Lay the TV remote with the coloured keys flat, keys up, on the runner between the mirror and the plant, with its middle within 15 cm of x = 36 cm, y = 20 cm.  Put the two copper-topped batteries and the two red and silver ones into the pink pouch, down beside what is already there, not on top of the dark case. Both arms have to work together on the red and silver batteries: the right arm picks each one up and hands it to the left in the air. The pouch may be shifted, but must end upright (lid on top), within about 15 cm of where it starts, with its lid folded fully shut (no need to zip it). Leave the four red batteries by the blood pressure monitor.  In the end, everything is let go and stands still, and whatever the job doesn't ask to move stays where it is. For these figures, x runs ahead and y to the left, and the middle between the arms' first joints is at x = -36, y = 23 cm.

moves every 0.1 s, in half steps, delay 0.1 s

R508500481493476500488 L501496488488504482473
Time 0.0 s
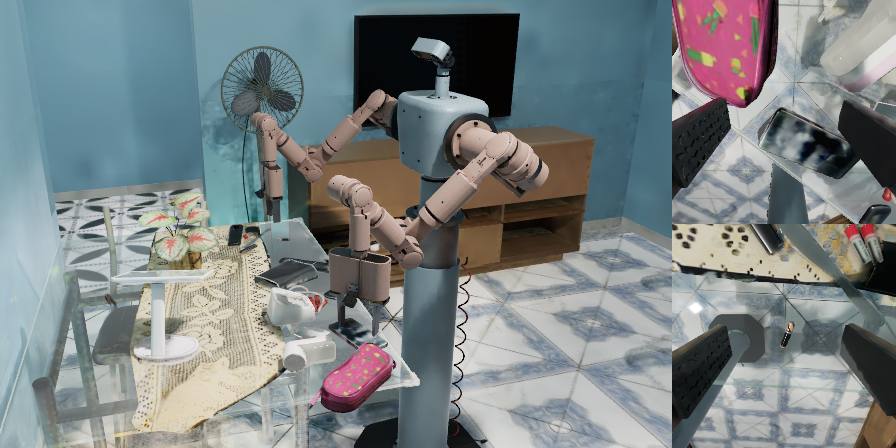C520 R444683783502600498465502594082e478649817 L515685588499600500412500547082e547650625

R517500465486454500488 L502490480475510463473
R517500458481448499494 L501486474469514457487
R518502459481448499500e496490534 L499484473469514457500
R520500458483446500500e493486539 L499484473470514455500
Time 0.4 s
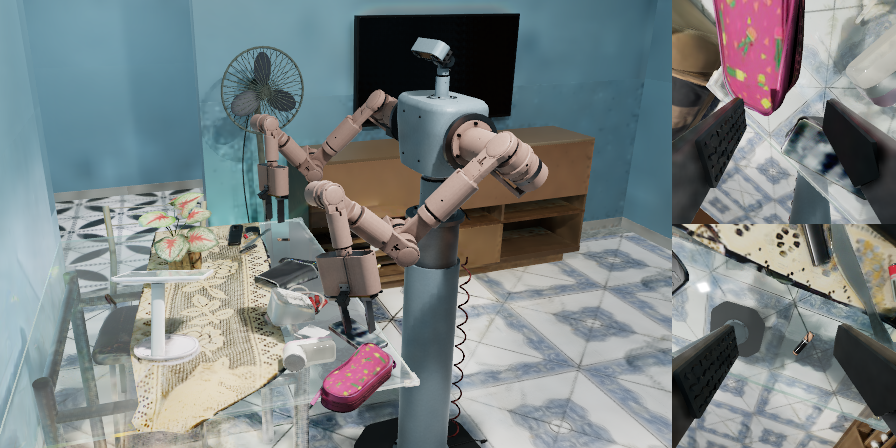C520 R447682774503599488437511577072e478649818 L516683583523596482418529549057e544647623

R519500462483444500500 L501484474470514455500
R517500461483446500500 L500490486484508474500
R518502459484448499500 L498496499496502492500
R518502459484446499500
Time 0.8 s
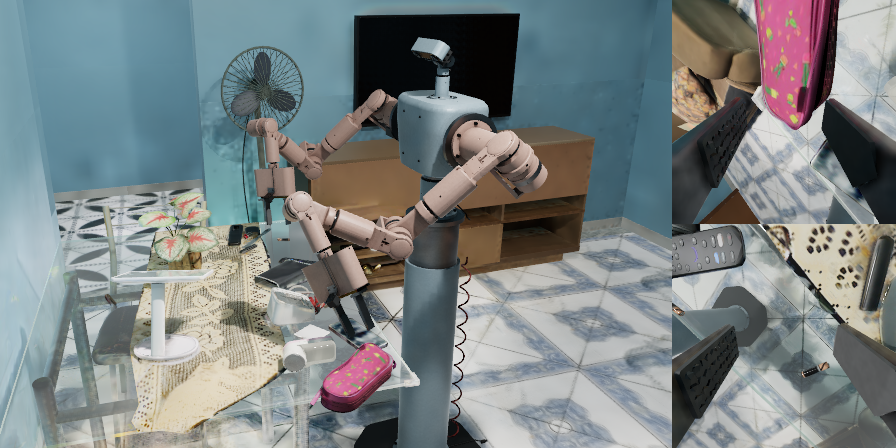C520 R450682765509597477411518542071e477647822 L516681578543584466431555547056e541643621

R520502458481446499500e491486506 Le504502488
R520504458481448499500e491486503 Le503502485
R517504461483448500500
R518506459484446499500
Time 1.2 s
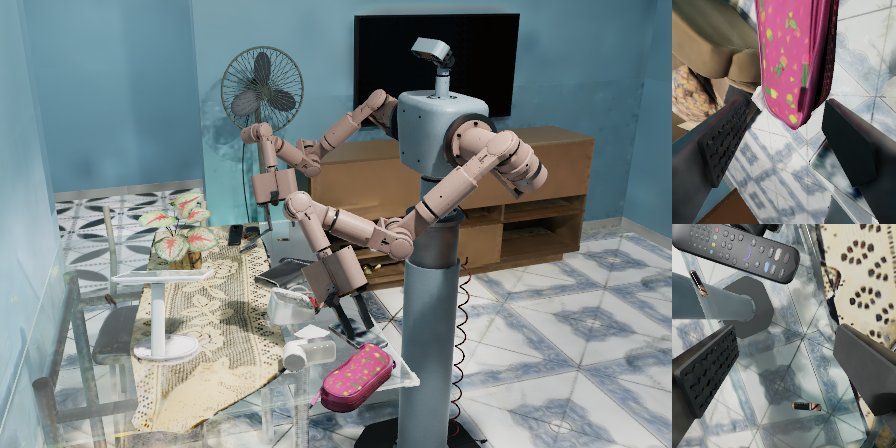C520 R454683756519594470402520499071e476645822 L516681579543584466431555547056e541642620

R518506456484446499500
R518506456483448500500
R518508456481448499500
R520510458484446499500
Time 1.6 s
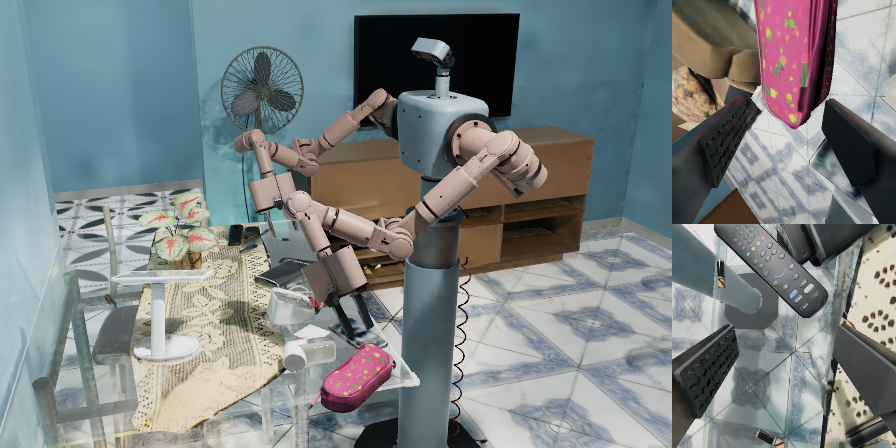C520 R458684747531590469411516457071e474643817 L516681579543584466431555547056e541642620

R520508458484446499500
R519508455484448499500
R518508456484448499500
R518508456483446500500 Le504502488
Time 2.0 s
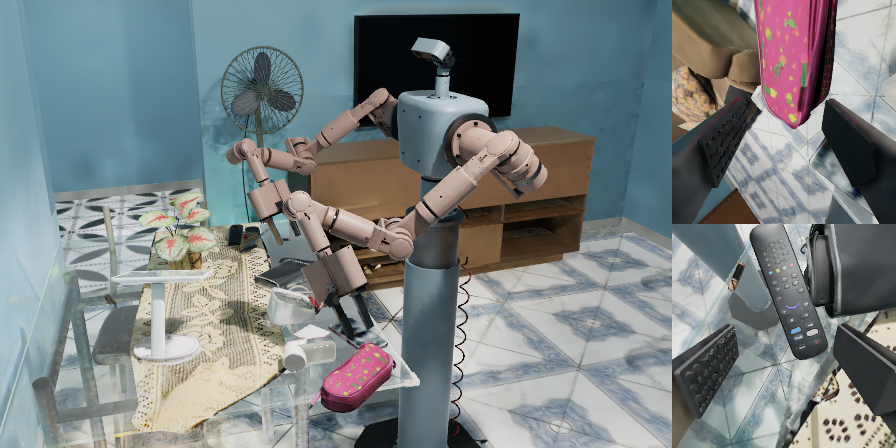C520 R462686738543586472436507423071e472639808 L516681579543584466431555547056e541642620

R519508455483446500500 Le504502488
R511504474491470499500
R503500492499494497500
hold
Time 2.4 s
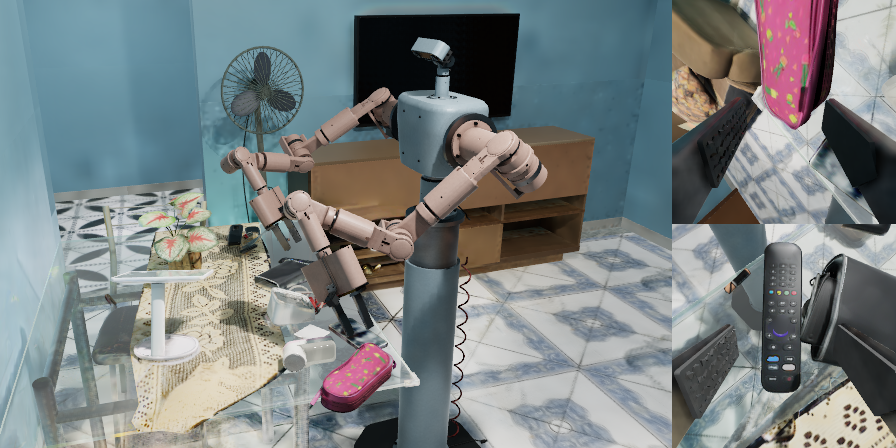C520 R465687730550583478462498408071e470634798 L516681579543584466431555547056e541642618

hold
hold
hold
hold
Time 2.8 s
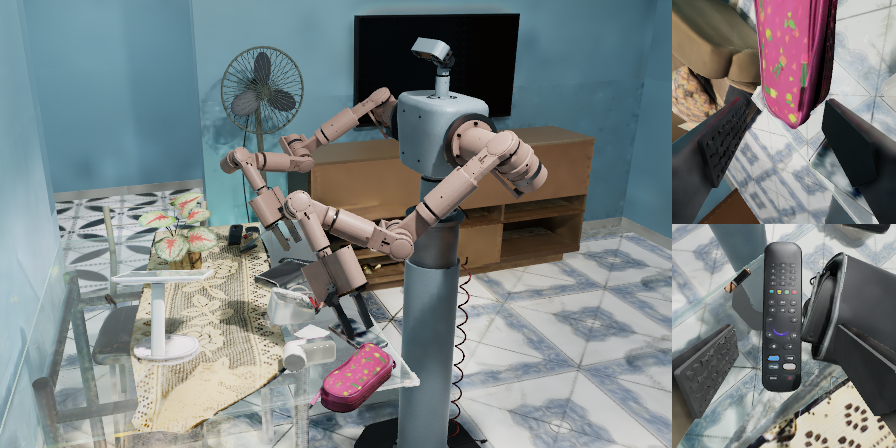C520 R465687730551583478461499408071e470634798 L516681579543584466431555547056e541642618

hold
hold
R487516508502500501490 L500504468508500510460
R474532516502500501490 L500508437517500521460
R470540518500500500495 L503510407521498529466
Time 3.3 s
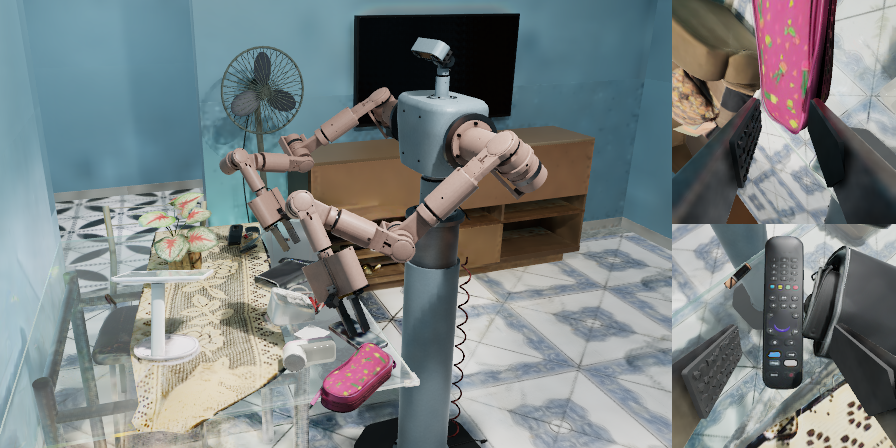C520 R464689731551583478462499408065e470634798 L515681575539587469429550550028e542643615

R470544518 L503510393525498534479
R483540510 L505510387527496535500
R498536503 L505508387527496535500
R507534500 L507514391525496534500
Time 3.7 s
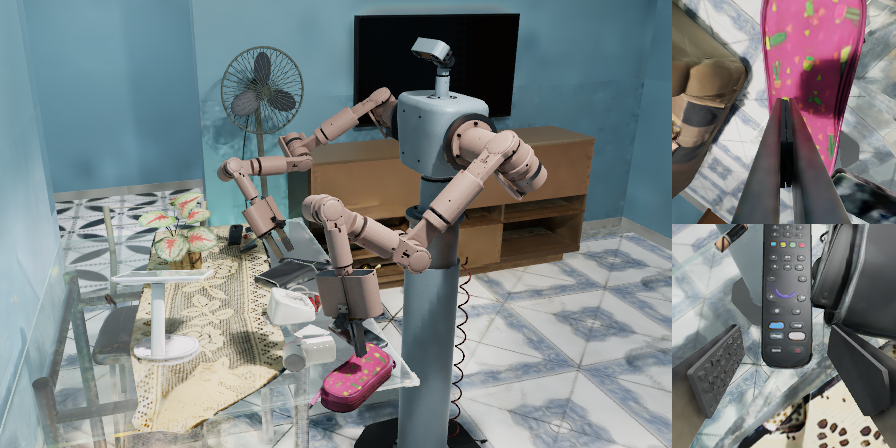C520 R458698734550584478461499408062e470633798 L516684555517598487421521557000e549642598

R511534498 L509520395524494531500
R508520498500500500475 L517546429515496517500
R504506498501500498475 L522566462504498505500
R500502500500500500489 L514574490
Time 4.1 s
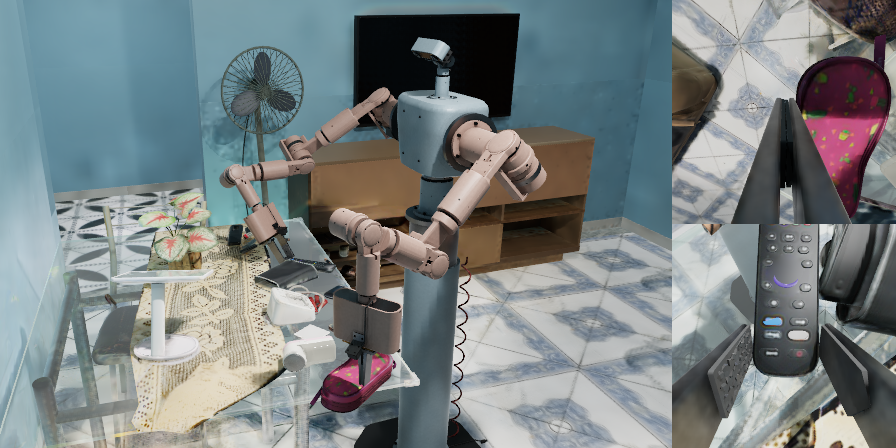C520 R460703735551583478461500408048e471636798 L517690537499600499417499556000e557640585

R500500500500500500490 L504570501
R503486507500500500490 L490544510
R506472509 L479522517
R503444507 L472508520
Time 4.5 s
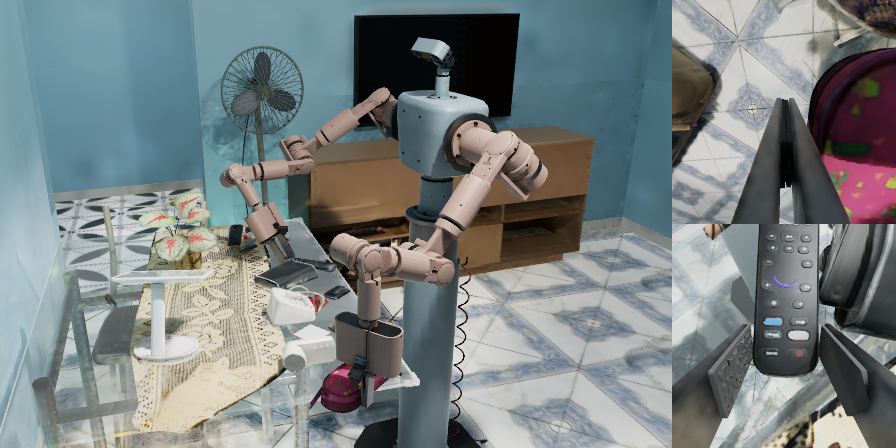C520 R461701735551584478461500408048e471635798 L518702537500600500417500557000e560644587

R499422504 L472502520
R492422487500508500490 L472500520
R488434475500516500490 L472500520
R484458460499536502490 L472500520
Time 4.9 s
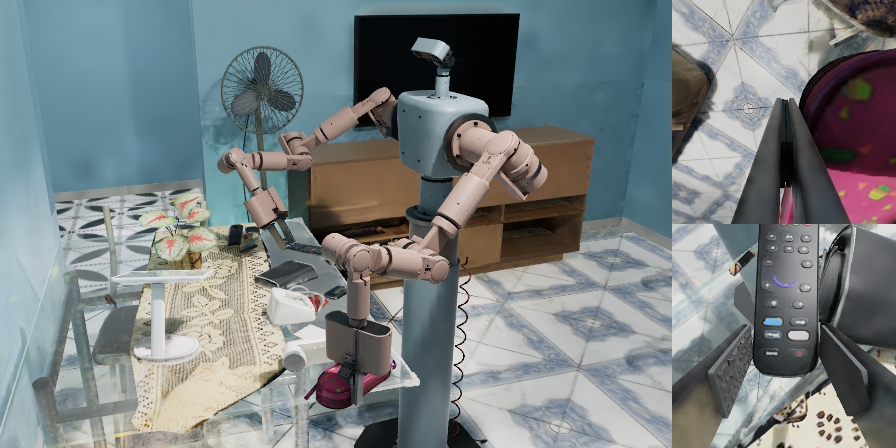C520 R460688734550584477457501410048e469633800 L512703541500600500417500556000e557644589

R480476448499554502490 L472500520
R478492441497560501490 L486490510
R476498437497558501490 L503478499
R475500434499558502490 L508456496
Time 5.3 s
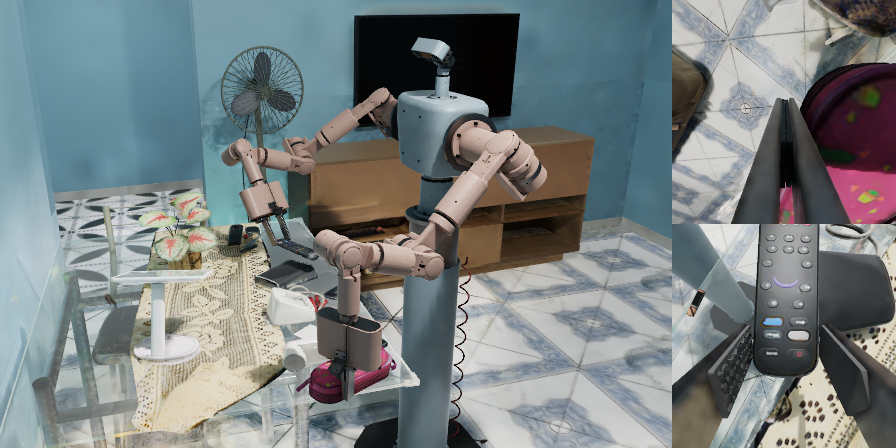C520 R456682723537584460426501433048e471637801 L508702544500600500418500557000e554642591

R475500434499558502490 L503440495
R475498434499558502490 L499428512494502498540
R475500434499560502490 L499420526489502495540
R473500433499558502490e538534458 L502450564477508484536
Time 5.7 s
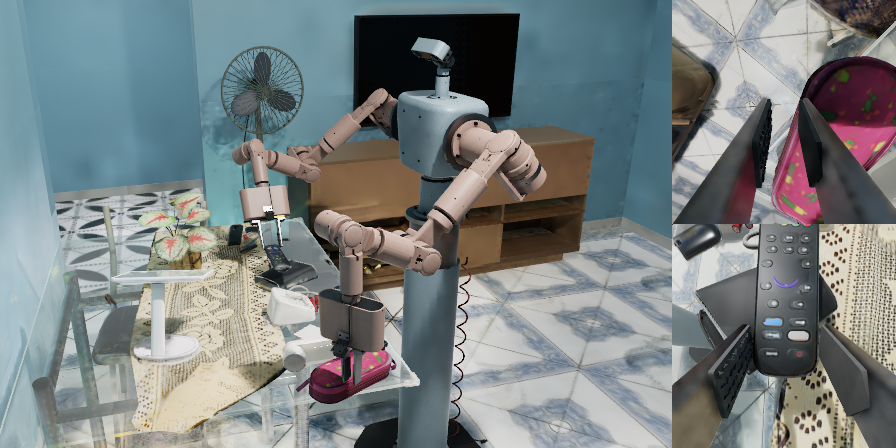C520 R449682710515584448404501473048e477645799 L510689545502600498418503557029e552640592

R472500435499558502490e538528448 L505478595464514475516
R461500429499554502490 L505494615462520471506
R449502426499546502490 L508496615462518471500
R435506421500546500490 L509496613460518470500
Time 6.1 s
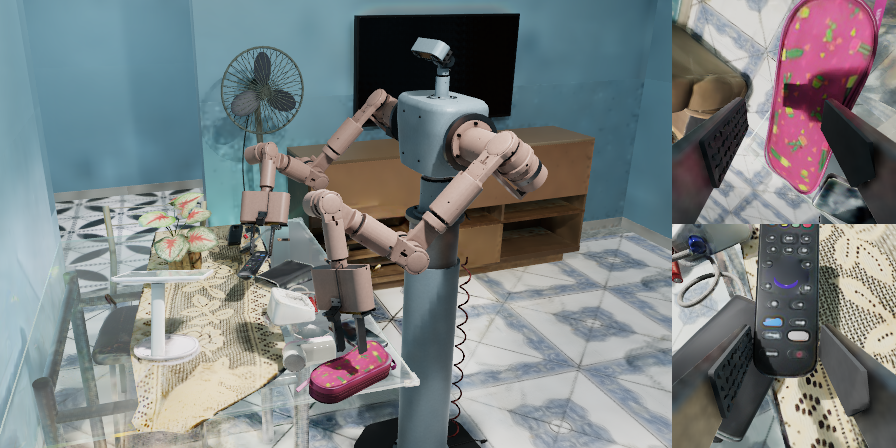C520 R441682696492584446401500515048e483648788 L511683562517595472426531560055e548646606

R429506420500548500490 L509494613460518470500
R429510420499548502490 L506498569478512482500
R430518422499550502490 L500502524496504495500
R455546445499530502490
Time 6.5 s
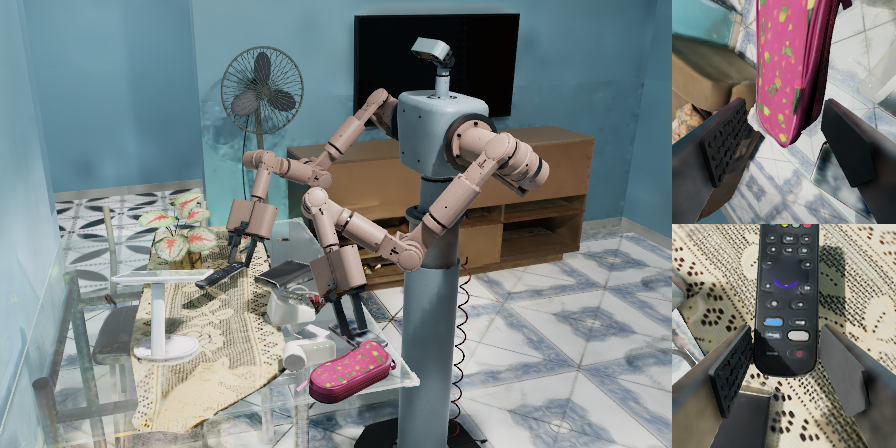C520 R425686681473584452413500550048e486643774 L512682580527583452438554557055e547651621

R483570469501506503490
R495570489
R498556499e497504508
R500540500e494502513
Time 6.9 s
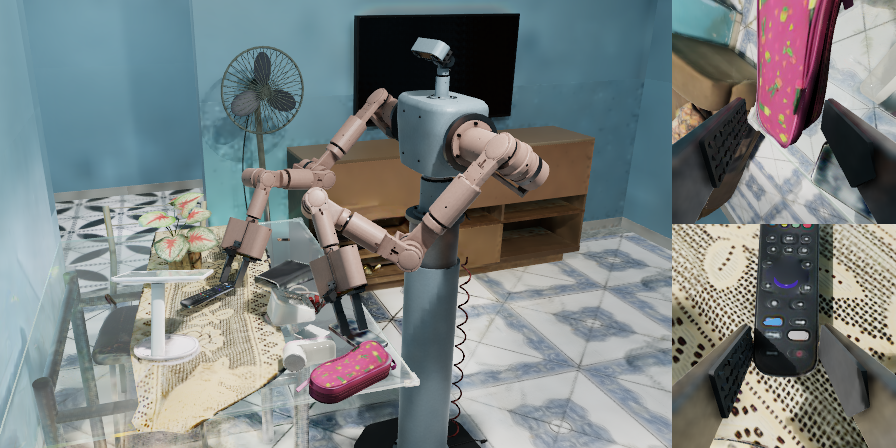C520 R421698675469584455417500556048e489641767 L512682580528583452438554557055e547651621

R499530502
R499516502
R502506501
hold
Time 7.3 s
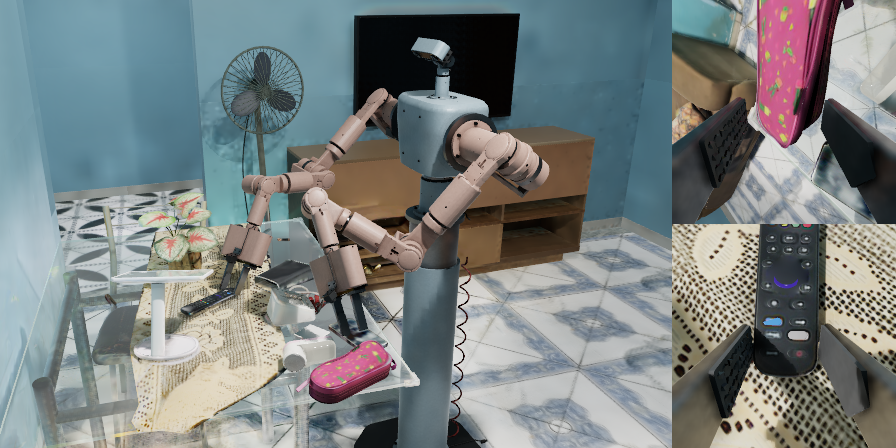C520 R421702675469583455417499556048e489641768 L512682580528583452438554557055e547651621

hold
hold
hold
R500500500500500500521 L515518506501502488500
R500500500500500500521 L530536513503504478500
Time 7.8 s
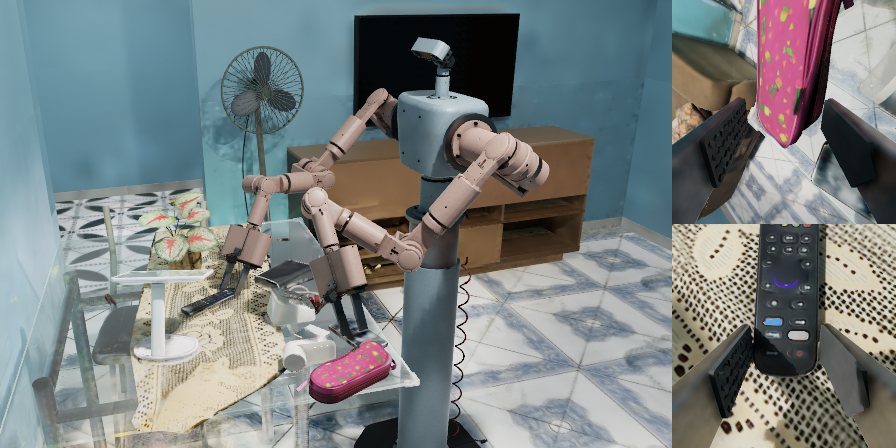C520 R421703675469583455417499556053e489641768 L513683580529583452438554557055e547651621

R504470508500500500510 L534542511504504476500
R510438514 L531540504504502481500
R524422529503494499468 L526530491501500488500
R535420541508488498468e470492533 L521522483
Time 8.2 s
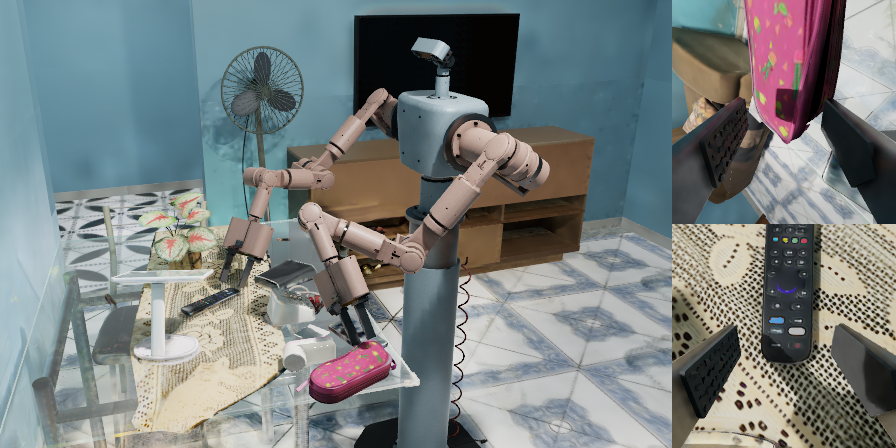C520 R424695677469584455417500556059e488641771 L518690581539579453447561559055e549653621

R557428561516472499486e462488542 L518508481
R575436578523458501500 L518498481
R590456584527456499500 L514486483e510504475
R597470581526456498500 L512478486
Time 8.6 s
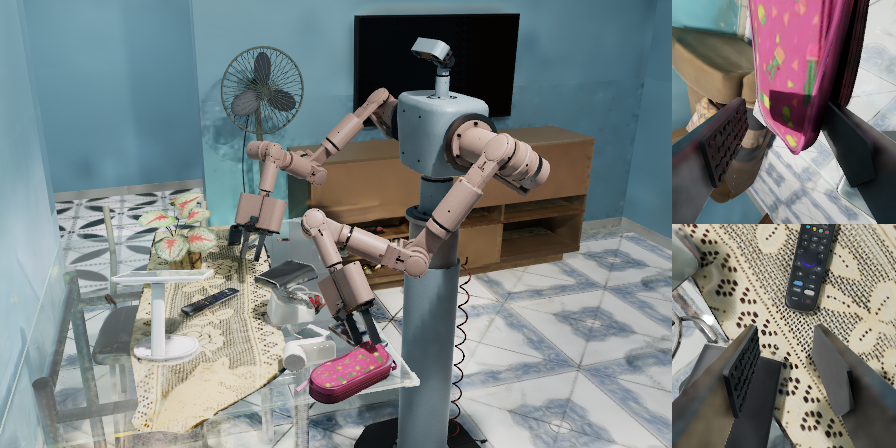C520 R437681690480590460407495535038e482640778 L522691578540579453449562559055e551655619

R604492579526456498500 L514470483501502503500
R607508577526458498500 L518466478
R610516573526456498500 L526468469505500506500
R610520573526456498500 L531472463509498508500
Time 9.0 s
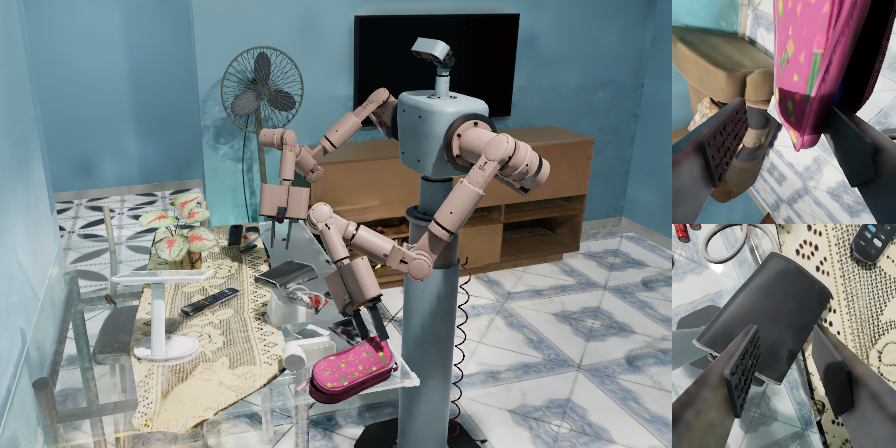C520 R459680706492596473400492503038e479640783 L526686574539580454448560561055e553655614

R610520573526458498500 L532478457512498511500
R611518572526456498500 L533482452515500513500
R599530564523462499500 L531490448519498518500e519502469
R586542555518468498500 L529498447522498520500e517502475
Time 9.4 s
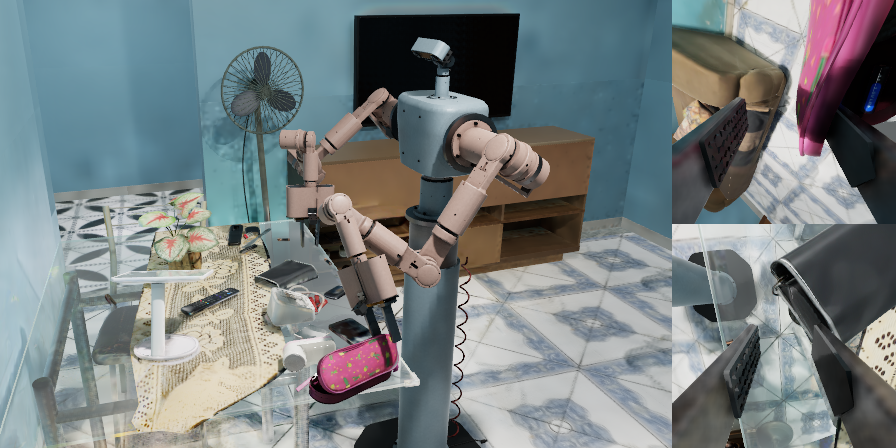C520 R484685723499600492405496469038e481644786 L533681564531588464444547568055e557654604

R571558544513476499500 L511496456526496525485
R560568539510484500500 L493490464530498528485
R534542521506492499500e501510523 L458480483528498527483
R510514507e486492513 L432472499525498524488
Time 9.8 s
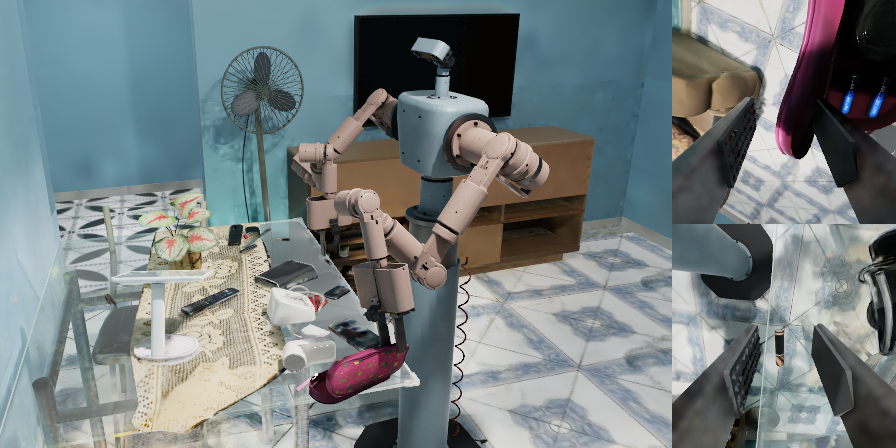C520 R497697730501600500410500456038e485649788 L532680557514598483436522574037e556651600

R496498499 L405484507517500521494e446452519
L393502507511500520500e451462529
L388510510508500520500
L389512509508502520500
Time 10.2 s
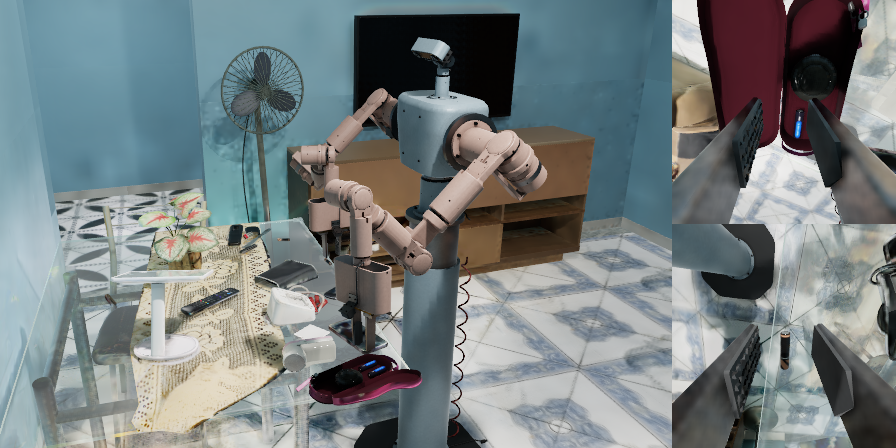C520 R496696730500600499410500455038e484648789 L514679558501600492434507575032e549643601

Re491492506 L435508506505502511500
Re491492506 L481500504
hold
hold
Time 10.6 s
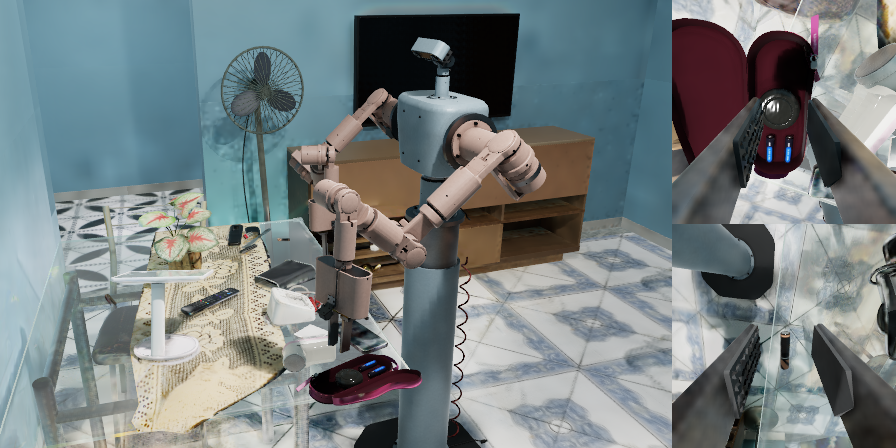C520 R496696730500600499410500456038e483647789 L503680559494600494435501576032e545640603

hold
R497522508500502500483 L493494532508502503500
R493542514500504500483 L485486560513506506500
R496542512500504500492 L477478593519510511500
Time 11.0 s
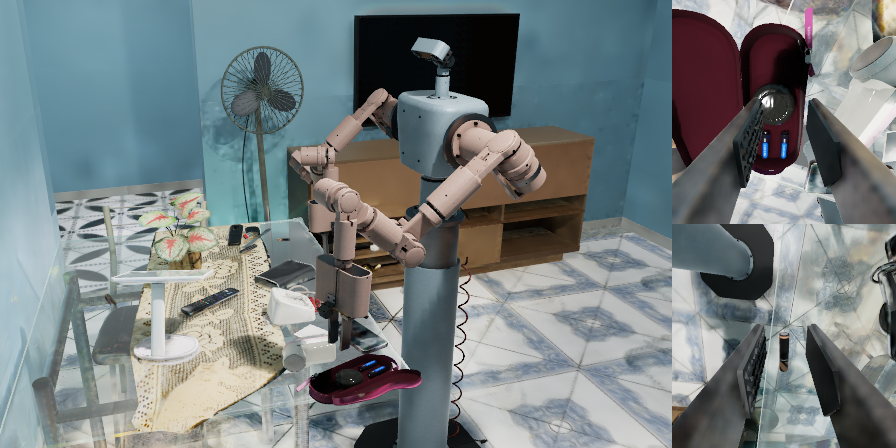C520 R496698730500600498410500456026e483648791 L502679563494600498436498576032e544640605

R501536506 L472474614524510511500
R502524501 L470474625525512513500
R501514503e492492509 L469474627527514514500
R500506500500500500485e485488507 L470476628527512514500
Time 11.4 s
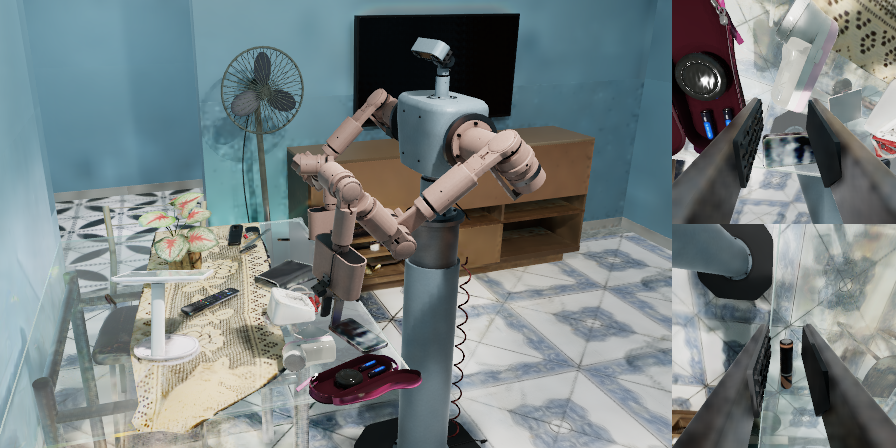C520 R496705732500600499409500458022e484650794 L497675586486598515442480579032e540639615

R497502501500500500485 L471476626527512514500e491502555
R500500500500500500495 L473474627527512514500e495502553
L474474626527514514500
R500472500 L473474627527514514500
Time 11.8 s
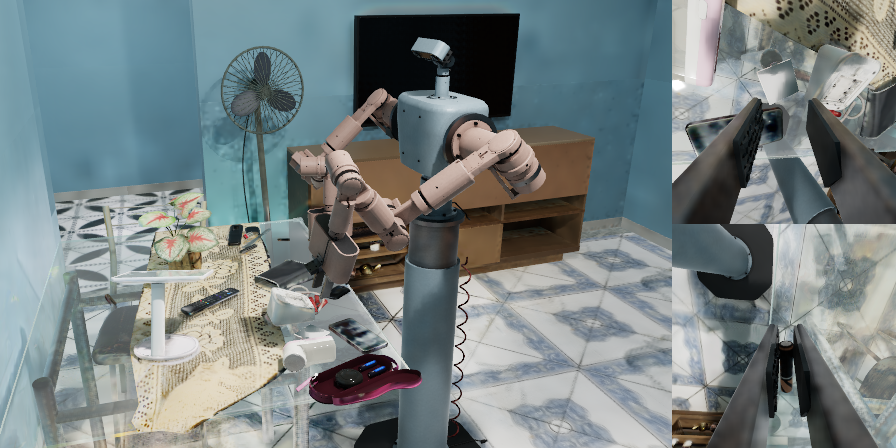C520 R495705732500600498410500457009e483649795 L490669611478591534452459578032e538638626

R498442499 L471474626527512514500
R488424475496512492500e473458472 L473474627527512514500e521536515
R480416452491526484500e475454463 L475478624526516515500
R470414431490538479500 L479480622526516515500
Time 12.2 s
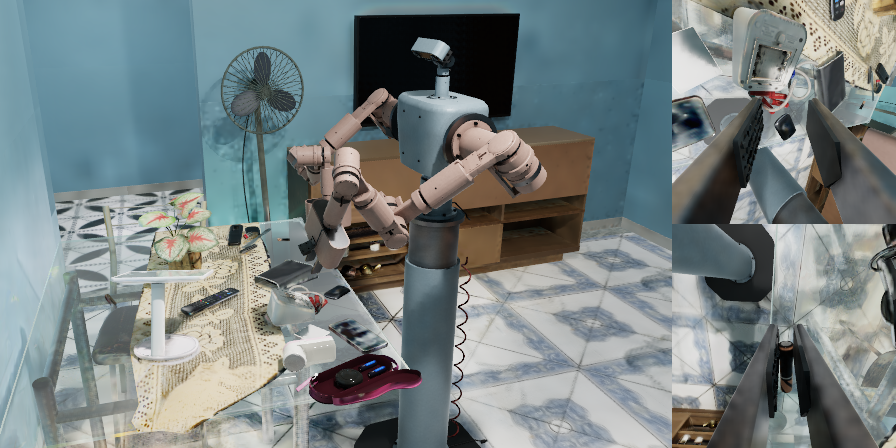C520 R494694730504600498407503463009e480644791 L484663637473580554463440571032e540641634

R466416418489544473500 L476476622527512514500
R468430420488544472500 L478476623527514514500
R471444426487542474500 L478478623525514513500e527536499
R473460433488544472500 L489488572514508507500e520526485
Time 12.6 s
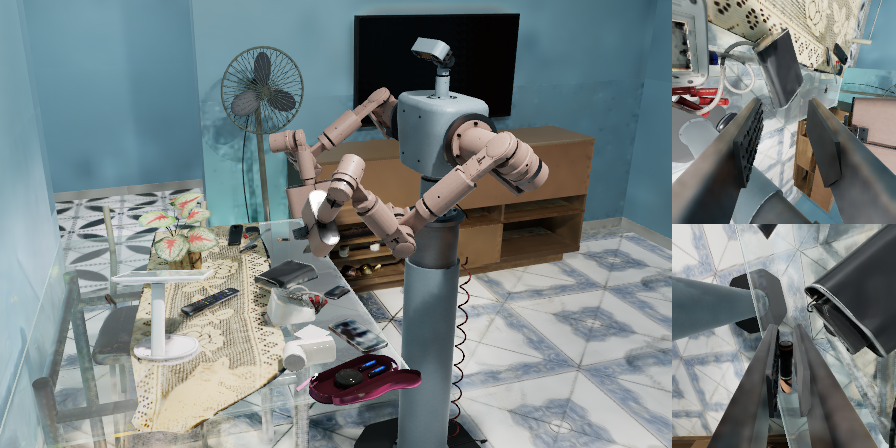C520 R487678713522596484402521496009e477637783 L478657666471563572478422559032e545648636

R476468437487548469500 L499500519
R476472437487548469500 L501504498
R477476435487548469500 Le509510465
R475476434487548469500 Le511512452
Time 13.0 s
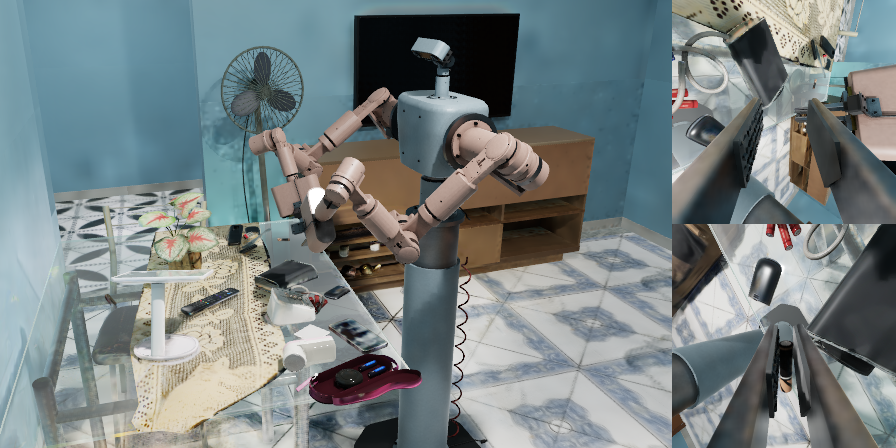C520 R482672701532589468411540523009e478637780 L478657669471561574479421558032e547651634

R475478434487548469500 L501504496
R475478434487548469500
R475478434486548471500 Le510508454
R472478435486548471500 Le515510440
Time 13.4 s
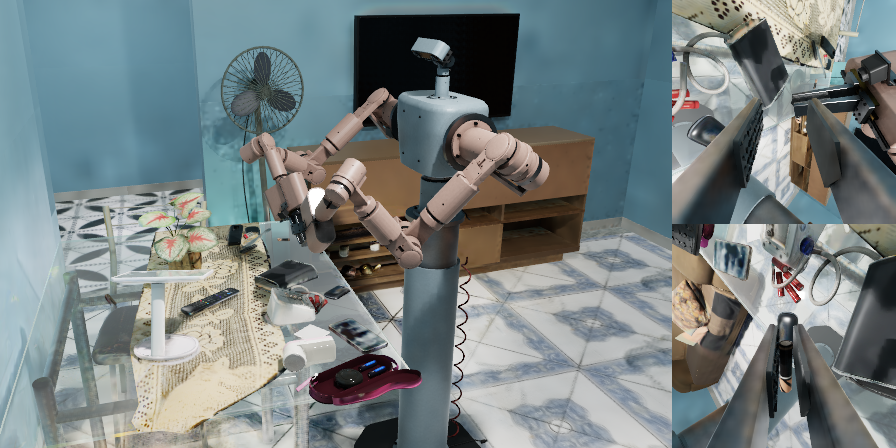C520 R476668687536578448436561547009e482640777 L478657669471561573479421558032e548652629

R474478436487548469500 L504504498
R474478436487548469500
R474478436486548471500 Le511502452
R486486461491526484500 Le511502452
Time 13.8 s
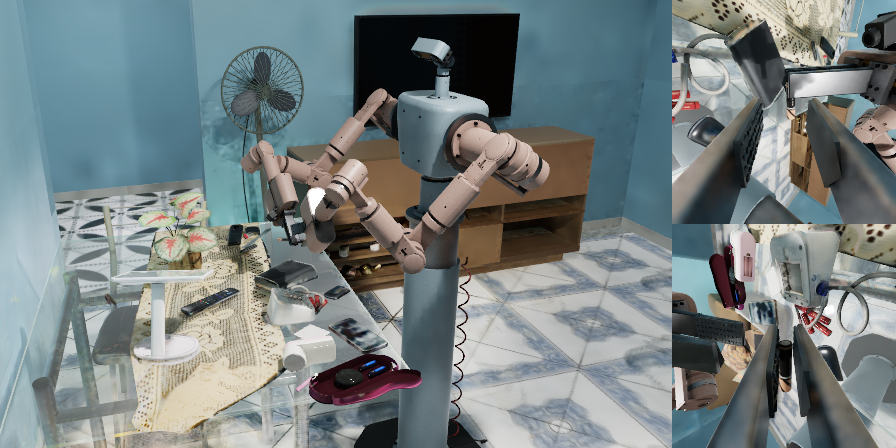C520 R470663674529565430471576558009e487645775 L477657668471561573479421558032e549653623

R499496487498506496500 L502504497
hold
hold
hold
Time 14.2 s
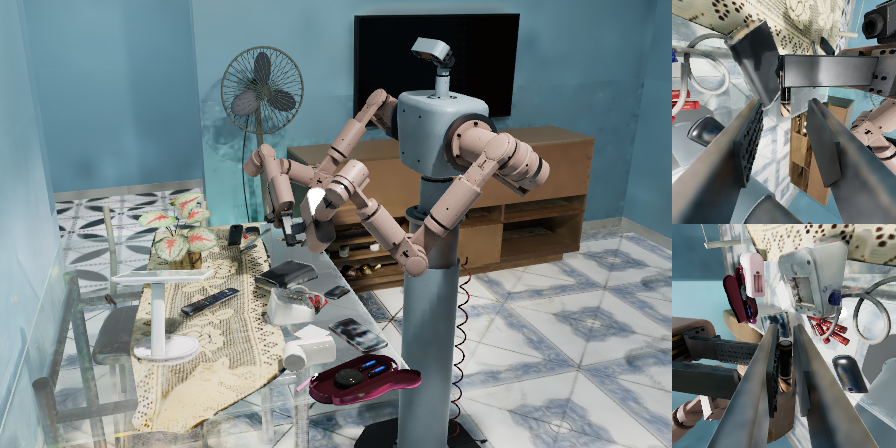C520 R469663671527562426479579558009e490647773 L478657668471562573479421558032e550653619

hold
hold
hold
hold
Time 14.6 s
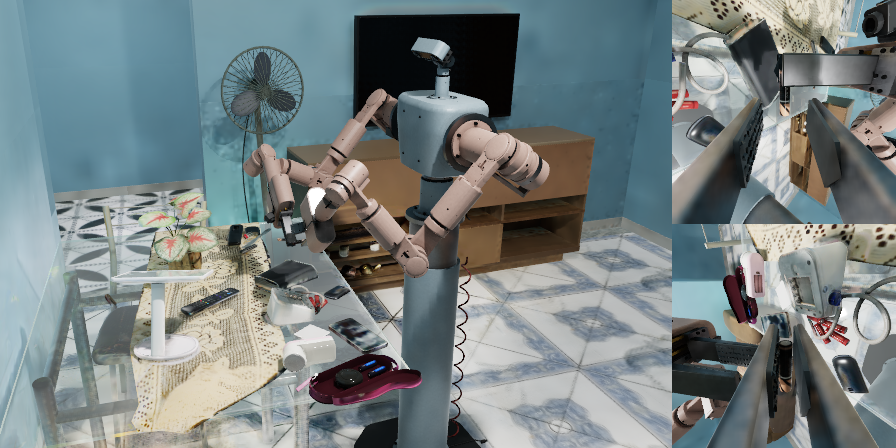C520 R469662671527562426479579558009e490647773 L478657668471562573479421558032e551654618

L497510515500500500495
L492522529500500500495
L492528536e512510494
L492526536e512510486
L497520518498500499479
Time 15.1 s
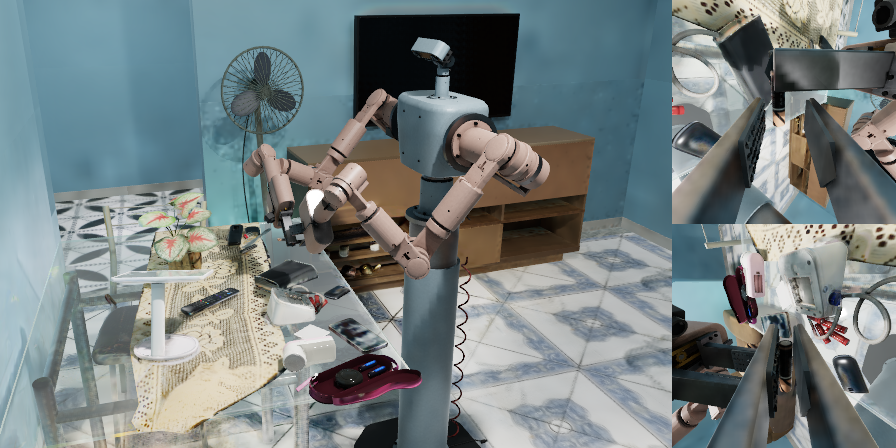C520 R469662671527562426479579558009e490647773 L476660674471561574480421558028e552655619

L499508504501500498479
L500500500500502500492
hold
hold
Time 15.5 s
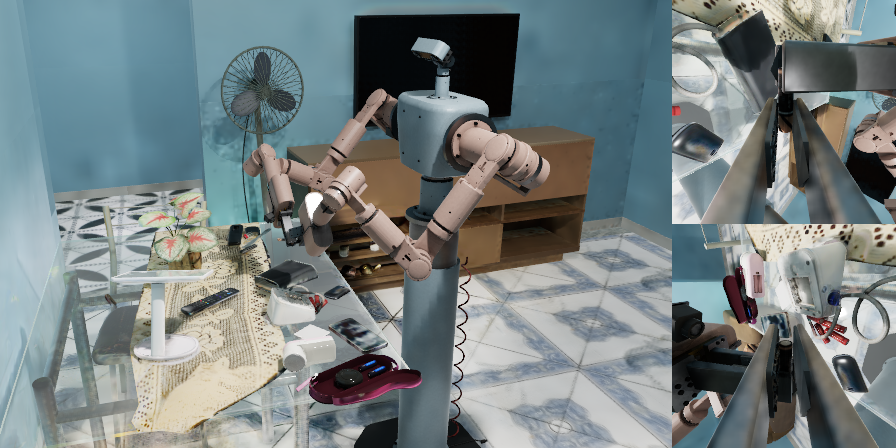C520 R469662671527562426479578558009e490647773 L476662675472562574479421558010e553656618

hold
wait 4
R500500500498500499523
R500500500500500500523
R502500501500500500510
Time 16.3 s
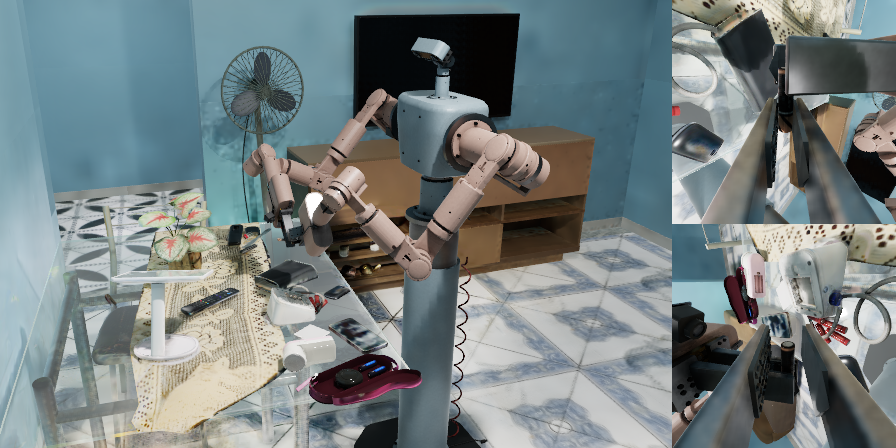C520 R469662671527562426479579558026e490647773 L476662676472561574479421558010e553656618

R499500502
hold
hold
R492482522
R485466543
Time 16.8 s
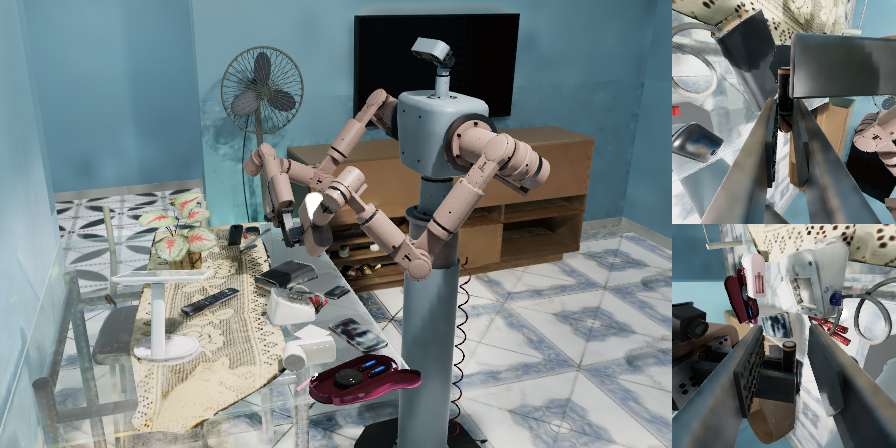C520 R469661671527561426479579558031e489647774 L476662676472561574479421558010e553656617

R476480573508502503505 L509486477
R475500597517506504505 L517470451e504486442
R473520610523508506500 L520486412489494495500e503478422
R473532617527508507500 L522510384478490490500
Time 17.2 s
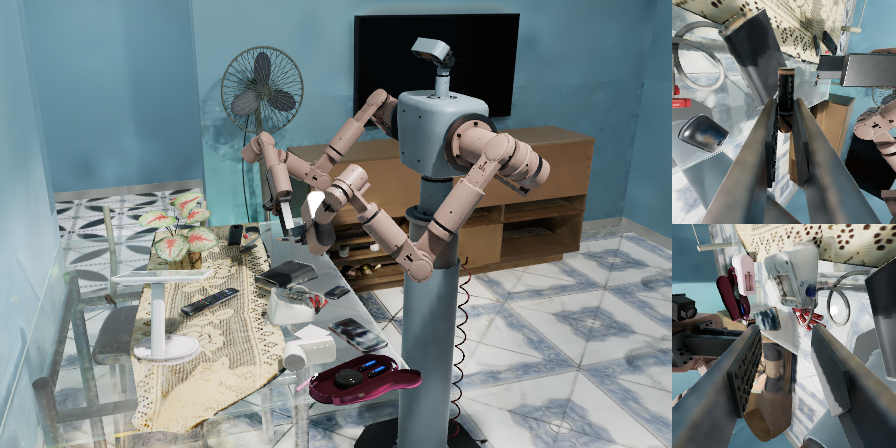C520 R466659686524567430479574564036e485647781 L479660669473563573478422559010e553654612

R473538620529510508500 L523520372475490487500
R473536620529510508500 L522522369473490486500
R473538620528508505500 L523524368474490485500
R473536620528508505500 L524524371476490486500e505474455
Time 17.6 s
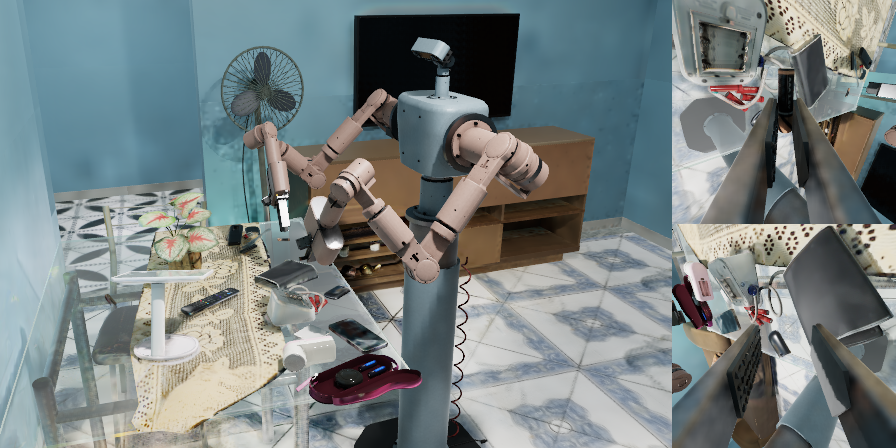C520 R461666710517581444481559578036e481647792 L484664644475577559467436570010e554648598

R474536623527510507500 L524522371475490487500e506474460
R474536623529510508500 L523522372475490487500
R474538623530510506500 L525524369474490485500
R475536621528510505500 L525524369474490485500
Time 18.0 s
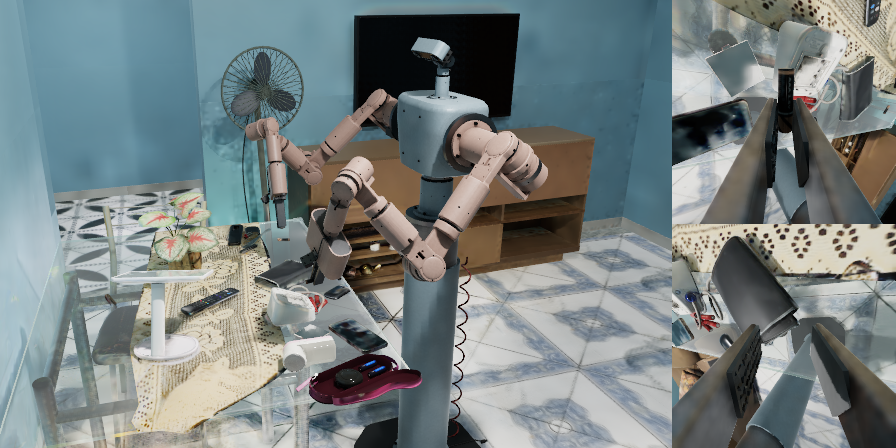C520 R455673735510591460484541590036e478647805 L489669618480588543457453577010e556643588

R475536621528510505500 L525522369473490486500
R475536621530510506500 L525522369475488487500e512474465
R476536622529510508500 L525522369476488486500e510476468
R476538622527510507500 L525524372476490486500
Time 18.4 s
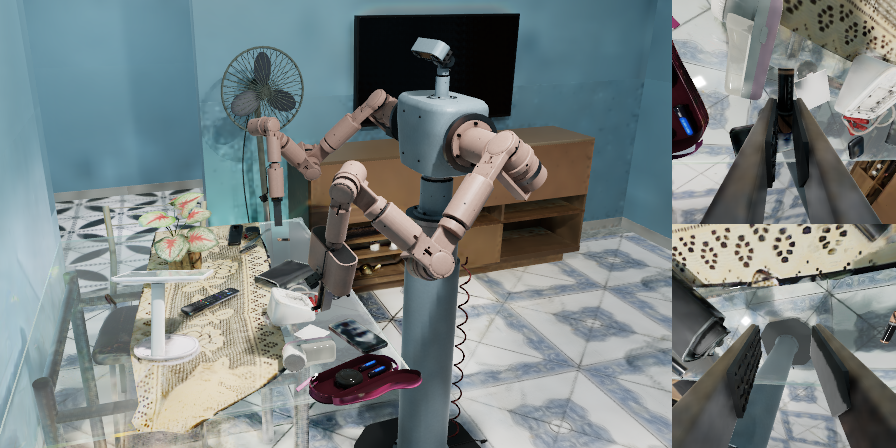C520 R450681762503598481491519598036e477646820 L494674588488597522446474580010e559636578

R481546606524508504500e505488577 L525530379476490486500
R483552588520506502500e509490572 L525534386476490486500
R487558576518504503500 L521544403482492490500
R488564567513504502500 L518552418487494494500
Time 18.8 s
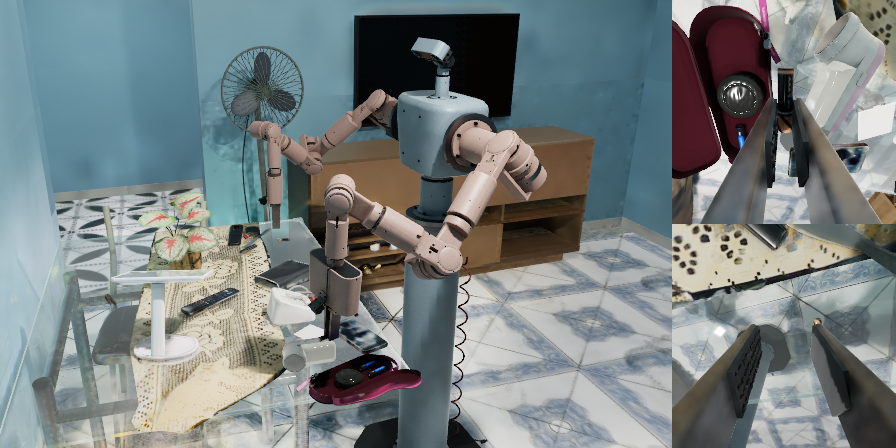C520 R446690779500600494494506600036e478645831 L499680567495600508441491580010e562632573

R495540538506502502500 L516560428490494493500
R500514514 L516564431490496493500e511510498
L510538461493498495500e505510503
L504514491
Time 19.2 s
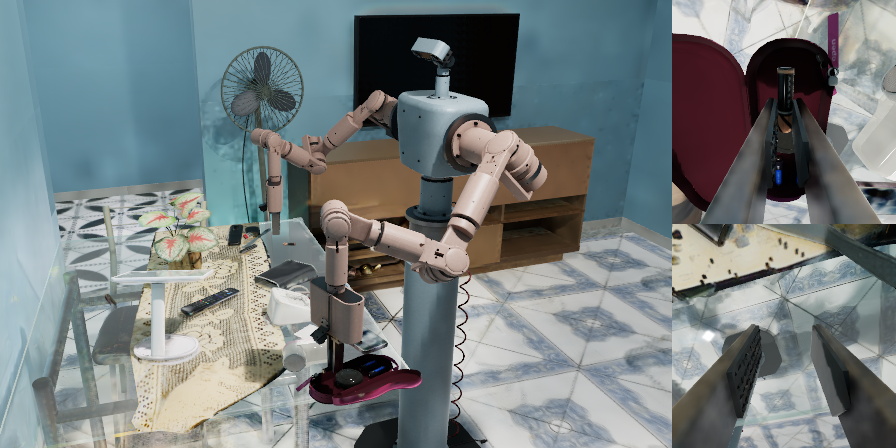C520 R446697786499600499496501600036e481647836 L502691553499600500438500579010e565633570

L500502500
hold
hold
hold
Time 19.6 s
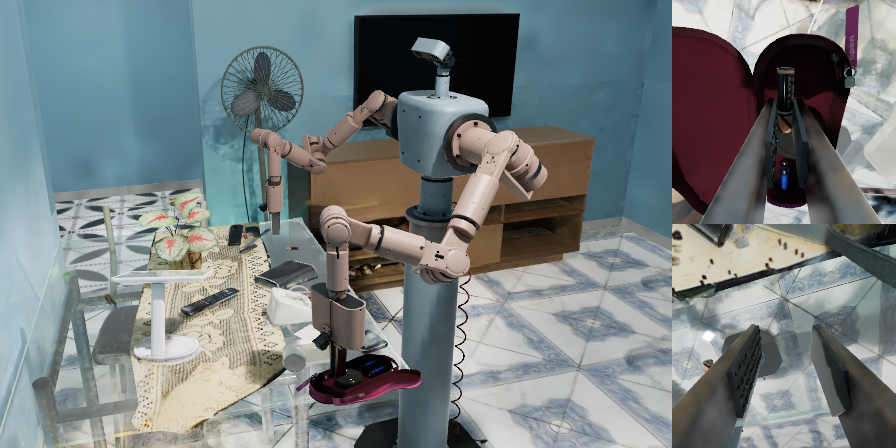C520 R446697786499600499496501600036e481647836 L503693552500600500438501579010e565633571

hold
R511500476 L498520499
R523500453 L495542497
R532500432 L497544498
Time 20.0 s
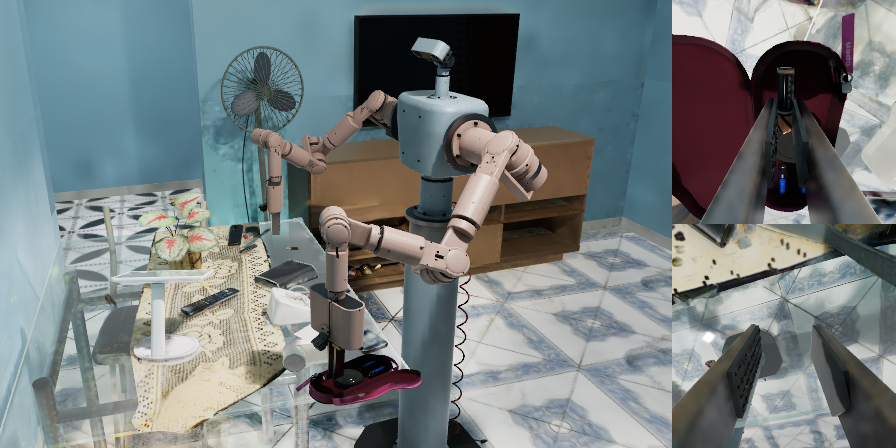C520 R446697784499600499496501600036e481647834 L501694552499600499438500578010e565634571

R534500426500496500500 L498538499
R536500423 L500534500
R536500423 L500532500
R521500452 L502518501500500500507
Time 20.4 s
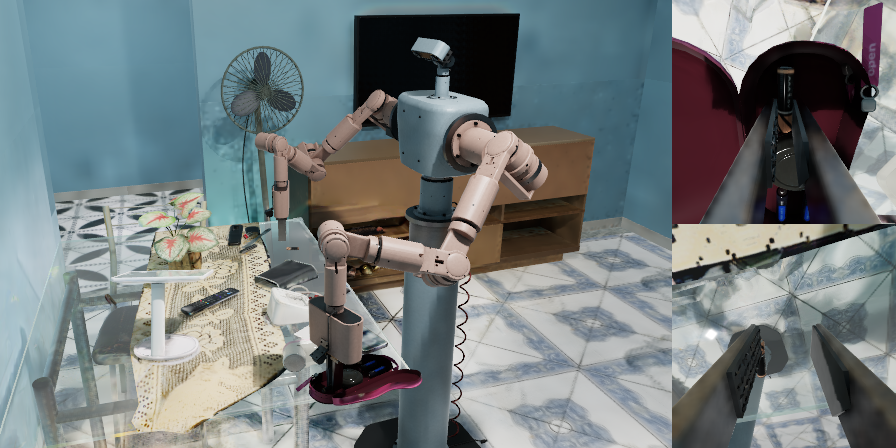C520 R454697768499600500495500600036e480650823 L501703551499600499438500578010e566636572

R508500481e494494491 L502506501500500500507
Re494492505
hold
hold
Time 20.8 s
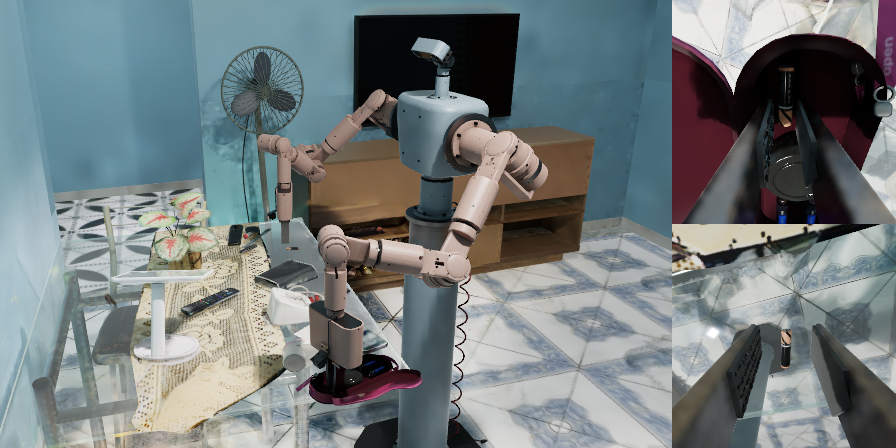C520 R456697765499600499494501600036e480650820 L501704551499600500438500578016e566637572

hold
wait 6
R503516502500500500484 L498468499
R506534502500502500484 L498436499
R506538502501502498493 L493414510502500501513
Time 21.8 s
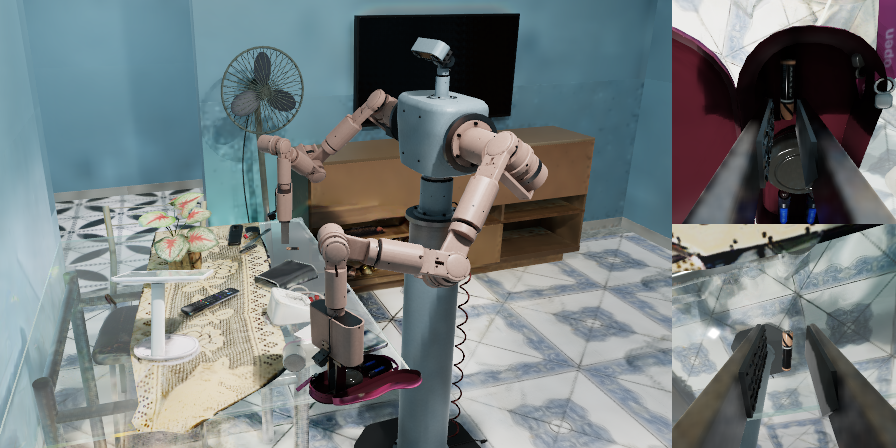C520 R456700764499600498494501600023e481651820 L502699552500600500438500579016e565635572

R503534502 L491404520503500502513
R502524501 L485410557512504508500
R502516501 L480418588518508513500
R500506500500498500485e495492511 L477438611521510515500
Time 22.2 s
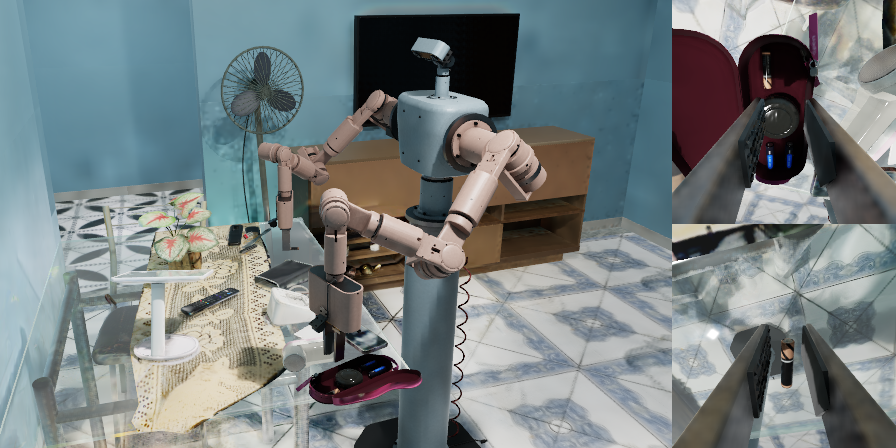C520 R456704764499600499495501600022e483653821 L500682560497600505439494579028e562631572

R500502500500500500485e492490512 L476452619523510513500e470526547
R499500502500500500495 L476466627524510514500e467534558
L473474630524510514500
R500470500 L475478631524510514500
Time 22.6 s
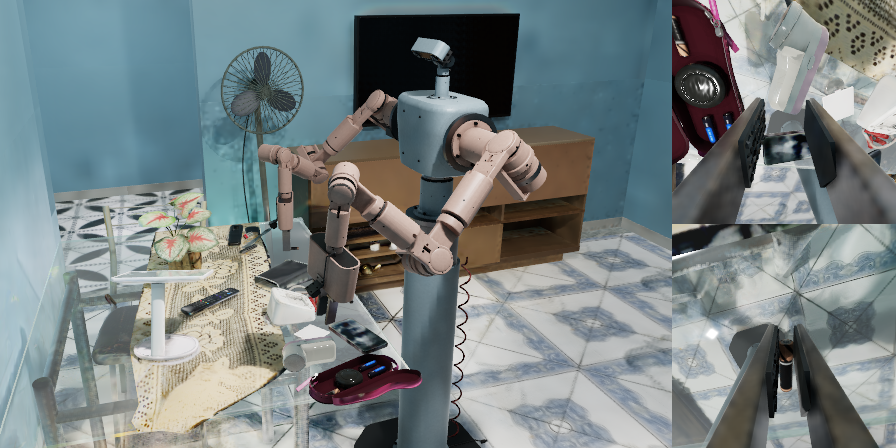C520 R456705765499600499495501600009e482651822 L494673584487597521446475580028e557636580

R501438498 L475476631526510515500
R502420470493498500500 L476476629527512514500
R505414443488496499500 L476476629525512513500
R508412418482494497500 L475476631524510514500
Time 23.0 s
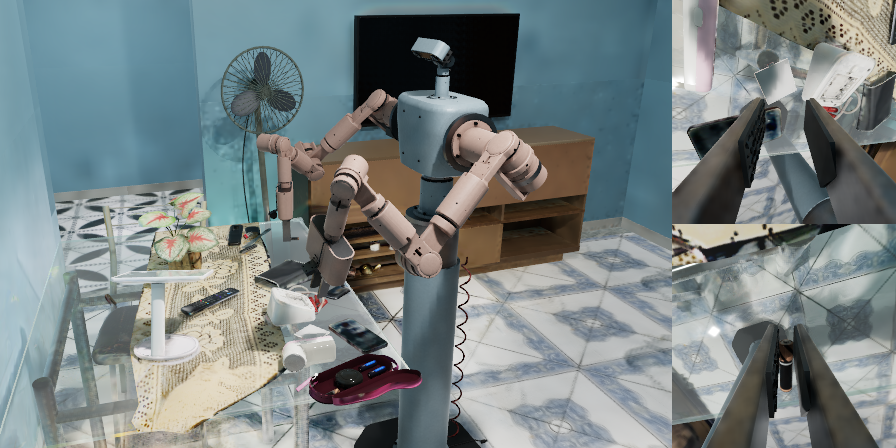C520 R457694762501600498494502600009e478648819 L489668610480590539454456578028e553642592

R511414403480492498500e468458441 L477476632524510514500e482532582
R513428390473492496500e477466445 L478476631524510514500e484530584
R513440383470488494500 L477476632527510514500
R518456376467488492500 L478476631527510514500
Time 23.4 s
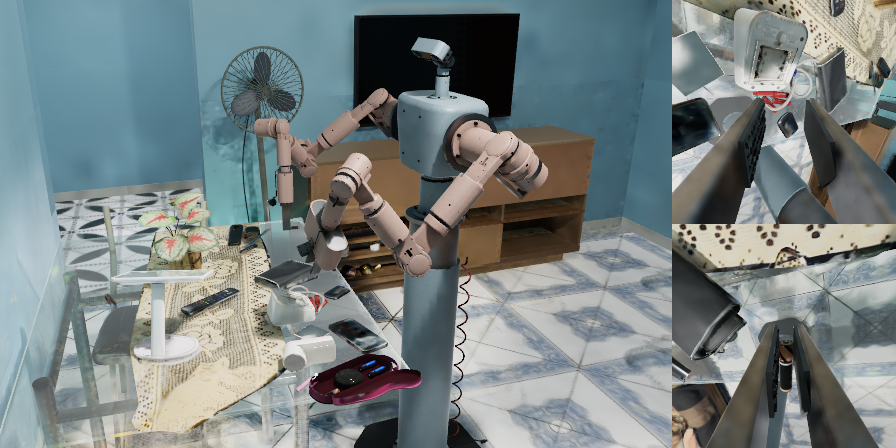C520 R459678742503598481489519598009e473642808 L484663636475580555465439571028e549647606

R518466372464488492500 L478476631525510513500
R520474373464488492500 L478476631524510514500
R520476373464490492500 L480476632524510514500e511522547
R520474373464490492500 L490486578514506507500e513514506
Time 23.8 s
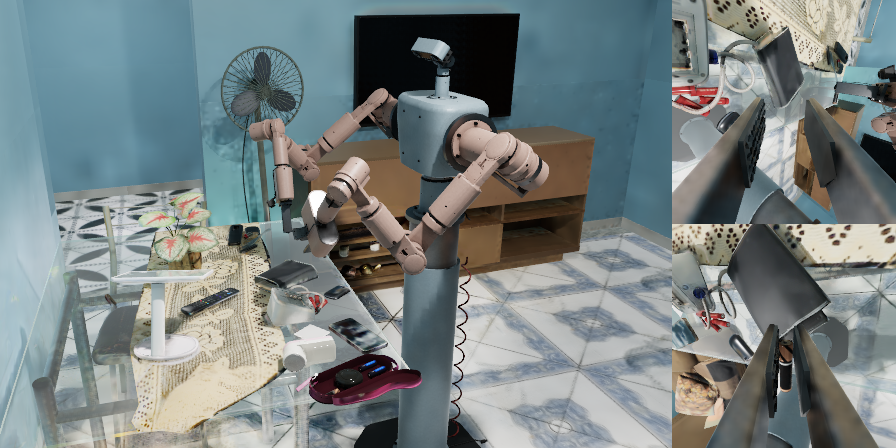C520 R462671716510590458483543588009e476642797 L479658663472565570476424561028e549652619

R521474371464488492500 L499498523
R523474372465488491500
R521474374464490489500 Le507500468
R521474374462490491500 Le508500460
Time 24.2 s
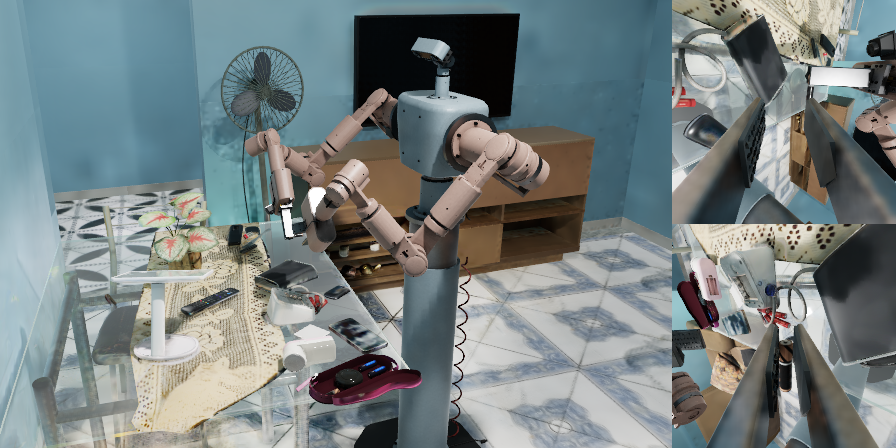C520 R466666690519576438478565573009e481645787 L478657670472561574479421558028e550654620

R521474374465490491500 L502502497
R515484425480494494500e525500454
R507494476495498497500e512500479
R502498497
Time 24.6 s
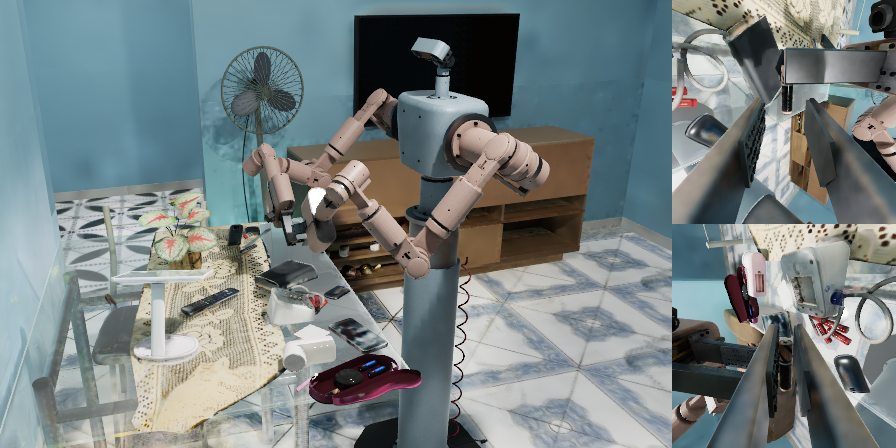C520 R469662670527561426479579558009e486646777 L478657669472562573479421558028e551654616

hold
hold
hold
hold
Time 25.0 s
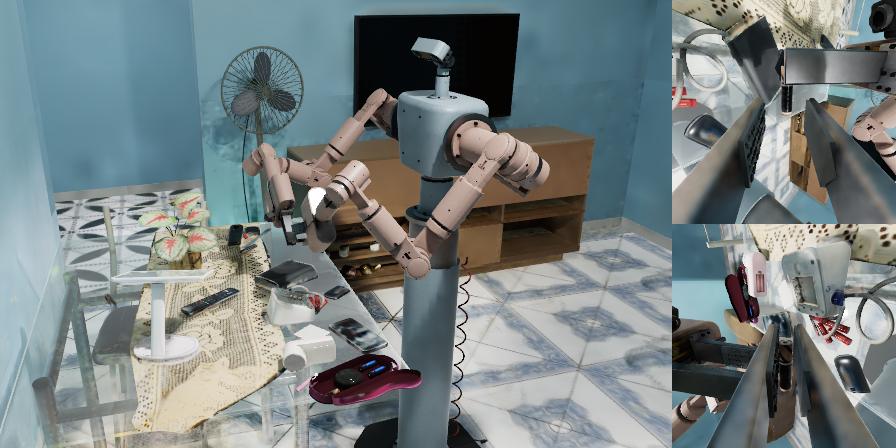C520 R469661670527561426478579557009e486645777 L478657669472562573479421558028e551654616

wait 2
L495508511
L490518525
L488522531
L489520534e506504492
L494512520501500498478e505502482
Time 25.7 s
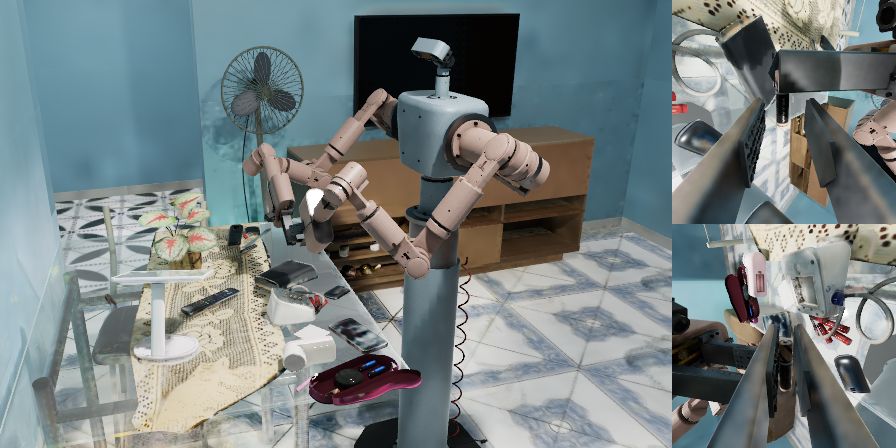C520 R469661670527561426478579557009e486645777 L476659674471561573480421558028e552654617

L499508502500500500478
L500500500500500500492
hold
hold
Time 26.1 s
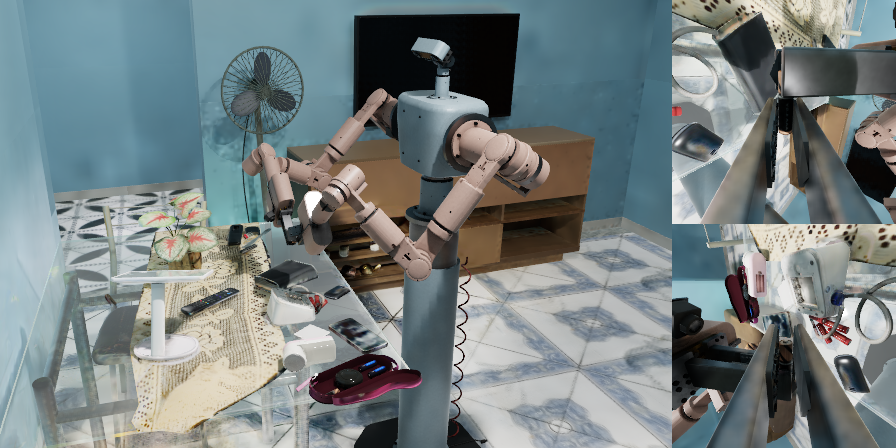C520 R469661670527561426479579558009e486645777 L475661675472562573479421558010e552654615

hold
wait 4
R500500500500500500523
R500500500500500500523
R500500500500500500510
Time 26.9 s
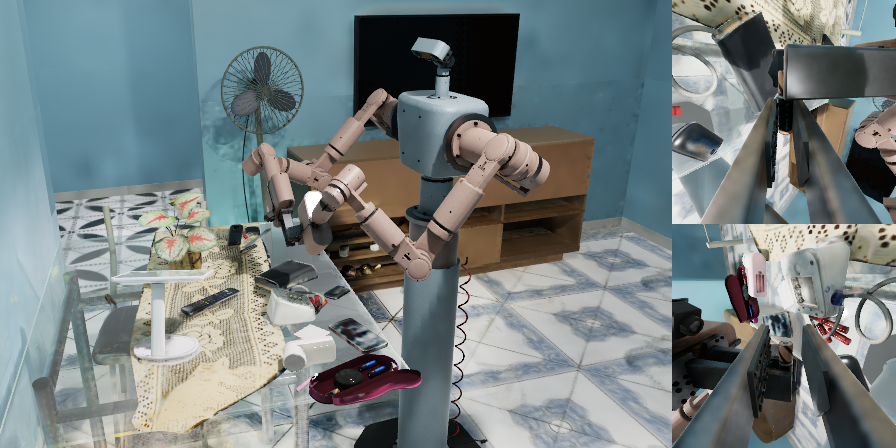C520 R469661670527561426479579558027e486645777 L476661675472562573479421558010e552654615

hold
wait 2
R491482523
R481464548
R464478580505494506500 L508484474
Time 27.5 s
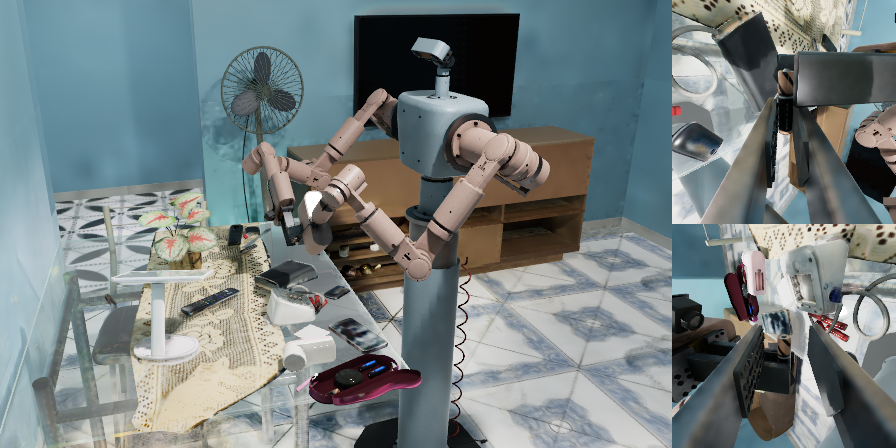C520 R469660673528562426478579558031e485645779 L476661675472562573479421558010e552654614

R454502602513488514500 L518468446e501482445
R445522615519484518500 L519488406487494494500e502474426
R443532618522482518500 L519516377475490487500
R440534619522482518500 L518526364470490484500
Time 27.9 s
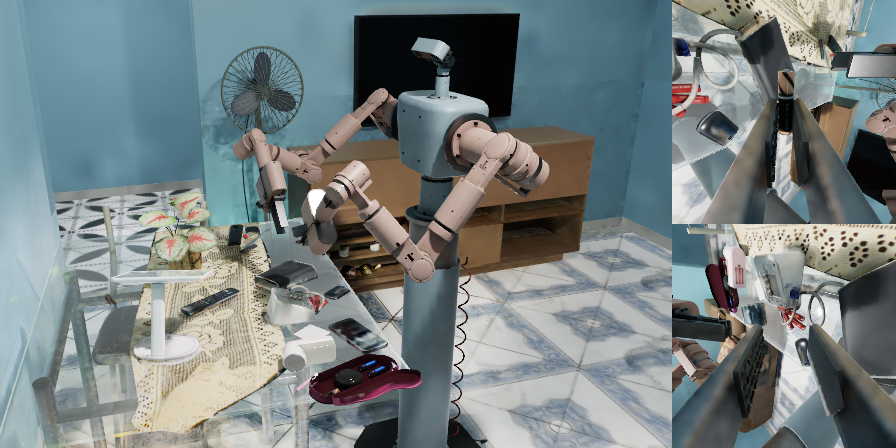C520 R458661696528572437463569562031e476640790 L480660659473569567473427563010e553650604

R441532620522482518500 L519528363470490484500
R440532622524482519500 L519528363471488485500e504470449
R440534622524482519500 L519528363471488485500e505472457
R443534621522482518500e479478548 L518528364471488485500
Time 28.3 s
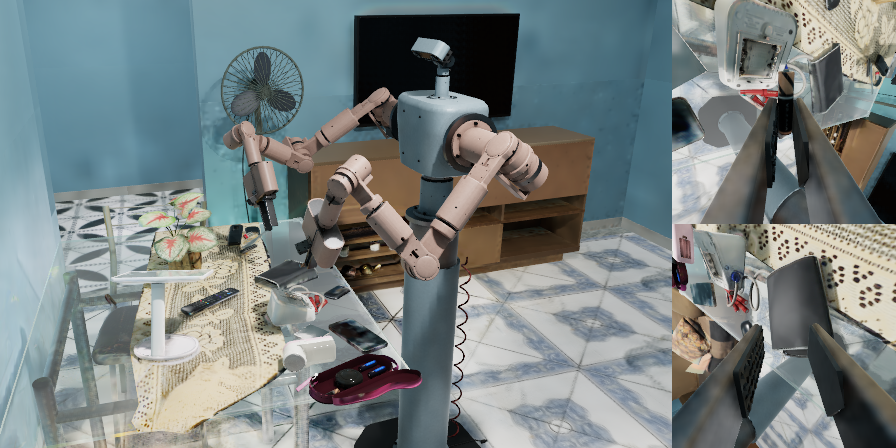C520 R448667718526583451447555565031e470634800 L484665635477582552462443573010e553644593

R443534621522482518500e484480547 L520528366471488485500
R443534621522484518500 L521528364471488485500
R441532620522484518500 L522528362471488482500
R443534621524482519500 L522528362471488482500e507470466
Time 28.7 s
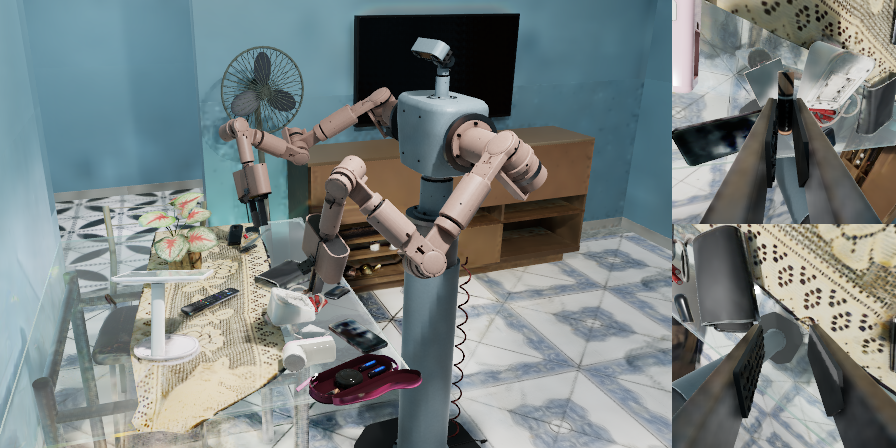C520 R437675742520593468431536563031e466630810 L488671608483593533451463579010e555638584

R443532621524482519500 L521528364471488485500e505472472
R443532621522482518500 L520532373473488486500
R444534624521482519500 L520538376473488483500
R449542608519486518500 L518548396479492488500
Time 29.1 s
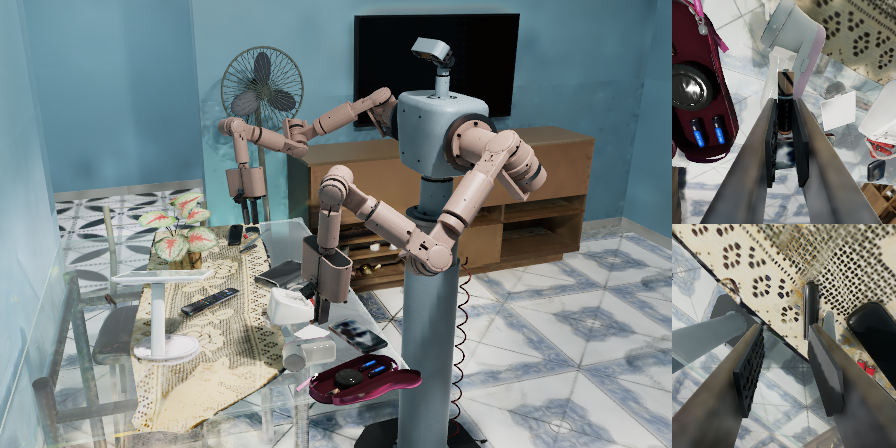C520 R425682766510598485419517556031e465626821 L493678581493599512442486580010e557633577

R457548594517488514500 L516554414486494493500
R467562577515490510500 L516562424490494493500
R471568567512492508500 L514566427490496493500
R485542539507496505500 L510540458493498495500
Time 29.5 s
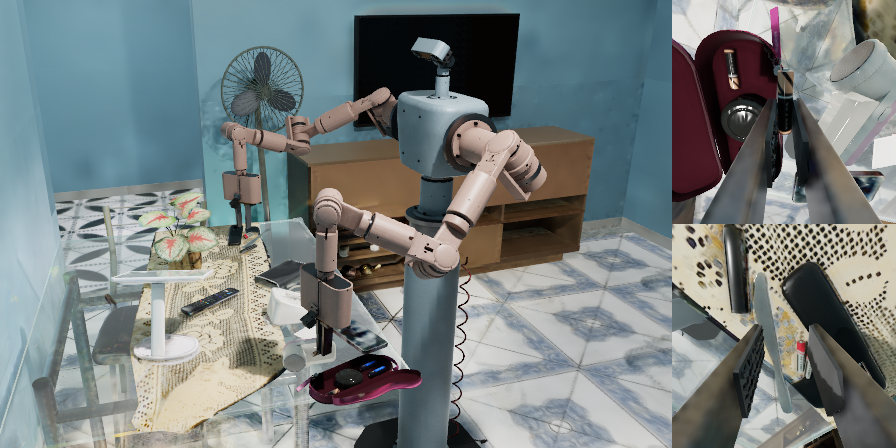C520 R416692784500600497413502549031e467627830 L495688563497600502438497579010e560631573

R498514513 L505512486e499506504
hold
hold
hold
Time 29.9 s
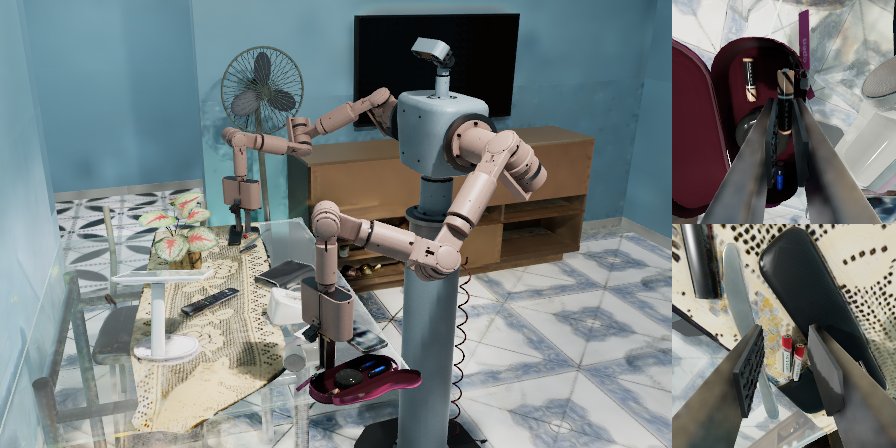C520 R416697788500600500412500548031e468629832 L496692559500600499438500578010e561632573

hold
R514510512500498500485
R525518524500498500485
R533526533500500500493
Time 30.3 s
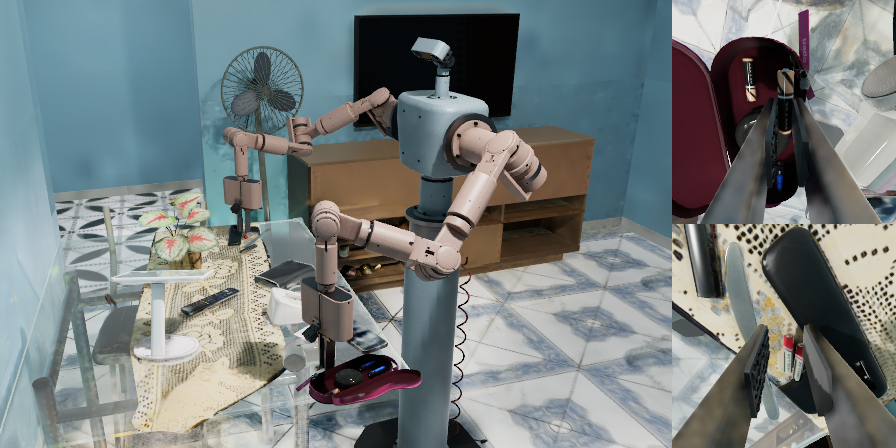C520 R417697789499600499412500547022e469630834 L496692559500600499438500578010e561632573

R535528534
R521524522
R508518510
R502510501
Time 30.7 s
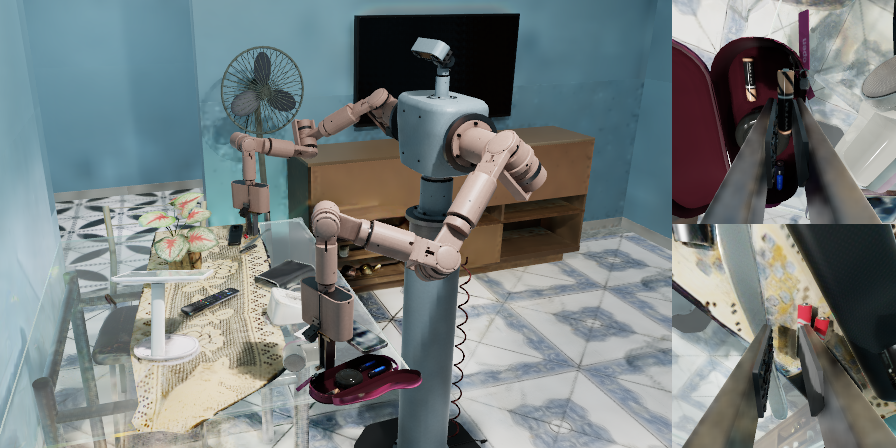C520 R422703794500600499412500548018e473633840 L496692559500600499438500578010e561632573

R500508500
R504504498500498500500
R511502498500496500500
R514502497501494498500
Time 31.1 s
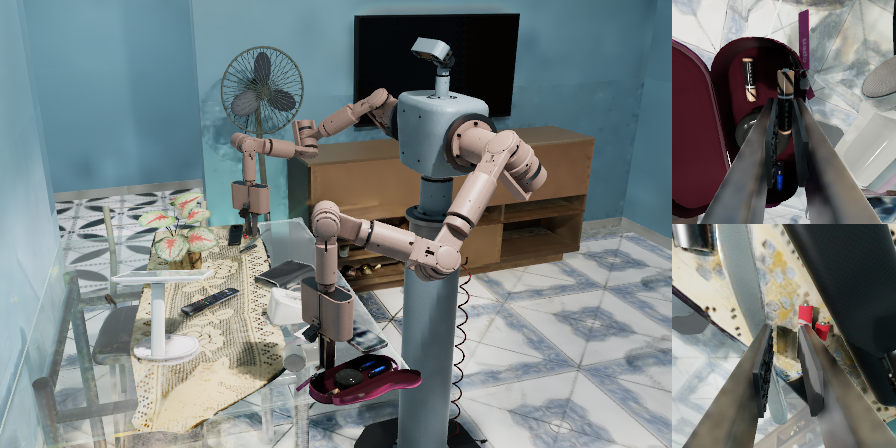C520 R422703793499600499412499547018e473633841 L496692559500600499438500578010e561632573

R513500499
R508492498
R504486501
R477486487
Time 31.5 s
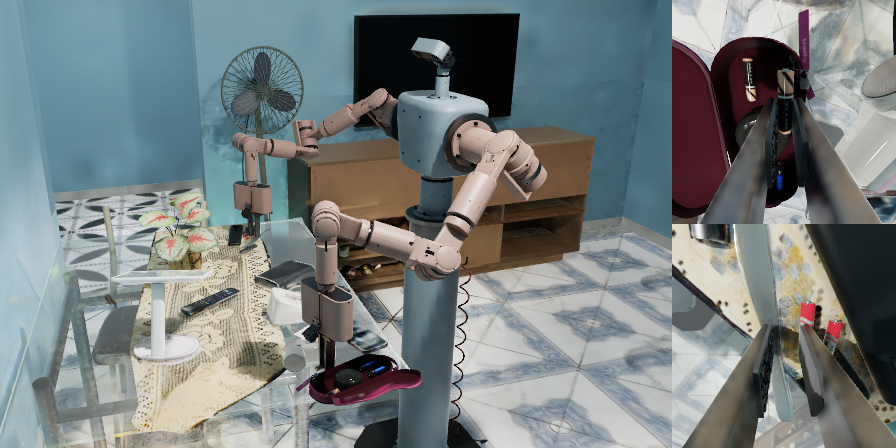C520 R425703793500600499411500545018e473633840 L496692559500600499438500578010e561632573

R454488475
R467492477
R491496489
hold
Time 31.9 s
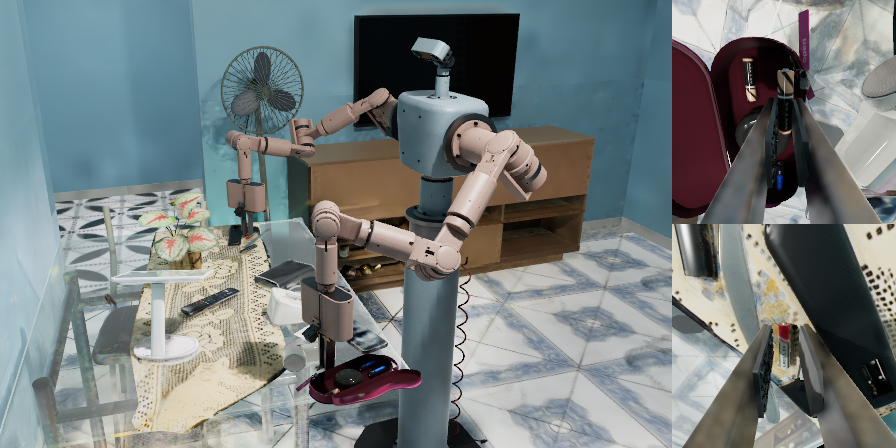C520 R419700791499600499411500546018e470631836 L496692559500600499438500578010e561632573

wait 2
R499504497 L501522498
R500508493500498500500 L499544497
R502516494 L501544498
R499524497 L503538499
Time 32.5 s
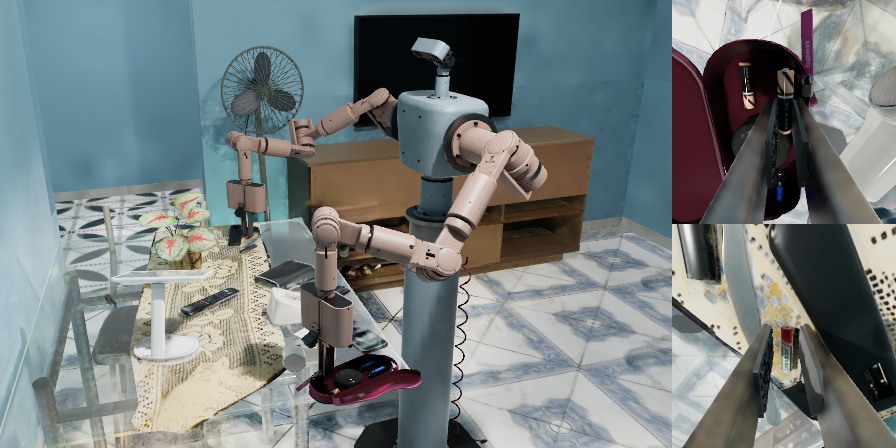C520 R419701790499600499411500545018e470632835 L496697559499600499438500578010e561634574

R500520500 L500534500
R502512501 L500532500
R502506501500500500489 L502518501500500500507
R500502500500500500489 L502506501500500500506
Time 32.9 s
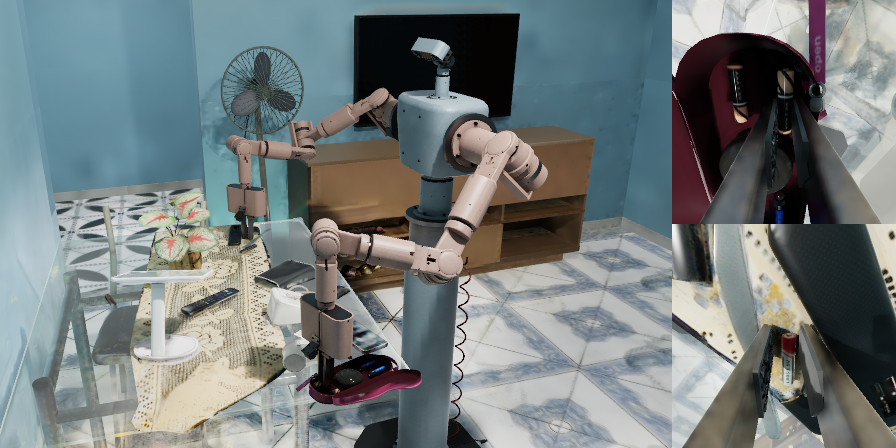C520 R419705789500600499411500545011e471633835 L496703558499600500438500578012e562636575

hold
hold
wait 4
R501470498 L498468499
R501438498 L498434499
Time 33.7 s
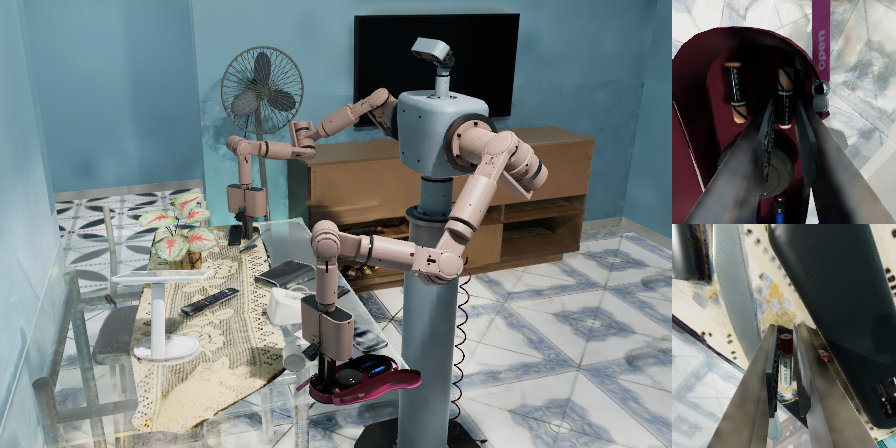C520 R419704790500600500411500545009e471632835 L496703559500600500438500578015e562636574

R510416471495504497500 L494410513503500502513
R523408443492508494500 L492400526505502503513
R531410420488510492500 L487406564512506508505e474490516
R537412404487510491500 L483418598518508513500e474506531
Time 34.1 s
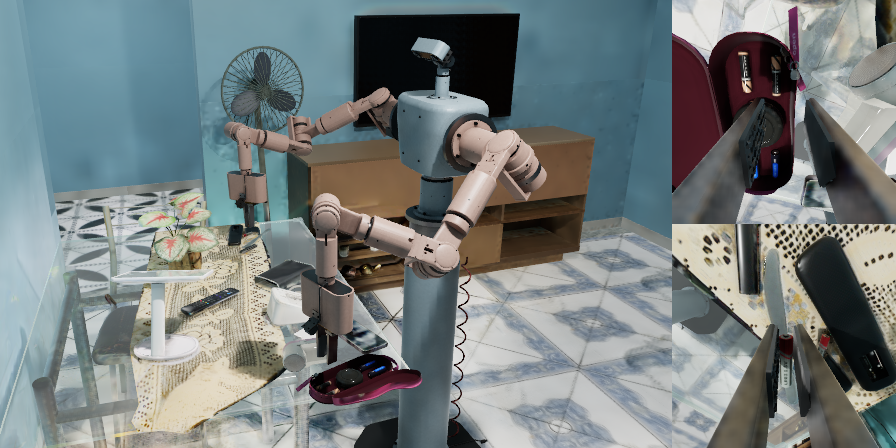C520 R423689783503600496413505549009e467628831 L496686563499600502439497579028e559632574

R543430391483514486500 L479438622524508514500
R547448382480516484500 L479454629526510515500
R552466375478518482500 L478464633527512517500
R556478373478518482500 L480470634529512515500
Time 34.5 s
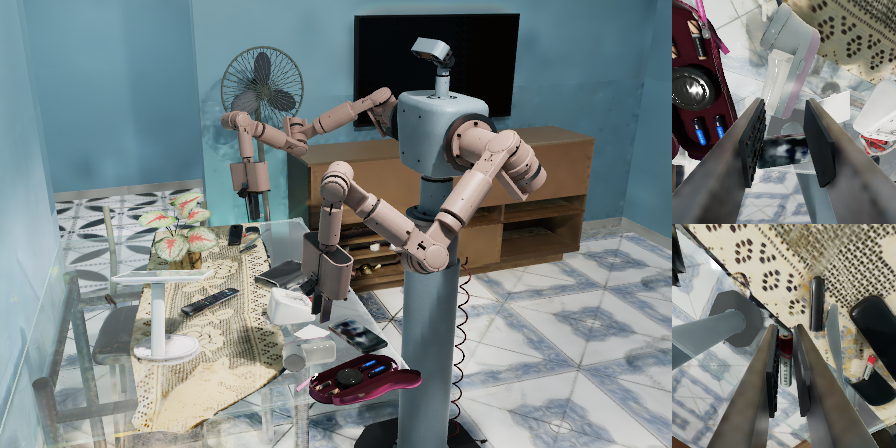C520 R432675760511598483420519557009e465626819 L491673587488597519444478580028e555635581

R556482373479518481500e515532425 L482474636529512515500
R556482373479518481500e519534423 L481474637527512517500e478538575
R556482373476520481500 L481472637527512517500e478538582
R556482376476520481500 L481472637529512515500
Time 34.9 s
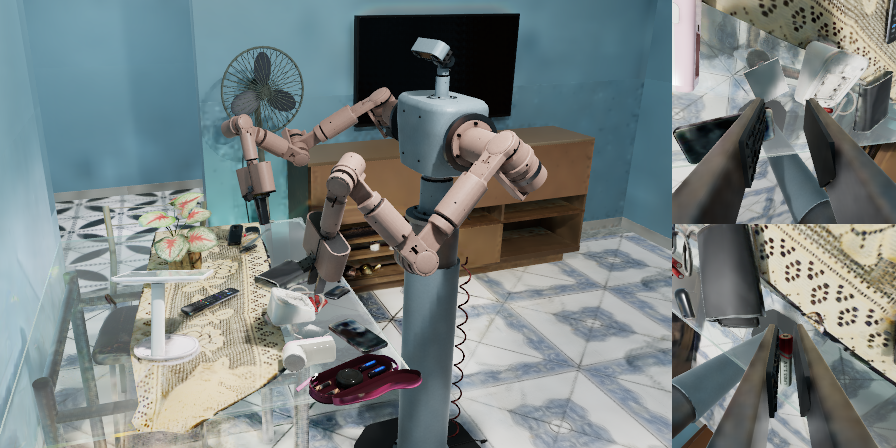C520 R443671735521592466434539564009e467631804 L487667614480590539455456578028e551642593

R558482374478518480500 L482472636529512515500
R559482373479518481500 L482472636529510515500
R558482374478520482500 L482472638529510515500
R558482374476520481500 L483470637527512517500
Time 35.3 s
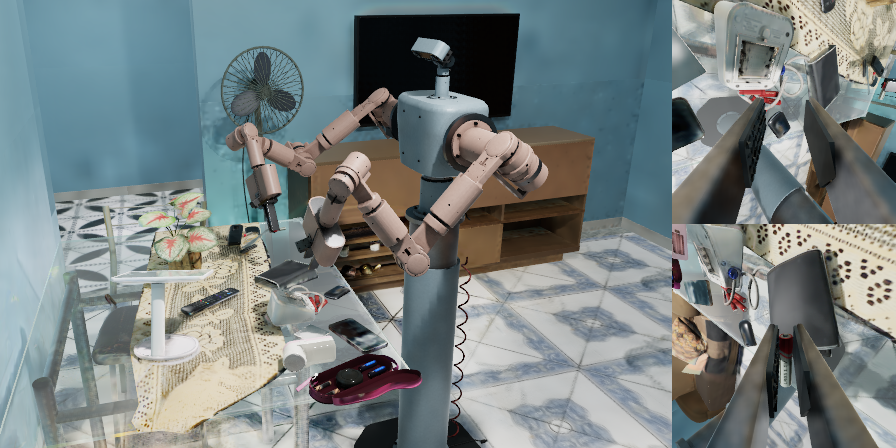C520 R454668709526582449451557566009e474637792 L483662642475578557466437570028e549648608

R556482376478518480500 L483470637527512517500
R556482376479518481500 L483472637529510515500
R558480374479520481500 L490484581517506507500e511516515
R558480374476520481500e570532437 L499496526506502502500e511506474
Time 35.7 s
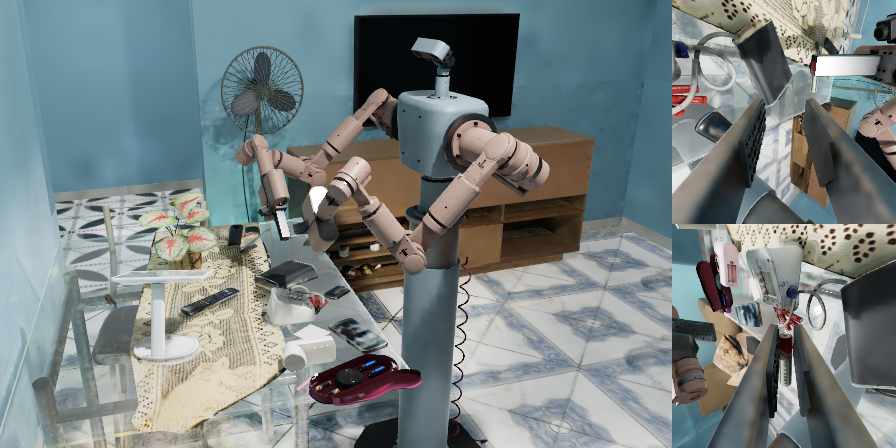C520 R464664684528569433469572562009e483644780 L479656668472562573478422558028e549653621

R537488426486510488500e547520460 L502504497
R516496477496502495500
hold
hold
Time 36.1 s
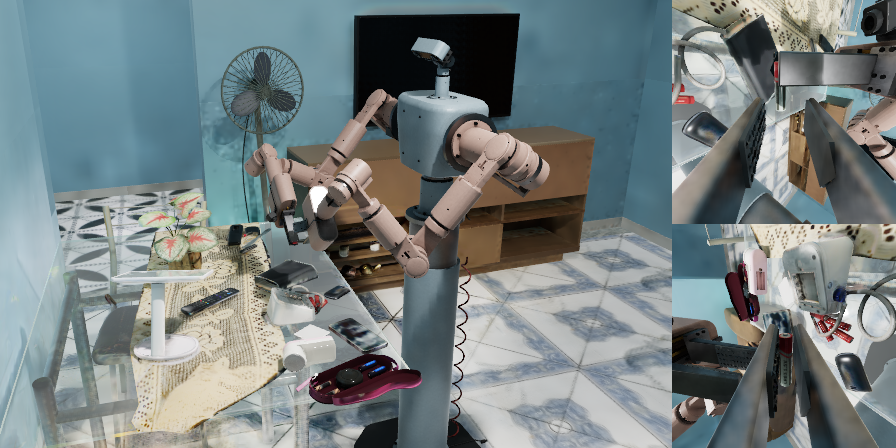C520 R471662670527561426478579557009e491647773 L479656669471561574479421557028e551654619

hold
L495514514
L490526529
L489530536e512510494
L489532536e511510484
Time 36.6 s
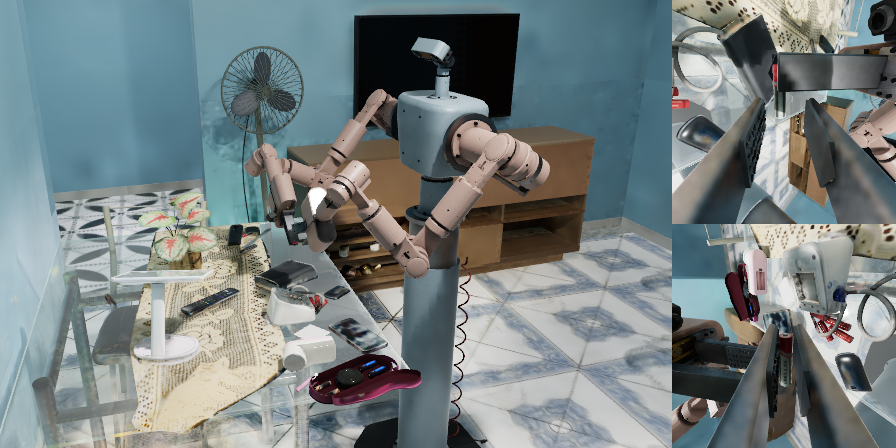C520 R471662670527561426478579557009e491647773 L477658673471561574479421557028e552655620

L496522517498502499479
L499508504498500499479
L500500500500500500492
hold
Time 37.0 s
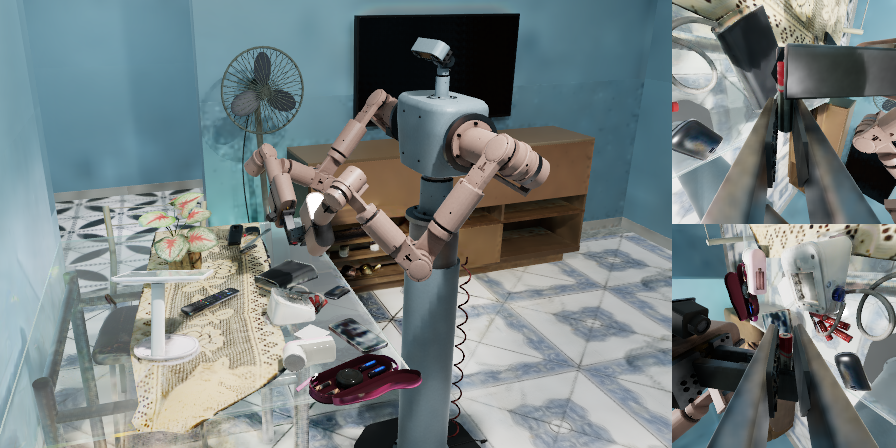C520 R471662671528561426478579557009e491647773 L477663676472562573478421558009e553656618

hold
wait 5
R500500500500500500523
R500502500500500500523
R500500500500500500510
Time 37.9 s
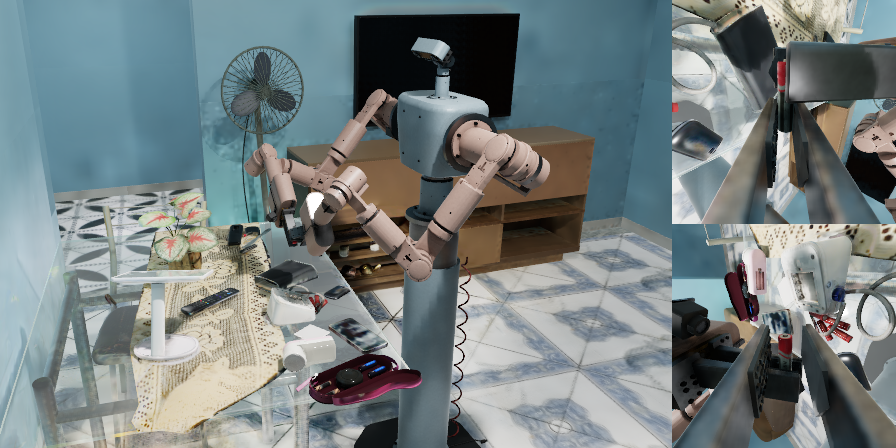C520 R471662671527561426478579557026e491647773 L477663676472562573479421558009e553656618

hold
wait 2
R491482523
R483466546
R468478575505496506505 L507484476
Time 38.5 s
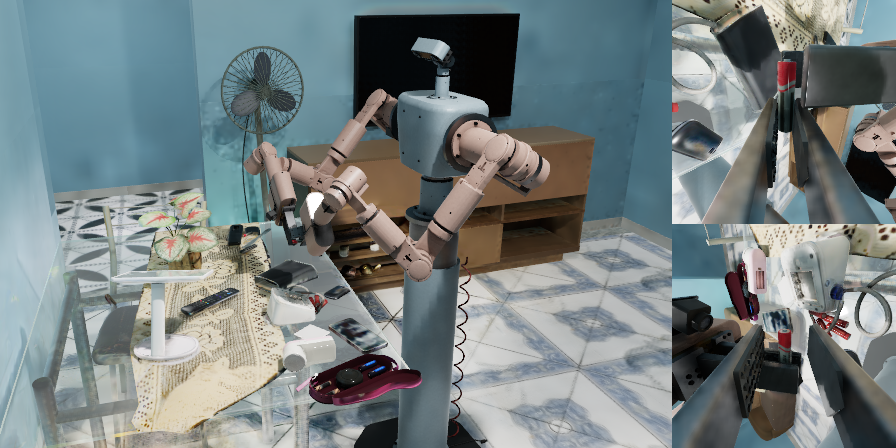C520 R470660673528561426479579557031e489647775 L477663676472562573479421558009e553656617

R460498594512490511505 L516470453e502484441
R451516607517488514500 L517484415489496495500e502476423
R446526613520486516500 L521510386478492490500
R444532617520486516500 L520520376475490487500
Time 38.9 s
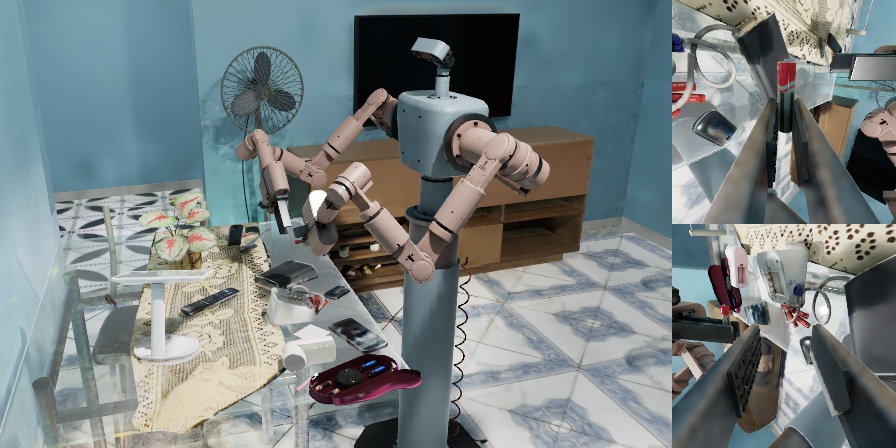C520 R462660693528570434468572562036e481644783 L480660665473566570475425561009e553653608

R444532617520486516500 L520522373473490486500
R445532618521486515500 L518522372473490486500
R445530618521486515500 L519522370473490486500
R447530616520486516500 L521522371473490486500e504472459
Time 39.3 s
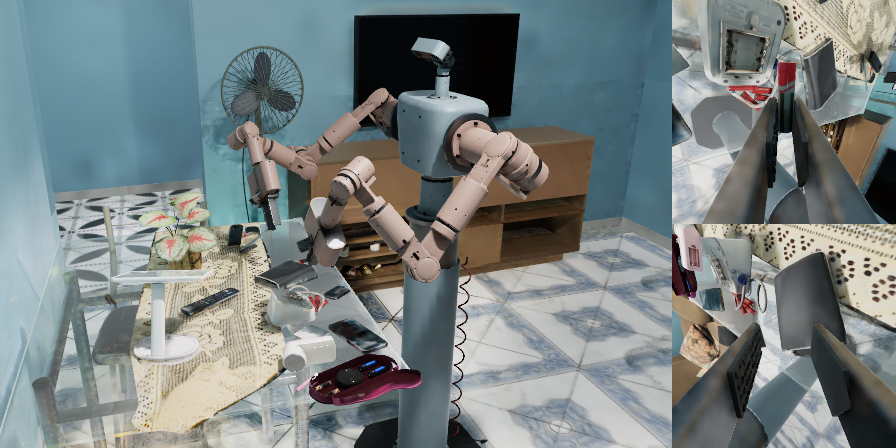C520 R450667719525582449451556567036e473638797 L485665636477582553463442573009e554646594

R445530618520486516500 L521522371474490485500e503474463
R445532618521486515500 L519522374476488486500
R447532619521486515500 L520522373475488487500
R447530619520486516500 L521524371473490486500
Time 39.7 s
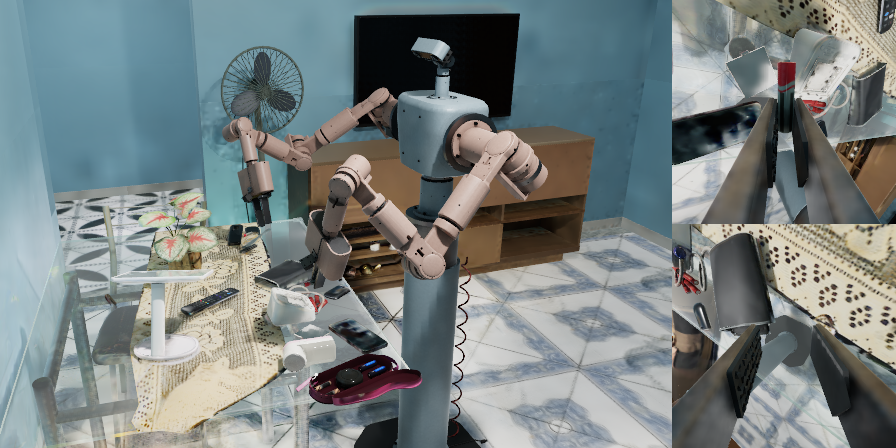C520 R441673739521590463439542567036e468634808 L489669614481591538454458578009e555641586

R447530619522486518500 L522524369474490485500
R447530619523486516500e495486550 L524522371474488485500e507472468
R447530616521486515500 L523520372474488485500e507474473
R449530616521486515500 L520528383477490487500
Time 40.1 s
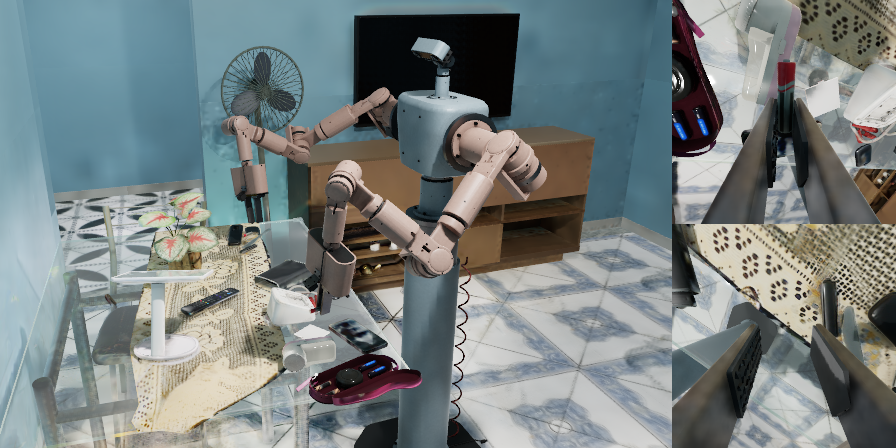C520 R430679763513597479427524564036e467631819 L494674587489598519445478580009e558635578

R448532617520486516500 L520534387477490487500
R454540602517488514500 L519546406482492490500
R460548589516492511500 L516552421487496494500
R472558573513492509500 L514560430490496493500
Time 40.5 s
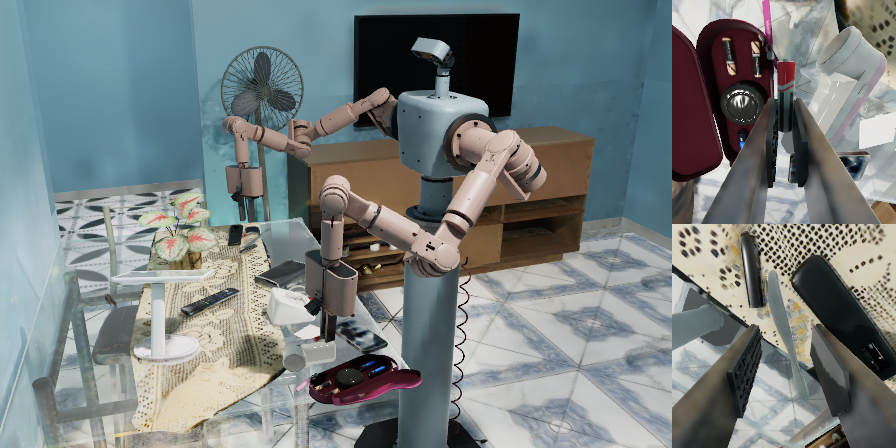C520 R420686785503600493419507558036e468630830 L497681566496600505440493579009e560631573

R476566563512492508500 L515562433490494493500
R487542537507496505500 L510538461493496495500
R498514513 L506512487
hold
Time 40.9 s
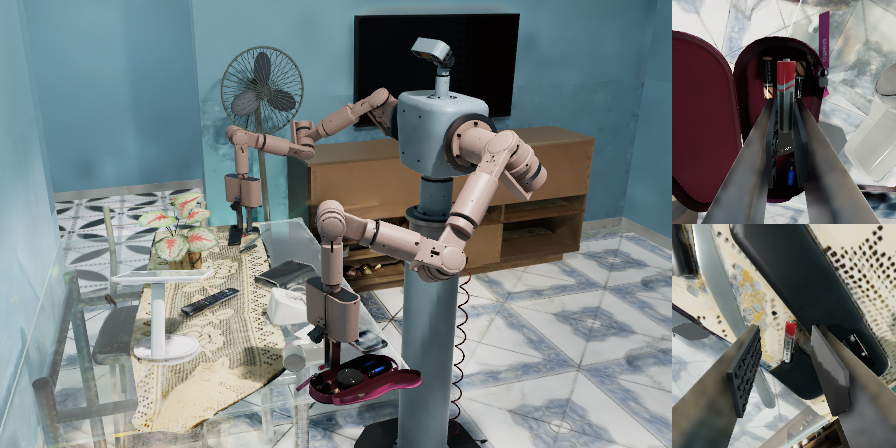C520 R416697795500600500416500555036e470632835 L499691556500600500437500578009e563632571

hold
hold
R507508505500504500482
R516518509500506500482
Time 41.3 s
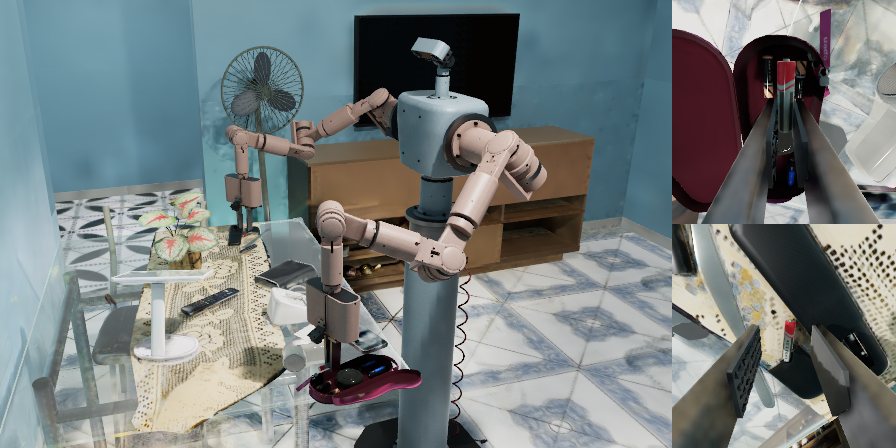C520 R416697795500600500417500555031e471632835 L499691556500600500437500578009e563632571

R523526513500506500492
R524528514500508500500
R516522509
R505518503
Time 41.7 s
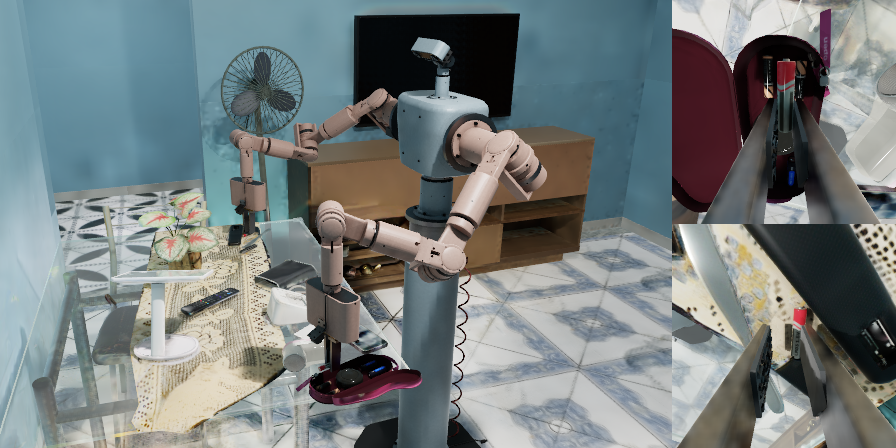C520 R420702797499600500419500559020e473635839 L499691556500600500437500578009e563632571

R500512500
R500508500
R509504497500482500500
R517502493500466500500
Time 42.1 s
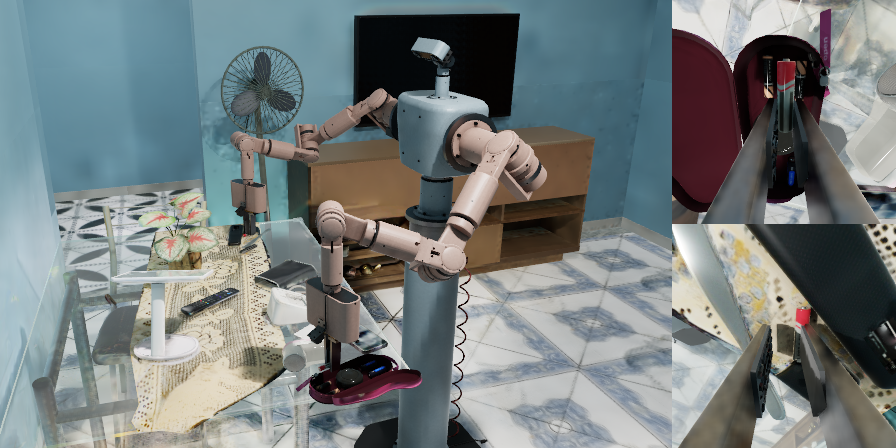C520 R420703797499600499418499557020e474636839 L499691556500600500437500578009e563632571

R523502491501462498500
R523500491501460498500
R513492495500478500500
R503484499
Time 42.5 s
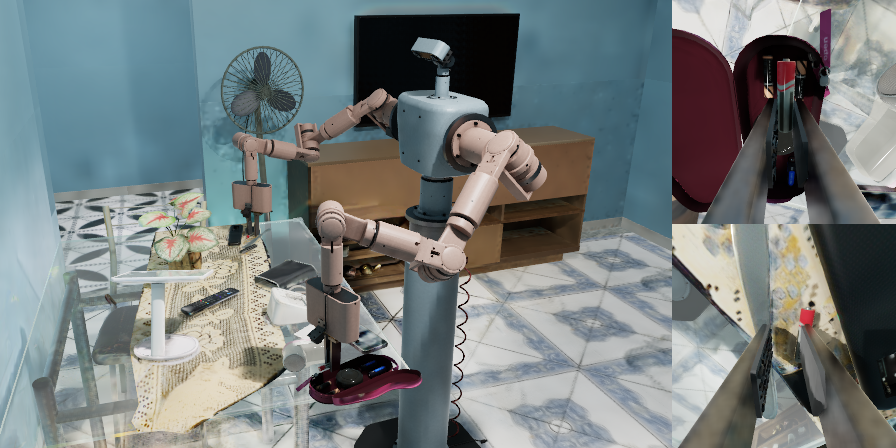C520 R423703795499600499406499534020e474636840 L499691556500600500437500578009e563632571

R477486487
R457490470
R471492475
R491496489
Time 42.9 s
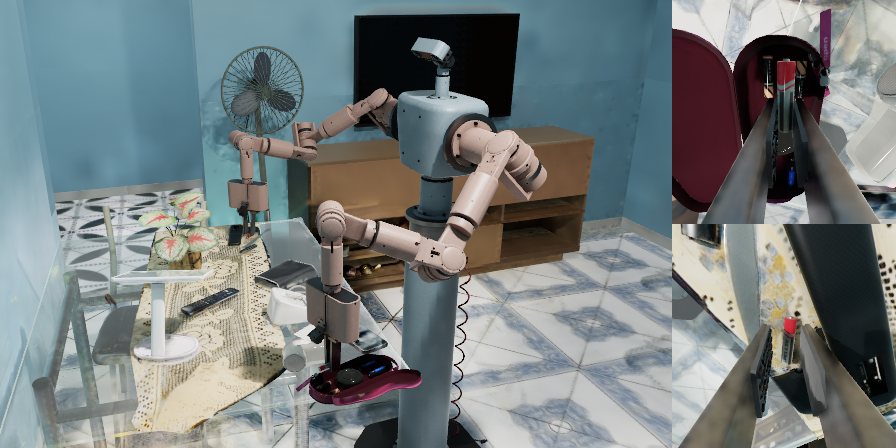C520 R419701793499600499406500534020e472634837 L499691556500600500437500578009e563632571

hold
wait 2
R503514499500504500500 L498522496
R503530499500510500500 L495542494
R503526499500508500500 L496544495
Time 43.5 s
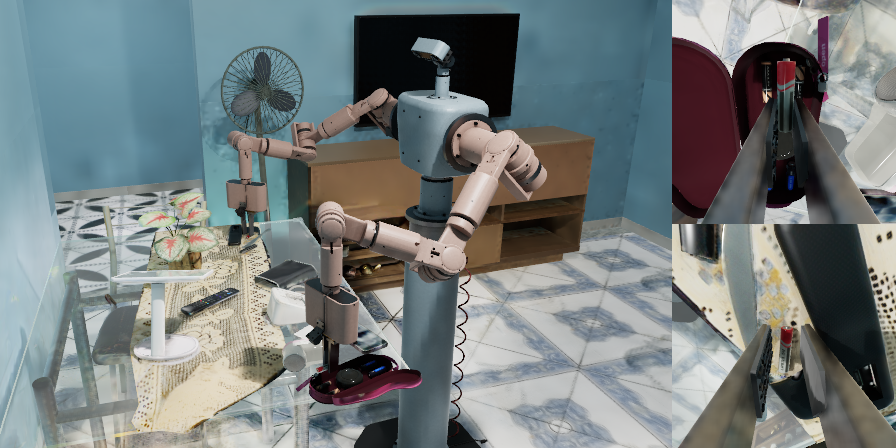C520 R419702792499600499407499536020e472634836 L498693555499600499437500578009e563632571

R502516501 L498538496
R502506501500500500487 L500534500
R500502500500500500487 L502532501
L502520501500500500507
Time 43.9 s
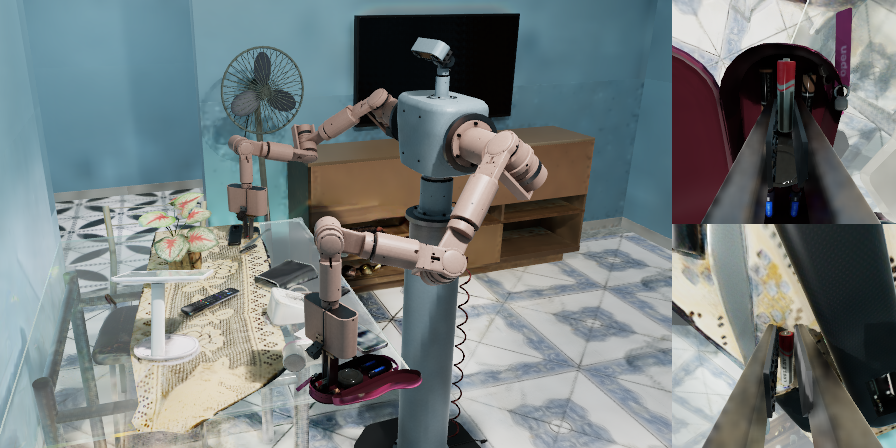C520 R419705792499600499407499538009e473636836 L498701554499600499437500578009e564635572

L500508500500500500507
hold
hold
hold
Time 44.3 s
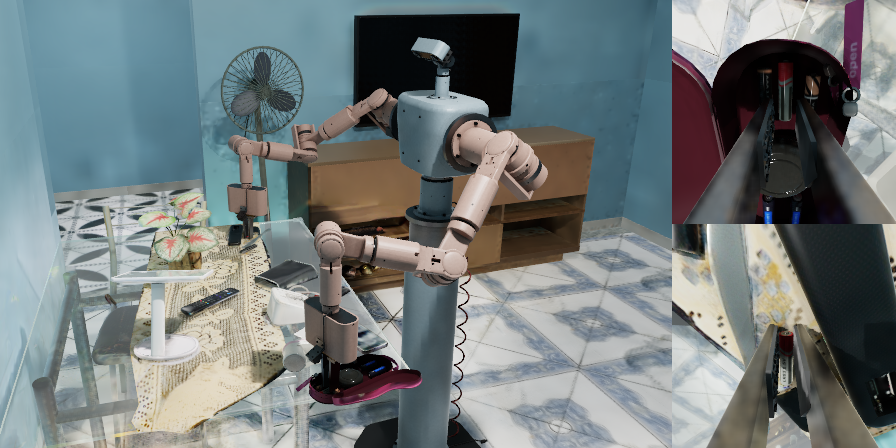C520 R419705792499600499407499538009e473636836 L498702554499600499437500578015e564635572

hold
R501468498
R502436497
R510414468495504497500 L500468500
R521406442491510492500 L498438499
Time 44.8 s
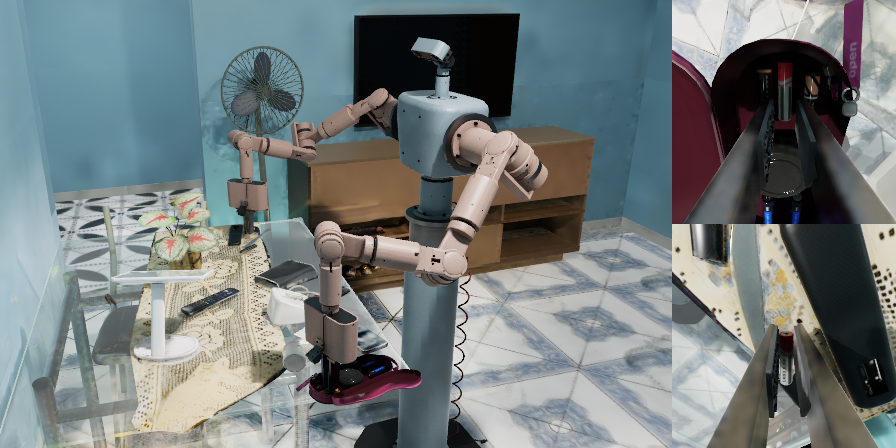C520 R420698791500600499408500539009e471633834 L499702554500600499437500578015e564635572

R531408417490512490500 L495416511503502502513
R538412402488510489500 L493408524505502503513
R546432388483514486500 L486412559512504508505e478490514
R548450378480518484500 L482422590516506511500e476506525
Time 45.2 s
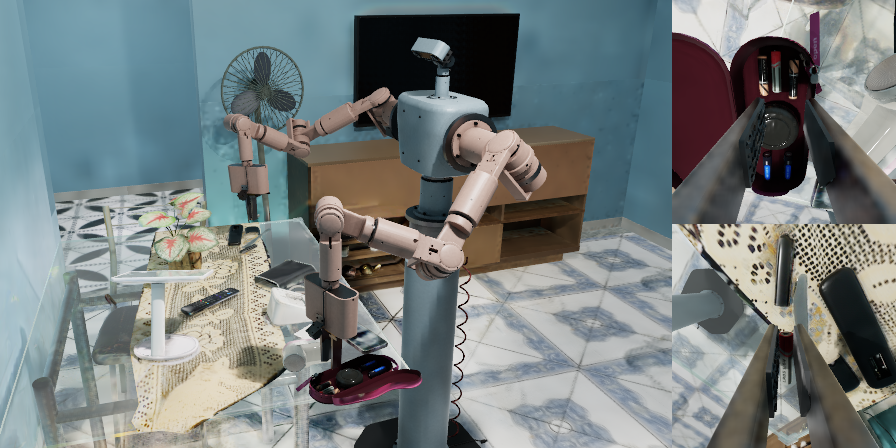C520 R428678771508599489414512549009e466629823 L498684560498600503439496579028e561631572

R553468371479520481500 L479440612523508513500
R555478371479520481500 L480454617523510513500
R555482371479520481500 L479466622524510514500
R555482371479520481500 L479474626524512514500
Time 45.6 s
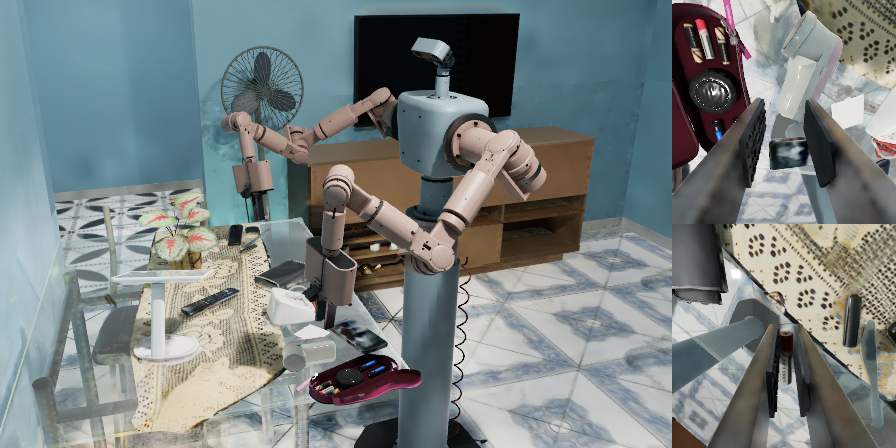C520 R437673749517595475424529558009e466630810 L494674580490598517443480580028e557633578

R555482371478520480500e527532422 L480478627524510514500e477538562
R557482372478520480500e533534423 L480476627524510514500e477538569
R558484370478522480500 L479476629526510515500
R557482372479520481500 L480476627527510514500
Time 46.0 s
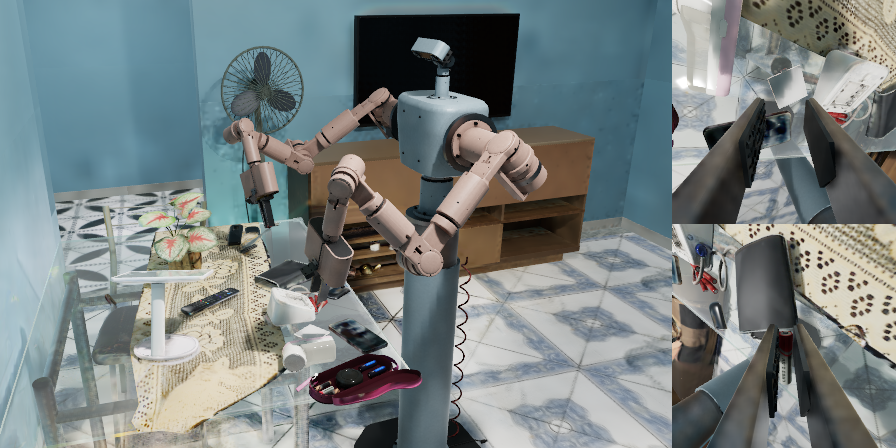C520 R448670723525587458440549564009e472636795 L489669606482592534452461579028e553640589

R557482372479520481500 L480478627525510513500
R557482372479522481500 L480478627524510514500
R559482373478522480500 L480476627524510514500e487530579
R557482372476520481500 L483476627525510513500e489528580
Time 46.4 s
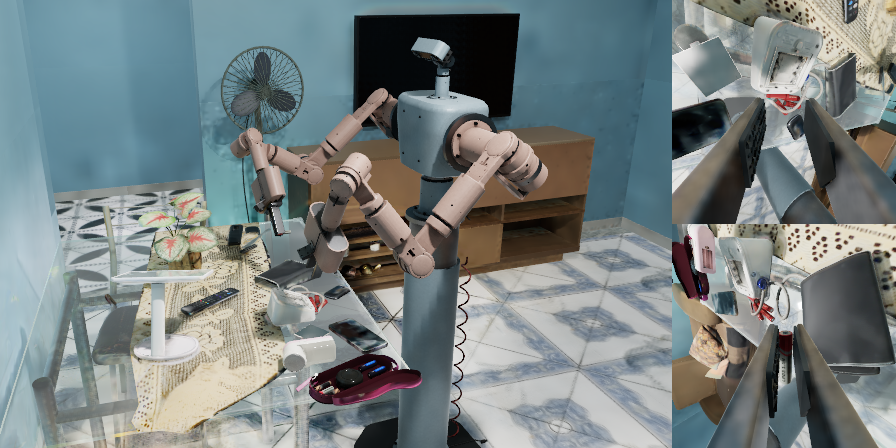C520 R459666697528576441459565564009e480642782 L485664631476583551462444573028e550646602

R557482372479520481500 L482474628527510514500
R559482373479522481500 L482476628526510515500
R537488426486512488500 L483476627524510514500
R516496477495502497500 L483476627525510513500e511522544
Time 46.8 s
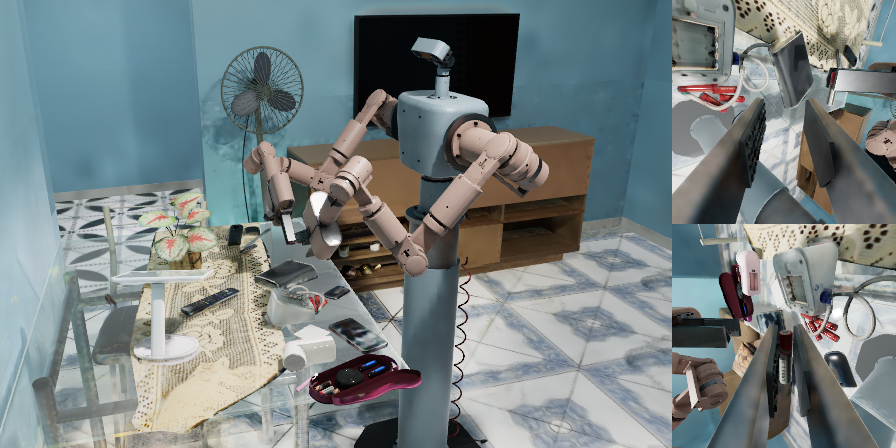C520 R471662671528561426478579557009e492647771 L480659660472567569475426562028e550652616

L491486576515506506500e509514516
Re492500509 L500498522
Re492500509
hold
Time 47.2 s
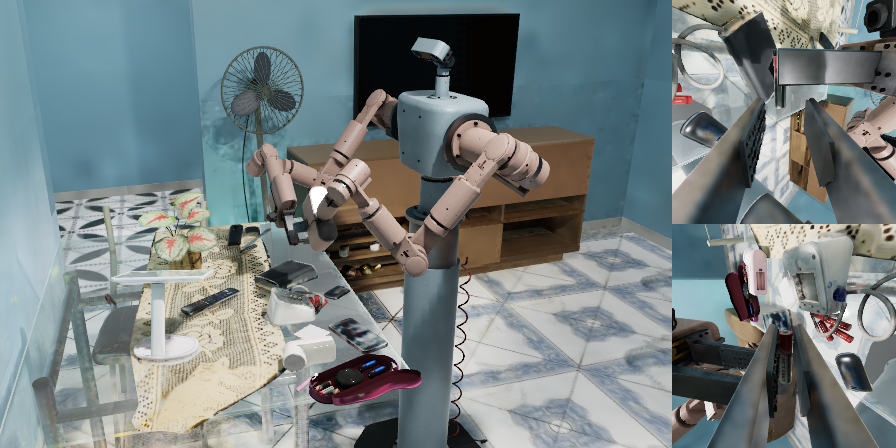C520 R471662671527561426478579557009e493648770 L479657670472561574479421558028e551654621

hold
hold
L496512509
L492522519
L490524525e514510483
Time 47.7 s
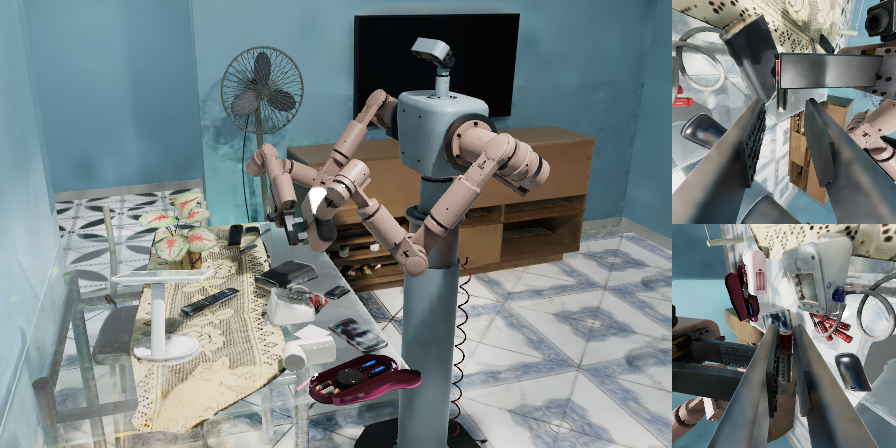C520 R471662671527561426478579557009e493648771 L478658671472562574479421558028e551654621

L491524528e515510474
L495518511499500502479
L499508502499500502479
L501502498500500500492
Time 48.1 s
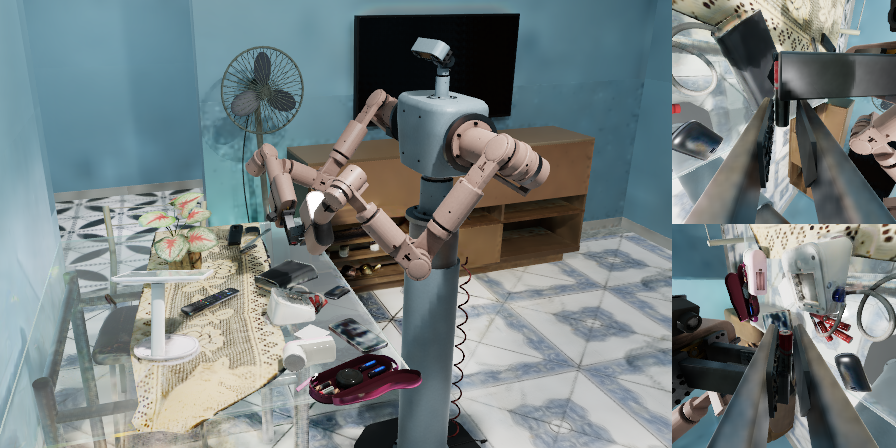C520 R471662671527561426478579557009e493648771 L477661675471561574479421558012e553656619

hold
hold
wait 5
R500500500500500500523
R500500500500500500523
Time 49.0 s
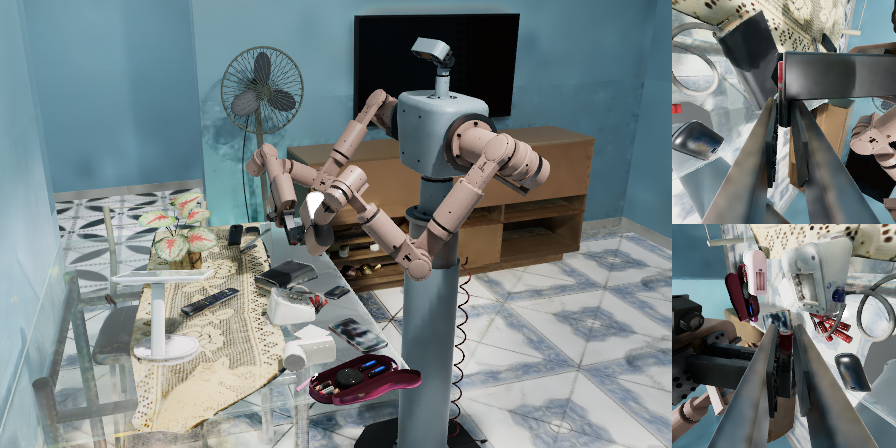C520 R471662671527561426478579557015e493648771 L477662675471561574479421558009e553656619

R500500500500500500511
hold
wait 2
R490482525
R481464548
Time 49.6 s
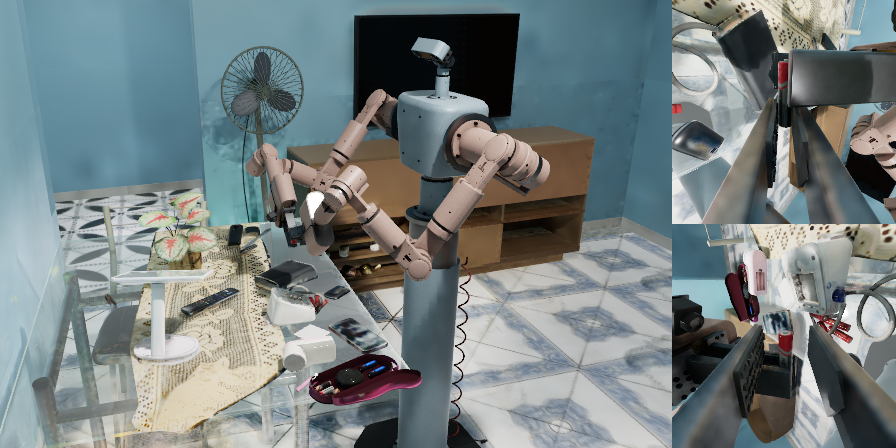C520 R471661671527561426478579557032e492647771 L477662675471561574479421558009e553656618

R472470576517500507528 L509484477
R468484595534500514528 L517470454e502484441
R463494606544500518510 L530492418487494494500e508484425
R463502610548500519500 L538520392475492487500
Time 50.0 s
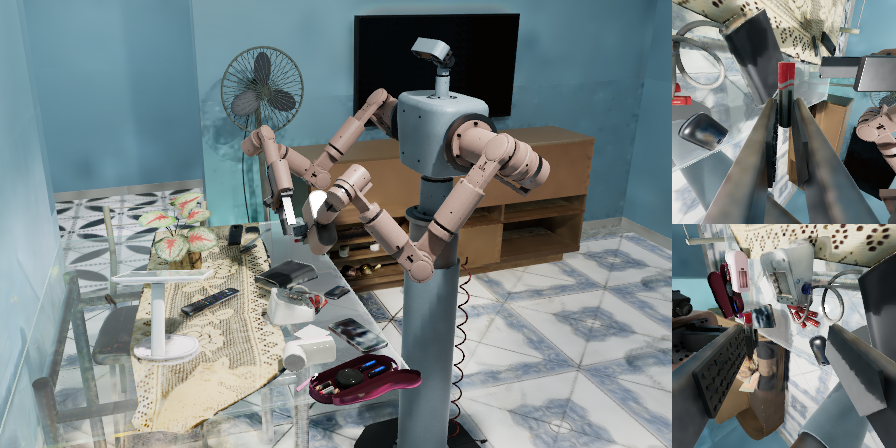C520 R466657687524573436475568569059e484642775 L480659669472562573477422558009e554655612

R463502610550500520500 L542532386471490485500
R463502610550500522500 L545536383471490485500
R476500566530500513500 L545538383471490485500
R489498519508500506500 L543536381471488485500e517490458
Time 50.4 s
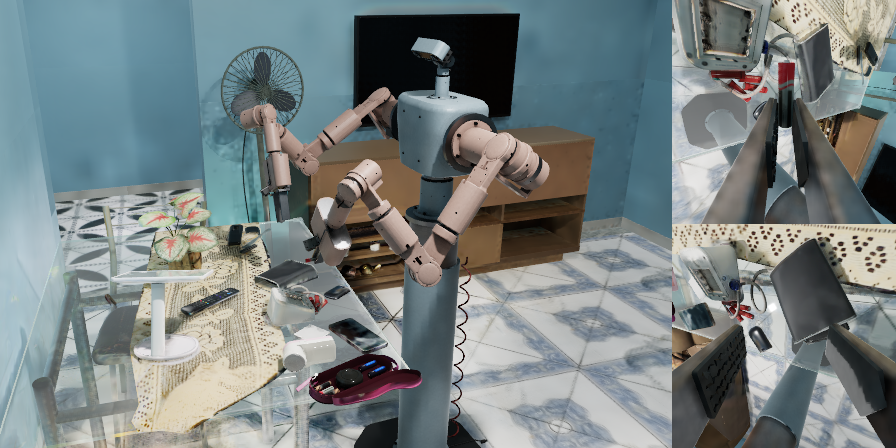C520 R459657710512593466467536587059e475631778 L490667643476580555464440571009e557651599

L545536383471490485500e517492465
L546536384473490486500
L546536384474488485500
L546536381473488483500
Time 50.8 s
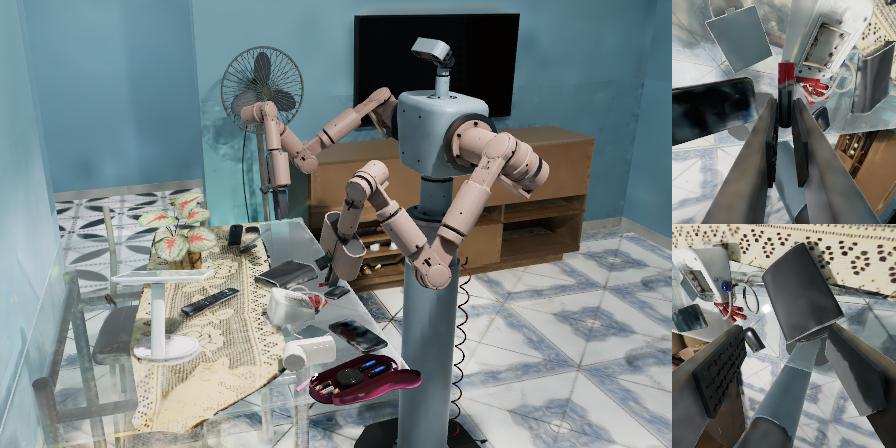C520 R459657710512593466467536587059e474630778 L498673623481590539455456578009e560650591

L546536381471490485500
L547536382471490485500e528492463
L551538392473490483500e532496468
L552536400476488486500
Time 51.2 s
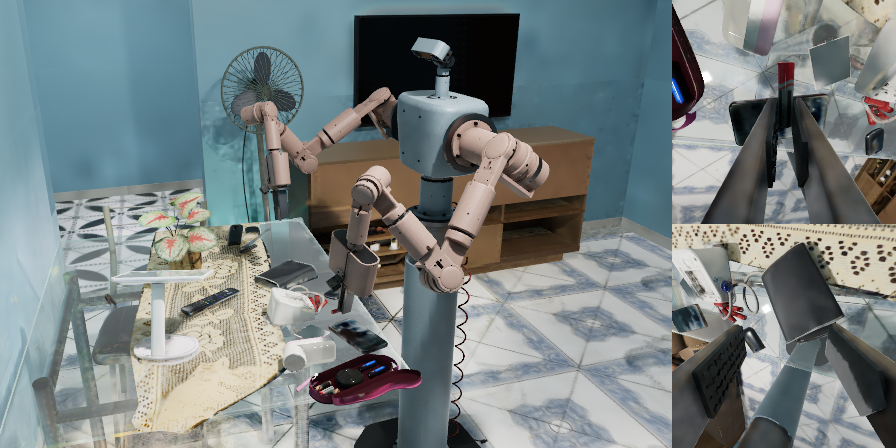C520 R459657710512593466467536587059e474630779 L508680596489598517444480580009e567648581

Re494496508 L555536414479492488500
Re494496508 L557536428482494490500
L559536436485494490500
L560536437485494490500
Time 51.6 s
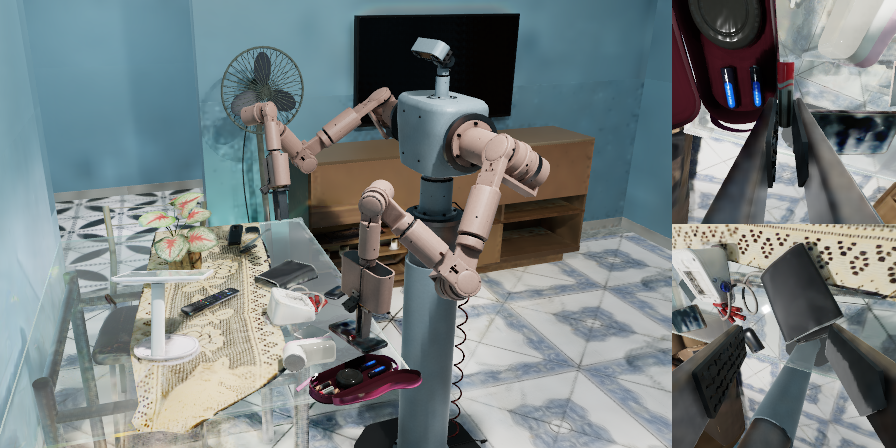C520 R459658710511593466467536587059e474630779 L520688580497600504439495579009e575649577

L538522463492496494500
L514506490e501516516
L502500501e494508513
hold
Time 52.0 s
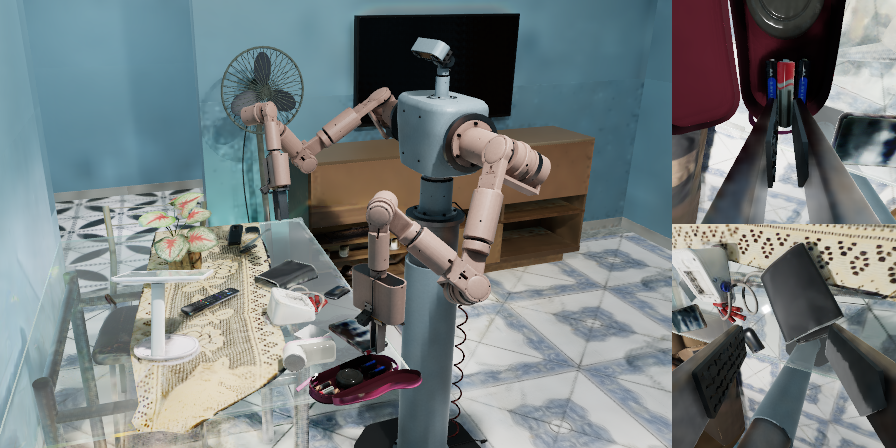C520 R459658710511593466467536587059e474630779 L525691575500600500438500578009e579651577

hold
Le503496492
Le505494489
Le505492489
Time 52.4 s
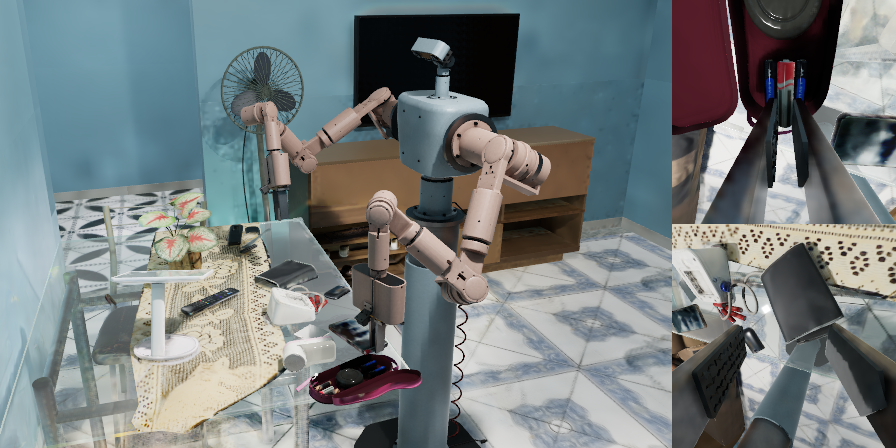C520 R459658710511593466467536587059e474630780 L525691576500600500438500578009e578652578

Le505494489
Le505492489
Le506492487
Le506492487
Le506492487
L498520499
L496538499
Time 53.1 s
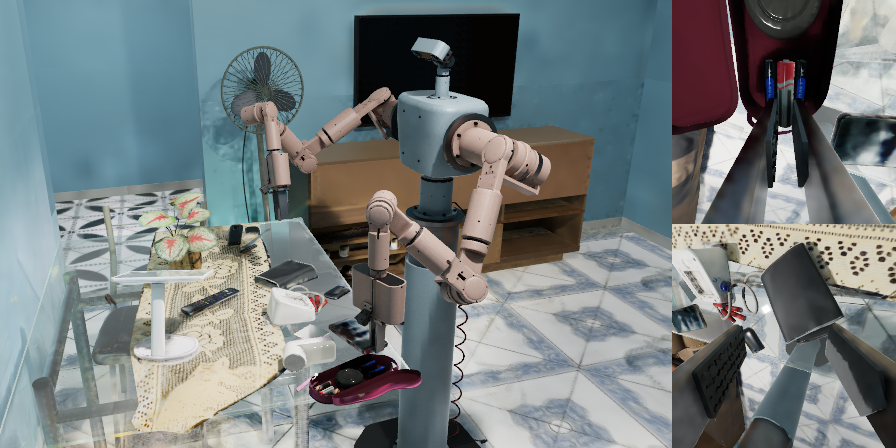C520 R459658710511593466467536587059e474630780 L525691575499600500438500578009e578653579

L499542502e514520515
L502536501e513520516
L502532501
L502530501
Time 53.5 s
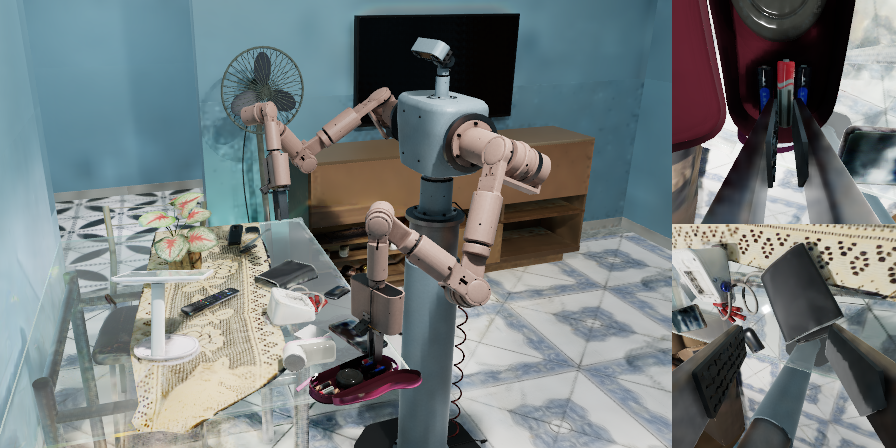C520 R459658710511593466467536587059e474630780 L524698575499600499438500578009e581655581

L502518501500500500507
L500506500500500500507
hold
hold
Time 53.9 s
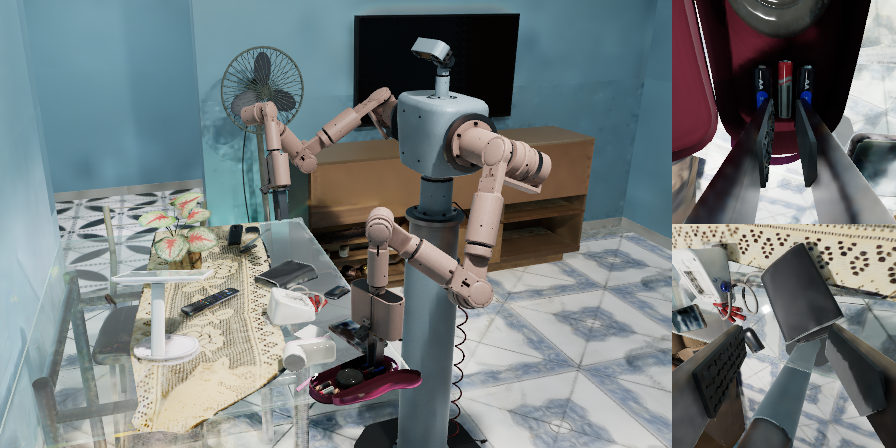C520 R459658710511593466467536587059e474630780 L524701575499600500438500578015e582657581

hold
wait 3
L500470500
L501440498
L476426479495500507509
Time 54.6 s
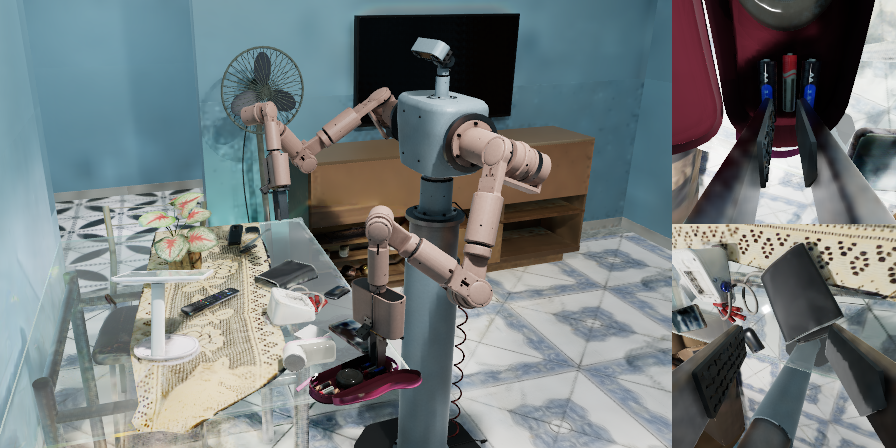C520 R459658710511593466467536587059e474630780 L526699575501600500438501578015e581655581

L458426459491500513509
L442430443487500515500
L436438431486500517500
L459464457492498512500
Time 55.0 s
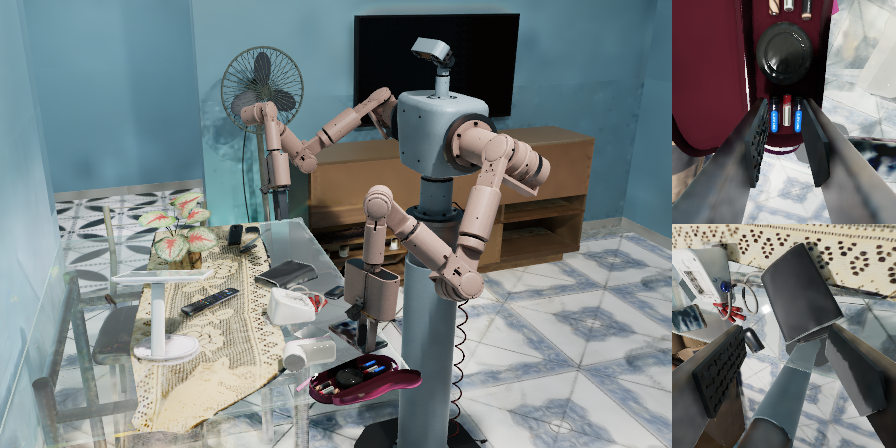C520 R459658710511593466467536587059e474630780 L516684567491599494438500578024e575649577

L487486486e491496503
Le493502507
hold
hold
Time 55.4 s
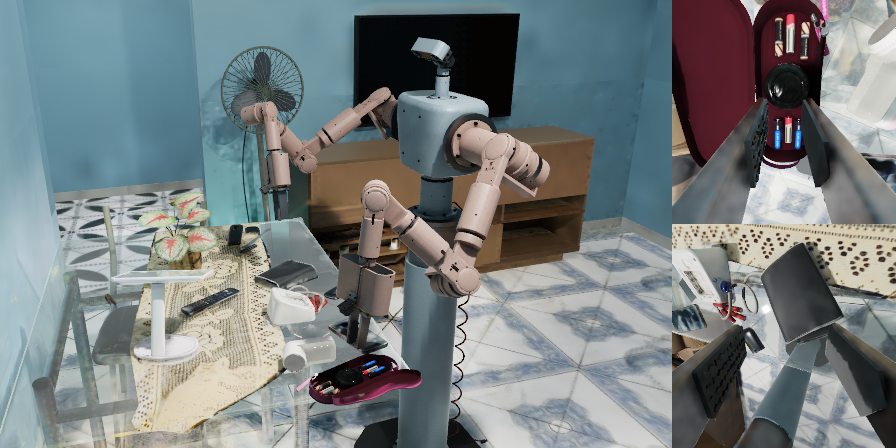C520 R459658710511593466467536587059e474630780 L512681563488599491438500578024e573646575

hold
L518502474510504507476
L536504447520506514476
L555504421526502518495
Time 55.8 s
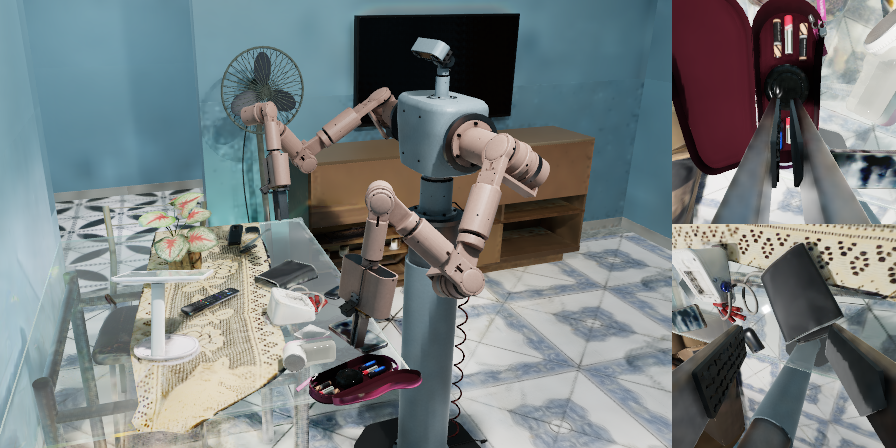C520 R459658710511593466467536587059e474630780 L514681560484599496440493580003e577646573

L561504411530504523500
L566506407533504526500e576492470
L568506408535502524500e559480470
L559528432530502523500
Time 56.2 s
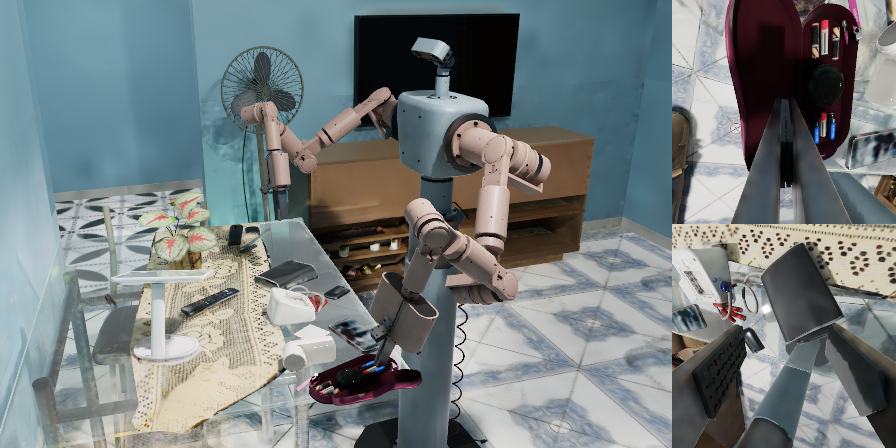C520 R459658710511593466467536587059e474630780 L526682543469593519448467579000e593645567

L557548449525500524500
L547564471520500521500
L536568483516500516500
L512564504509500508500
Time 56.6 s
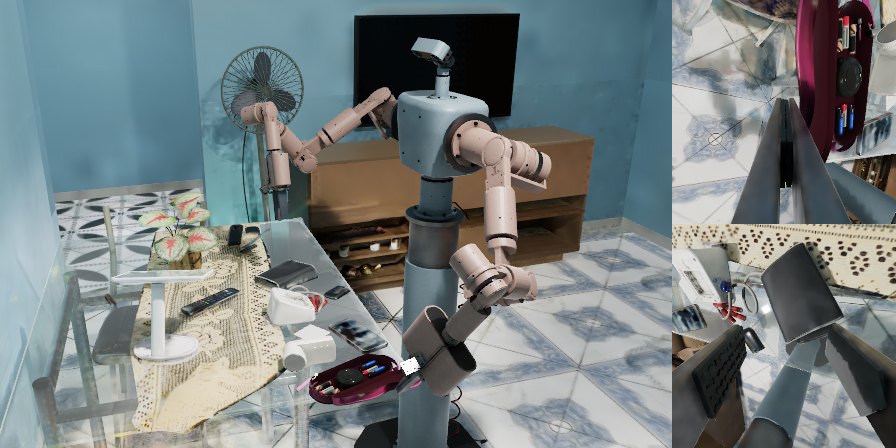C520 R459658710511593466467536587059e474630780 L536692534455583534458447573000e603645565

L494558515
L483530525
L481504528
L483482525
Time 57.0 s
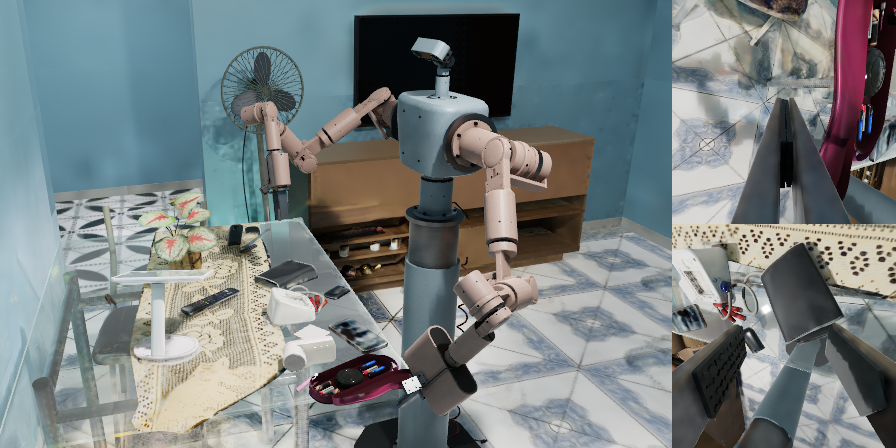C520 R459658710511593466467536587059e474630780 L535701537453580536459444572000e604648568

L486472520
L487464515
L488460514501500498500
L485456519e471494500
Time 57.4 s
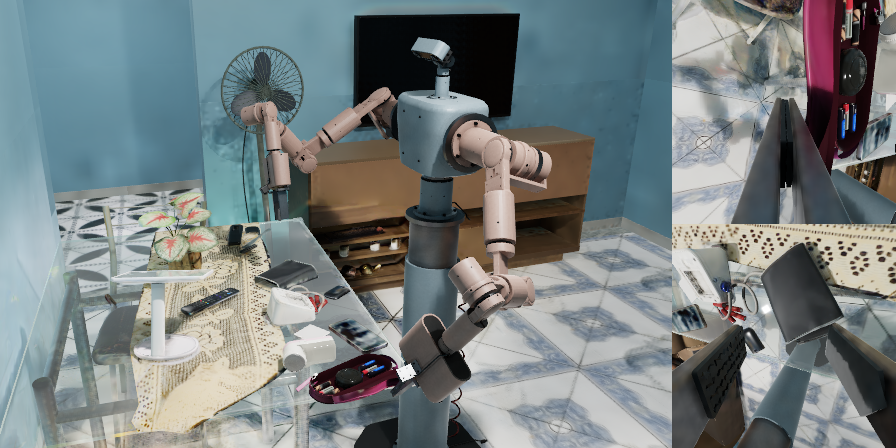C520 R459658710511593466467536587059e474630780 L533695541454581536458444571000e602649569

L482452522502502497500e468494500
L474452531502500494500
L470454533500500493500
L467464541492500490500
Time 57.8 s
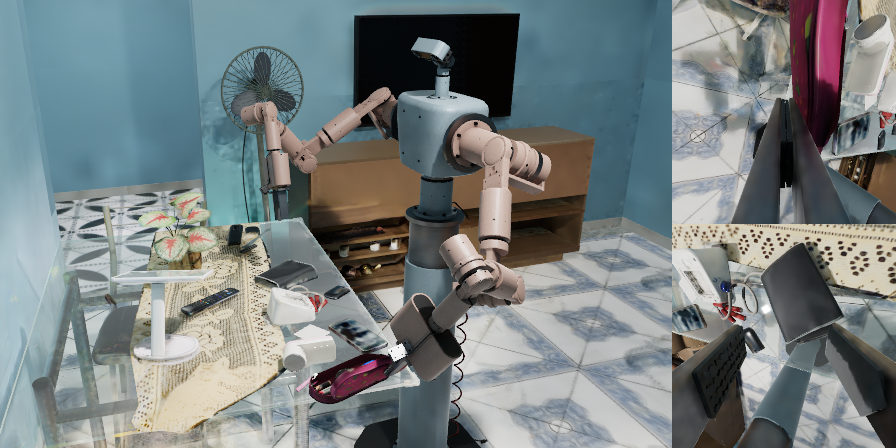C520 R459658710511593466467536587059e474630780 L528685547457582537455445570000e595648569

L465470544487500484500
L464482545482500480500
L465488544478500480500
L467496541478500482500
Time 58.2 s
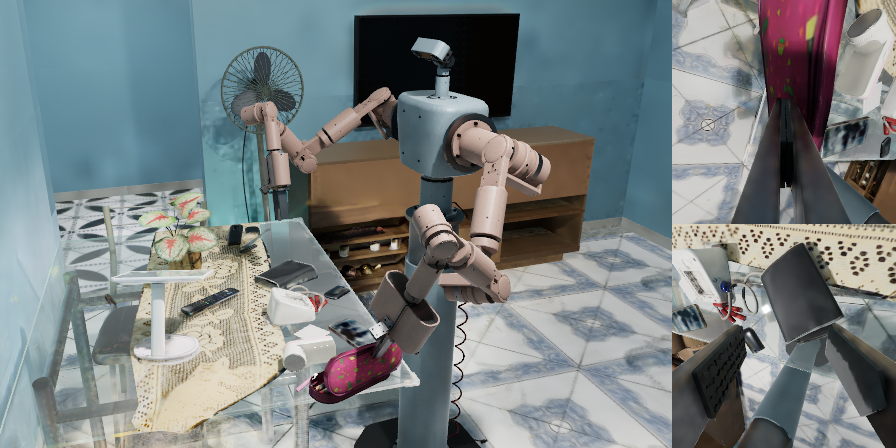C520 R459658710511593466467536587059e474630780 L523681554467590528447458573000e588648571

L468502539480500484500
L469494537478500480500e433494527
L468482536473500476500e421482526
L467444531466500479540
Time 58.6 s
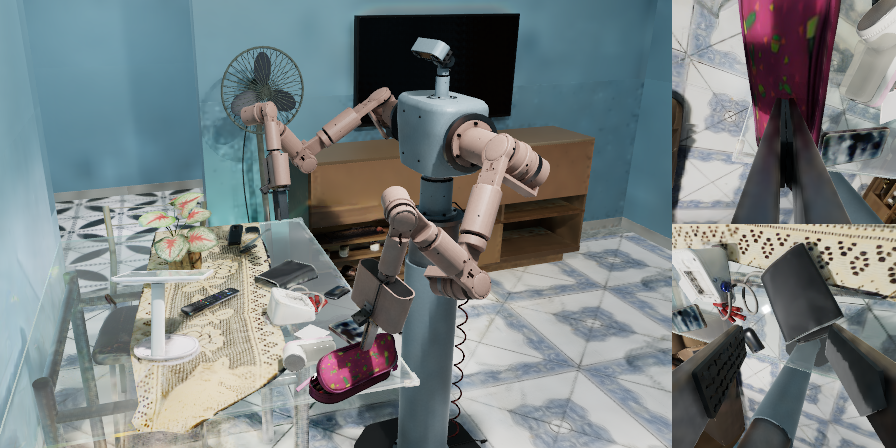C520 R459658710511593466467536587059e474630780 L517681562481597513441478578000e577647575

L471414524461500483540
L479438512477500491531
L489478505494502498511
hold
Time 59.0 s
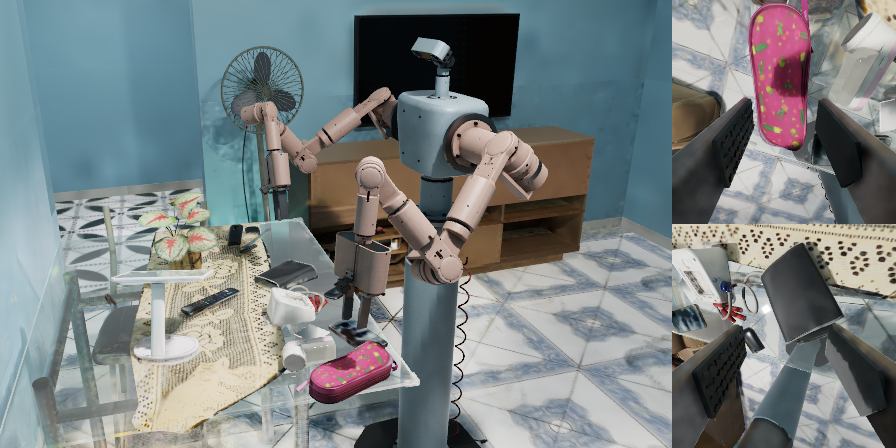C520 R459658710511593466467536587059e474630780 L511668566490599493440499580048e563639577

hold
hold
hold
hold
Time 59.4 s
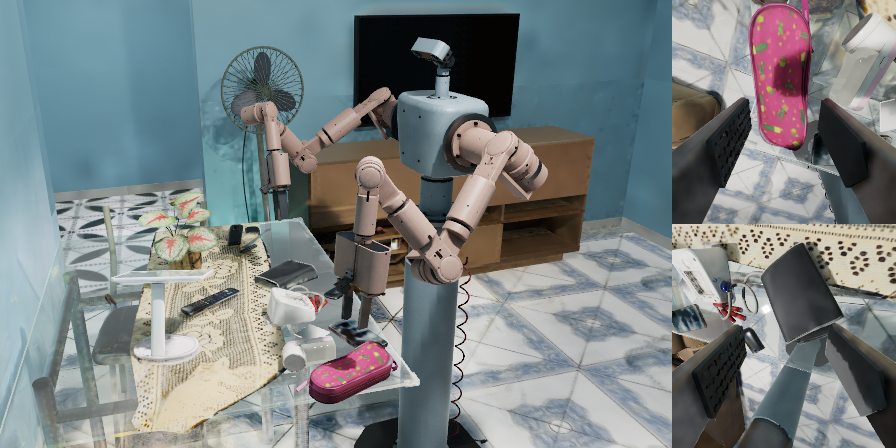C520 R459658710511593466467536587059e474630780 L511668566490599493440499580050e563639577

hold
hold
hold
hold
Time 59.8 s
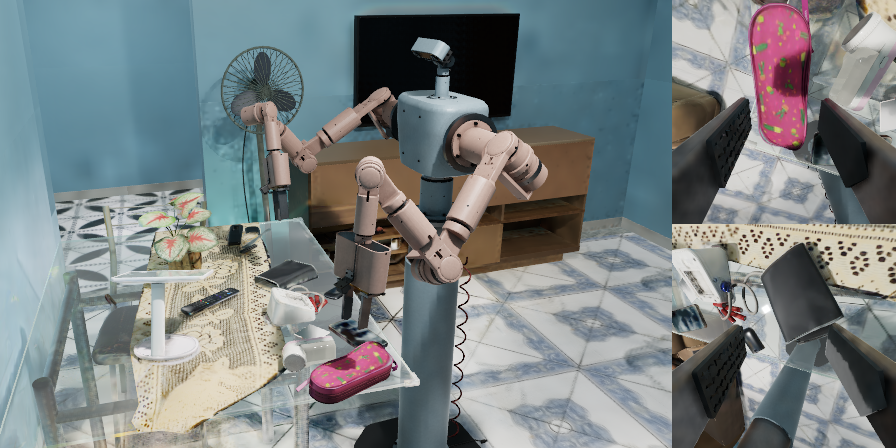C520 R459658710511593466467536587059e474630780 L511668566490599493440499580050e563639577

hold
hold
hold
hold
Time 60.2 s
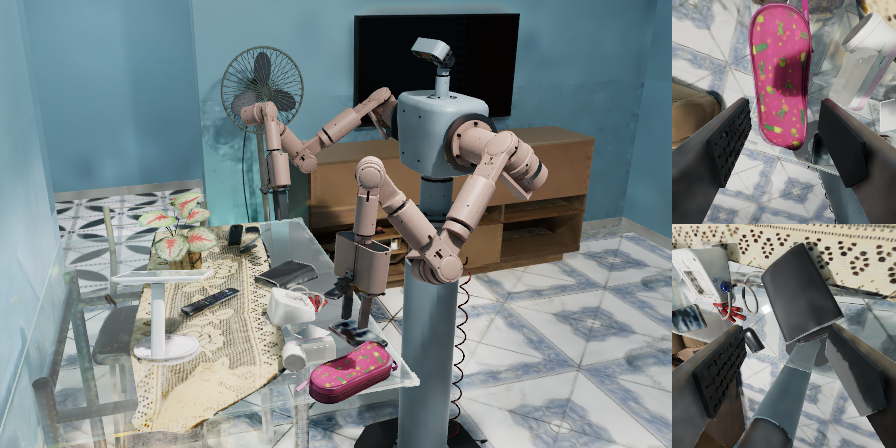C520 R459658710511593466467536587059e474630780 L511668566490599493440499580050e563639577

done
